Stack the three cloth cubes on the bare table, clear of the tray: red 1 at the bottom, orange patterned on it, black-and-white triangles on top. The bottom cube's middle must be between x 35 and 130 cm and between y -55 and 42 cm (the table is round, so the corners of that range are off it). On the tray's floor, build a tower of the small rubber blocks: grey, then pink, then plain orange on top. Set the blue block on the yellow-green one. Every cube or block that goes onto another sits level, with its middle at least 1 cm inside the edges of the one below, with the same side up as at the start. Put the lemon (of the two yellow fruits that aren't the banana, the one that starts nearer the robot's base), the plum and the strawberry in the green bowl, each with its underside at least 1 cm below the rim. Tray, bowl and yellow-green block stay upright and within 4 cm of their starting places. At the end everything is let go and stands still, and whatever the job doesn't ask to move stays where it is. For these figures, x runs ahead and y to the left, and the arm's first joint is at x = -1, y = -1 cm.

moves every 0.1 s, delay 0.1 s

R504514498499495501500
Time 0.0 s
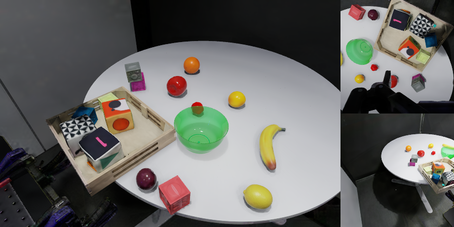C541 R430511356522597506410517540087e358452246

R507528496497490501500
R511540494496484502500
R513547494496480502500
R515549494496478502500
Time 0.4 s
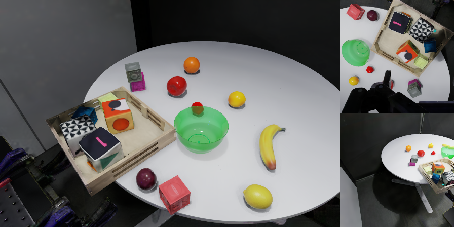C541 R432519354518598504406516529087e360452247

R514549494496477501500
R514548494497476501500
R513547495497476501500
R513547495497476501500
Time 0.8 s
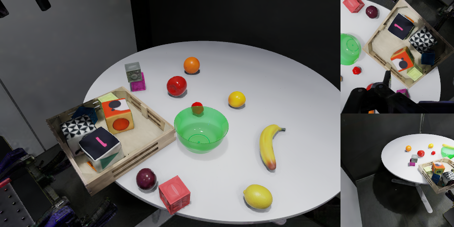C541 R436534352515599503401514508087e365449248

R513547495497476502500
R514547495497476502500
R514547495497476502500
R514548495498476502500
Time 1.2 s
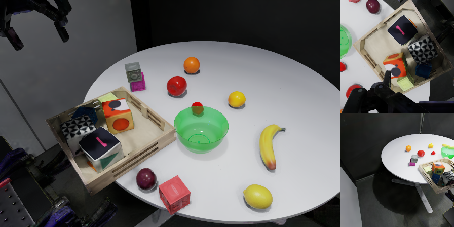C541 R439547350511599502402511485087e371446251

R513548496498476502500
R513548496498476502500
R513548496498476502500
R514548496498476502500
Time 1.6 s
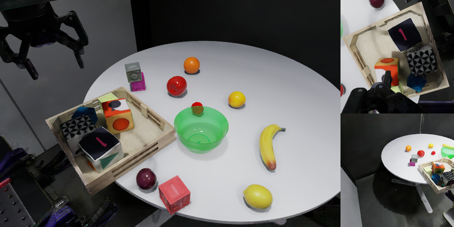C541 R443561348507600502407507463087e378443258

R514548496498476503500
R514548496498476503500
R514548496499476502500
R514549496499476502500
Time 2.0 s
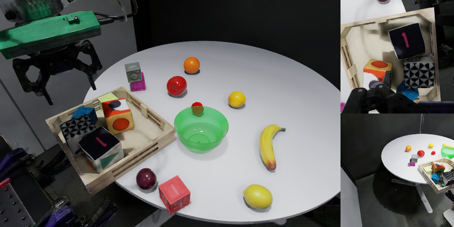C541 R446575346503600501418503443087e387440269

R514550496499476502500
R510536498499482502500
R508533500500488501500
R508529503501492501500
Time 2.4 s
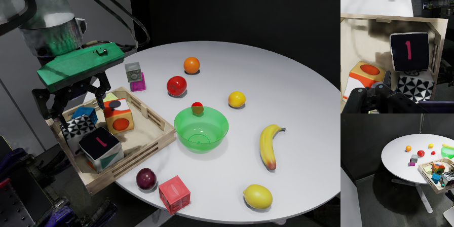C541 R448587343500600499430500428087e395439281

R508527504501494500500
R508526503501495500500
R508522503501496499500
R508518503501496499500
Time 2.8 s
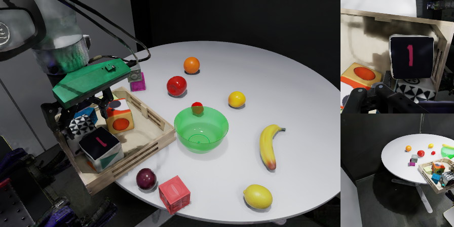C541 R449595343499600499434499425087e399440290

R508513504
R507510504
R507509504
R506509504
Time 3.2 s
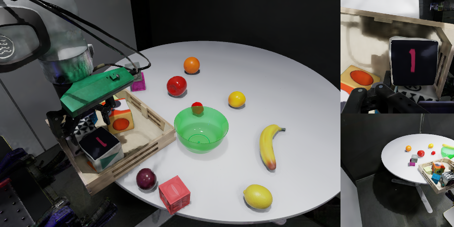C541 R449599343499600499435499424087e401441297

R505509504
R504508505
R504506505
R504503506
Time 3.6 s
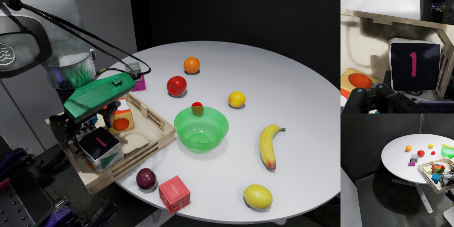C541 R450601343499600499435499424087e402442300

R504501505
R503500505
R503499505
R503499505
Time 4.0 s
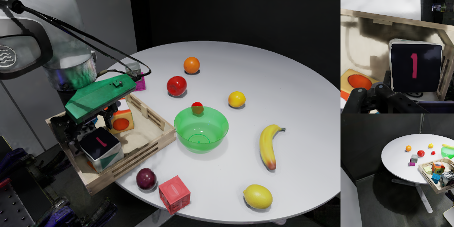C541 R450602343499600499435499424087e402442301

R502499504
R501500503
hold
hold
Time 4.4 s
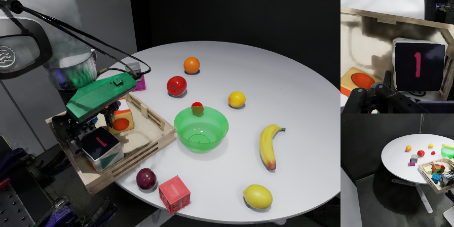C541 R450601344500600500436500423087e402442302

hold
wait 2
R501501500
R503503500500499501500
R503512501
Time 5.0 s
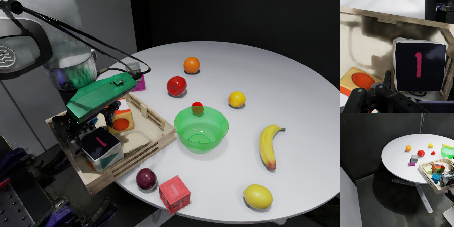C541 R451602344500600500436500423087e403443303

R504520501
R505526500
R505529497
R506527497
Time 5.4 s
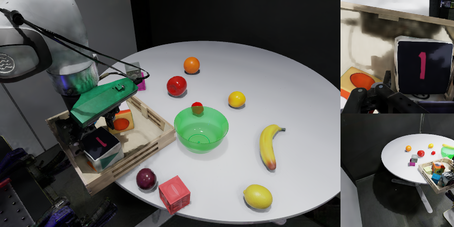C541 R450607345500600501437501423087e405445309

R505524497
R505519498
R504515498
R504509499
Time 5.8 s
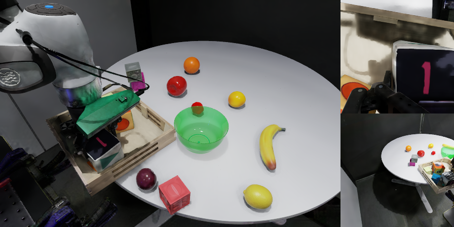C541 R451614345500600500437500423087e409449316

R503504499
R503501500500500500460
R503499500500500500460
R502499500500500500460
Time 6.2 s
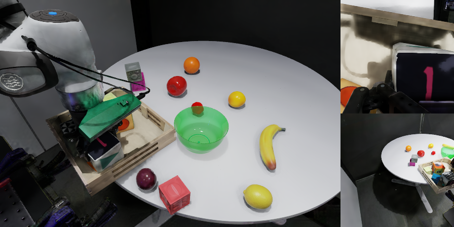C541 R451615345500600500437500422075e410450317

R502499499500500500460
R502499499500500500460
R502499499500500500460
R502499499500500500460
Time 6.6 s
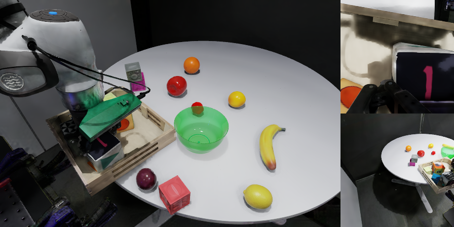C541 R451615345500600500437500422070e410450317

hold
hold
hold
hold
R499488499
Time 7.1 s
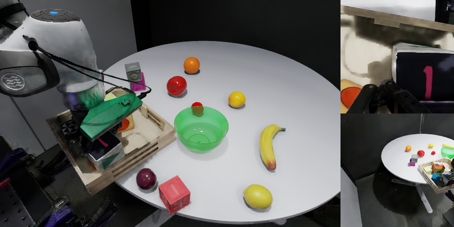C541 R452615345500600500437500422070e410450317

R498477499
R496453499
R489432501
R482416503502503503490
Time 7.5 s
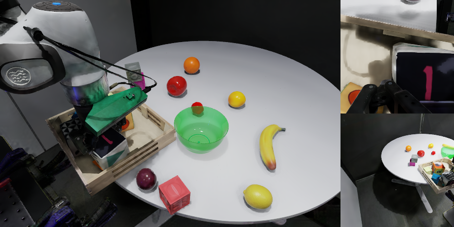C541 R457607344503600497439499421070e407447309

R476433503504503504490e472472398
R475429502505503504490
R476438504504503504490
R480442507502504503490
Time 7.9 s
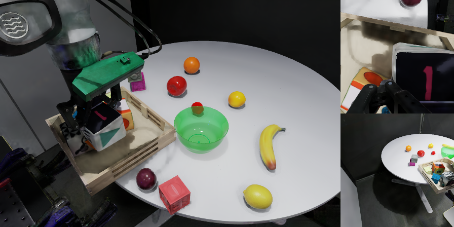C541 R455588345502600498438500421070e399440287

R484448515502504502490
R486454523501504501490
R488465533500504501490
R489475541499505501490
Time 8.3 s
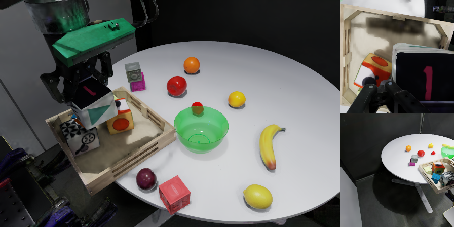C541 R453574350501600501436502423070e395439274

R488483546499505502490
R486493551499505503490
R486501554498505503490
R487506554497505503490
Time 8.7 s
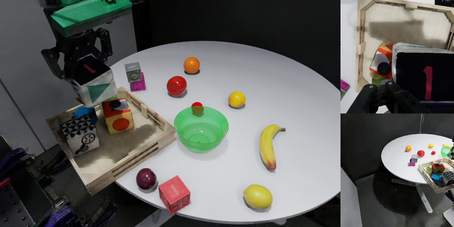C541 R451569362502600503434504425070e395439278

R487510555497505503490
R488511556497505503490
R488511556498505502490
R489511557498505502490
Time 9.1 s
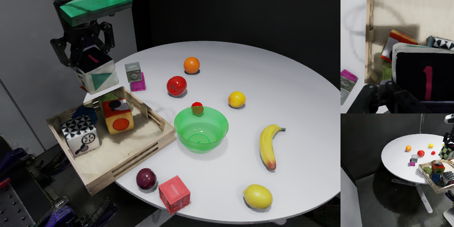C541 R449571376502600501432502426070e397440291

R488511558498505502490
R488510558499505503490
R487511558499505503490
R486511558498505503490
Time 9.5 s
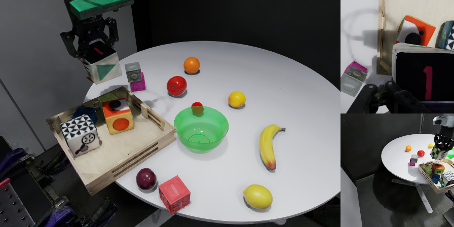C541 R449573391502600502430503428070e397442304

R485511557498505503490
R484511558498505503490
R483511558498505503490
R483511557498505503490
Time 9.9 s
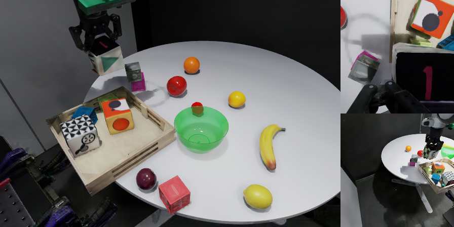C541 R448575405503600501428503430070e397446315

R483511557498505503490
R482511558499505503490
R482511558499505504490
R481512558499505504490
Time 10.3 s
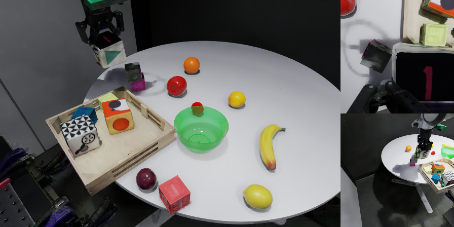C541 R446576419503600501426503432070e397452326

R481512558498505504490
R481512558498505504490
R480513559499505503490
R480514559499505503490
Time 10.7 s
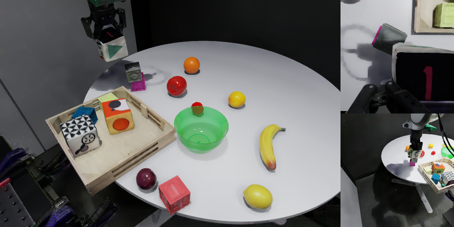C541 R445578433503600501424503435070e397460336

R479514558499505504490
R479518558499504504490
R479522557499504504490
R479525556499504504490
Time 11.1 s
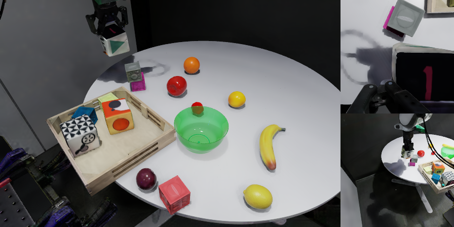C541 R444581447504600501423503437070e398470345

R479533551499505504490
R480538547499505504490
R481546538499504505490e511555527
R482549530500503505490e511551523
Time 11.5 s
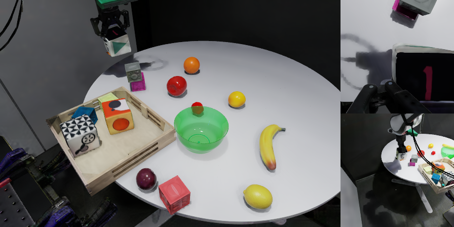C541 R443589459504600500421503439070e399482353

R483548523500503505490
R485537517500503504490
R485531515500502503490
R483525513501502503490
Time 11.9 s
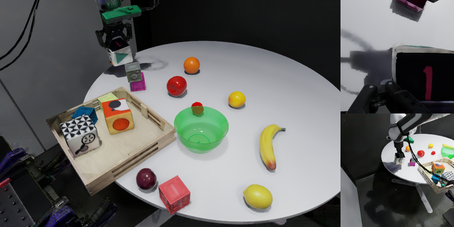C541 R443601461502600499420501440070e402491357

R483523512501502503490
R483521511501502503490
R483519511502501503490
R483517510502501503490
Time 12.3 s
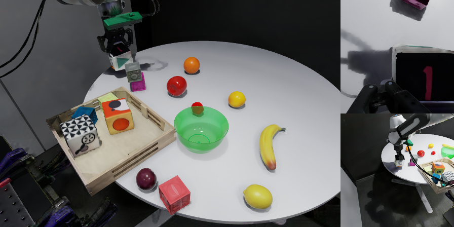C541 R443606462502600498420501440070e402496358

R483516510502501503490
R483515509502501503490
R483515510502501503490
R483514509502501503490
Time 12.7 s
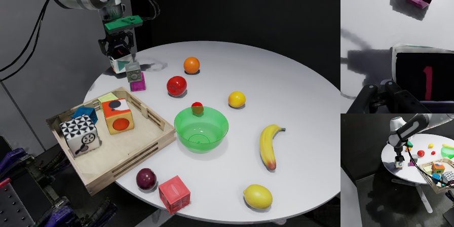C541 R443609462503600498420501440070e403498359

R483511509502501503490
R483508509502502503490
R482506509502502503490
R482506509502502503490
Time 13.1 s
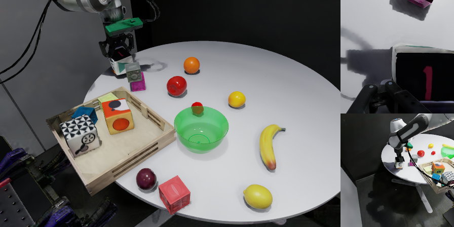C541 R442611463503600499420501440070e403499359

R484505508501501503490
R489505505
R495503503
R498501501
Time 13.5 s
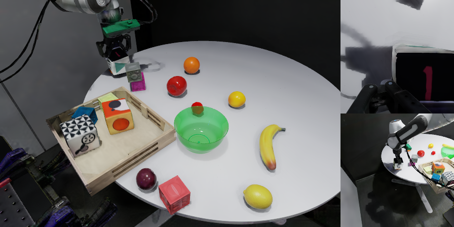C541 R438612465500600500419500441070e402500360

hold
R500498498
R500498498
R500499497
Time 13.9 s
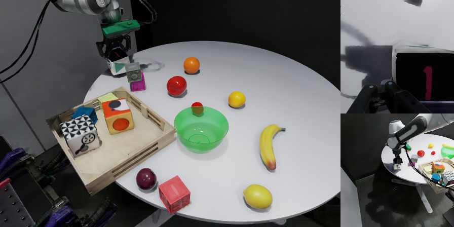C541 R438612465500600500419500441070e402501360

R500499497
R500499497
R500499497
R500499497
R500499497
R500499498
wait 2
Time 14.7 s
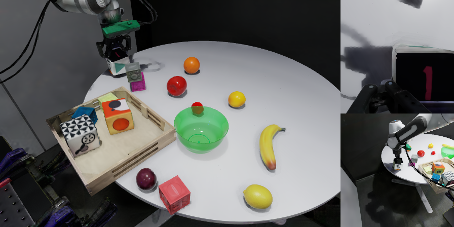C541 R438613465500600499419500441070e402501360

R500505499
R500512499
R500511500
R500511500
R500508501501500500518
R500505503501500500518
R501503503502500500518
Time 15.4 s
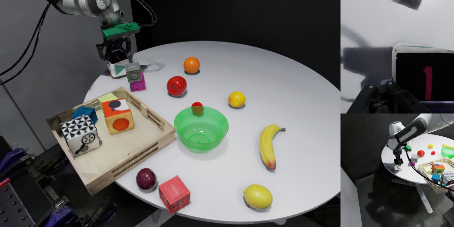C541 R438615464500600498419499441075e402502360

R501503503502500500512
R501503503
R501503503
R501503503
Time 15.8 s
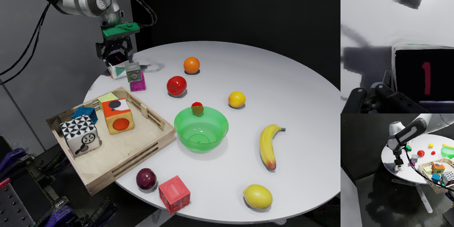C541 R438615464500600499419499441087e402502360

R501503502
hold
hold
hold
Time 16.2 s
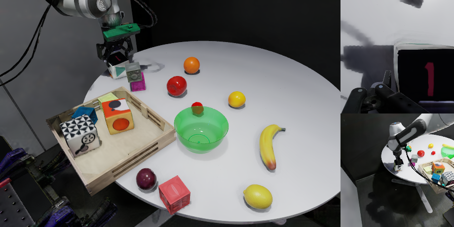C541 R438616465500600500419500441087e402502360

hold
R499488500
R499477500
R500453495
R500433490499501500500
R501431476498502501500
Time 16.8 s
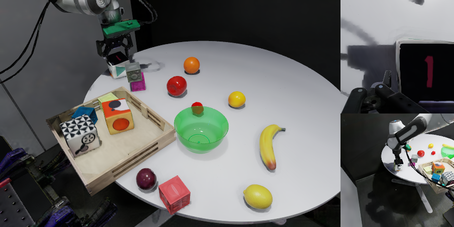C541 R439608467500600503419502442087e402498359

R502437463496503501500
R503454448495503501500
R502469439495503500500
R502479435495503500500
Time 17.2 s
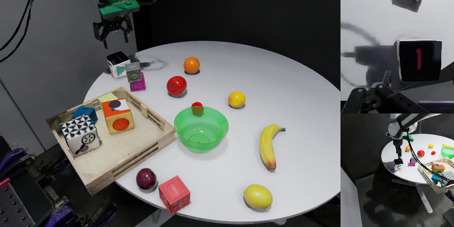C541 R441593461499600503417501445087e401485354

R502486434496502500500
R503490434498502499500
R503492435
R503494435499501499500
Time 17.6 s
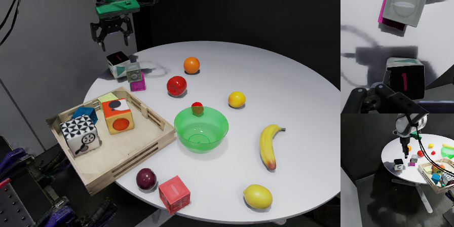C541 R444591446499600501414500448087e400473347

R502494435499501499500
R502494437499501499500e499462464
R503494438499501500500e500464464
R504493438499501500500
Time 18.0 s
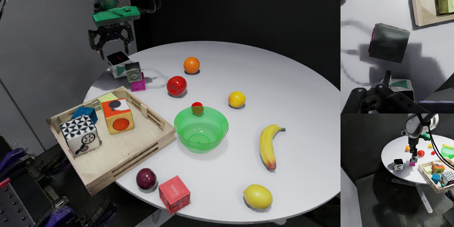C541 R446592431499600500412500452087e400464340

R505493440
R506493440500500499500
R506493440500500498500
R506493441500501498500
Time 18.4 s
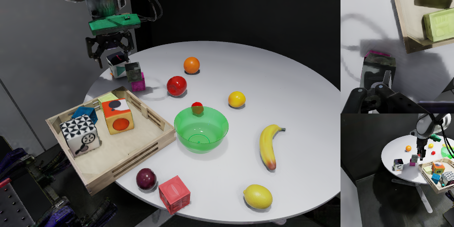C541 R449593416499600500411499455087e401458333

R506493441
R507493442499500499500
R507493443499500499500
R507495443500500499500
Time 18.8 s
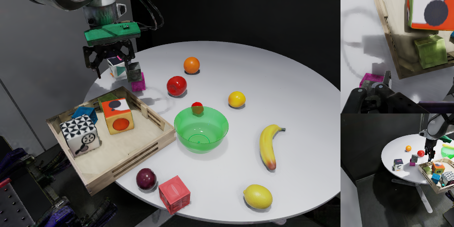C541 R451593401499600500409499458087e401453326

R507497444500500499500
R506499447500500499500
R504497460
R503502469
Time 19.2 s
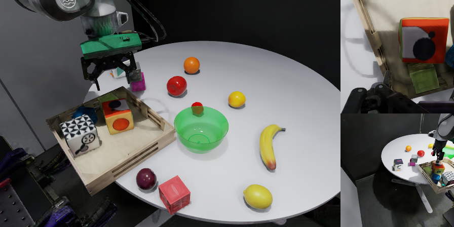C541 R454595387499600500408499461087e402450321

R502506477
R502509481500498499500
R502509485
R502509490
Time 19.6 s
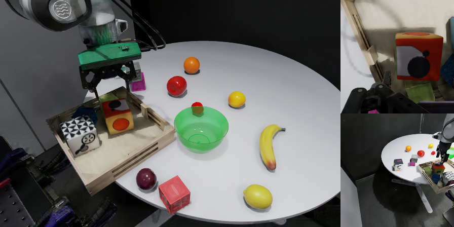C541 R454598381500600499408499461087e402449319

R502510495
R501510499
R501511500
R501511501
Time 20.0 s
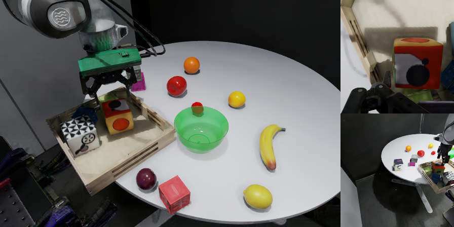C541 R454601379500600499408500461087e403450320

R501511501
R502509501
R502506502
R502503502
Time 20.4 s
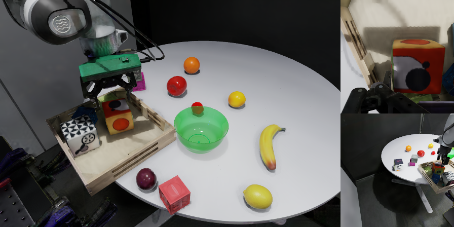C541 R454604379500600499408500461087e404451322

R502501503
R502499503
R502499503
R502499502
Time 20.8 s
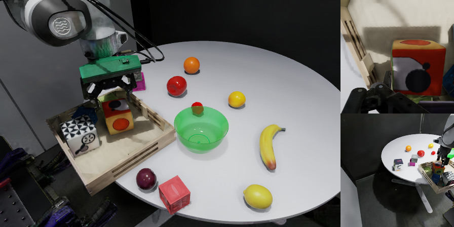C541 R454604379500600499408500461087e404451323

R502499502
R502499502
hold
hold
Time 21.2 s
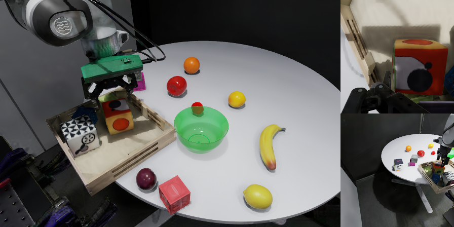C541 R455604380500600500408500460087e404451322

hold
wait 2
R501511500
R502521501500499500500
R503527501
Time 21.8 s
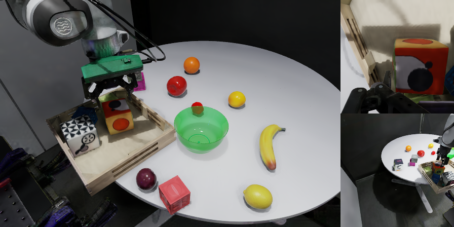C541 R454605380499600500408499460087e405453324

R504530501
R504527501
R503522501
R503514502
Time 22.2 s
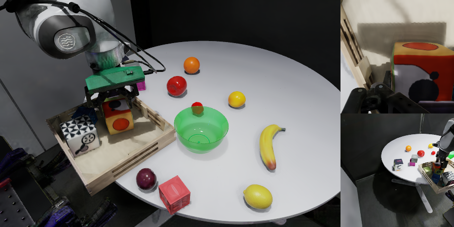C541 R455613379499600499409499459087e407456328

R502507502
R502502502501499499460
R502499502501499499460
R502499502501500499460
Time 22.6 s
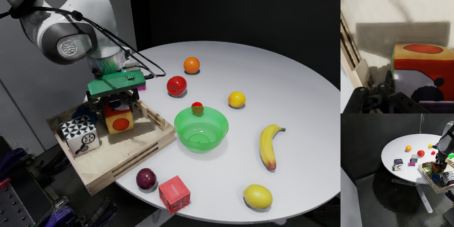C541 R455615380499600499409499459075e408458330

R502499501500500499460
R501499500500500500460
R501499500500500500460
R501499500500500500460
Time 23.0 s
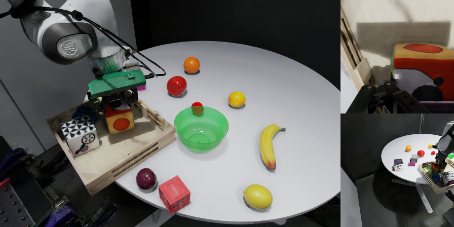C541 R455615380500600500409500459072e408458330

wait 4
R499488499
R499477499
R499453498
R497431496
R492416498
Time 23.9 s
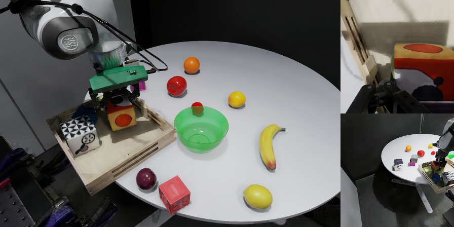C541 R458607381501600501409501458072e406454325

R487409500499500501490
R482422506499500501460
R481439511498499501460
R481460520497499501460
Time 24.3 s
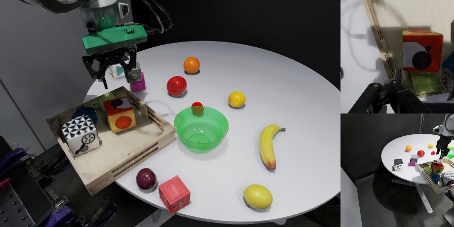C541 R457583386500600503410502455052e401446312

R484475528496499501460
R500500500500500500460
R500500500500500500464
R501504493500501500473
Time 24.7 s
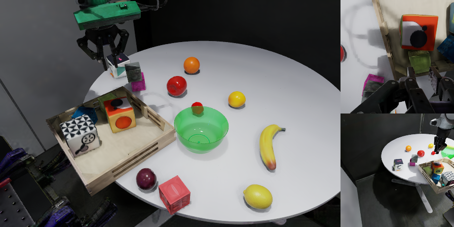C541 R454578391500600504411502454017e399444309

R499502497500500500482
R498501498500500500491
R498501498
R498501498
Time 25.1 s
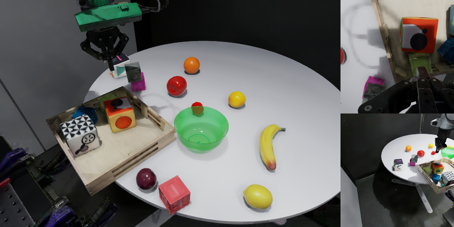C541 R455578391500600504411501454000e400444309

R500514490499501500540
R502527482498501500540
R503537476497501500540
R504544476497501500540
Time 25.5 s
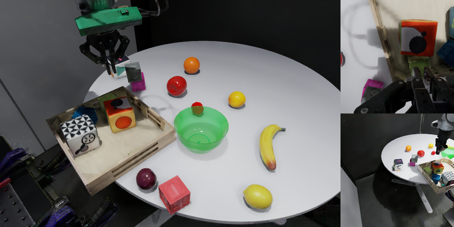C541 R455582387500600503411501454020e400445311

R504544480498501500540
R504540485498501500540
R503534489499501500540
R501524494499500500540
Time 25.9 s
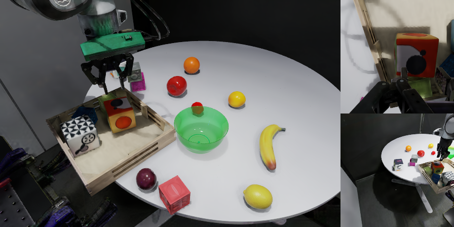C541 R456594382500600500411500455054e402448316

R500520497500500500533
R499516500500500500524
R499515501500500500516
R499514501500500500507
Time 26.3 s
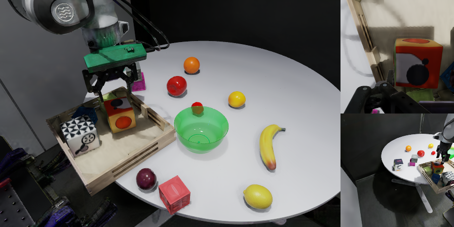C541 R456599381500600500411500455088e403450320

R499513501
R500513501
R500512501
R500511502
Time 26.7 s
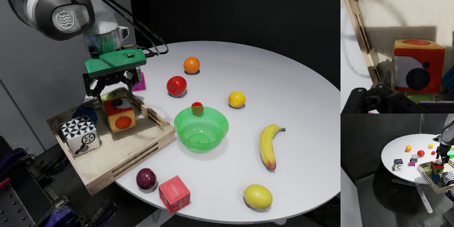C541 R456602381500600499411500455087e404451322

R500508502
R500505503
R500503503
R500502503
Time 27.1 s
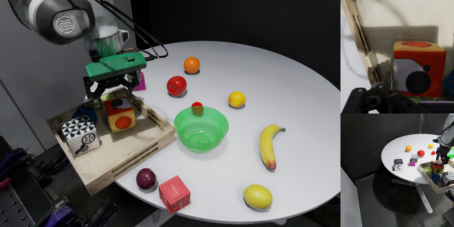C541 R456604380500600499411500455087e404452323

R501502503
R500502503
R501502503
R501502502
R501501502
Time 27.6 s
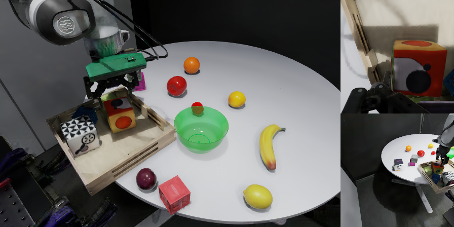C541 R456604381500600500411500455087e404452324

hold
hold
hold
hold
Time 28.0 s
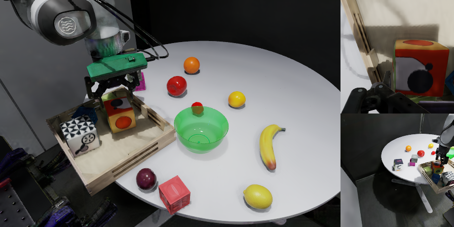C541 R456604381500600500411500455087e405453325

hold
R501509501
R502519502
R502526502
R503530502
R502526501
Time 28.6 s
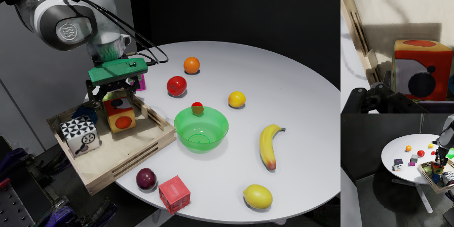C541 R456609382500600500411500455087e406455327

R502521501
R502513501
R501506501
R501501501501500500460
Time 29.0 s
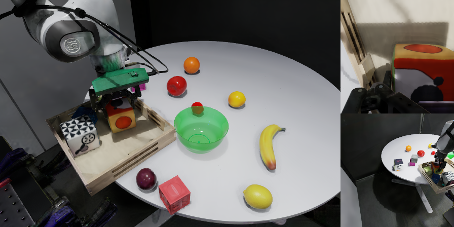C541 R456615381500600499411499455087e408458331

R501499501501500500460
R501499501501500500460
R500499501500500500460
R500499500500500500460
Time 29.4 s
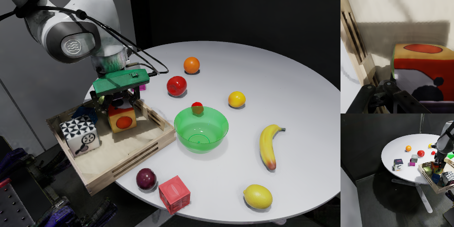C541 R457615382500600500411500455072e408459331

R500499500500500500460
R500499500500500500460
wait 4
R499488499
R499476499
R498452498
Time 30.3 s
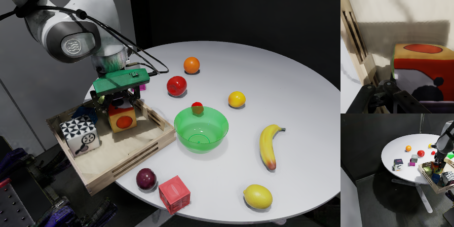C541 R457614382500600501410500455072e408457329

R497431496
R493417497
R488410498498500501490
R483423504
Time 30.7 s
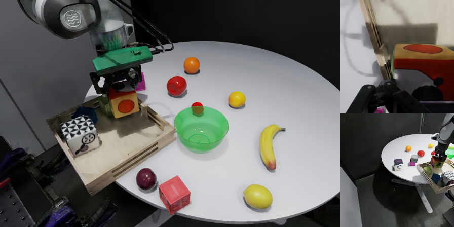C541 R459594386501600502412502453072e404450320

R482439509498500501490
R482461519497500501490
R485475528496499500490
R489485533495499500490
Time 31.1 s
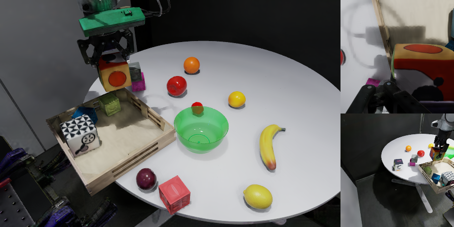C541 R455578392499600504413501451072e400445311

R490493539495499499490
R492499542495500499490
R492504544495500499490
R492507546495500499490
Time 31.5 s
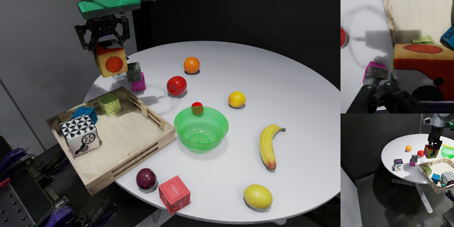C541 R451575404500600504415502448072e399447316

R491509548496501500490
R491509548496501500490
R490508549496501501490
R490508549496501501490e506525536
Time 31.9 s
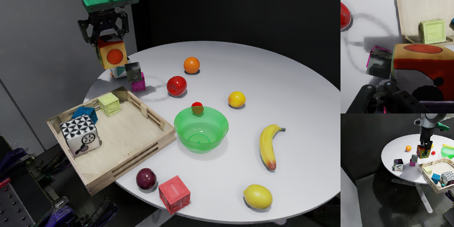C541 R448576418500600503416502446072e399452324

R490507549496501500490e506527535
R491508549496501500490
R494508548496501500490
R496508547496501500490
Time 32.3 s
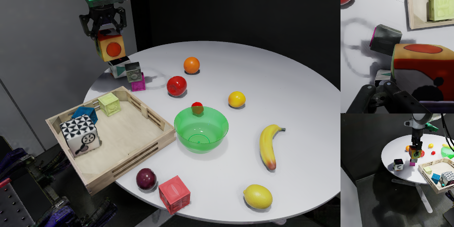C541 R444576433499600503417501444072e400458333

R496509547496501499490
R495510548496501499490
R494510548496501499490
R493513549496501499490
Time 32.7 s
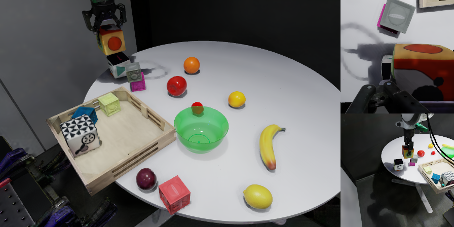C541 R441577447499600503419501442072e401466341

R494514547496501499490
R495516543496501499490
R497515535496501499490
R498518525496502499490
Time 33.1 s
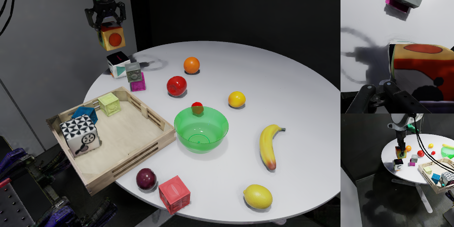C541 R439580459499600503420501440072e401476349

R499520516497502499490
R500520510497503499490
R499519506497503500490
R499516504497503500490
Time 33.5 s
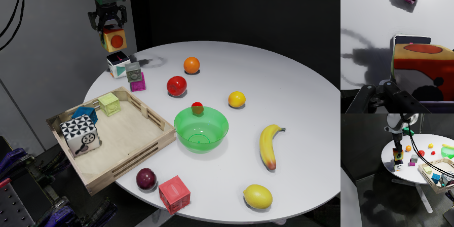C541 R439585463499600502421501439072e402483353

R499514503497503500490
R498510502497503500490
R498510500497503500490
R497510499497503500490
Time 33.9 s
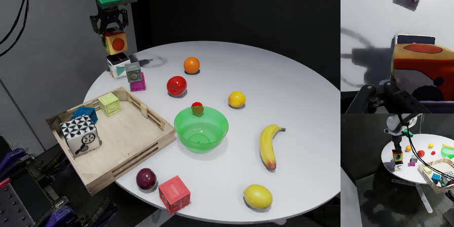C541 R439588465499600502421501439072e403485354

R497511498497503500490
R497509498497503500490
R498507499497504500490
R498505499498504500490
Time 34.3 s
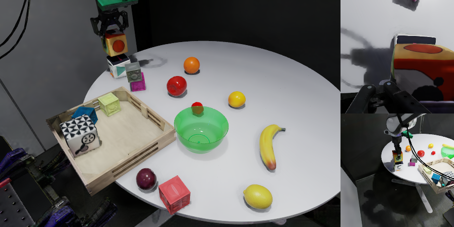C541 R439589465499600502421500439072e403486355

R498504499498503500490
R497504498498503500490
R497504498498503500490
R497504498498503500490
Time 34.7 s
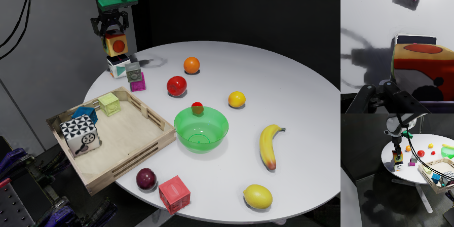C541 R439590465499600502420500440072e403487355

R499503498
hold
hold
hold
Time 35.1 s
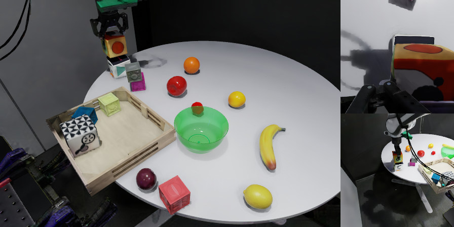C541 R438591464499600500419499442072e403488355

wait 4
R501507499499499498490
R501515499
R501514499
R501511501
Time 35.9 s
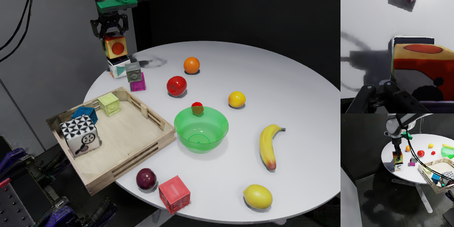C541 R438593463499600499419498441072e403489355

R501505503501499498515
R501501504501499498515
R501499504501500498515
R501499504501500498509
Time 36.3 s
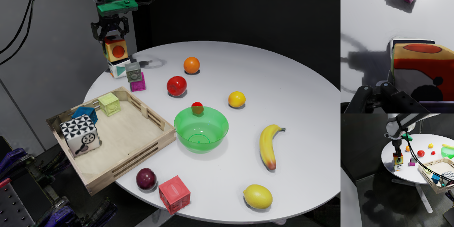C541 R438594463499600499419498441086e403490356

R501500503
R501501502
R502502501
R502502501
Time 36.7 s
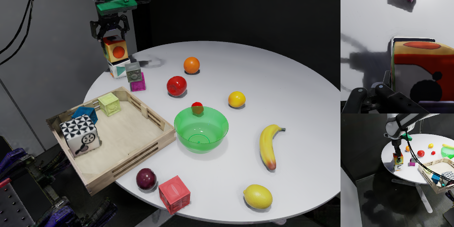C541 R438594464500600499419499441087e403490356

R502501501
R501501500
hold
R499489500
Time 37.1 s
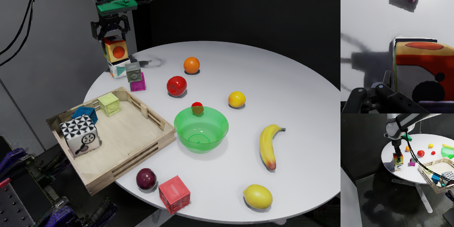C541 R439594464501600499419500441087e403490356

R499478499
R499464497
R498453492
R496450479
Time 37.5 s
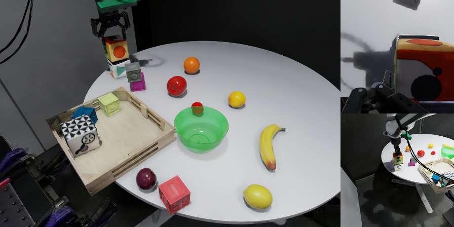C541 R439589466502600502419503441087e402487355

R494452467497500502500
R492465451497500502500
R490477439496499503500
R488486433497499502500
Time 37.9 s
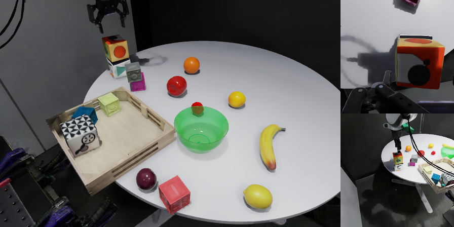C541 R440577461502600501418502442087e401478350

R488494432498498502500
R487500431499498502500
R486502431499497502500
R487503431499497502500
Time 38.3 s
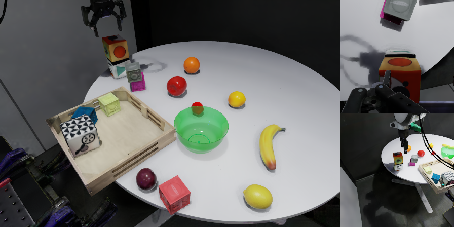C541 R440578446502600500417501444087e399467342

R487503432500496502500
R487502434500496501500
R487502434500496501500
R486502435500496501500
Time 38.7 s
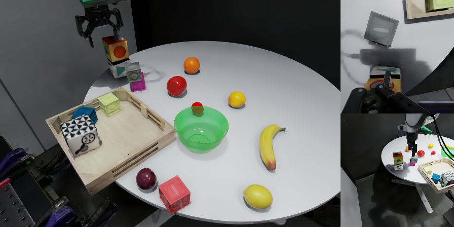C541 R439581431502600499417501444087e398458334

R486502437501496502500
R487502437501496502500
R488502437501496501500
R488501438501496501500
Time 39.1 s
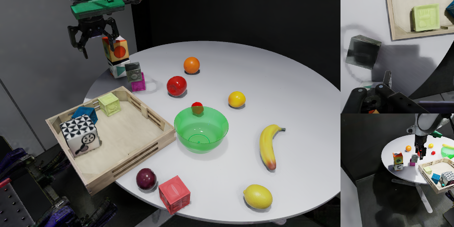C541 R438584416501600498417500444087e397452326

R488501438501496501500
R488501439501496501500
R488501440502496501500
R488501440502497501500
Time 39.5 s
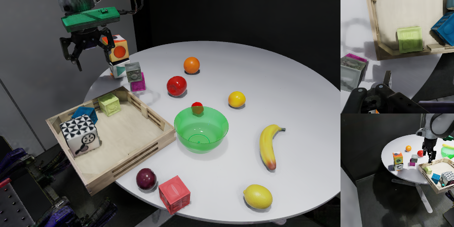C541 R437586403502600498417500444087e397448319

R488502440502497502500
R489501441502496502500
R490502442502496501500
R491502442502496501500
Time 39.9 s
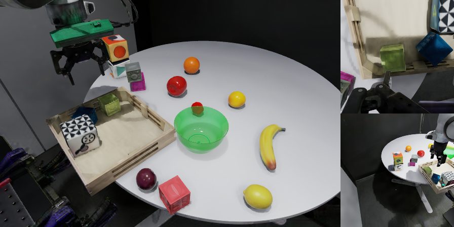C541 R435589386501600498417500444087e396444310

R491502442502497501500
R492504443502497501500
R492506444502497501500
R492507448502497501500
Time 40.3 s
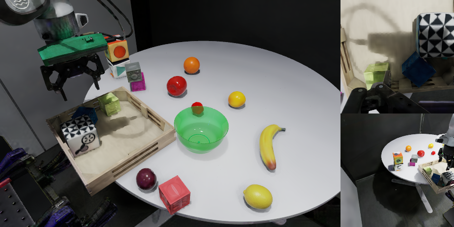C541 R434592372501600498417500444087e396442304

R493504460502497501500
R494508471502496501500
R495510479502496501500
R497513483502497501500
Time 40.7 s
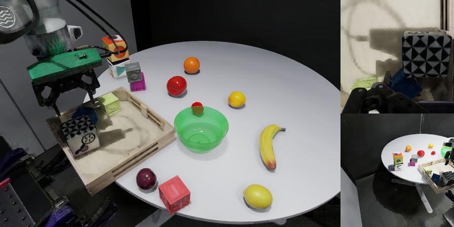C541 R433596363501600499418500443087e397441301

R498514485
R499512488
R500511491
R500510493
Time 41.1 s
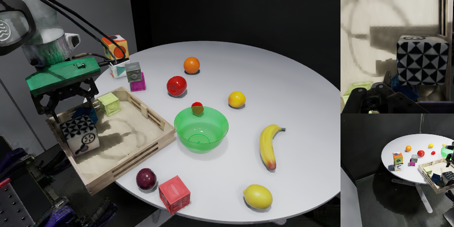C541 R433599361501600499418501443087e397442303

R499510495
R498511495
R497511496
R497510496
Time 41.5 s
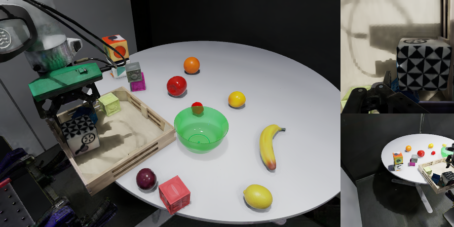C541 R433602360501600499418501443087e398443306

R498507497
R499504497
R500502497
R500500498
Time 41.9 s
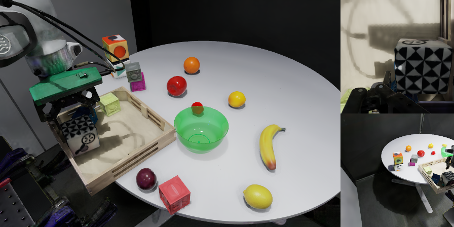C541 R432604360501600499418501443087e398444308

hold
hold
hold
hold
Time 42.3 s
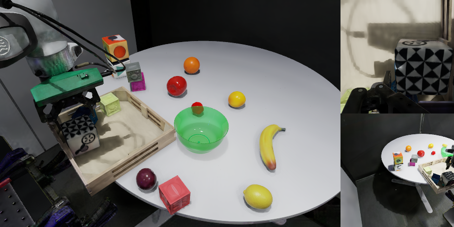C541 R433604359500600500418500442087e398444308

hold
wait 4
R497501497
R495503496500502500500
R496510498
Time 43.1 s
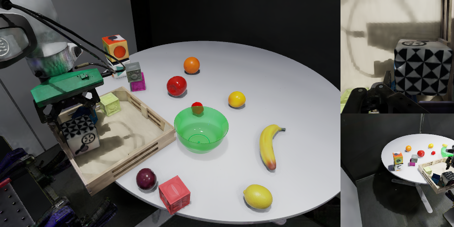C541 R432604359500600500419500442087e398444309

R498515500
R500519501
R502522500
R503521500
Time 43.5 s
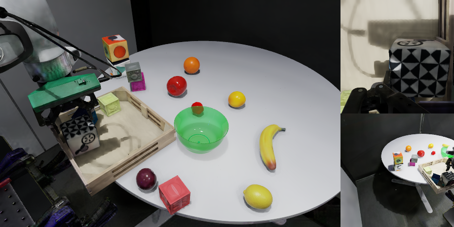C541 R431607358500600501418501443087e399445312

R503519501
R503513504
R503509505
R503506506
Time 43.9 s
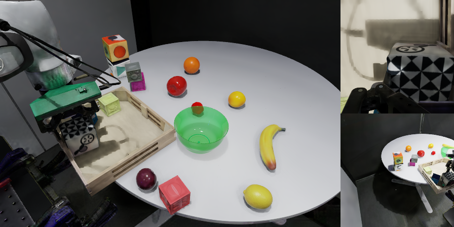C541 R431611357500600500418500443087e400447315

R503504506
R503504505499500500460
R503504505499500500460
R502504504499500500460
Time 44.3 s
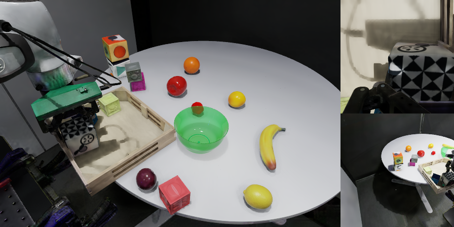C541 R431611358501600500418501443075e400447316

R501504502499500500460
R501503501499500501460
R500502500499500501460
R500502500499500501460
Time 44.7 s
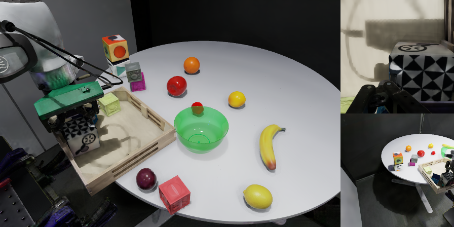C541 R432612359501600500418501443073e401448317

R499502499
R499502498
R499502498
R499501498
R498490498
R498478497
R498454497
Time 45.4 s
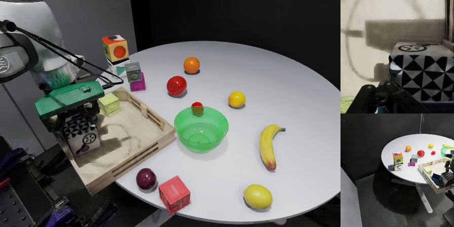C541 R432611359501600499418500443073e400447314

R495432498
R491414503
R487428502503502502490
R487426502504502501490
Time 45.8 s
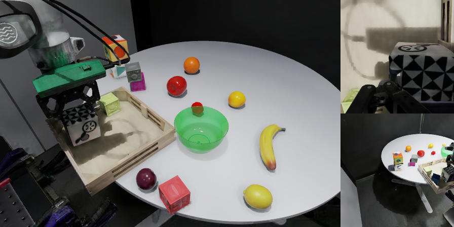C541 R434595361501600498419499442073e397442300

R489433511503502501490
R491435521
R495446533
R496458539
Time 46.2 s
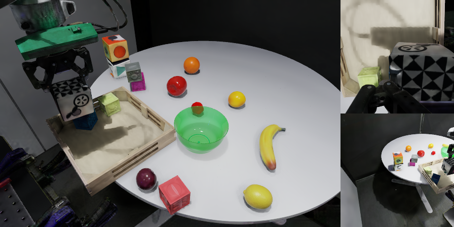C541 R434577367500600501419500442073e395439284

R496470541
R496481543
R498488545498502500490
R499492546497502500490
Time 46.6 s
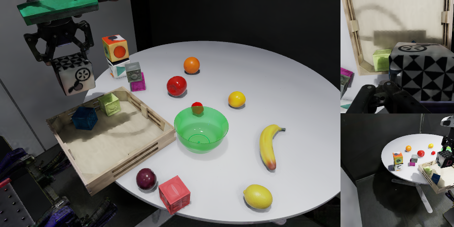C541 R434569380501600502419502441073e394439287

R500494548497502500490
R500494549497502501490
R500494549498502501490
R501493549
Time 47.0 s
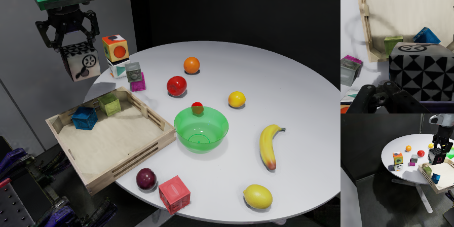C541 R434568394501600501419502441073e394441299

R501492549
R501491549
R501491549
R501491550
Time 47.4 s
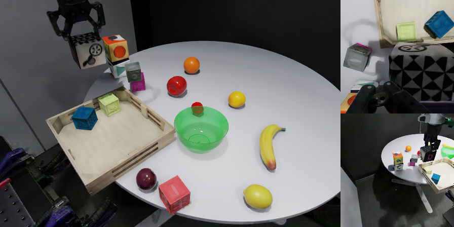C541 R435566408501600501419502442073e394444310

R501491549
R501491549
R502491550
R502490550
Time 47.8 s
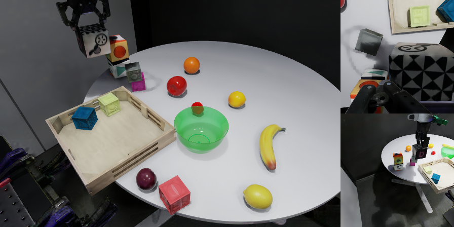C541 R436564423501600501419501442073e395449321

R502490550498500501490
R502490551
R503489550
R504490551
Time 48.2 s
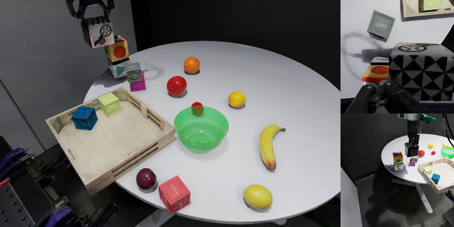C541 R436563437501600500419501441073e395456331

R505490551
R506491551
R506494551
R506497548500501501490
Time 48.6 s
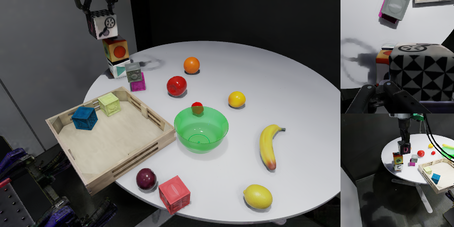C541 R437562451501600500420501440073e397465341

R505499544
R505499537
R504497526
R503500517499503501490
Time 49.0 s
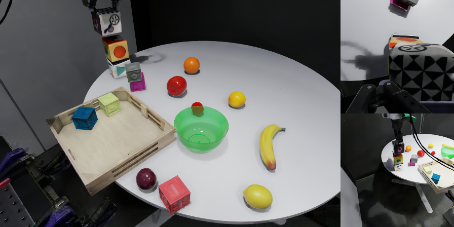C541 R438564462501600500421501438073e399475349

R502502510499504501490
R501503506500504501490
R500502503500504501490
R499501502500504501490
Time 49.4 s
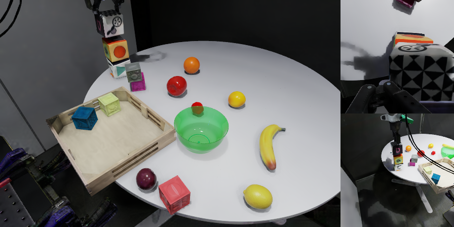C541 R439568464501600499421500438073e400480352

R499499502501504501490
R499499503501504501490
R500499503501504501490
R500497504502504501490
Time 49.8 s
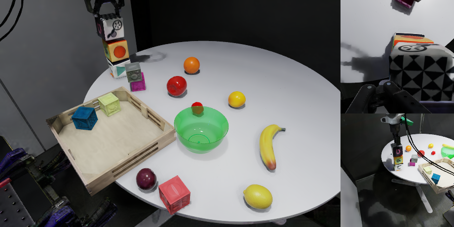C541 R438570464501600498421499438073e400481352

R501495504502504501490
R501493504502504500490
R501491504502504500490
R500491504502504500490
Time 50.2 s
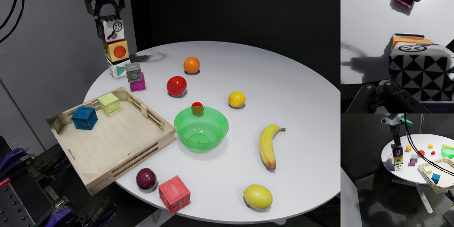C541 R438571464500600498421499438073e400482353

R500491504502504500490
R500493503502503500490
R501495501
R500496500
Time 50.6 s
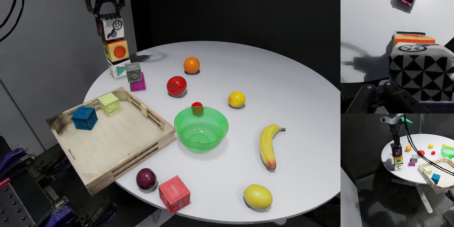C541 R438569465500600499419500441073e400482353

R500497498
R499497498
R499498498
R499499497
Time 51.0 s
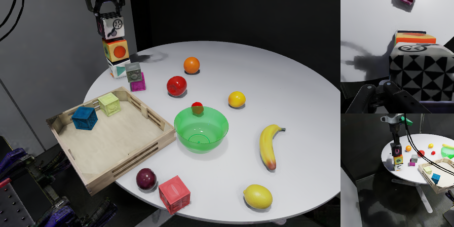C541 R438569465500600500419500441073e401482353

R500500497
R500501496
R500501496
R500501497
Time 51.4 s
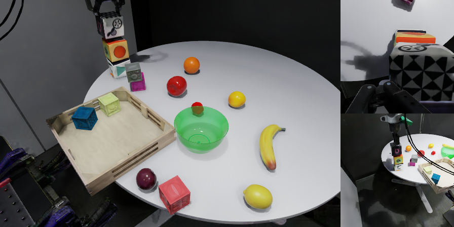C541 R438569465500600500419500441073e401481352

R500501498
hold
hold
hold
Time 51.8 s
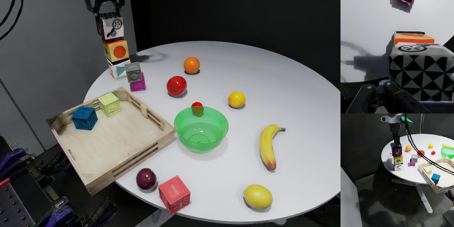C541 R438569465500600500419500441073e401481352

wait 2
R501505500
R501510500
R501510500
R501508500
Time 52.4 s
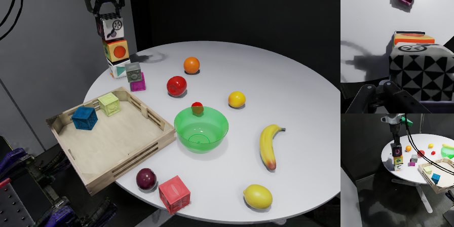C541 R438570464500600500419500441073e401481352

R501504501500499500515
R501502501500499500515
R501502502500499500515
R501502502500499500509
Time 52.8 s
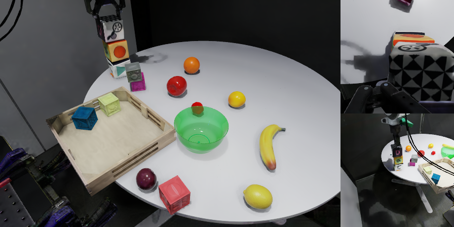C541 R438571464500600500419500441087e401481352

R501502502
R501502502
R501502502
R502502502
R502502502
R502501502
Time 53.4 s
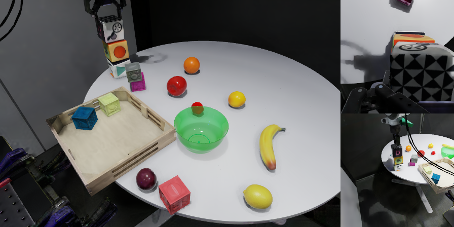C541 R438571464500600500419500441088e401481352

R502501502
R502489502
R501477502
R500464499500501500500
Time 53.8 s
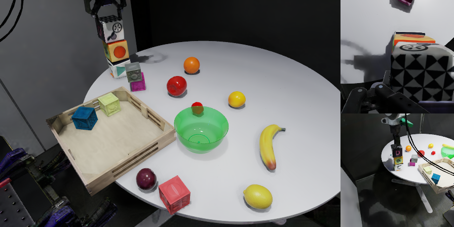C541 R439570465500600501420500441088e401481352

R499455493
R496456478498505500500
R495460465497507500500
R492478451496510500491
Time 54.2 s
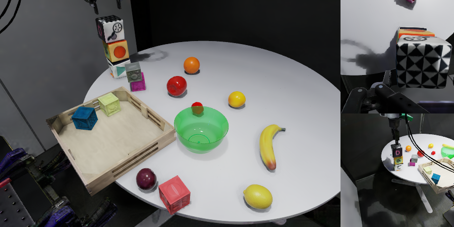C541 R439559466501600503419502441088e400477350

R489495440496512501491
R486506436496512501494
R486515435498512500500
R486518435498512500500
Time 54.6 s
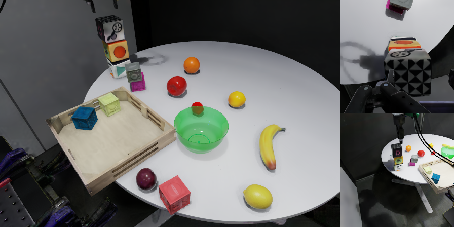C541 R438559454500600501415500448078e398467343

R486519436499513500500
R486519436499513500500
R486518437500513499500
R486518439500513499500
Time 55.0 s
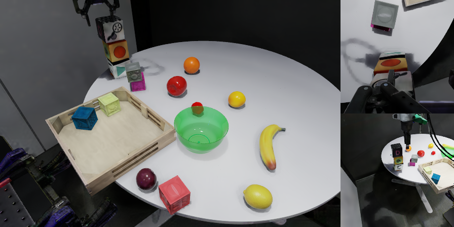C541 R436567440500600500410500456078e396459335

R486517439500512500500
R487517440500512500500
R488517441500513500500
R488517441500513500500
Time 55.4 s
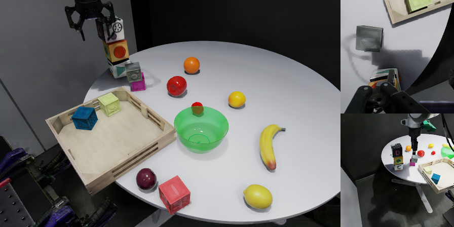C541 R434574427500600499407499464078e394454329

R488517442500513500500
R488517443500512499500
R488516444501513499500
R488516444501513499500
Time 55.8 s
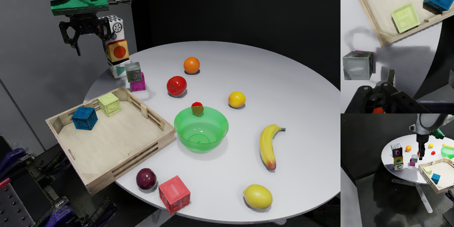C541 R433581414500600499404500473078e394450323

R488516445501513500500
R488516445501513500500
R488517445501513500500
R488517446501512500500
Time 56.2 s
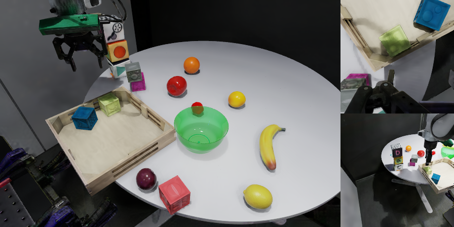C541 R431588400500600499402500482078e394448319

R488519448501512500500
R488520449501513500500
R489520452501513500500
R490512464501511501500
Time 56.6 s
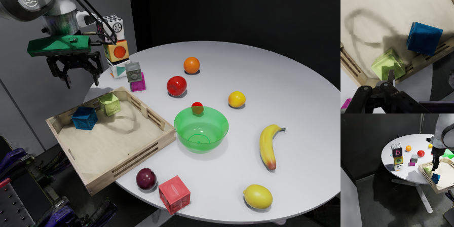C541 R429596388501600499400501490078e394446316

R491513471501509501500
R492513478501509501500
R493515481502509502500
R494514484501508501500
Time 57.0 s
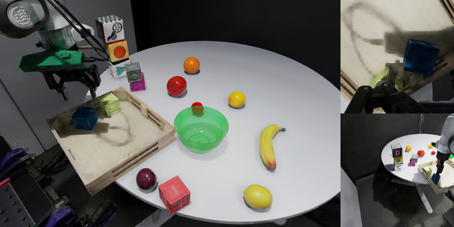C541 R428601381501600499400501495078e394447317

R495516488501506501500
R498515492501504501500e506505508
R499514494501503501500e507505508
R501513494500503501500
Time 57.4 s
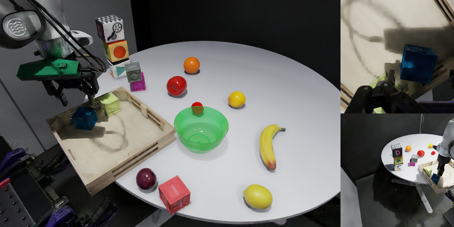C541 R427605380501600500400501497078e394448319

R502511494500503501500
R501510495500503501500
R501510496500503501500
R501508497501503501500
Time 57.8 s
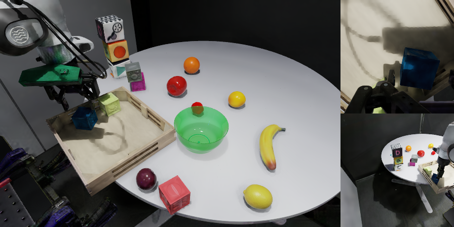C541 R427608379501600499400501497078e395449322

R502505498501503501500
R502503498501503501500
R502501498500503501500
R502500498500503501500
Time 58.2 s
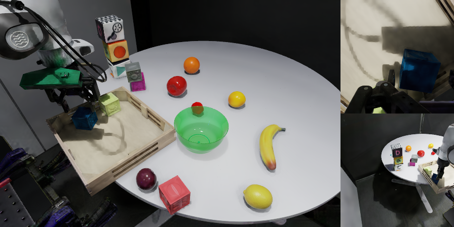C541 R427609379501600499400501498078e396450323

R502500498
R502500498
R501500498
hold
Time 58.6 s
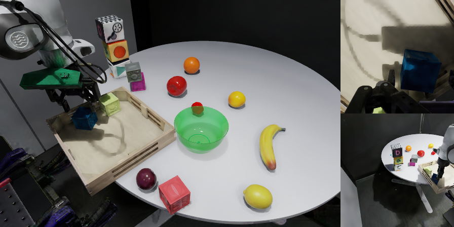C541 R427609379500600500400500500078e396450323

hold
hold
hold
R499509500
R498518500500501500500
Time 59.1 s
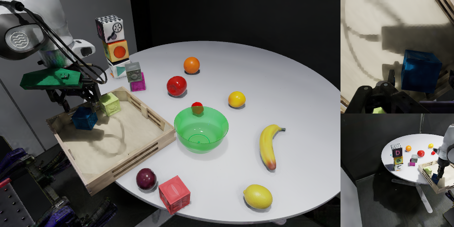C541 R427610378500600500400500500078e396451324

R498525501
R500528503
R501525503
R502521503
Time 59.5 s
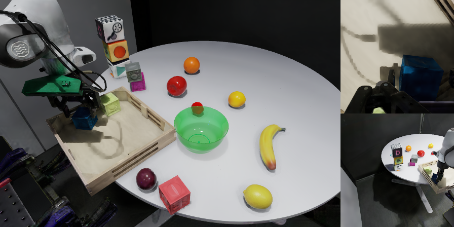C541 R426615377499600499400499501078e397453327

R502513503
R502507504
R501502504501500500460
R501500505502500500460
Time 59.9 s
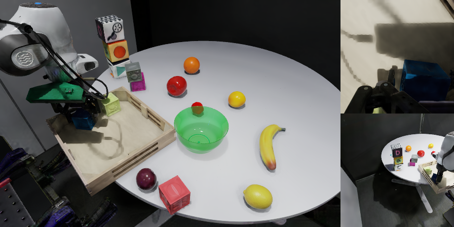C541 R426619377499600498400500501075e399456331

R500500504502500500460
R500500503501500499460
R501500502501500499460
R500500501501500499460
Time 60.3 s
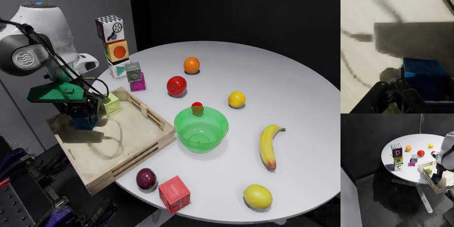C541 R426619378499600499400499501046e399456331

R500500501501500499460
R500500501500500499460
R500500500500500499460
hold
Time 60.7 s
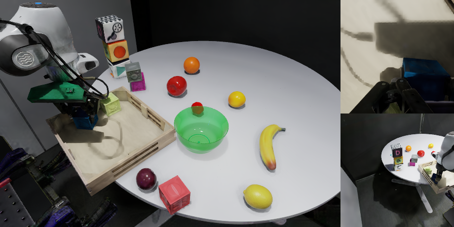C541 R427619378500600500400500501046e399456331

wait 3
R499493499
R499486498
R499475498
R498463497
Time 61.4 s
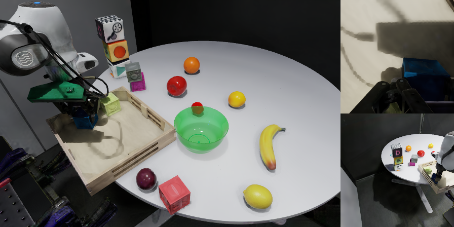C541 R427618379501600500400501500046e397455330

R497442497499503502490
R496424496499505503490
R497425497499513503490
R497433497500520503490
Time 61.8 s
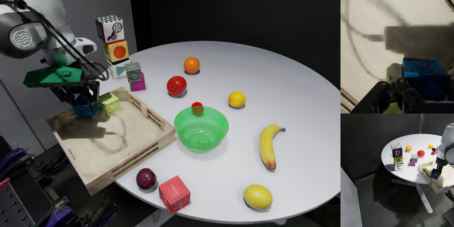C541 R429604382503600500400503504046e394449321

R501449500499525503490
R506462504499527503490
R513477511498528502490
R519487519497528502490
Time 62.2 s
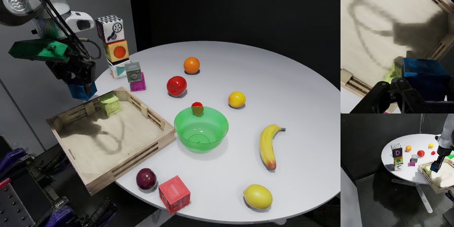C541 R431591385501600503404500529046e394444311

R521497523497528501490
R523504527496529502490
R522513527496530502490
R522517526496528502490
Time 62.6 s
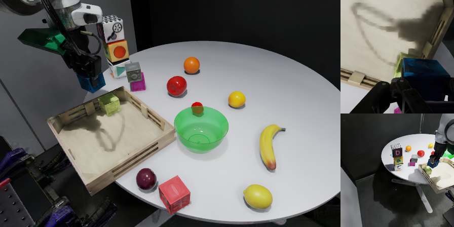C541 R436590392501600503416499554046e394446315

R517515519496521502490
R512517512496515502490
R508517507497510502490
R505516504498508502490
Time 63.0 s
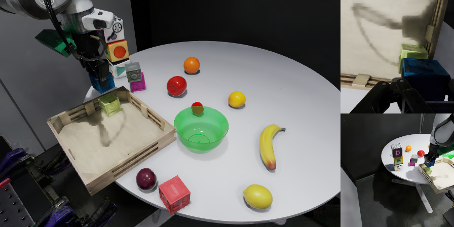C541 R440596397502600501426500567046e394450323

R503514504498506502490
R503511504499506502490
R502510505499505502490e509507509
R502507505500504502490
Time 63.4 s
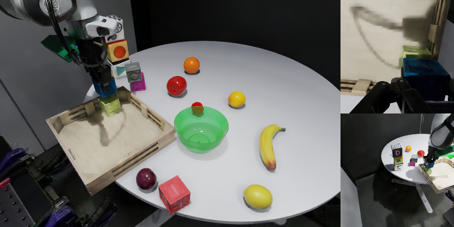C541 R441600397501600500429501570046e394453327

R503507504500503502490
R504507503500503501490
R504507502
R503505502
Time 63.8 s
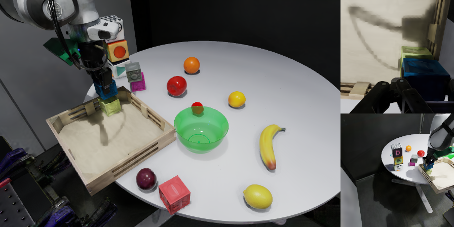C541 R441602398501600500429501571046e395454329

R502503503
R502501503500502502490
R502499503500503502490
R502499502500503502490
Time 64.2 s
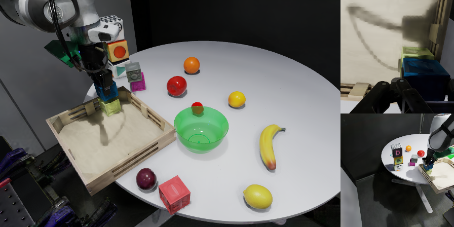C541 R441603398501600499429501571046e396455330

R502499502500503502490
hold
hold
hold
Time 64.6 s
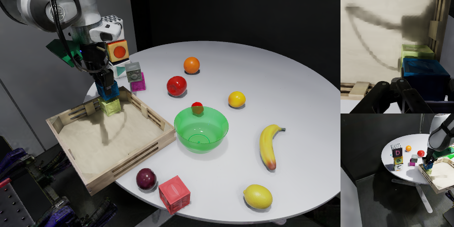C541 R442603399501600500431500572046e396455330

R497500499
R497500499
R498500499
hold
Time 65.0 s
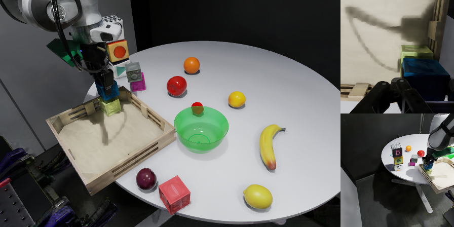C541 R441603399500600500431500572046e397455330

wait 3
R500503500
R500506500
R500506500
R501505500
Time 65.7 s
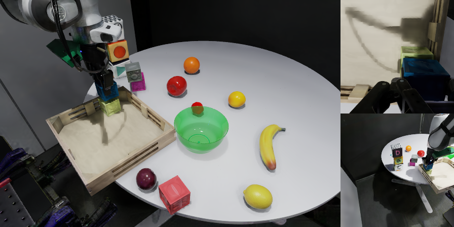C541 R441604398499600499431500573046e397455330

R501503501501499499529
R501502502501499499529
R501501502501499499529
R501501502501499499522
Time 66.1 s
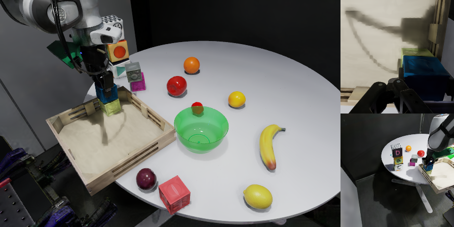C541 R441604398499600498431501573061e397455331

R502501502501499499513
R502501501501499499505
R502501501
hold
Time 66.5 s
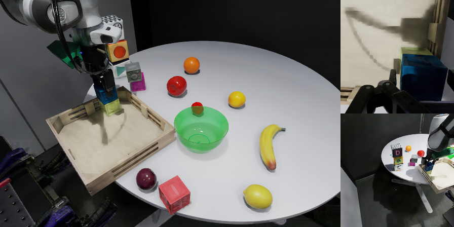C541 R441604399500600499431500573075e397456331

hold
hold
hold
hold
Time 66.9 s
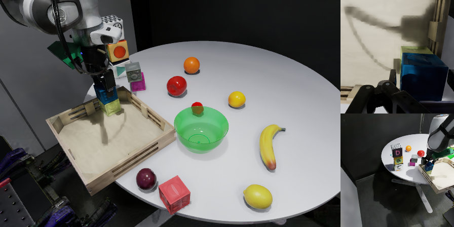C541 R441605399500600499431501573075e397456331

hold
R500488499
R500477499
R500453498
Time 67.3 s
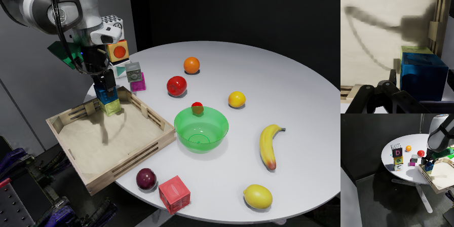C541 R441604399500600500431500572075e397454329

R500431495
R501426487499505501500
R500430481499511501500
R504446468498515501500
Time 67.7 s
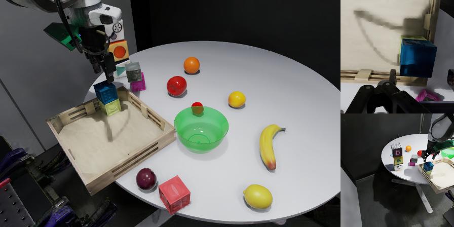C541 R444587401501600502432499573075e396449321

R507462457497517501500
R510481449497518501500
R513493446497518501500
R513499446497518501500
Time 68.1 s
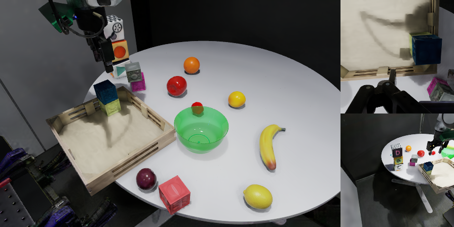C541 R450579391500600502444498583075e397444310

R515504448497518501500
R517507450498518500500
R518509453499518499500
R518510453499518499500
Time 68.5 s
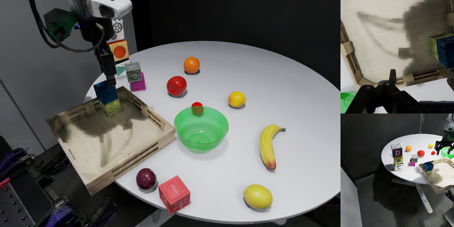C541 R456582377499600500459499591075e399443305

R518511454500518499500
R517510455500518499500
R518510455500518499500
R517510456500518500500
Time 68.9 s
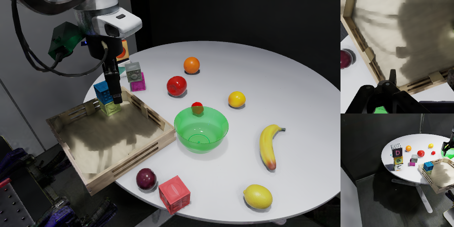C541 R463586364500600500474500597075e401443303

R517510457500518500500
R517511458500519500500
R518512459500519500500
R518514460500519500500
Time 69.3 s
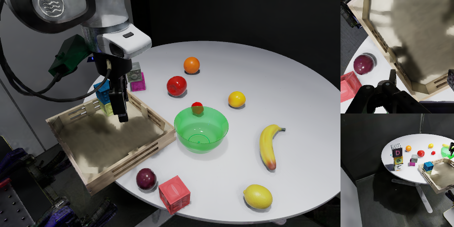C541 R470590352500600500489500599075e403443302

R519516460500519500500
R520518459500519500500
R520518459500518500500
R521521459499517500500
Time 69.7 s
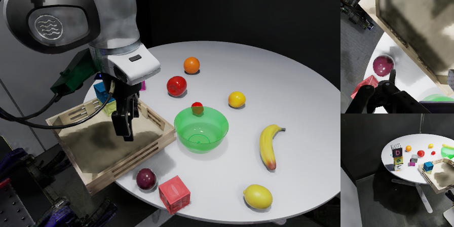C541 R476594340499600501509499600075e406444304

R520522461499516500500
R518522465499514500500
R514519475499511500500
R510520486499507500500
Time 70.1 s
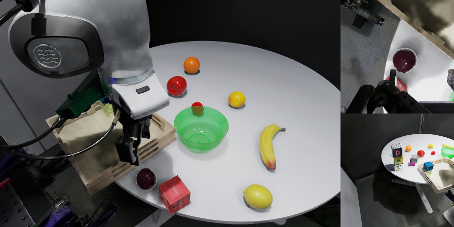C541 R481600329499600501524499597075e410446308

R508520495499504500500e517512515
R506520500e517512514
R506518500
R505515500
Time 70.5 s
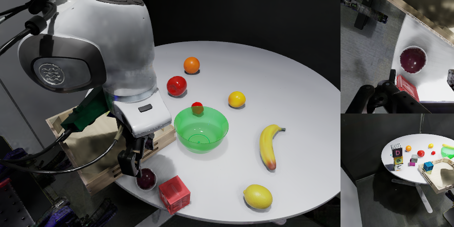C541 R482606327499600500527500596075e414449311

R505513500
R505511501
R505510501
R505510501
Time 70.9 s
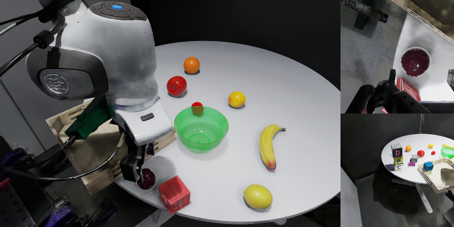C541 R483609326499600500527500596075e417451314

R504508501
R504505502
R504503502
R504501503
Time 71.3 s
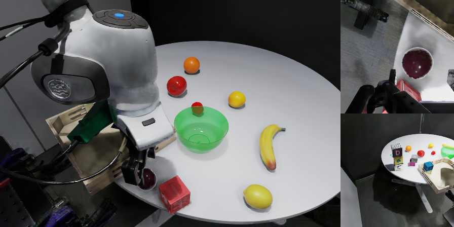C541 R483611326499600499527501596075e419452315

R503500503
R503500502
R502500502
hold
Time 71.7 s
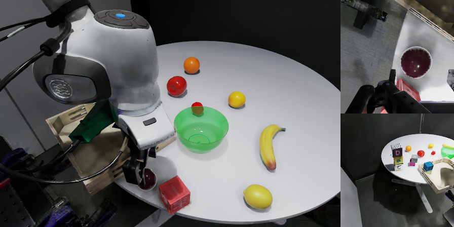C541 R483611327500600500527500596075e419453315

hold
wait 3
R496500499
R493500497500501500500
R494510497
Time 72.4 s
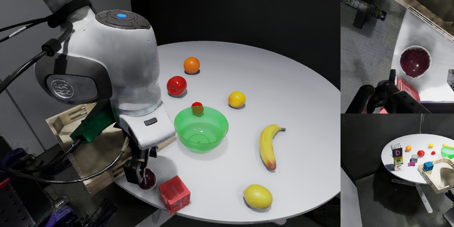C541 R484611327500600500527500596075e420453316

R495520498
R497527497
R499530496
R502526497
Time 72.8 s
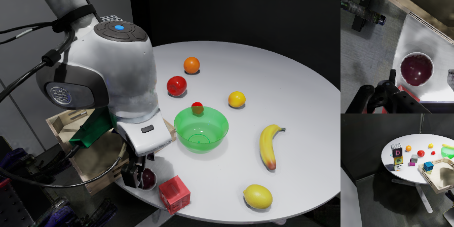C541 R482617327499600501528500596075e423456317

R503522498
R503513499
R503507500
R503502500
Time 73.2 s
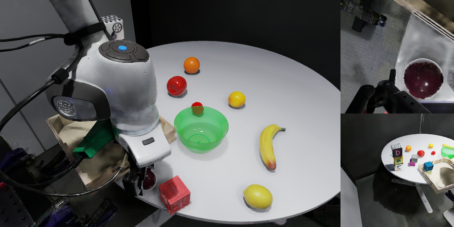C541 R481623326499600500528501596075e427460319

R503499500
R503498500500500499460
R502498499500500499460
R501499499500500499460
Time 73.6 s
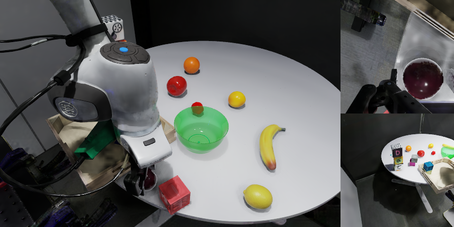C541 R482623326499600500528500596062e427460320

R501499499500500499460
R500499499500500500460
R499499500500500500460
R498499500500500500460
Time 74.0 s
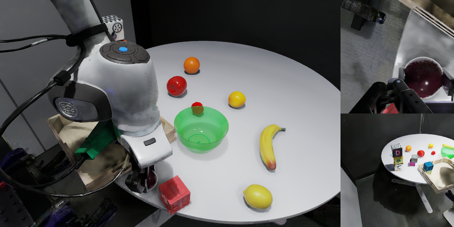C541 R483623326500600500528500596053e427460319

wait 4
R498490499
R497481499
R498457499
R497435501
R496430507
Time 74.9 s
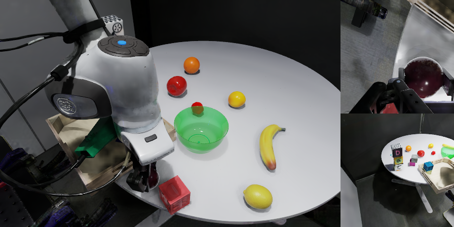C541 R485618325502600499527501596053e424457318

R493432512502502503490
R497444516502502504490
R503455518501502504490
R514468522500502503490
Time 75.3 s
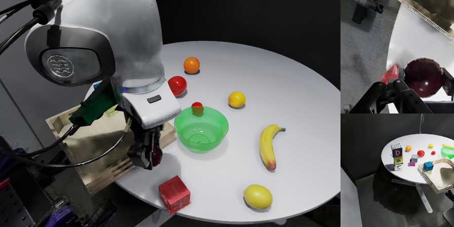C541 R487598330502600501526498597053e413448309

R524478526499502502490
R531485528497502502490
R536493529496502502490
R539501530496502502490
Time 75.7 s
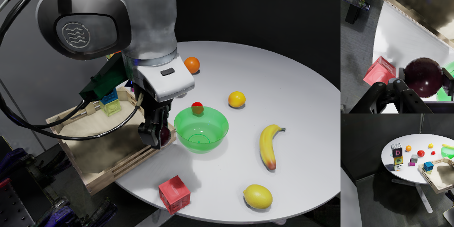C541 R494591338502600504526496597053e412447308

R539507531496503502490
R541512531496503503490
R542513531496503503490
R542513531496502503490
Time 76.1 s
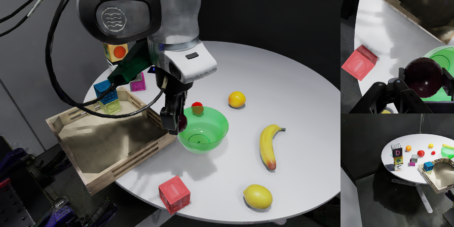C541 R504592347502600503526497596053e416452316

R541514531497502502490
R538515529497502502490
R533515525497502503490
R527514521497502503490
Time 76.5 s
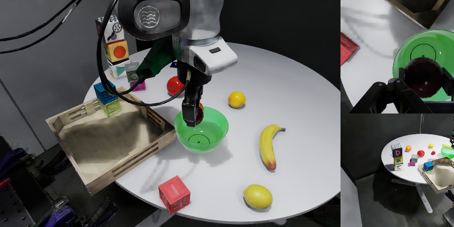C541 R514594356502600502526497597053e422459324

R522512517498503503490
R516512513498503503490
R512513509498503503490
R508513507498503503490
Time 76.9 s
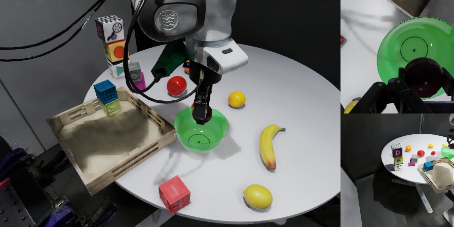C541 R519597360502600502525498597053e425464328

R506512506498503502490
R505512506498503502490
R505511506499503502490e511511503
R505511506499503502490e511511503
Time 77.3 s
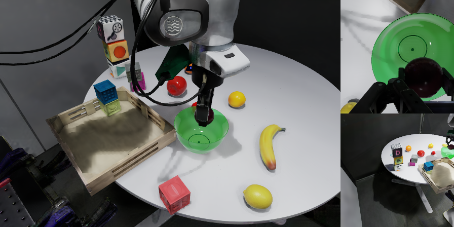C541 R520600361501600501526499597053e427467329

R506508504499503502490
R506505501498503501490
R505503501498502501490
R503503502498502501490
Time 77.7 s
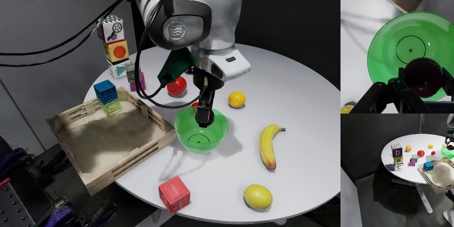C541 R521602361501600502526498597053e429468329

R502503502498502501490
R502503501498502501490
R502502500498502501490
R501502499
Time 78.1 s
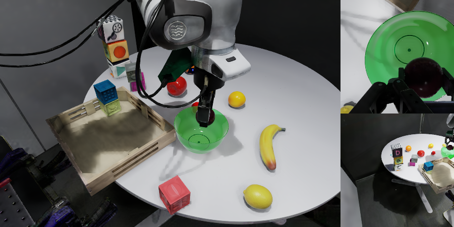C541 R522602362501600502527498596053e429469329

hold
hold
R499499499
hold
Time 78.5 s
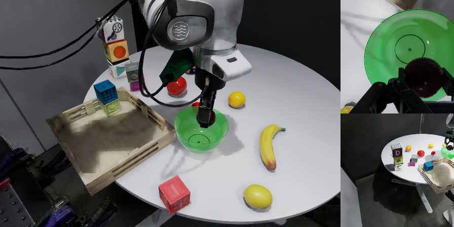C541 R522603362500600500528500596053e429470330

hold
hold
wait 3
R487506500
R474512500
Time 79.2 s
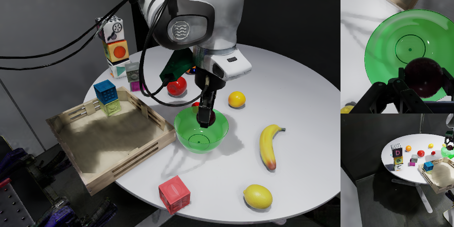C541 R522603362500600500528500596053e429470330

R472525499
R476535499
R485533499
R494529499501501497490
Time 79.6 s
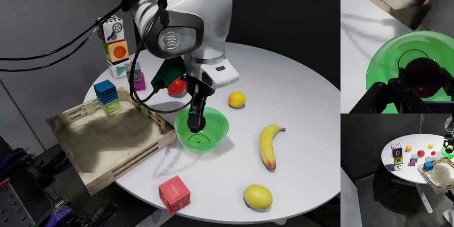C541 R514611362497600499527502596053e429471331

R500523498501502497490
R503519499502502497490
R504512500502502497490
R505508501503501497490
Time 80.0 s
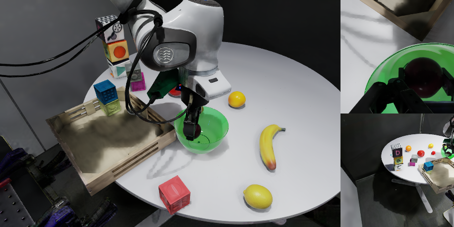C541 R513616361497600498527503596053e430473333

R505504502503501497514
R506503502503501497510
R505503502503501497510
R505503502503501498500
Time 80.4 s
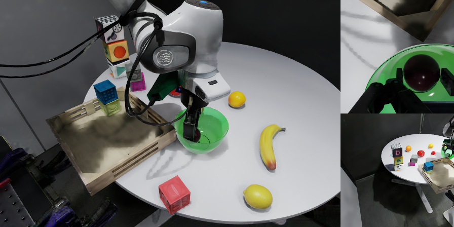C541 R513617362498600498528502596063e431474333

R503503500
R502503499
R501502498
hold
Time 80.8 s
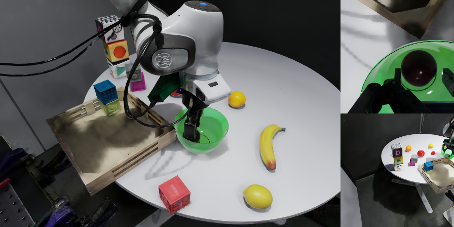C541 R514617362499600500529500596063e431474333

hold
hold
hold
R499488500
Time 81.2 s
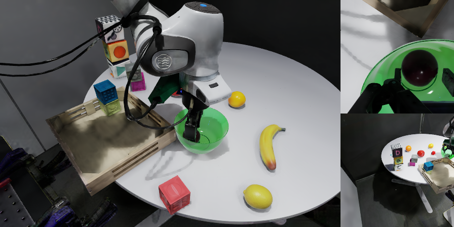C541 R514618362499600500528500596063e431474333

R499477500
R500463498
R500452495
R502448486
R502448478497499502500
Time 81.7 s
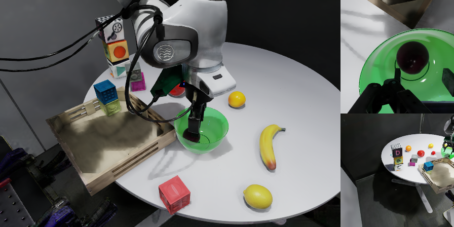C541 R518609363502600503528497596063e429470331

R507457468497499502500
R511467461496499503500
R513475458497499503500
R517483456497499503521
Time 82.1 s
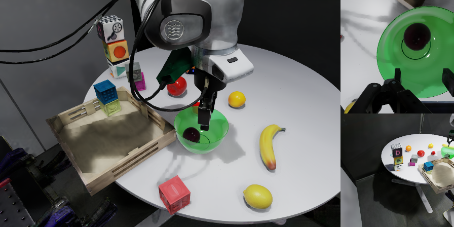C541 R523598355502600503529497596063e429466326

R520488456497499503521
R521490457497499503518
R524492459497499503509
R526494459497499503500
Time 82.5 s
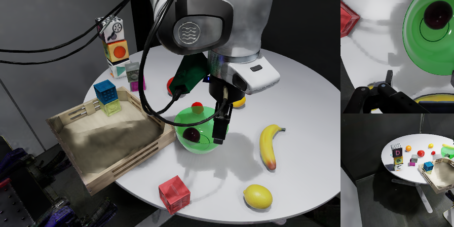C541 R530597342502600503529497596084e432465322

R528496460497499503500
R529499460496499503500
R530502460496499503500
R531504462496499503500e524517489
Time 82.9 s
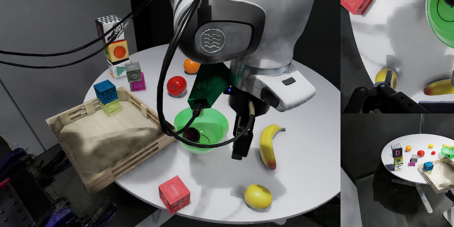C541 R538596330502600503529497596084e437467318

R530508463497499503500e525519489
R529511465497499503500
R521510475497498503500
R515515483497498503500
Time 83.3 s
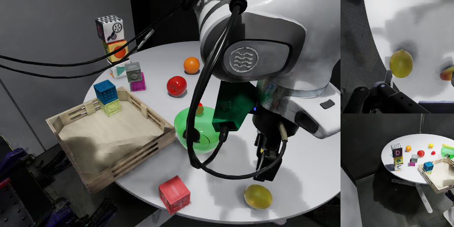C541 R547598319502600502529497596084e443471315

R511519491498498503500
R509521494498499503500
R508518496498499502500
R507516497
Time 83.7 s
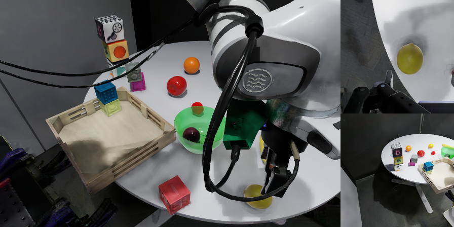C541 R548604316501600501528499596084e447475314

R506513500
R506511501
R506510502
R506510502
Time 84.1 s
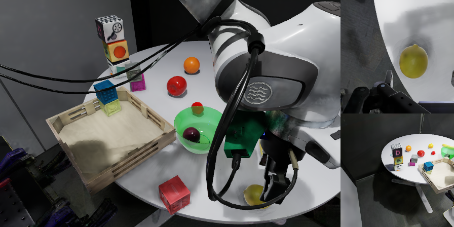C541 R548608315500600500528500596084e448477314

R506510501
R506510501
R506507501
R506504501
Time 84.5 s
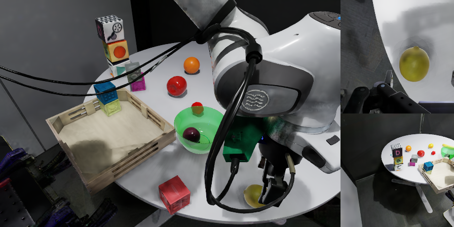C541 R548610315500600500528500596084e449479315

R506502502
R506501502
R505501501
R503501501
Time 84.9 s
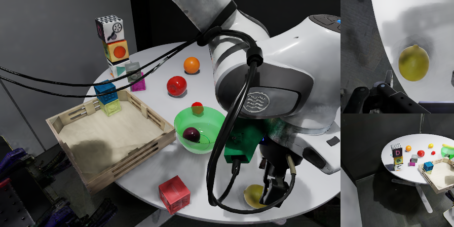C541 R550611316500600500528500596084e450480315

hold
hold
hold
hold
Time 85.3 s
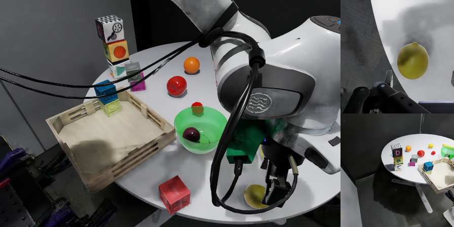C541 R550611316501600500527500596084e450480315

R498499500
R498499500
R498499500
R498499500
R498499500
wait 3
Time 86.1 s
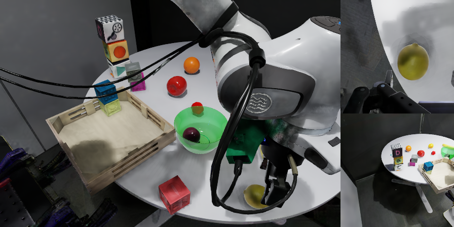C541 R550611316500600500527500596084e450480315

R496498496
R493498493
R494509493
R495519495
R496526497
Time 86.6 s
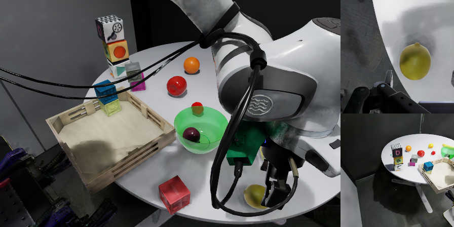C541 R549612315499600500529500596084e451481315

R498531498
R501529498
R504525498
R506516498499498497500
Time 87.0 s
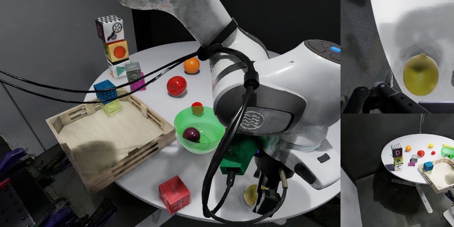C541 R547620314497600500530501595084e452484315

R507509499500498497500
R508505499500498497500
R508503499500498497500
R507503499500498497460
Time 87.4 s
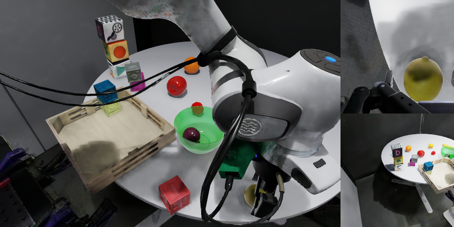C541 R547621314497600500530501595084e453486315

R506504499500498497460
R504504499500498497460
R503504499499498498460
R501502499499499499460
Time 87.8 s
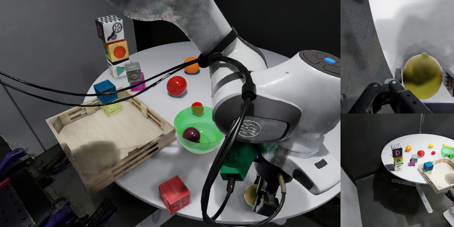C541 R548622314499600500529500596053e453486315

R500500499500500500460
R500501499500500500460
R500501499500500500460
R500501499500500500460
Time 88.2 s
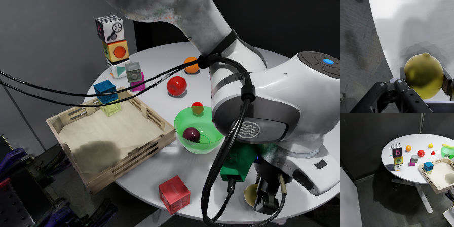C541 R549622314499600500528500596050e453486315

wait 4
R499492499
R498483499
R496461503
R494440507
R484429520
R470427532
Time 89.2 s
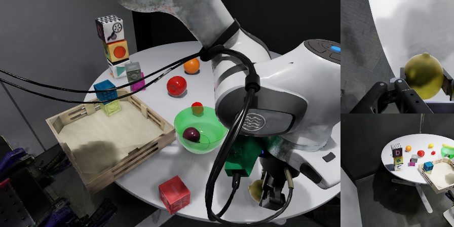C541 R552613316503600502528497596050e451482315

R460441538498500504490
R454455539497501504490
R454468535496502504490
R455476532496503504490
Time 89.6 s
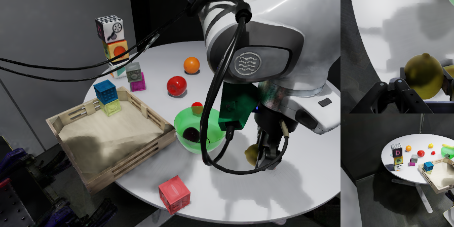C541 R547600329503600504526496597050e444473317

R457479530496503504490
R459480530496503504490
R460480530496503503490
R460481531496503503490
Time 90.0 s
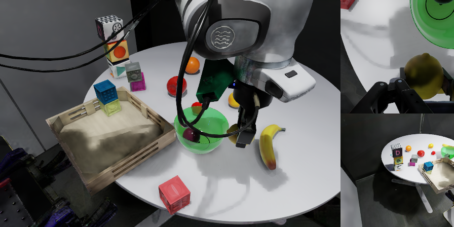C541 R538596343502600503526496597050e437469321

R461482531497503503490
R462488530497503503490
R465492525496502503490
R470495517496502503490
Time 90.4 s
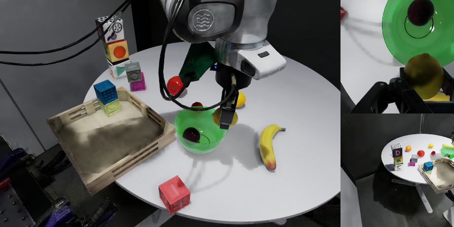C541 R531595355501600503526496597050e432467324

R475501509496503502490
R479505504496503502490
R483508501497503502490e497497499
R486509500497502501490e499498499
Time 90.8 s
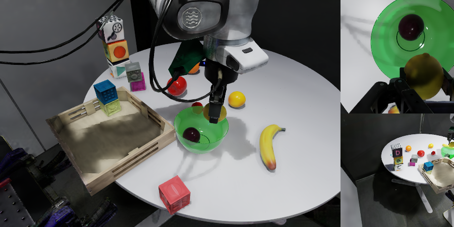C541 R526597360500600503526497596050e431467326

R489509500497502500490
R492506498497502500490
R494505496497503500490
R495505495497503500490
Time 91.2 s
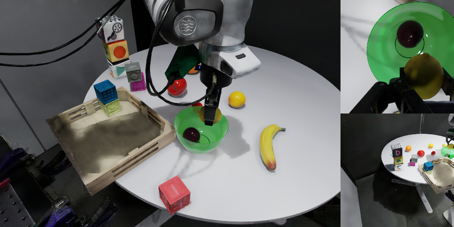C541 R524600361499600502526498597050e431468327

R496505495497503500490
R496505496497502500490
R496503497498502500490
R496500497498502500490
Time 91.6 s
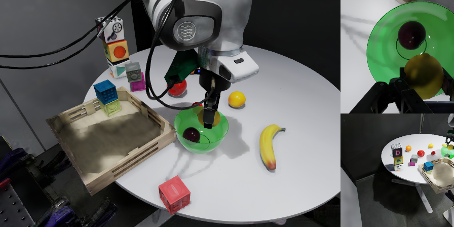C541 R524603360499600502526498597050e432469327

R497498497498502500490
R497496497498502500490
R497496497498502500490
R497496497498502500490
R497496497
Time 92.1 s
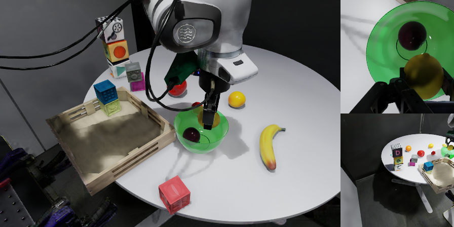C541 R524603360499600501527499596050e432470328

R497496498
R497496499
R497496499
R497496499
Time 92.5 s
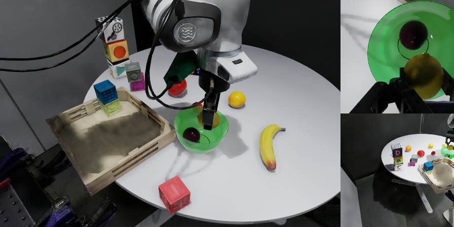C541 R524603360500600500528500596050e432469327

R496497499
R496499499
R496500499
R497500499
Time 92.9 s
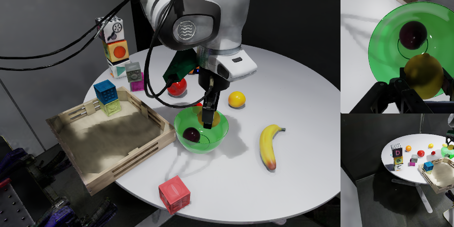C541 R523602360500600500528500596050e432469327

hold
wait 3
R502514500
R503529501
R504536501
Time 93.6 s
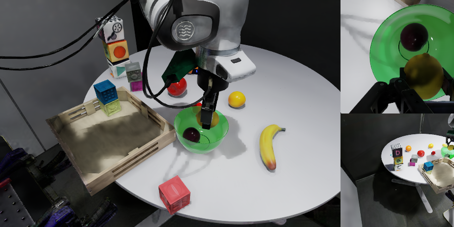C541 R522603360499600500528500596050e432469327

R507540501
R510535502
R512529504
R513519506502500497490
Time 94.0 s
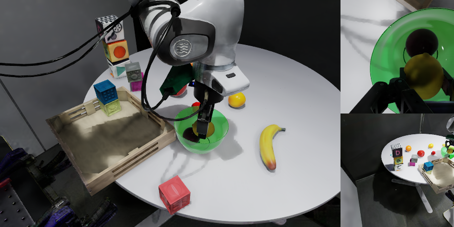C541 R521611358498600498528502596050e434472328

R511516506
R509515506502500499514
R508515506502500499513
R507515506502500499513
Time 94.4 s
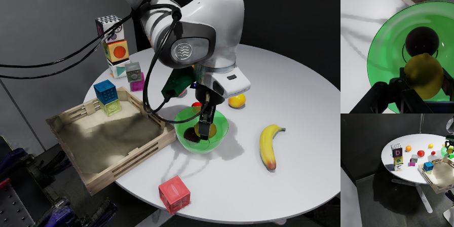C541 R522612358499600498528502596055e435474329

R508514506502500499507
R509510505
R509505503
R507501502
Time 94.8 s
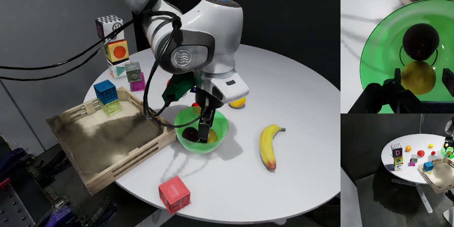C541 R523616360499600500528501596063e436476330

R504498501
R501497500
R498497499
R497498499
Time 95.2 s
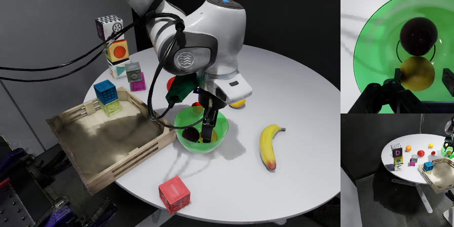C541 R525616360500600500528500596063e436477330

R497487499
R497476499
R496455503499493500500
R494438506499485501500
R489438510498478502500
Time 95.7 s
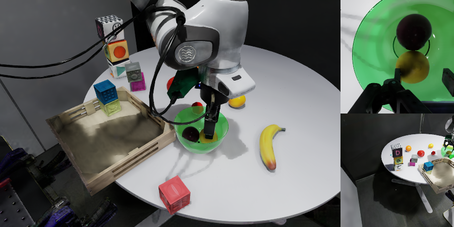C541 R527608362502600502523498597063e435474329

R487445512497475502500
R486458514497473502500
R486469516496473502500
R486477520496472502509
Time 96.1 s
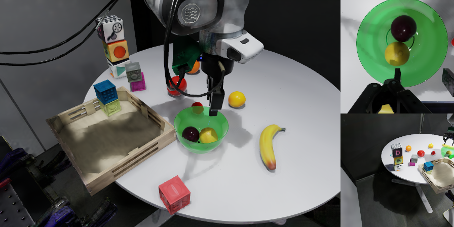C541 R525594369501600503497497600063e431467326

R488481523496472501509
R489483526496472501506
R490485527496472501500
R491488527496472501500
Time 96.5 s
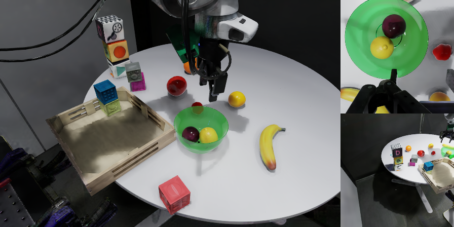C541 R523589378500600504469497595071e430466326

R492491527495472500500
R494497527495472500500
R496504527495473500500
R498514525495473500500
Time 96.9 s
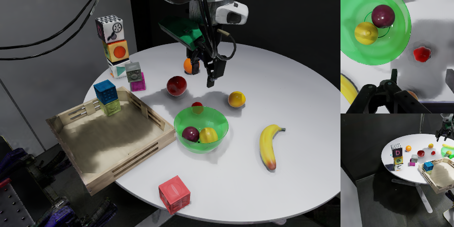C541 R520586389500600504444497583071e430468327

R499522522495472500500
R501534514495476500500
R503542508496481500500
R505544504496485500500
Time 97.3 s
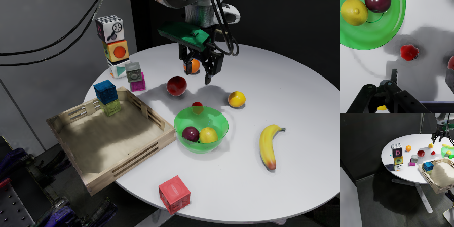C541 R518594395499600503425497567071e432473331

R507535502497489499500
R507530501497493498500
R507525500498496498500
R506522499498498498500
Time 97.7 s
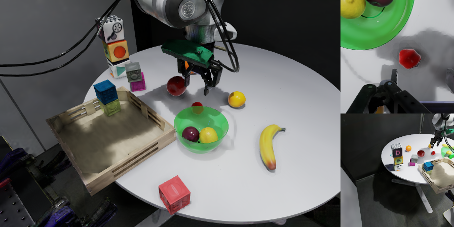C541 R518604396498600502420497560071e435479333

R506519499498498498500
R505517499498499498500
R505514499498499498500
R504513499
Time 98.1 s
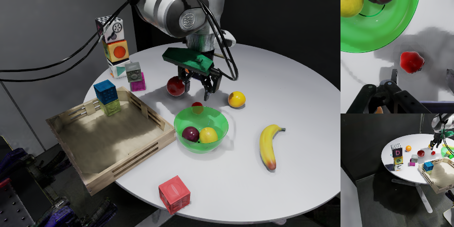C541 R518609396498600501420498560071e437482334

R504512499
R504512499
R504511499
R504509499
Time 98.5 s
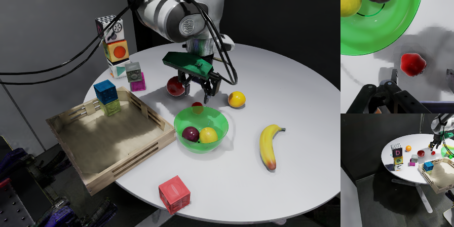C541 R518611396498600501420498560071e437483335

R504506499
R504504499
R503502500
R503502499
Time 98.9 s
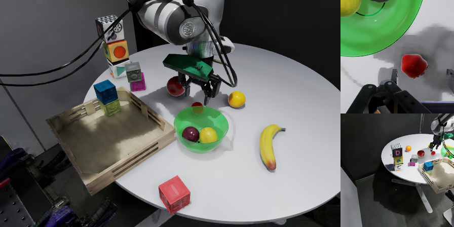C541 R519612396498600501420498560071e438484335

R503502499
R502502499
R501502499
hold
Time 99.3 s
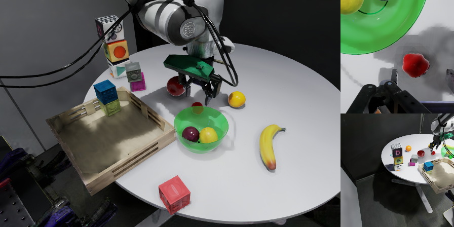C541 R519613396499600500419500558071e438485335

hold
hold
hold
hold
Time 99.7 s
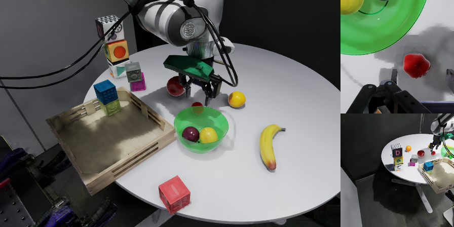C541 R519613396500600500419500559071e438485335

hold
hold
R502509499
R504518498
R504524498
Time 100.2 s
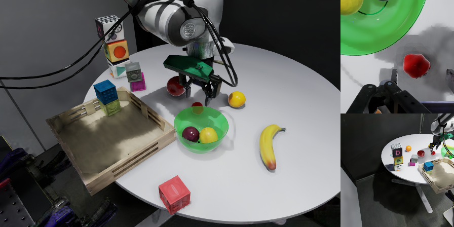C541 R520614395500600500420500560071e438486335

R503528499
R502524500
R501519501
R501511502
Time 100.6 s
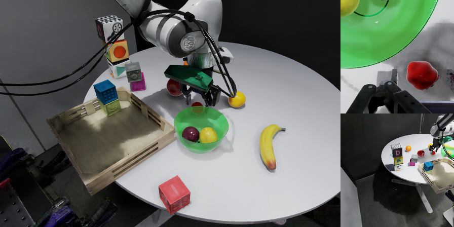C541 R520622395500600499420500560071e440490336

R502505502
R502501502
R501499501
R501500501501500500460
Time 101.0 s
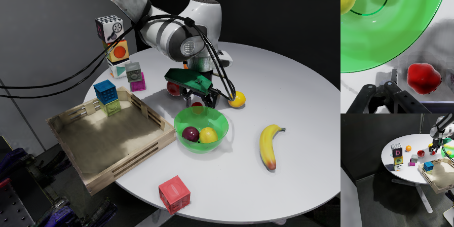C541 R520623395500600499420501560071e440491336

R500500501501500500460
R500500501500500501460
R499500500500500501460
R499500500500500501460
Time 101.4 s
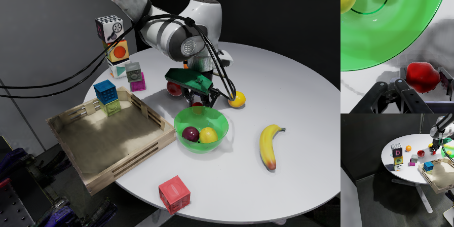C541 R520623395500600500420501560044e440491336

R499501500500500501460
R499501500500500501460
R499501500500500501460
R499501500500500501460
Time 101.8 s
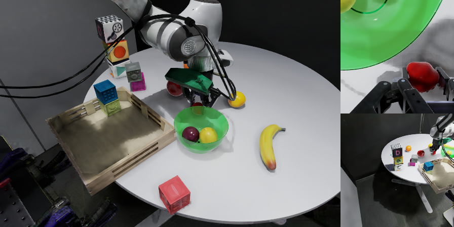C541 R520623395500600500420501560043e440491336

hold
hold
hold
hold
R498492499
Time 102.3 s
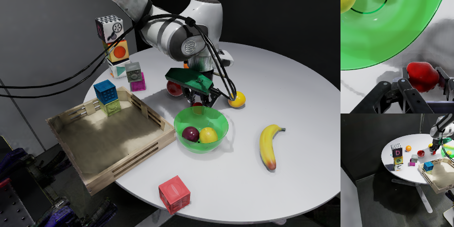C541 R520623395500600500420500560043e440491336

R498483499
R497459499
R497435499
R497415494500497500490
R495429491
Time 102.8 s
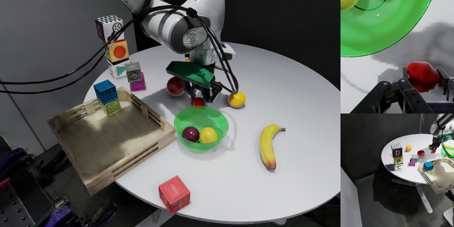C541 R521615397499600501420499560043e440488335

R493428484499495500490
R490443473498492500490
R490452463497488499490
R490468452497486499490
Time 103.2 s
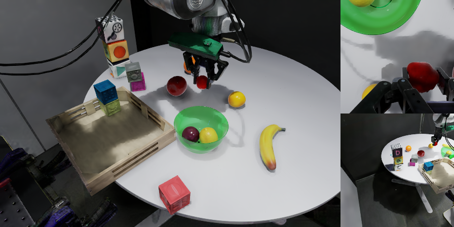C541 R523594396499600503417498556043e436477330

R490482443497485499490
R489497439497485499490
R490506440498485498490
R491510447499485497490
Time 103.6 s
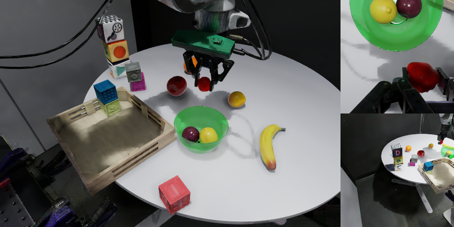C541 R522593382497600501410497544043e435471325

R491507460499488497490
R491506469499489496490
R492505476499490496490
R492504480500491496490
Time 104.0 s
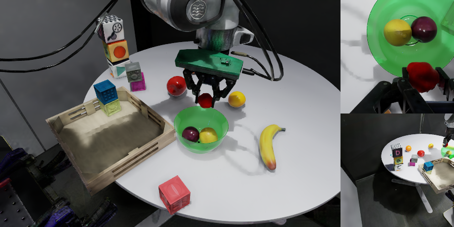C541 R522598372497600500407497536043e436469322

R493503481500492497490
R495501483500493497490
R496497486500495496490
R497498490500496496490
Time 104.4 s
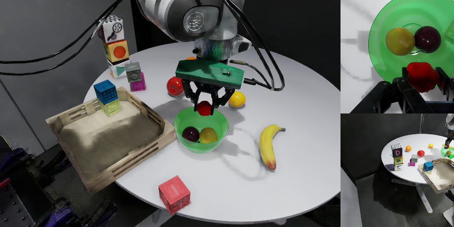C541 R521601368496600500405497531043e437469321

R496499492500496496490
R496501493500497496490
R497503493500497496490
R497503493499497497490
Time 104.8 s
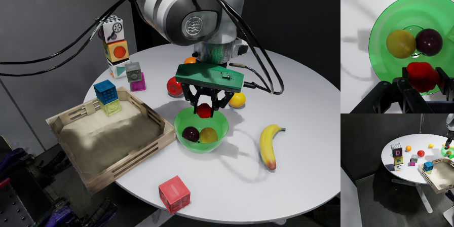C541 R521603368497600500405497530043e437469321

R498501494499497497490
R499500495500498497490
R500498495500498496490
R501497495500498496490
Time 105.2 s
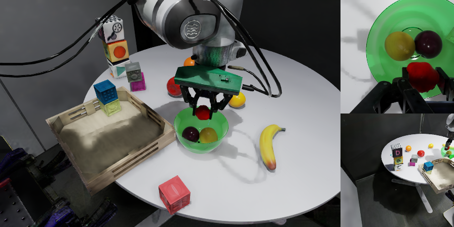C541 R520604368497600500405497530043e437469321

R500497495500498496490
R500497495499498497490
R498497495499498497490
R498496496
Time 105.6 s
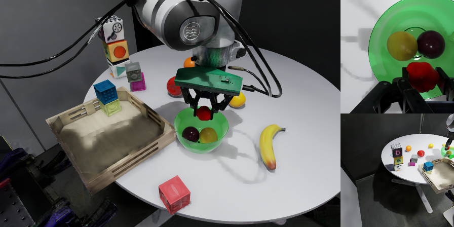C541 R521604367499600500404499529043e437469321

R497495497
R497495498
R498496499
R499498500
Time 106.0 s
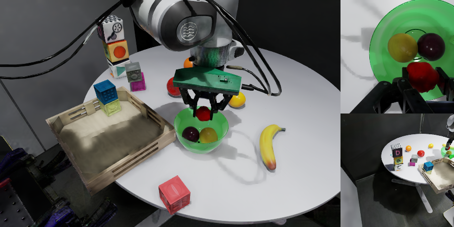C541 R520603366500600500404500528043e437468320

hold
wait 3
R501501501
R501501501
R501501501
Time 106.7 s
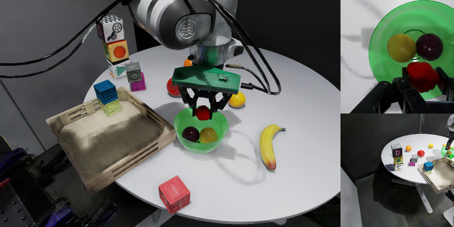C541 R520603366500600500404500528043e436467320

R501501501
R501501501
R503513503
R506525505
R506528505
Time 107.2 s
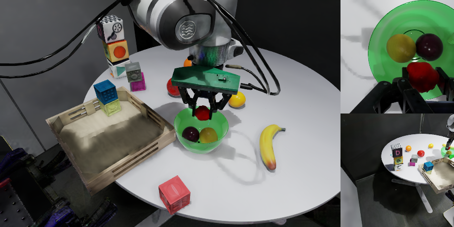C541 R520604366500600499404500529043e437468320

R507527505
R508518505
R508509505
R508503505501500500514
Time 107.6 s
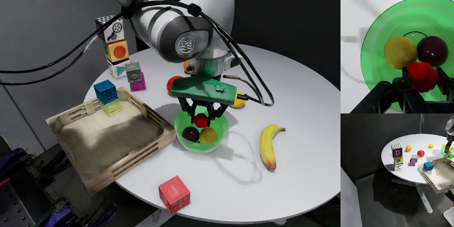C541 R520610366500600498404500528043e439471322

R507501504501500500510
R506501504501500500510
R505502503
R504503502
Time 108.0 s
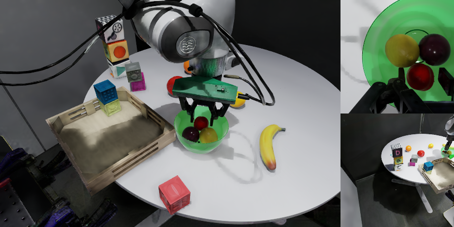C541 R521610367501600499404501528053e439472322

R503503502
R502502501
hold
hold
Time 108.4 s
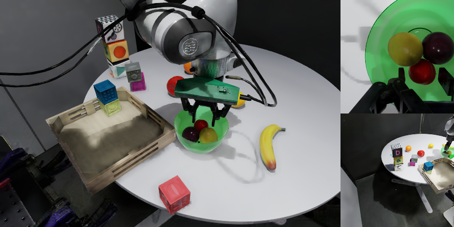C541 R522611367501600499404501528053e440473322

R498499501
R498499500
R498488500
R498477500
R495464502501499501500
R491453503500498501500
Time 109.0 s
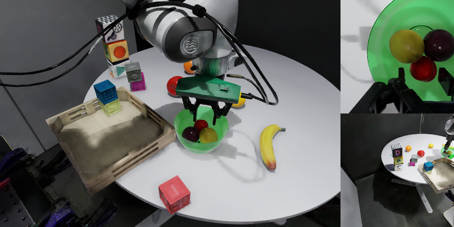C541 R523608369501600500404501528053e439472322

R482451510500495501500
R474454515499493501500
R465464522499491501526
R459474524498489501526
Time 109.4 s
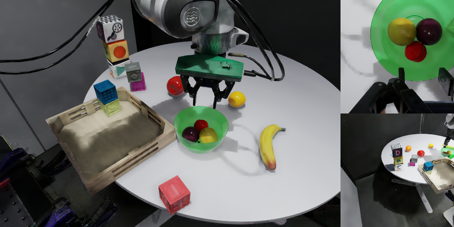C541 R520596375500600502403500525056e435467321

R457481523497489500522
R457487522496489500514
R458489521496489500505
R460490521497490499500
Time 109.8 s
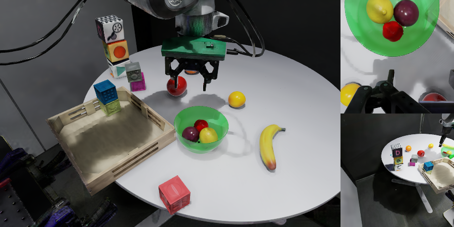C541 R510592385499600503401499516078e430464322

R460491521497491499500
R461491521497491499500
R461491521497491499500
R462491522496491499500
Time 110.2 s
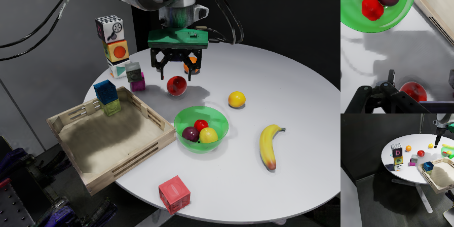C541 R500591395499600503400498506078e427463324

R462491522496492498500
R463491523496492498500
R464491524497492498500
R465491525497492498500
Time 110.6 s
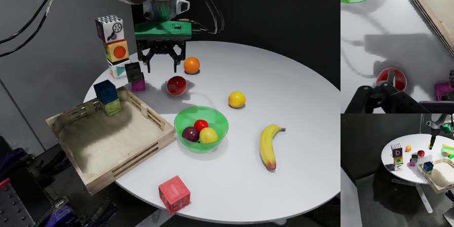C541 R488590406498600503400498495078e423462327

R467491525497493498500
R468491526497493498500
R469491527496492498500
R470493527496492498500
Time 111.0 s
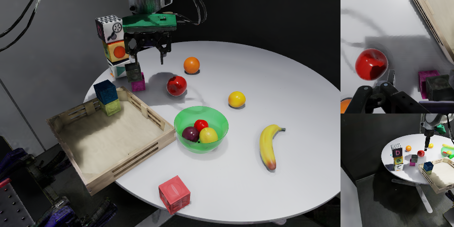C541 R477588416498600503401498487078e420462329

R471496529497492497500
R471500530497493497500
R472503530497493497500
R482504520496495498500
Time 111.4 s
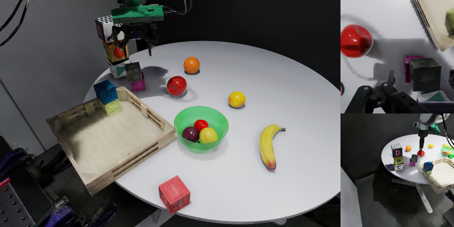C541 R466586426498600503403498478078e417463332

R486509517496496498500
R490513514497497497500
R491515513497497497500
R494512509497498497500
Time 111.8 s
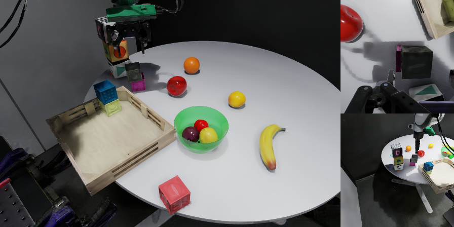C541 R461589431497600502404498473078e416466336

R498513505497499497500
R502513502498500497500
R503514500498500497500
R504513499498500496500
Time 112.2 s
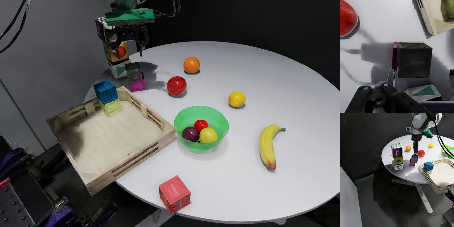C541 R460592433497600501404497472078e416468338

R504513500499500496500
R504512501499501496500
R504512502500501496500
R505511502500501496500
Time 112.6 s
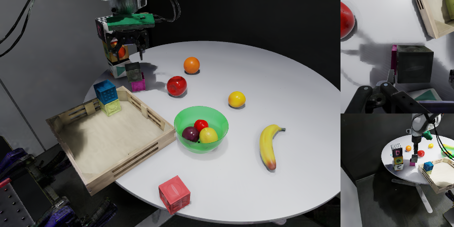C541 R459595432496600500404496472078e417470339

R505508502500500496500
R505505502500500496500
R505503502500500496500
R504502502500500496500
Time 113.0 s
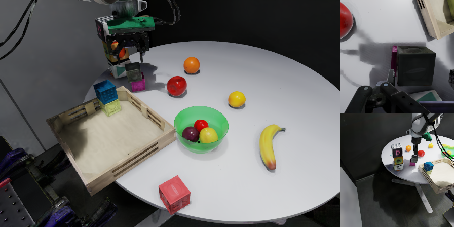C541 R459597432496600500404496472078e417471339

R504501501500500496500
R504502501499500496500
R503502500499501496500
R502502500
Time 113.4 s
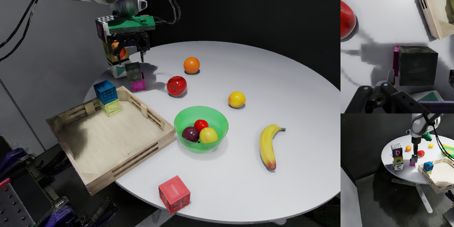C541 R460597433498600500404498472078e417471340

hold
hold
hold
hold
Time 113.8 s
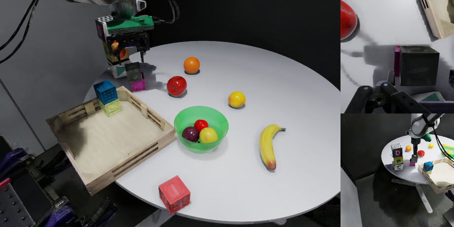C541 R460598433500600499404500473078e417471340

hold
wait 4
R499508500500498501500
R499518501500497501500
R500524501500497501500
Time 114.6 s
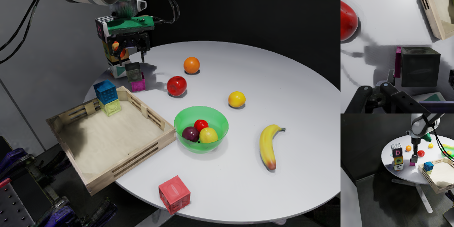C541 R461598433500600499404500473078e417472341

R500528501501497501500
R500525501501497501500
R500520501501497501500
R500512501501497501500
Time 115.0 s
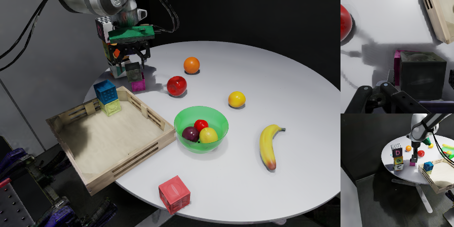C541 R460606432500600499404500473078e418475342

R501505502501497501500
R501501502500497501460
R501500502500497501460
R501500502500497501460
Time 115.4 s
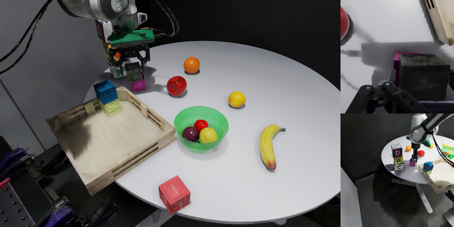C541 R460607432500600500404500473066e418476343

R501501501500497501460
R500501501500497501460
R500502500500498501460
R499502500500499501460
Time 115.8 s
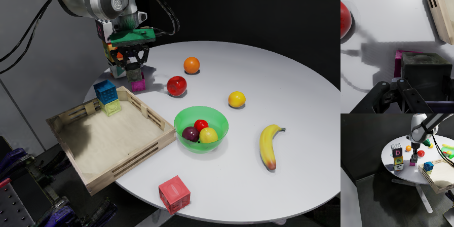C541 R461607433501600500405501470045e418476343

R499502499500500501460
R499502499500500501460
hold
hold
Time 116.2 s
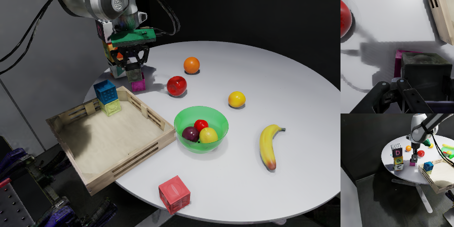C541 R461607433500600500405500470045e418476343

hold
hold
R499491499
R498481498
R499469492
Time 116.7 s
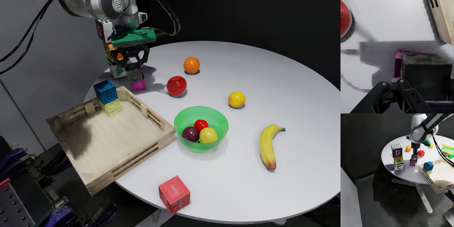C541 R461607433500600500405500470045e418475342

R500457486500501500490
R502449467500502500490
R503445449499503500490
R501451438499503501490
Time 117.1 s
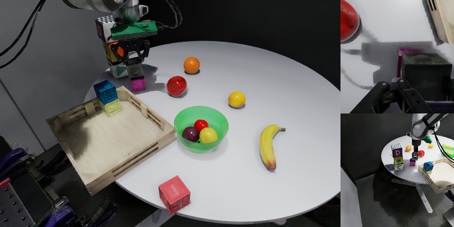C541 R463598430500600500404501471045e418470338

R499456434499503501490
R496462436
R495466439500503501490
R494468442501503500490
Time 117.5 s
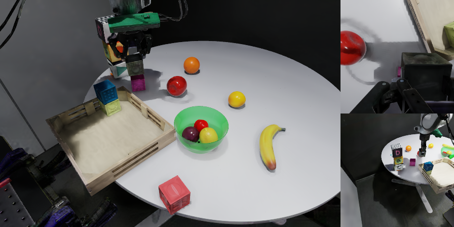C541 R466589414500600498404500473045e416460328

R495469444502503500490
R496469445502503500490
R498469445503504500490
R498469446503504500490
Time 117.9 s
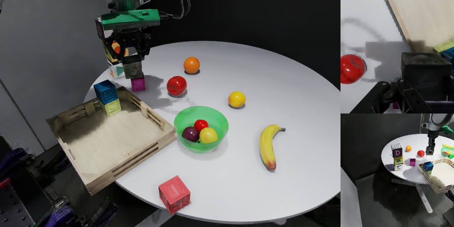C541 R468584400500600497403499474045e413452319

R498473446503504500490
R498477446503503500490
R497488448504503500490
R497498450504503500490
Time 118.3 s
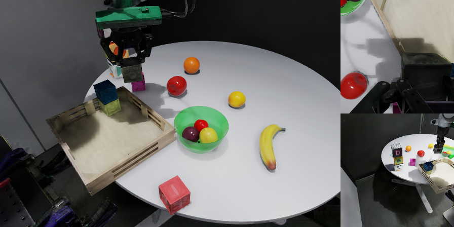C541 R470579386499600496403498476045e410448311

R496515461504503499490
R495528472504503499490
R495535482504503499490
R496540490504502499490
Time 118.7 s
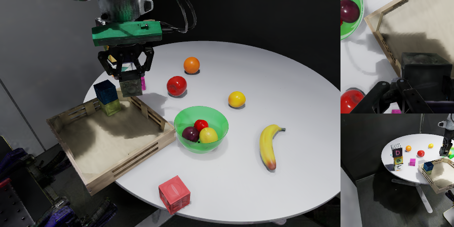C541 R469586376499600497403499478045e410447309

R499544495503502499490
R501545498503502499490
R502543499503502499490
R502538500503502499490
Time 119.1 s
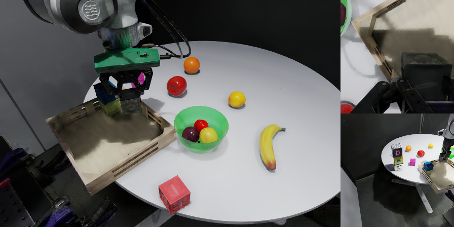C541 R468601375499600497402498478045e415451315

R503531501503502499490
R504523502503502499490
R505517504503502499490
R506510505503502499490
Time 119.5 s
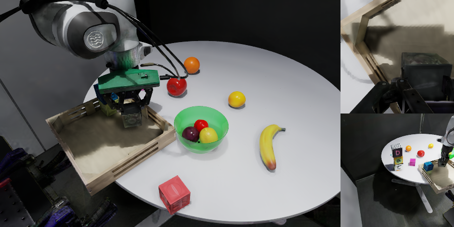C541 R468611374499600497402498478045e419456320

R506507505503502499490
R506505505503502499490
R505505504503502498490
R505505504503502498490
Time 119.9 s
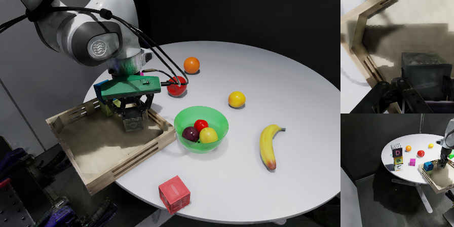C541 R468614374499600497402498478045e421458323

R504505504503502499490
R504505504503502499490
R504502504503502499490
R505499504503502498490
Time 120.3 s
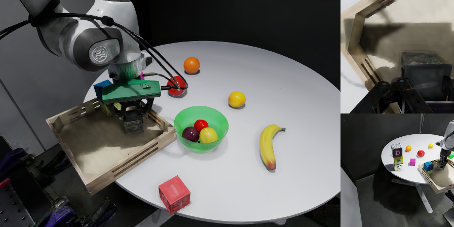C541 R468617374498600497402498478045e423460324

R505496504503501498490
R505494504503501498490
R504494503503502499490
R504494503502502499490
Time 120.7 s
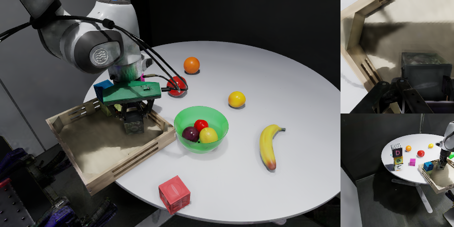C541 R468618374499600498402499478045e423460324

R503495502
R502495501
R501496500
R500496499
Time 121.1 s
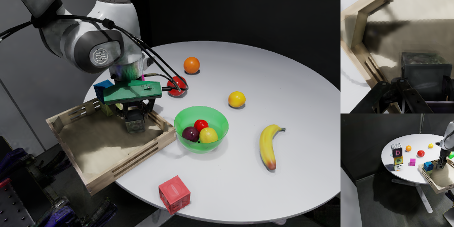C541 R469617375499600500402499480045e423460324

R500496498
R499497498
R499498497
R498499497
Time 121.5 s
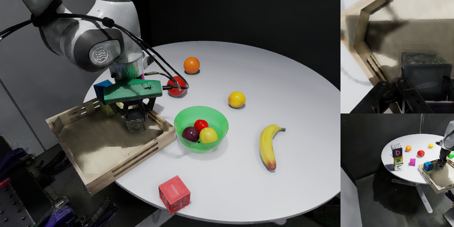C541 R470616376500600500402500480045e423460324

R498500496
R497500496
R498500497
R498500499
hold
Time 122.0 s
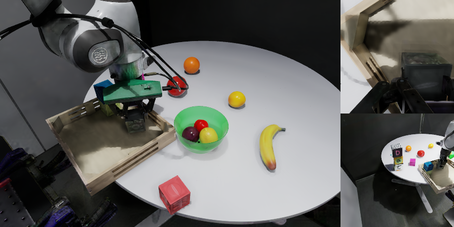C541 R469616375500600500402500480045e423460324

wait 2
R499504500
R500508500
R500508500
R501507501
R501507501500500499529
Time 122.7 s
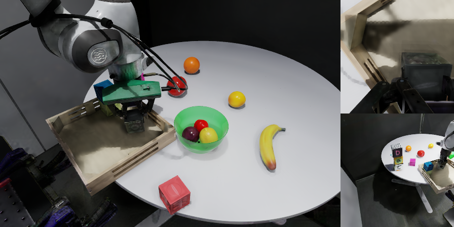C541 R469617374499600499402499480045e422460324

R502507502501500499529
R502507502501500499529
R502506502501500499522
R503506502501500499513
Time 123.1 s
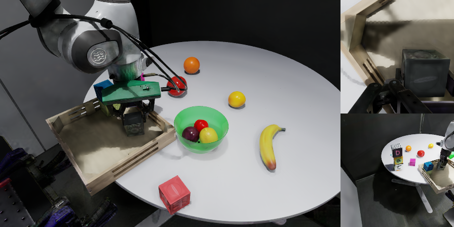C541 R468617374499600499402499480070e423460324

R502506502500500500505
R502504502
R502502502
R503500503
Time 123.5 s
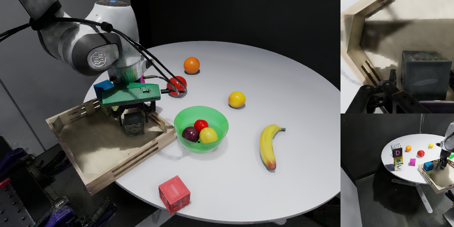C541 R468618374500600499402499480075e423461325

R503500503
R502500502
hold
hold
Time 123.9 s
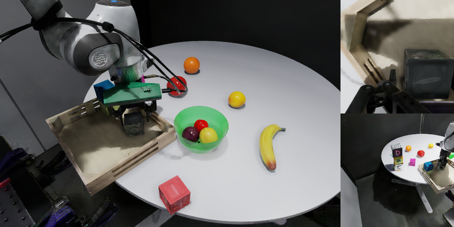C541 R469618375500600500402500480075e423461325

R499489499
R499478499
R499453500
R497431499
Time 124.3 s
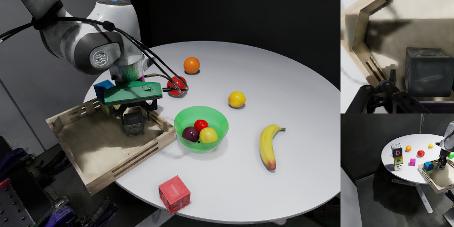C541 R470616376500600500402500480075e422459323

R496425503
R493428506
R490443513
R488457521
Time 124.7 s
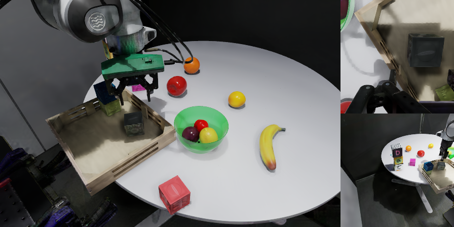C541 R471597380500600502402500479075e415452317

R488474531
R490486538
R491494541
R493503543497502500500
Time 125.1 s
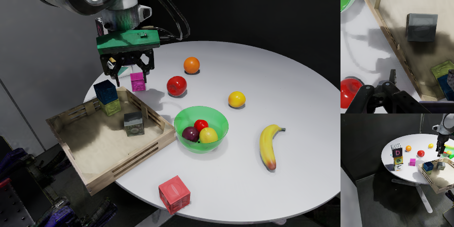C541 R468589391500600502403500478075e412451317

R495509545497502500500
R497512545497502500500
R498513545497502500500
R498513546497502500500
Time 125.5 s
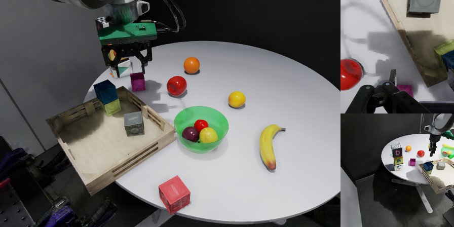C541 R465592405499600503403500477075e414455324

R498512546496502500500
R498512546496502499500
R499513547496502499500
R499514546497502499500
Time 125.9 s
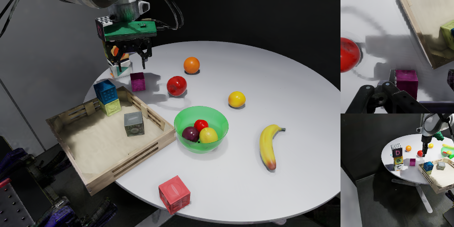C541 R464595419499600503403500477075e416463332

R500517544497502499500
R501518539496502499500
R502516529496502499500
R503518519496502499500
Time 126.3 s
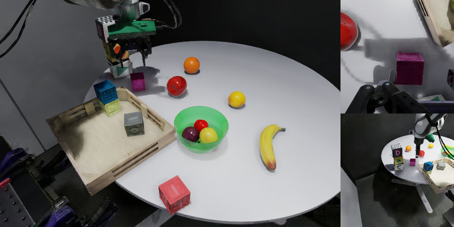C541 R462599430499600503403499477075e417470339

R503519511497502499500
R503518506497503499500
R503516503497503498500
R502513503497503498500
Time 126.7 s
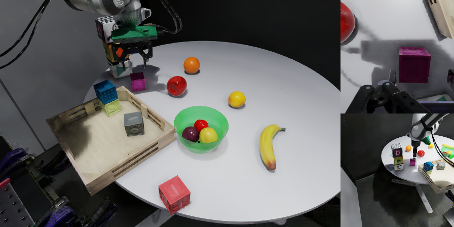C541 R463605434498600502403498477075e418476343

R502509502498502498500
R502507502498502498500
R502507501498502498500
R502508500498502498500
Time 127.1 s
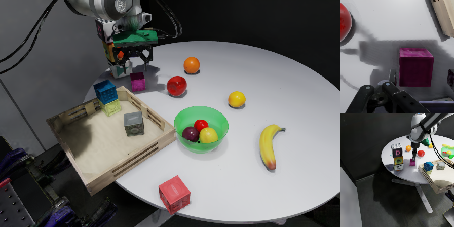C541 R462608435498600501403498477075e419478344

R502509500498502498500
R502507500499502498500
R502504500499502497500
R502501501499502497500
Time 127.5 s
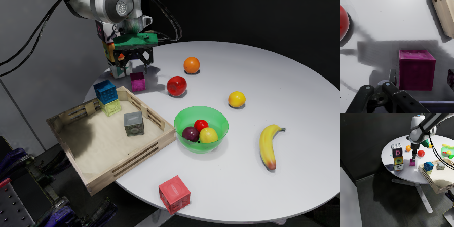C541 R462611435497600500403498477075e419480345

R502499501499502497500
R502499501499502497500
R503499500499502498500
hold
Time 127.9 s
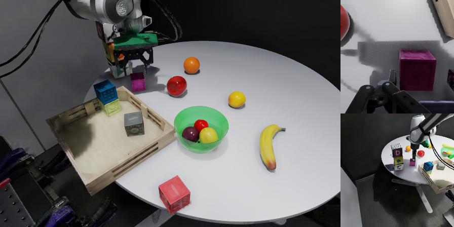C541 R463610435499600500403499477075e419480345

hold
hold
hold
hold
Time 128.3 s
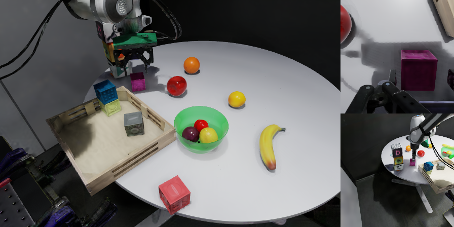C541 R463610435500600500402500478075e419480346

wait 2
R501510502500499500500
R501519505500497500500
R501525505
R501528504
R502525503
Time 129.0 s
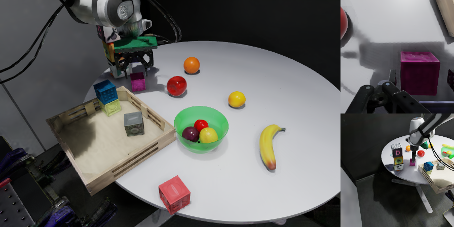C541 R463616435500600499403499477075e420483347

R502520502
R502511503
R502504503
R502500503502498500460
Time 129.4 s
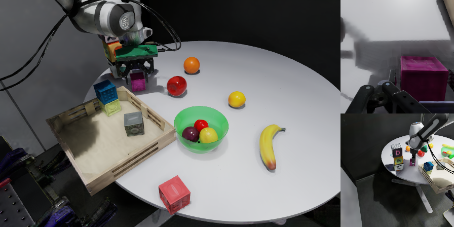C541 R463621435500600499403499477075e421487348

R502499502501498500460
R501499501501498500460
R501499501501498500460
R501500500501498500460
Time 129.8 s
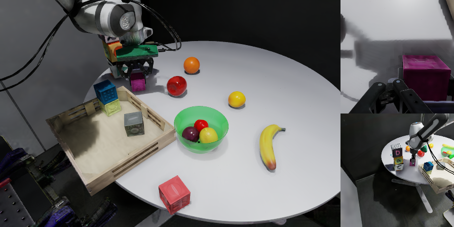C541 R463621436500600499403500477046e421487348

R500501500501499500460
R500501499501499500460
R500501499501499500460
hold
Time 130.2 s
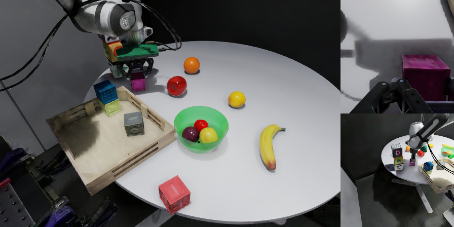C541 R463621436500600500403500477046e421487348

R499501498
R499501498
R499501498
R499491497
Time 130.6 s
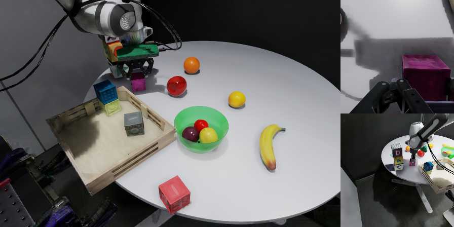C541 R463621436500600500403500476046e421487348

R499481497
R499460492
R499440488
R498430471
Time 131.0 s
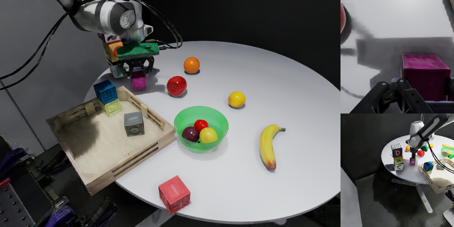C541 R465616437501600502403502476046e420483346

R496429454498501501490
R494444440496501502490
R493458434496501503490
R492470435496501503490
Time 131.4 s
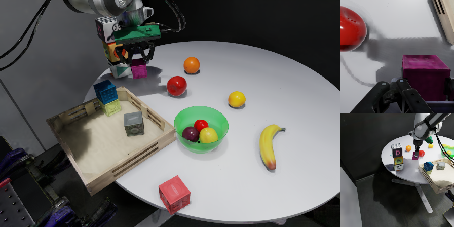C541 R467600427502600502403502476046e419470338

R493477438497502502490
R493480442
R495481445
R496482445
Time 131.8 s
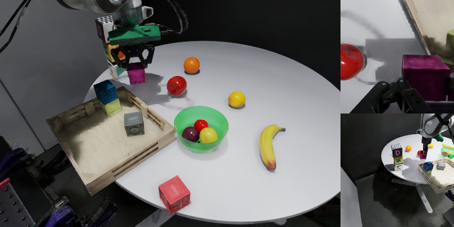C541 R467597410501600500403501477046e417461329

R498481445
R498481446
R498482447501502501490
R498484447
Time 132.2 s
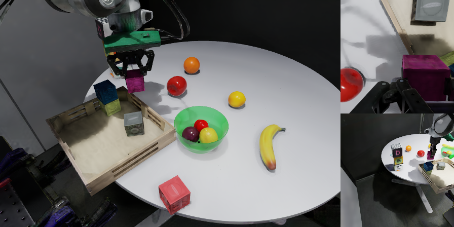C541 R469595395501600499403501477046e416455322

R498485448
R498490451
R498494457501503501490
R498496467
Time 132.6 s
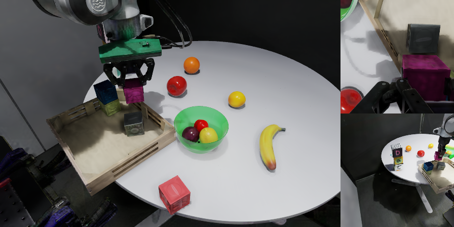C541 R470595381501600499403500478046e414451315

R497502479
R497505489
R498507495
R499508498
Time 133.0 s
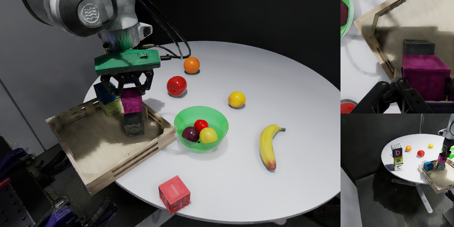C541 R469598375501600499402500478046e414450313

R501508499
R502508500
R503507500
R503507500
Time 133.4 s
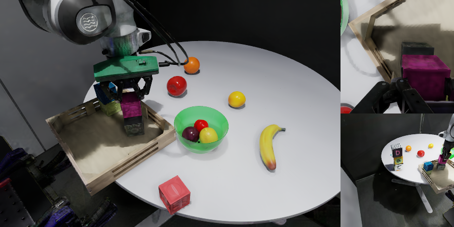C541 R468601374501600500402500478046e415451315

R504507500
R503504501
R503501501
R503498502
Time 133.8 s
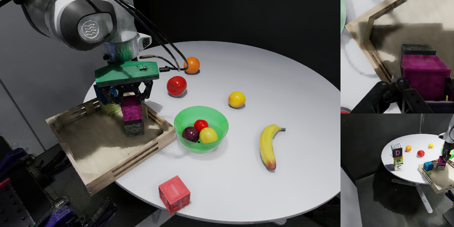C541 R468604373500600500402500478046e416452316

R503496502
R503496502
R503496502
R503496502
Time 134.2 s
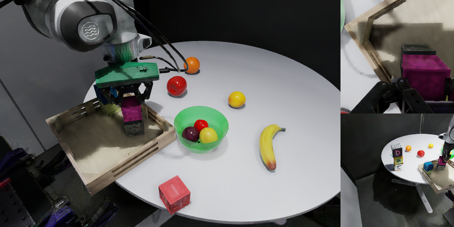C541 R468604373500600500402500479046e417452316

R503496503
R502496503
R501497502
R499498501
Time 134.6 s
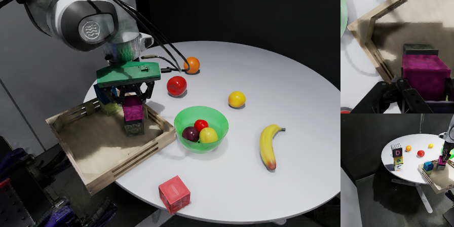C541 R470603374500600501402501480046e417452316

R498499500
R497499499
R497499499
R498499499
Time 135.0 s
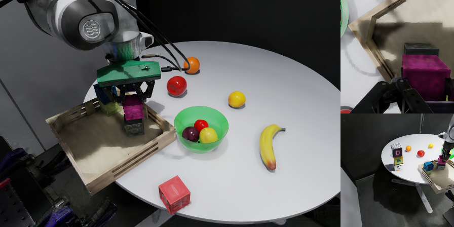C541 R469603374500600501402500480046e416452316

hold
hold
hold
hold
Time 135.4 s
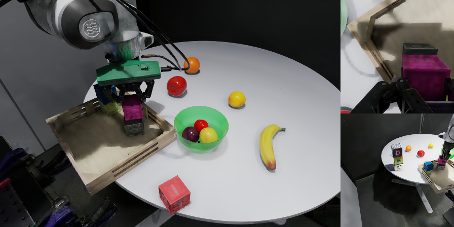C541 R469603374500600500402500480046e416452316

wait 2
R500507500
R500512500
R500512500
R500512500
R501510501500500499529
R502508502500500499529
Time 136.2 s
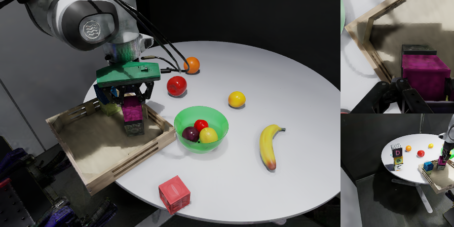C541 R469604373499600499402499480046e417452316

R502507502501500499529
R502507502501500499522
R503507502501500499513
R503506503
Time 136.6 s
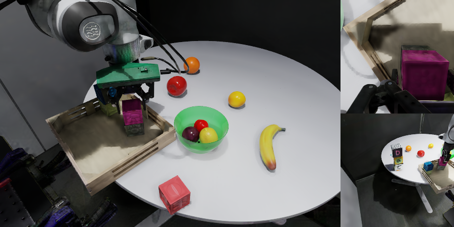C541 R469605373499600499402499480076e417453317

R502504502
R502502502
hold
hold
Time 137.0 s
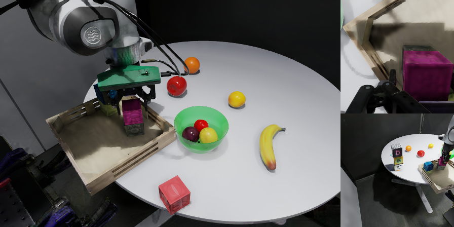C541 R469606374500600500402500480075e418454318

hold
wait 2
R499488499
R499477499
R501454495500505500500
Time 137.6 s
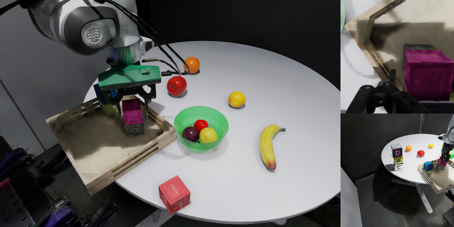C541 R470605375501600501402501480075e417452316

R501433490499509501500
R504432478499515501500
R506439468499520501500
R508459458498522501500
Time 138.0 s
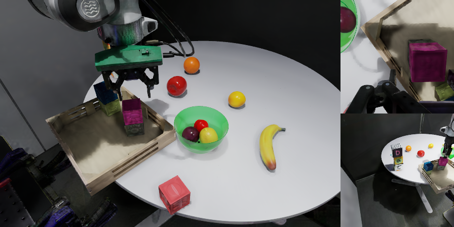C541 R474589373501600502401502490075e412448309

R508478450498523502500
R508494447498524502500
R509503446498524502500
R509507448498524502500
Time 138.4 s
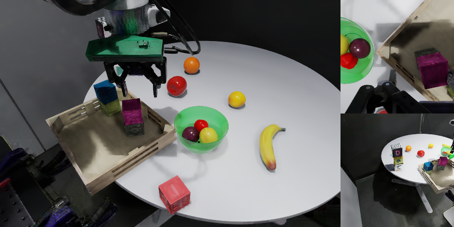C541 R480585360501600501401501513075e409444302

R511509452499524501500
R512509455500524501500
R513511456500524500500
R514512457501524500500
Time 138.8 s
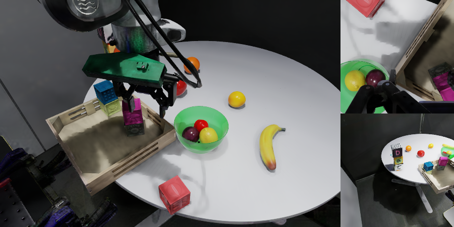C541 R485587347500600499406500534075e411444300

R514514457500524500500
R515515458500524500500
R515516458500525500500
R516517459500525500500
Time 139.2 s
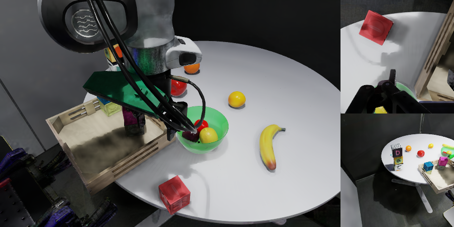C541 R491591334500600500416500555075e414445299

R516518459500524500500
R516520460500524500500
R516521462500524500500
R511517474500518500500
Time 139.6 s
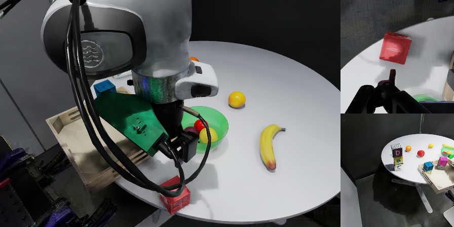C541 R496596322500600500431500573075e418447299

R510519481500514500500
R508520487500511500500
R508521489500510500500
R506519492500508500500
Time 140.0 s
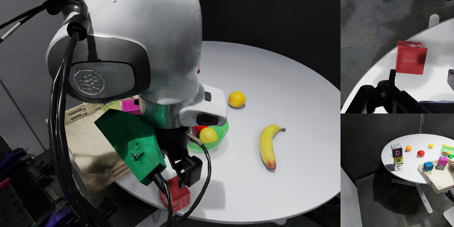C541 R499601316500600500440500580075e423449301

R504518496500506500500
R503516500500504500500
R502514502
R501513502
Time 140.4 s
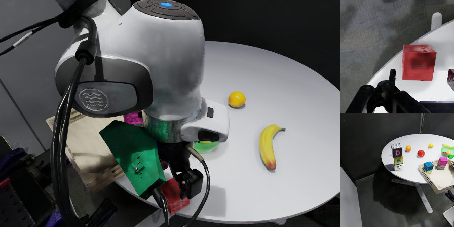C541 R500606314500600500443501582075e426452303

R501512502
R501512501
R501511501
R501508501
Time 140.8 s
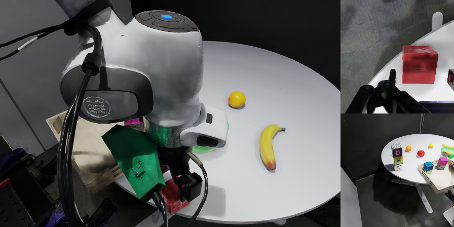C541 R500609315500600499444501583075e428453304

R501505501
R501503501
R501502501
hold
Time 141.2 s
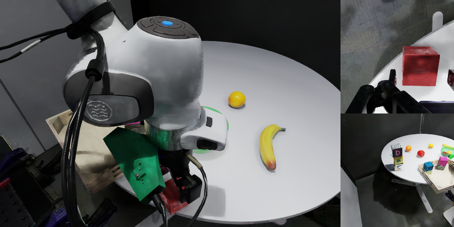C541 R500610315500600500445501583075e430454304

hold
hold
hold
hold
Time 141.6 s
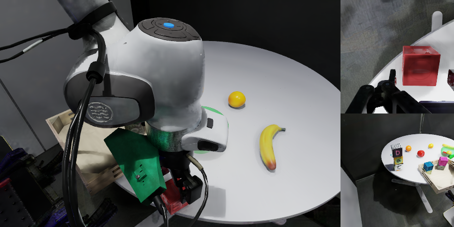C541 R500610315500600500444500583075e430455304

hold
R500509501
R500519501500501501500
R500525501
R501529499
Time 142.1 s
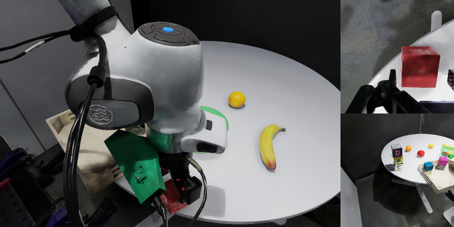C541 R499613315500600501445499583075e432456305

R502525499
R501521499
R501513500
R501506500
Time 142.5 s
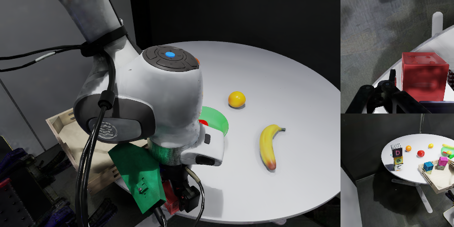C541 R499620315499600500445500584075e437460307

R502501501500500499460
R502499501500500499460
R501498500500500500460
R500499500500500500460
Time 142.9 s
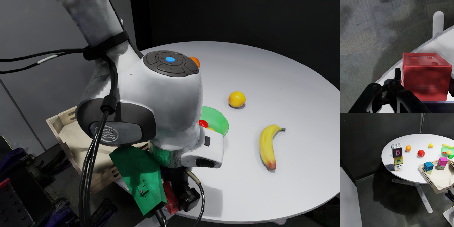C541 R500621315500600500445500584053e438461307

R500499500500500500460
R499499500500500500460
R499499500500500500460
R499499500500500500460
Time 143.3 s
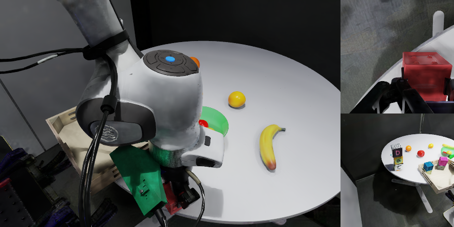C541 R500621315500600500445500584045e437461307

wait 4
R499489500
R498479499
R497466501
R494454503500501501490
R483444515499504502490
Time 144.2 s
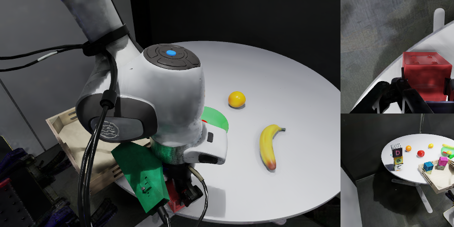C541 R502616316502600501445500584045e434458306

R474438527499507502490
R466445536499509502490
R462454539499509502490
R462464535499509503490
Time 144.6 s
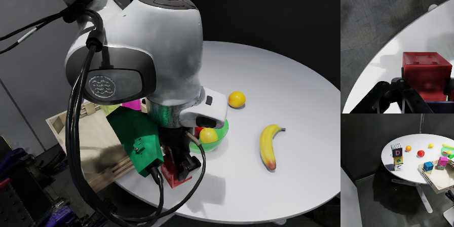C541 R499601326502600502450500587045e423451305

R464472532498509503490
R467476530498510503490
R468478530498510502490
R469479531498509502490
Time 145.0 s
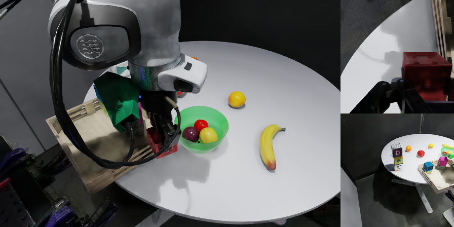C541 R492595339501600502457498590045e415447304

R469479532497509502490
R469479531497509502490
R470478532497509502490
R472478533497509501490
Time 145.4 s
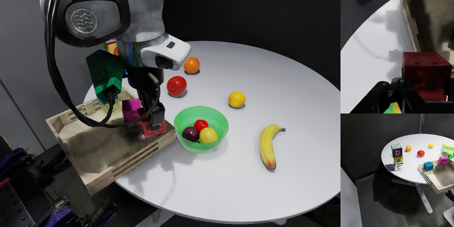C541 R484590351501600502463498593045e411445304

R473478534497509501490
R474479535497509501490
R475481535497509501490
R476482534497509501490
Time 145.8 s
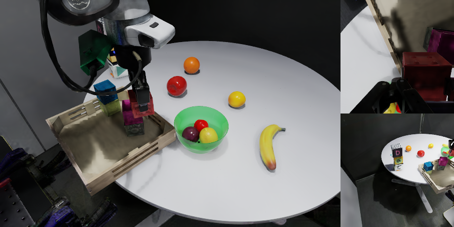C541 R477585363501600503470497595045e407444304

R483487521496507501490
R484492518496507501490
R486496515496506501490
R487498515496506501490
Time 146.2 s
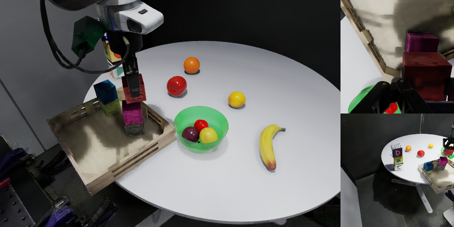C541 R472583372500600504475496597045e406444306

R489500511495505501490
R493506506495504501490
R496510501495503501490
R498513498495503500490
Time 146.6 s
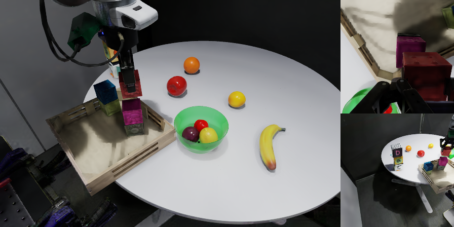C541 R470583375500600503477497597045e405445307

R499513498496503500490
R499512499497503500490
R499511500498503499490
R500511501498503499490
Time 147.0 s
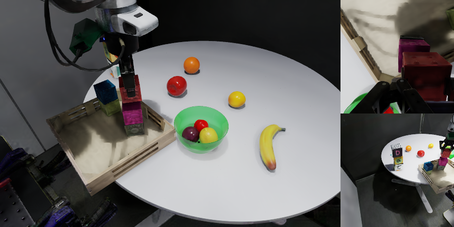C541 R470587374499600501477499597045e406446309

R499509502498503499490
R499507502499503500490
R499504502499503500490
R499502502499503500490
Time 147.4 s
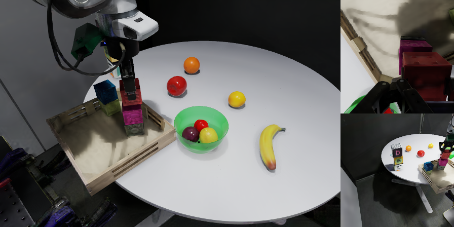C541 R470589374499600501477499597045e407446311

R500501502
hold
hold
hold
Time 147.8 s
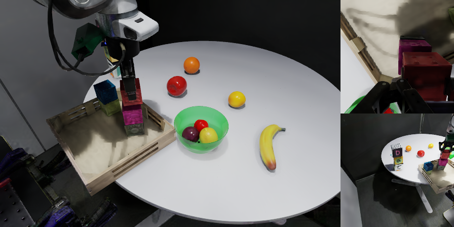C541 R470589375499600501479499598045e407447311

hold
hold
hold
R500499498
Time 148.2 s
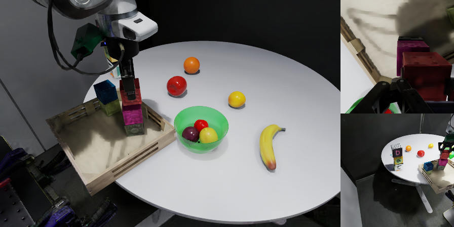C541 R469589376499600501480499598045e407447312

R501499497
R501499497
R500505497
R500511498
R499511499
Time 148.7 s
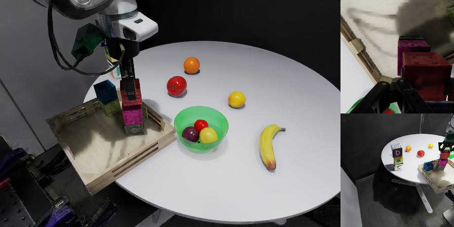C541 R470590375499600500480500598045e408447312

R500509500
R501505502501499499529
R502502503501499499529
R502501503501499499529
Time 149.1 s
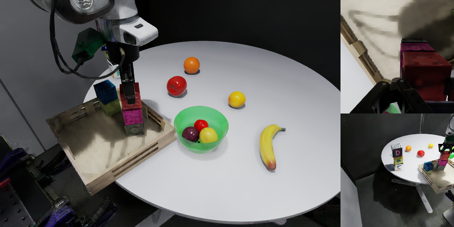C541 R469592374499600499480501598053e408448313

R501501502501499499522
R501502501501499499513
R500502500
R499502499
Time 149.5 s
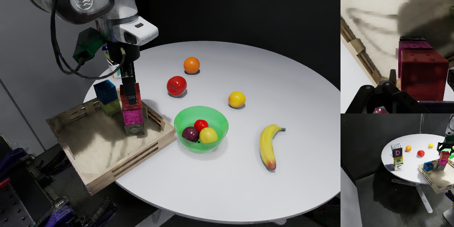C541 R470592375500600500480500598074e408448314

R498501499
R498500499
R498500499
R498499499
R498499499
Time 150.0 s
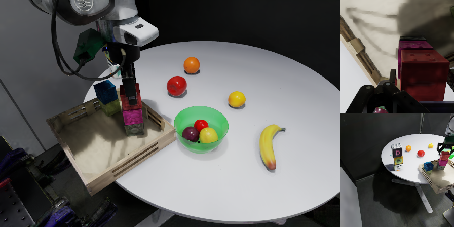C541 R470592375500600500479500598074e408448314

R498499499
R498488499
R499477499
R499456499
R498438497
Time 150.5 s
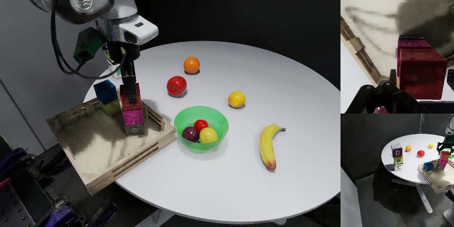C541 R470590376501600501479499598074e407447311

R497428495
R498425494
R498446493498503501500
R499467492497503500500
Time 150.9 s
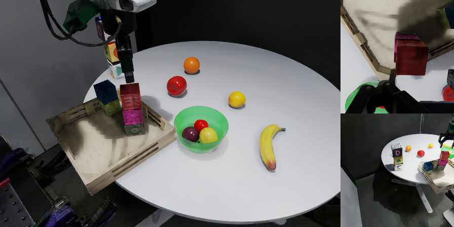C541 R470571377500600503477497597074e402443302

R500486492496503500500
R500496492495503500500
R500499493496503500500
R501498493496503500500
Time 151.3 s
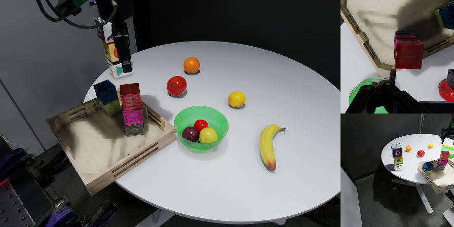C541 R469568376500600503477497597074e401441298

R502498495497503500500
R502497497
R502497500
R501497501
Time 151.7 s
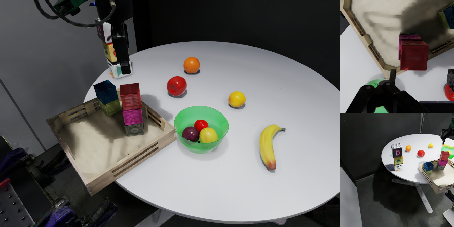C541 R469568375500600500480500598074e401441298

R501498501
hold
hold
hold
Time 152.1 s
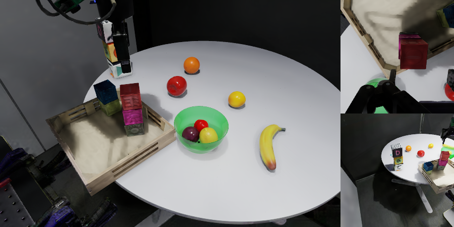C541 R470567375500600500480500598074e401441298

hold
hold
hold
hold
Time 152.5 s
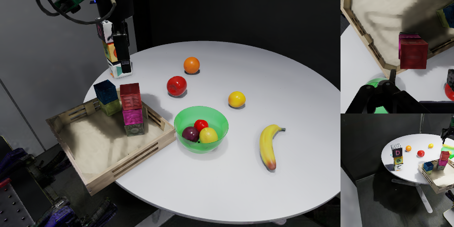C541 R470567375500600500480500598074e401441298

hold
hold
hold
hold
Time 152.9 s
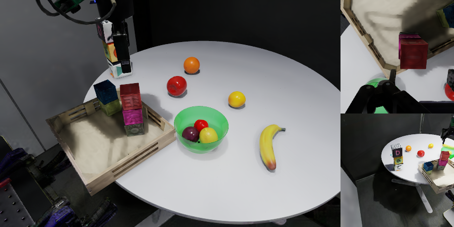C541 R470567375500600500480500598074e401441298

hold
hold
hold
hold
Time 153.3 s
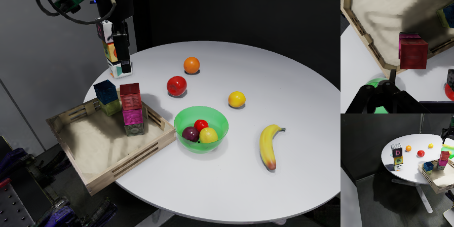C541 R470567375500600500480500598074e401441298

done
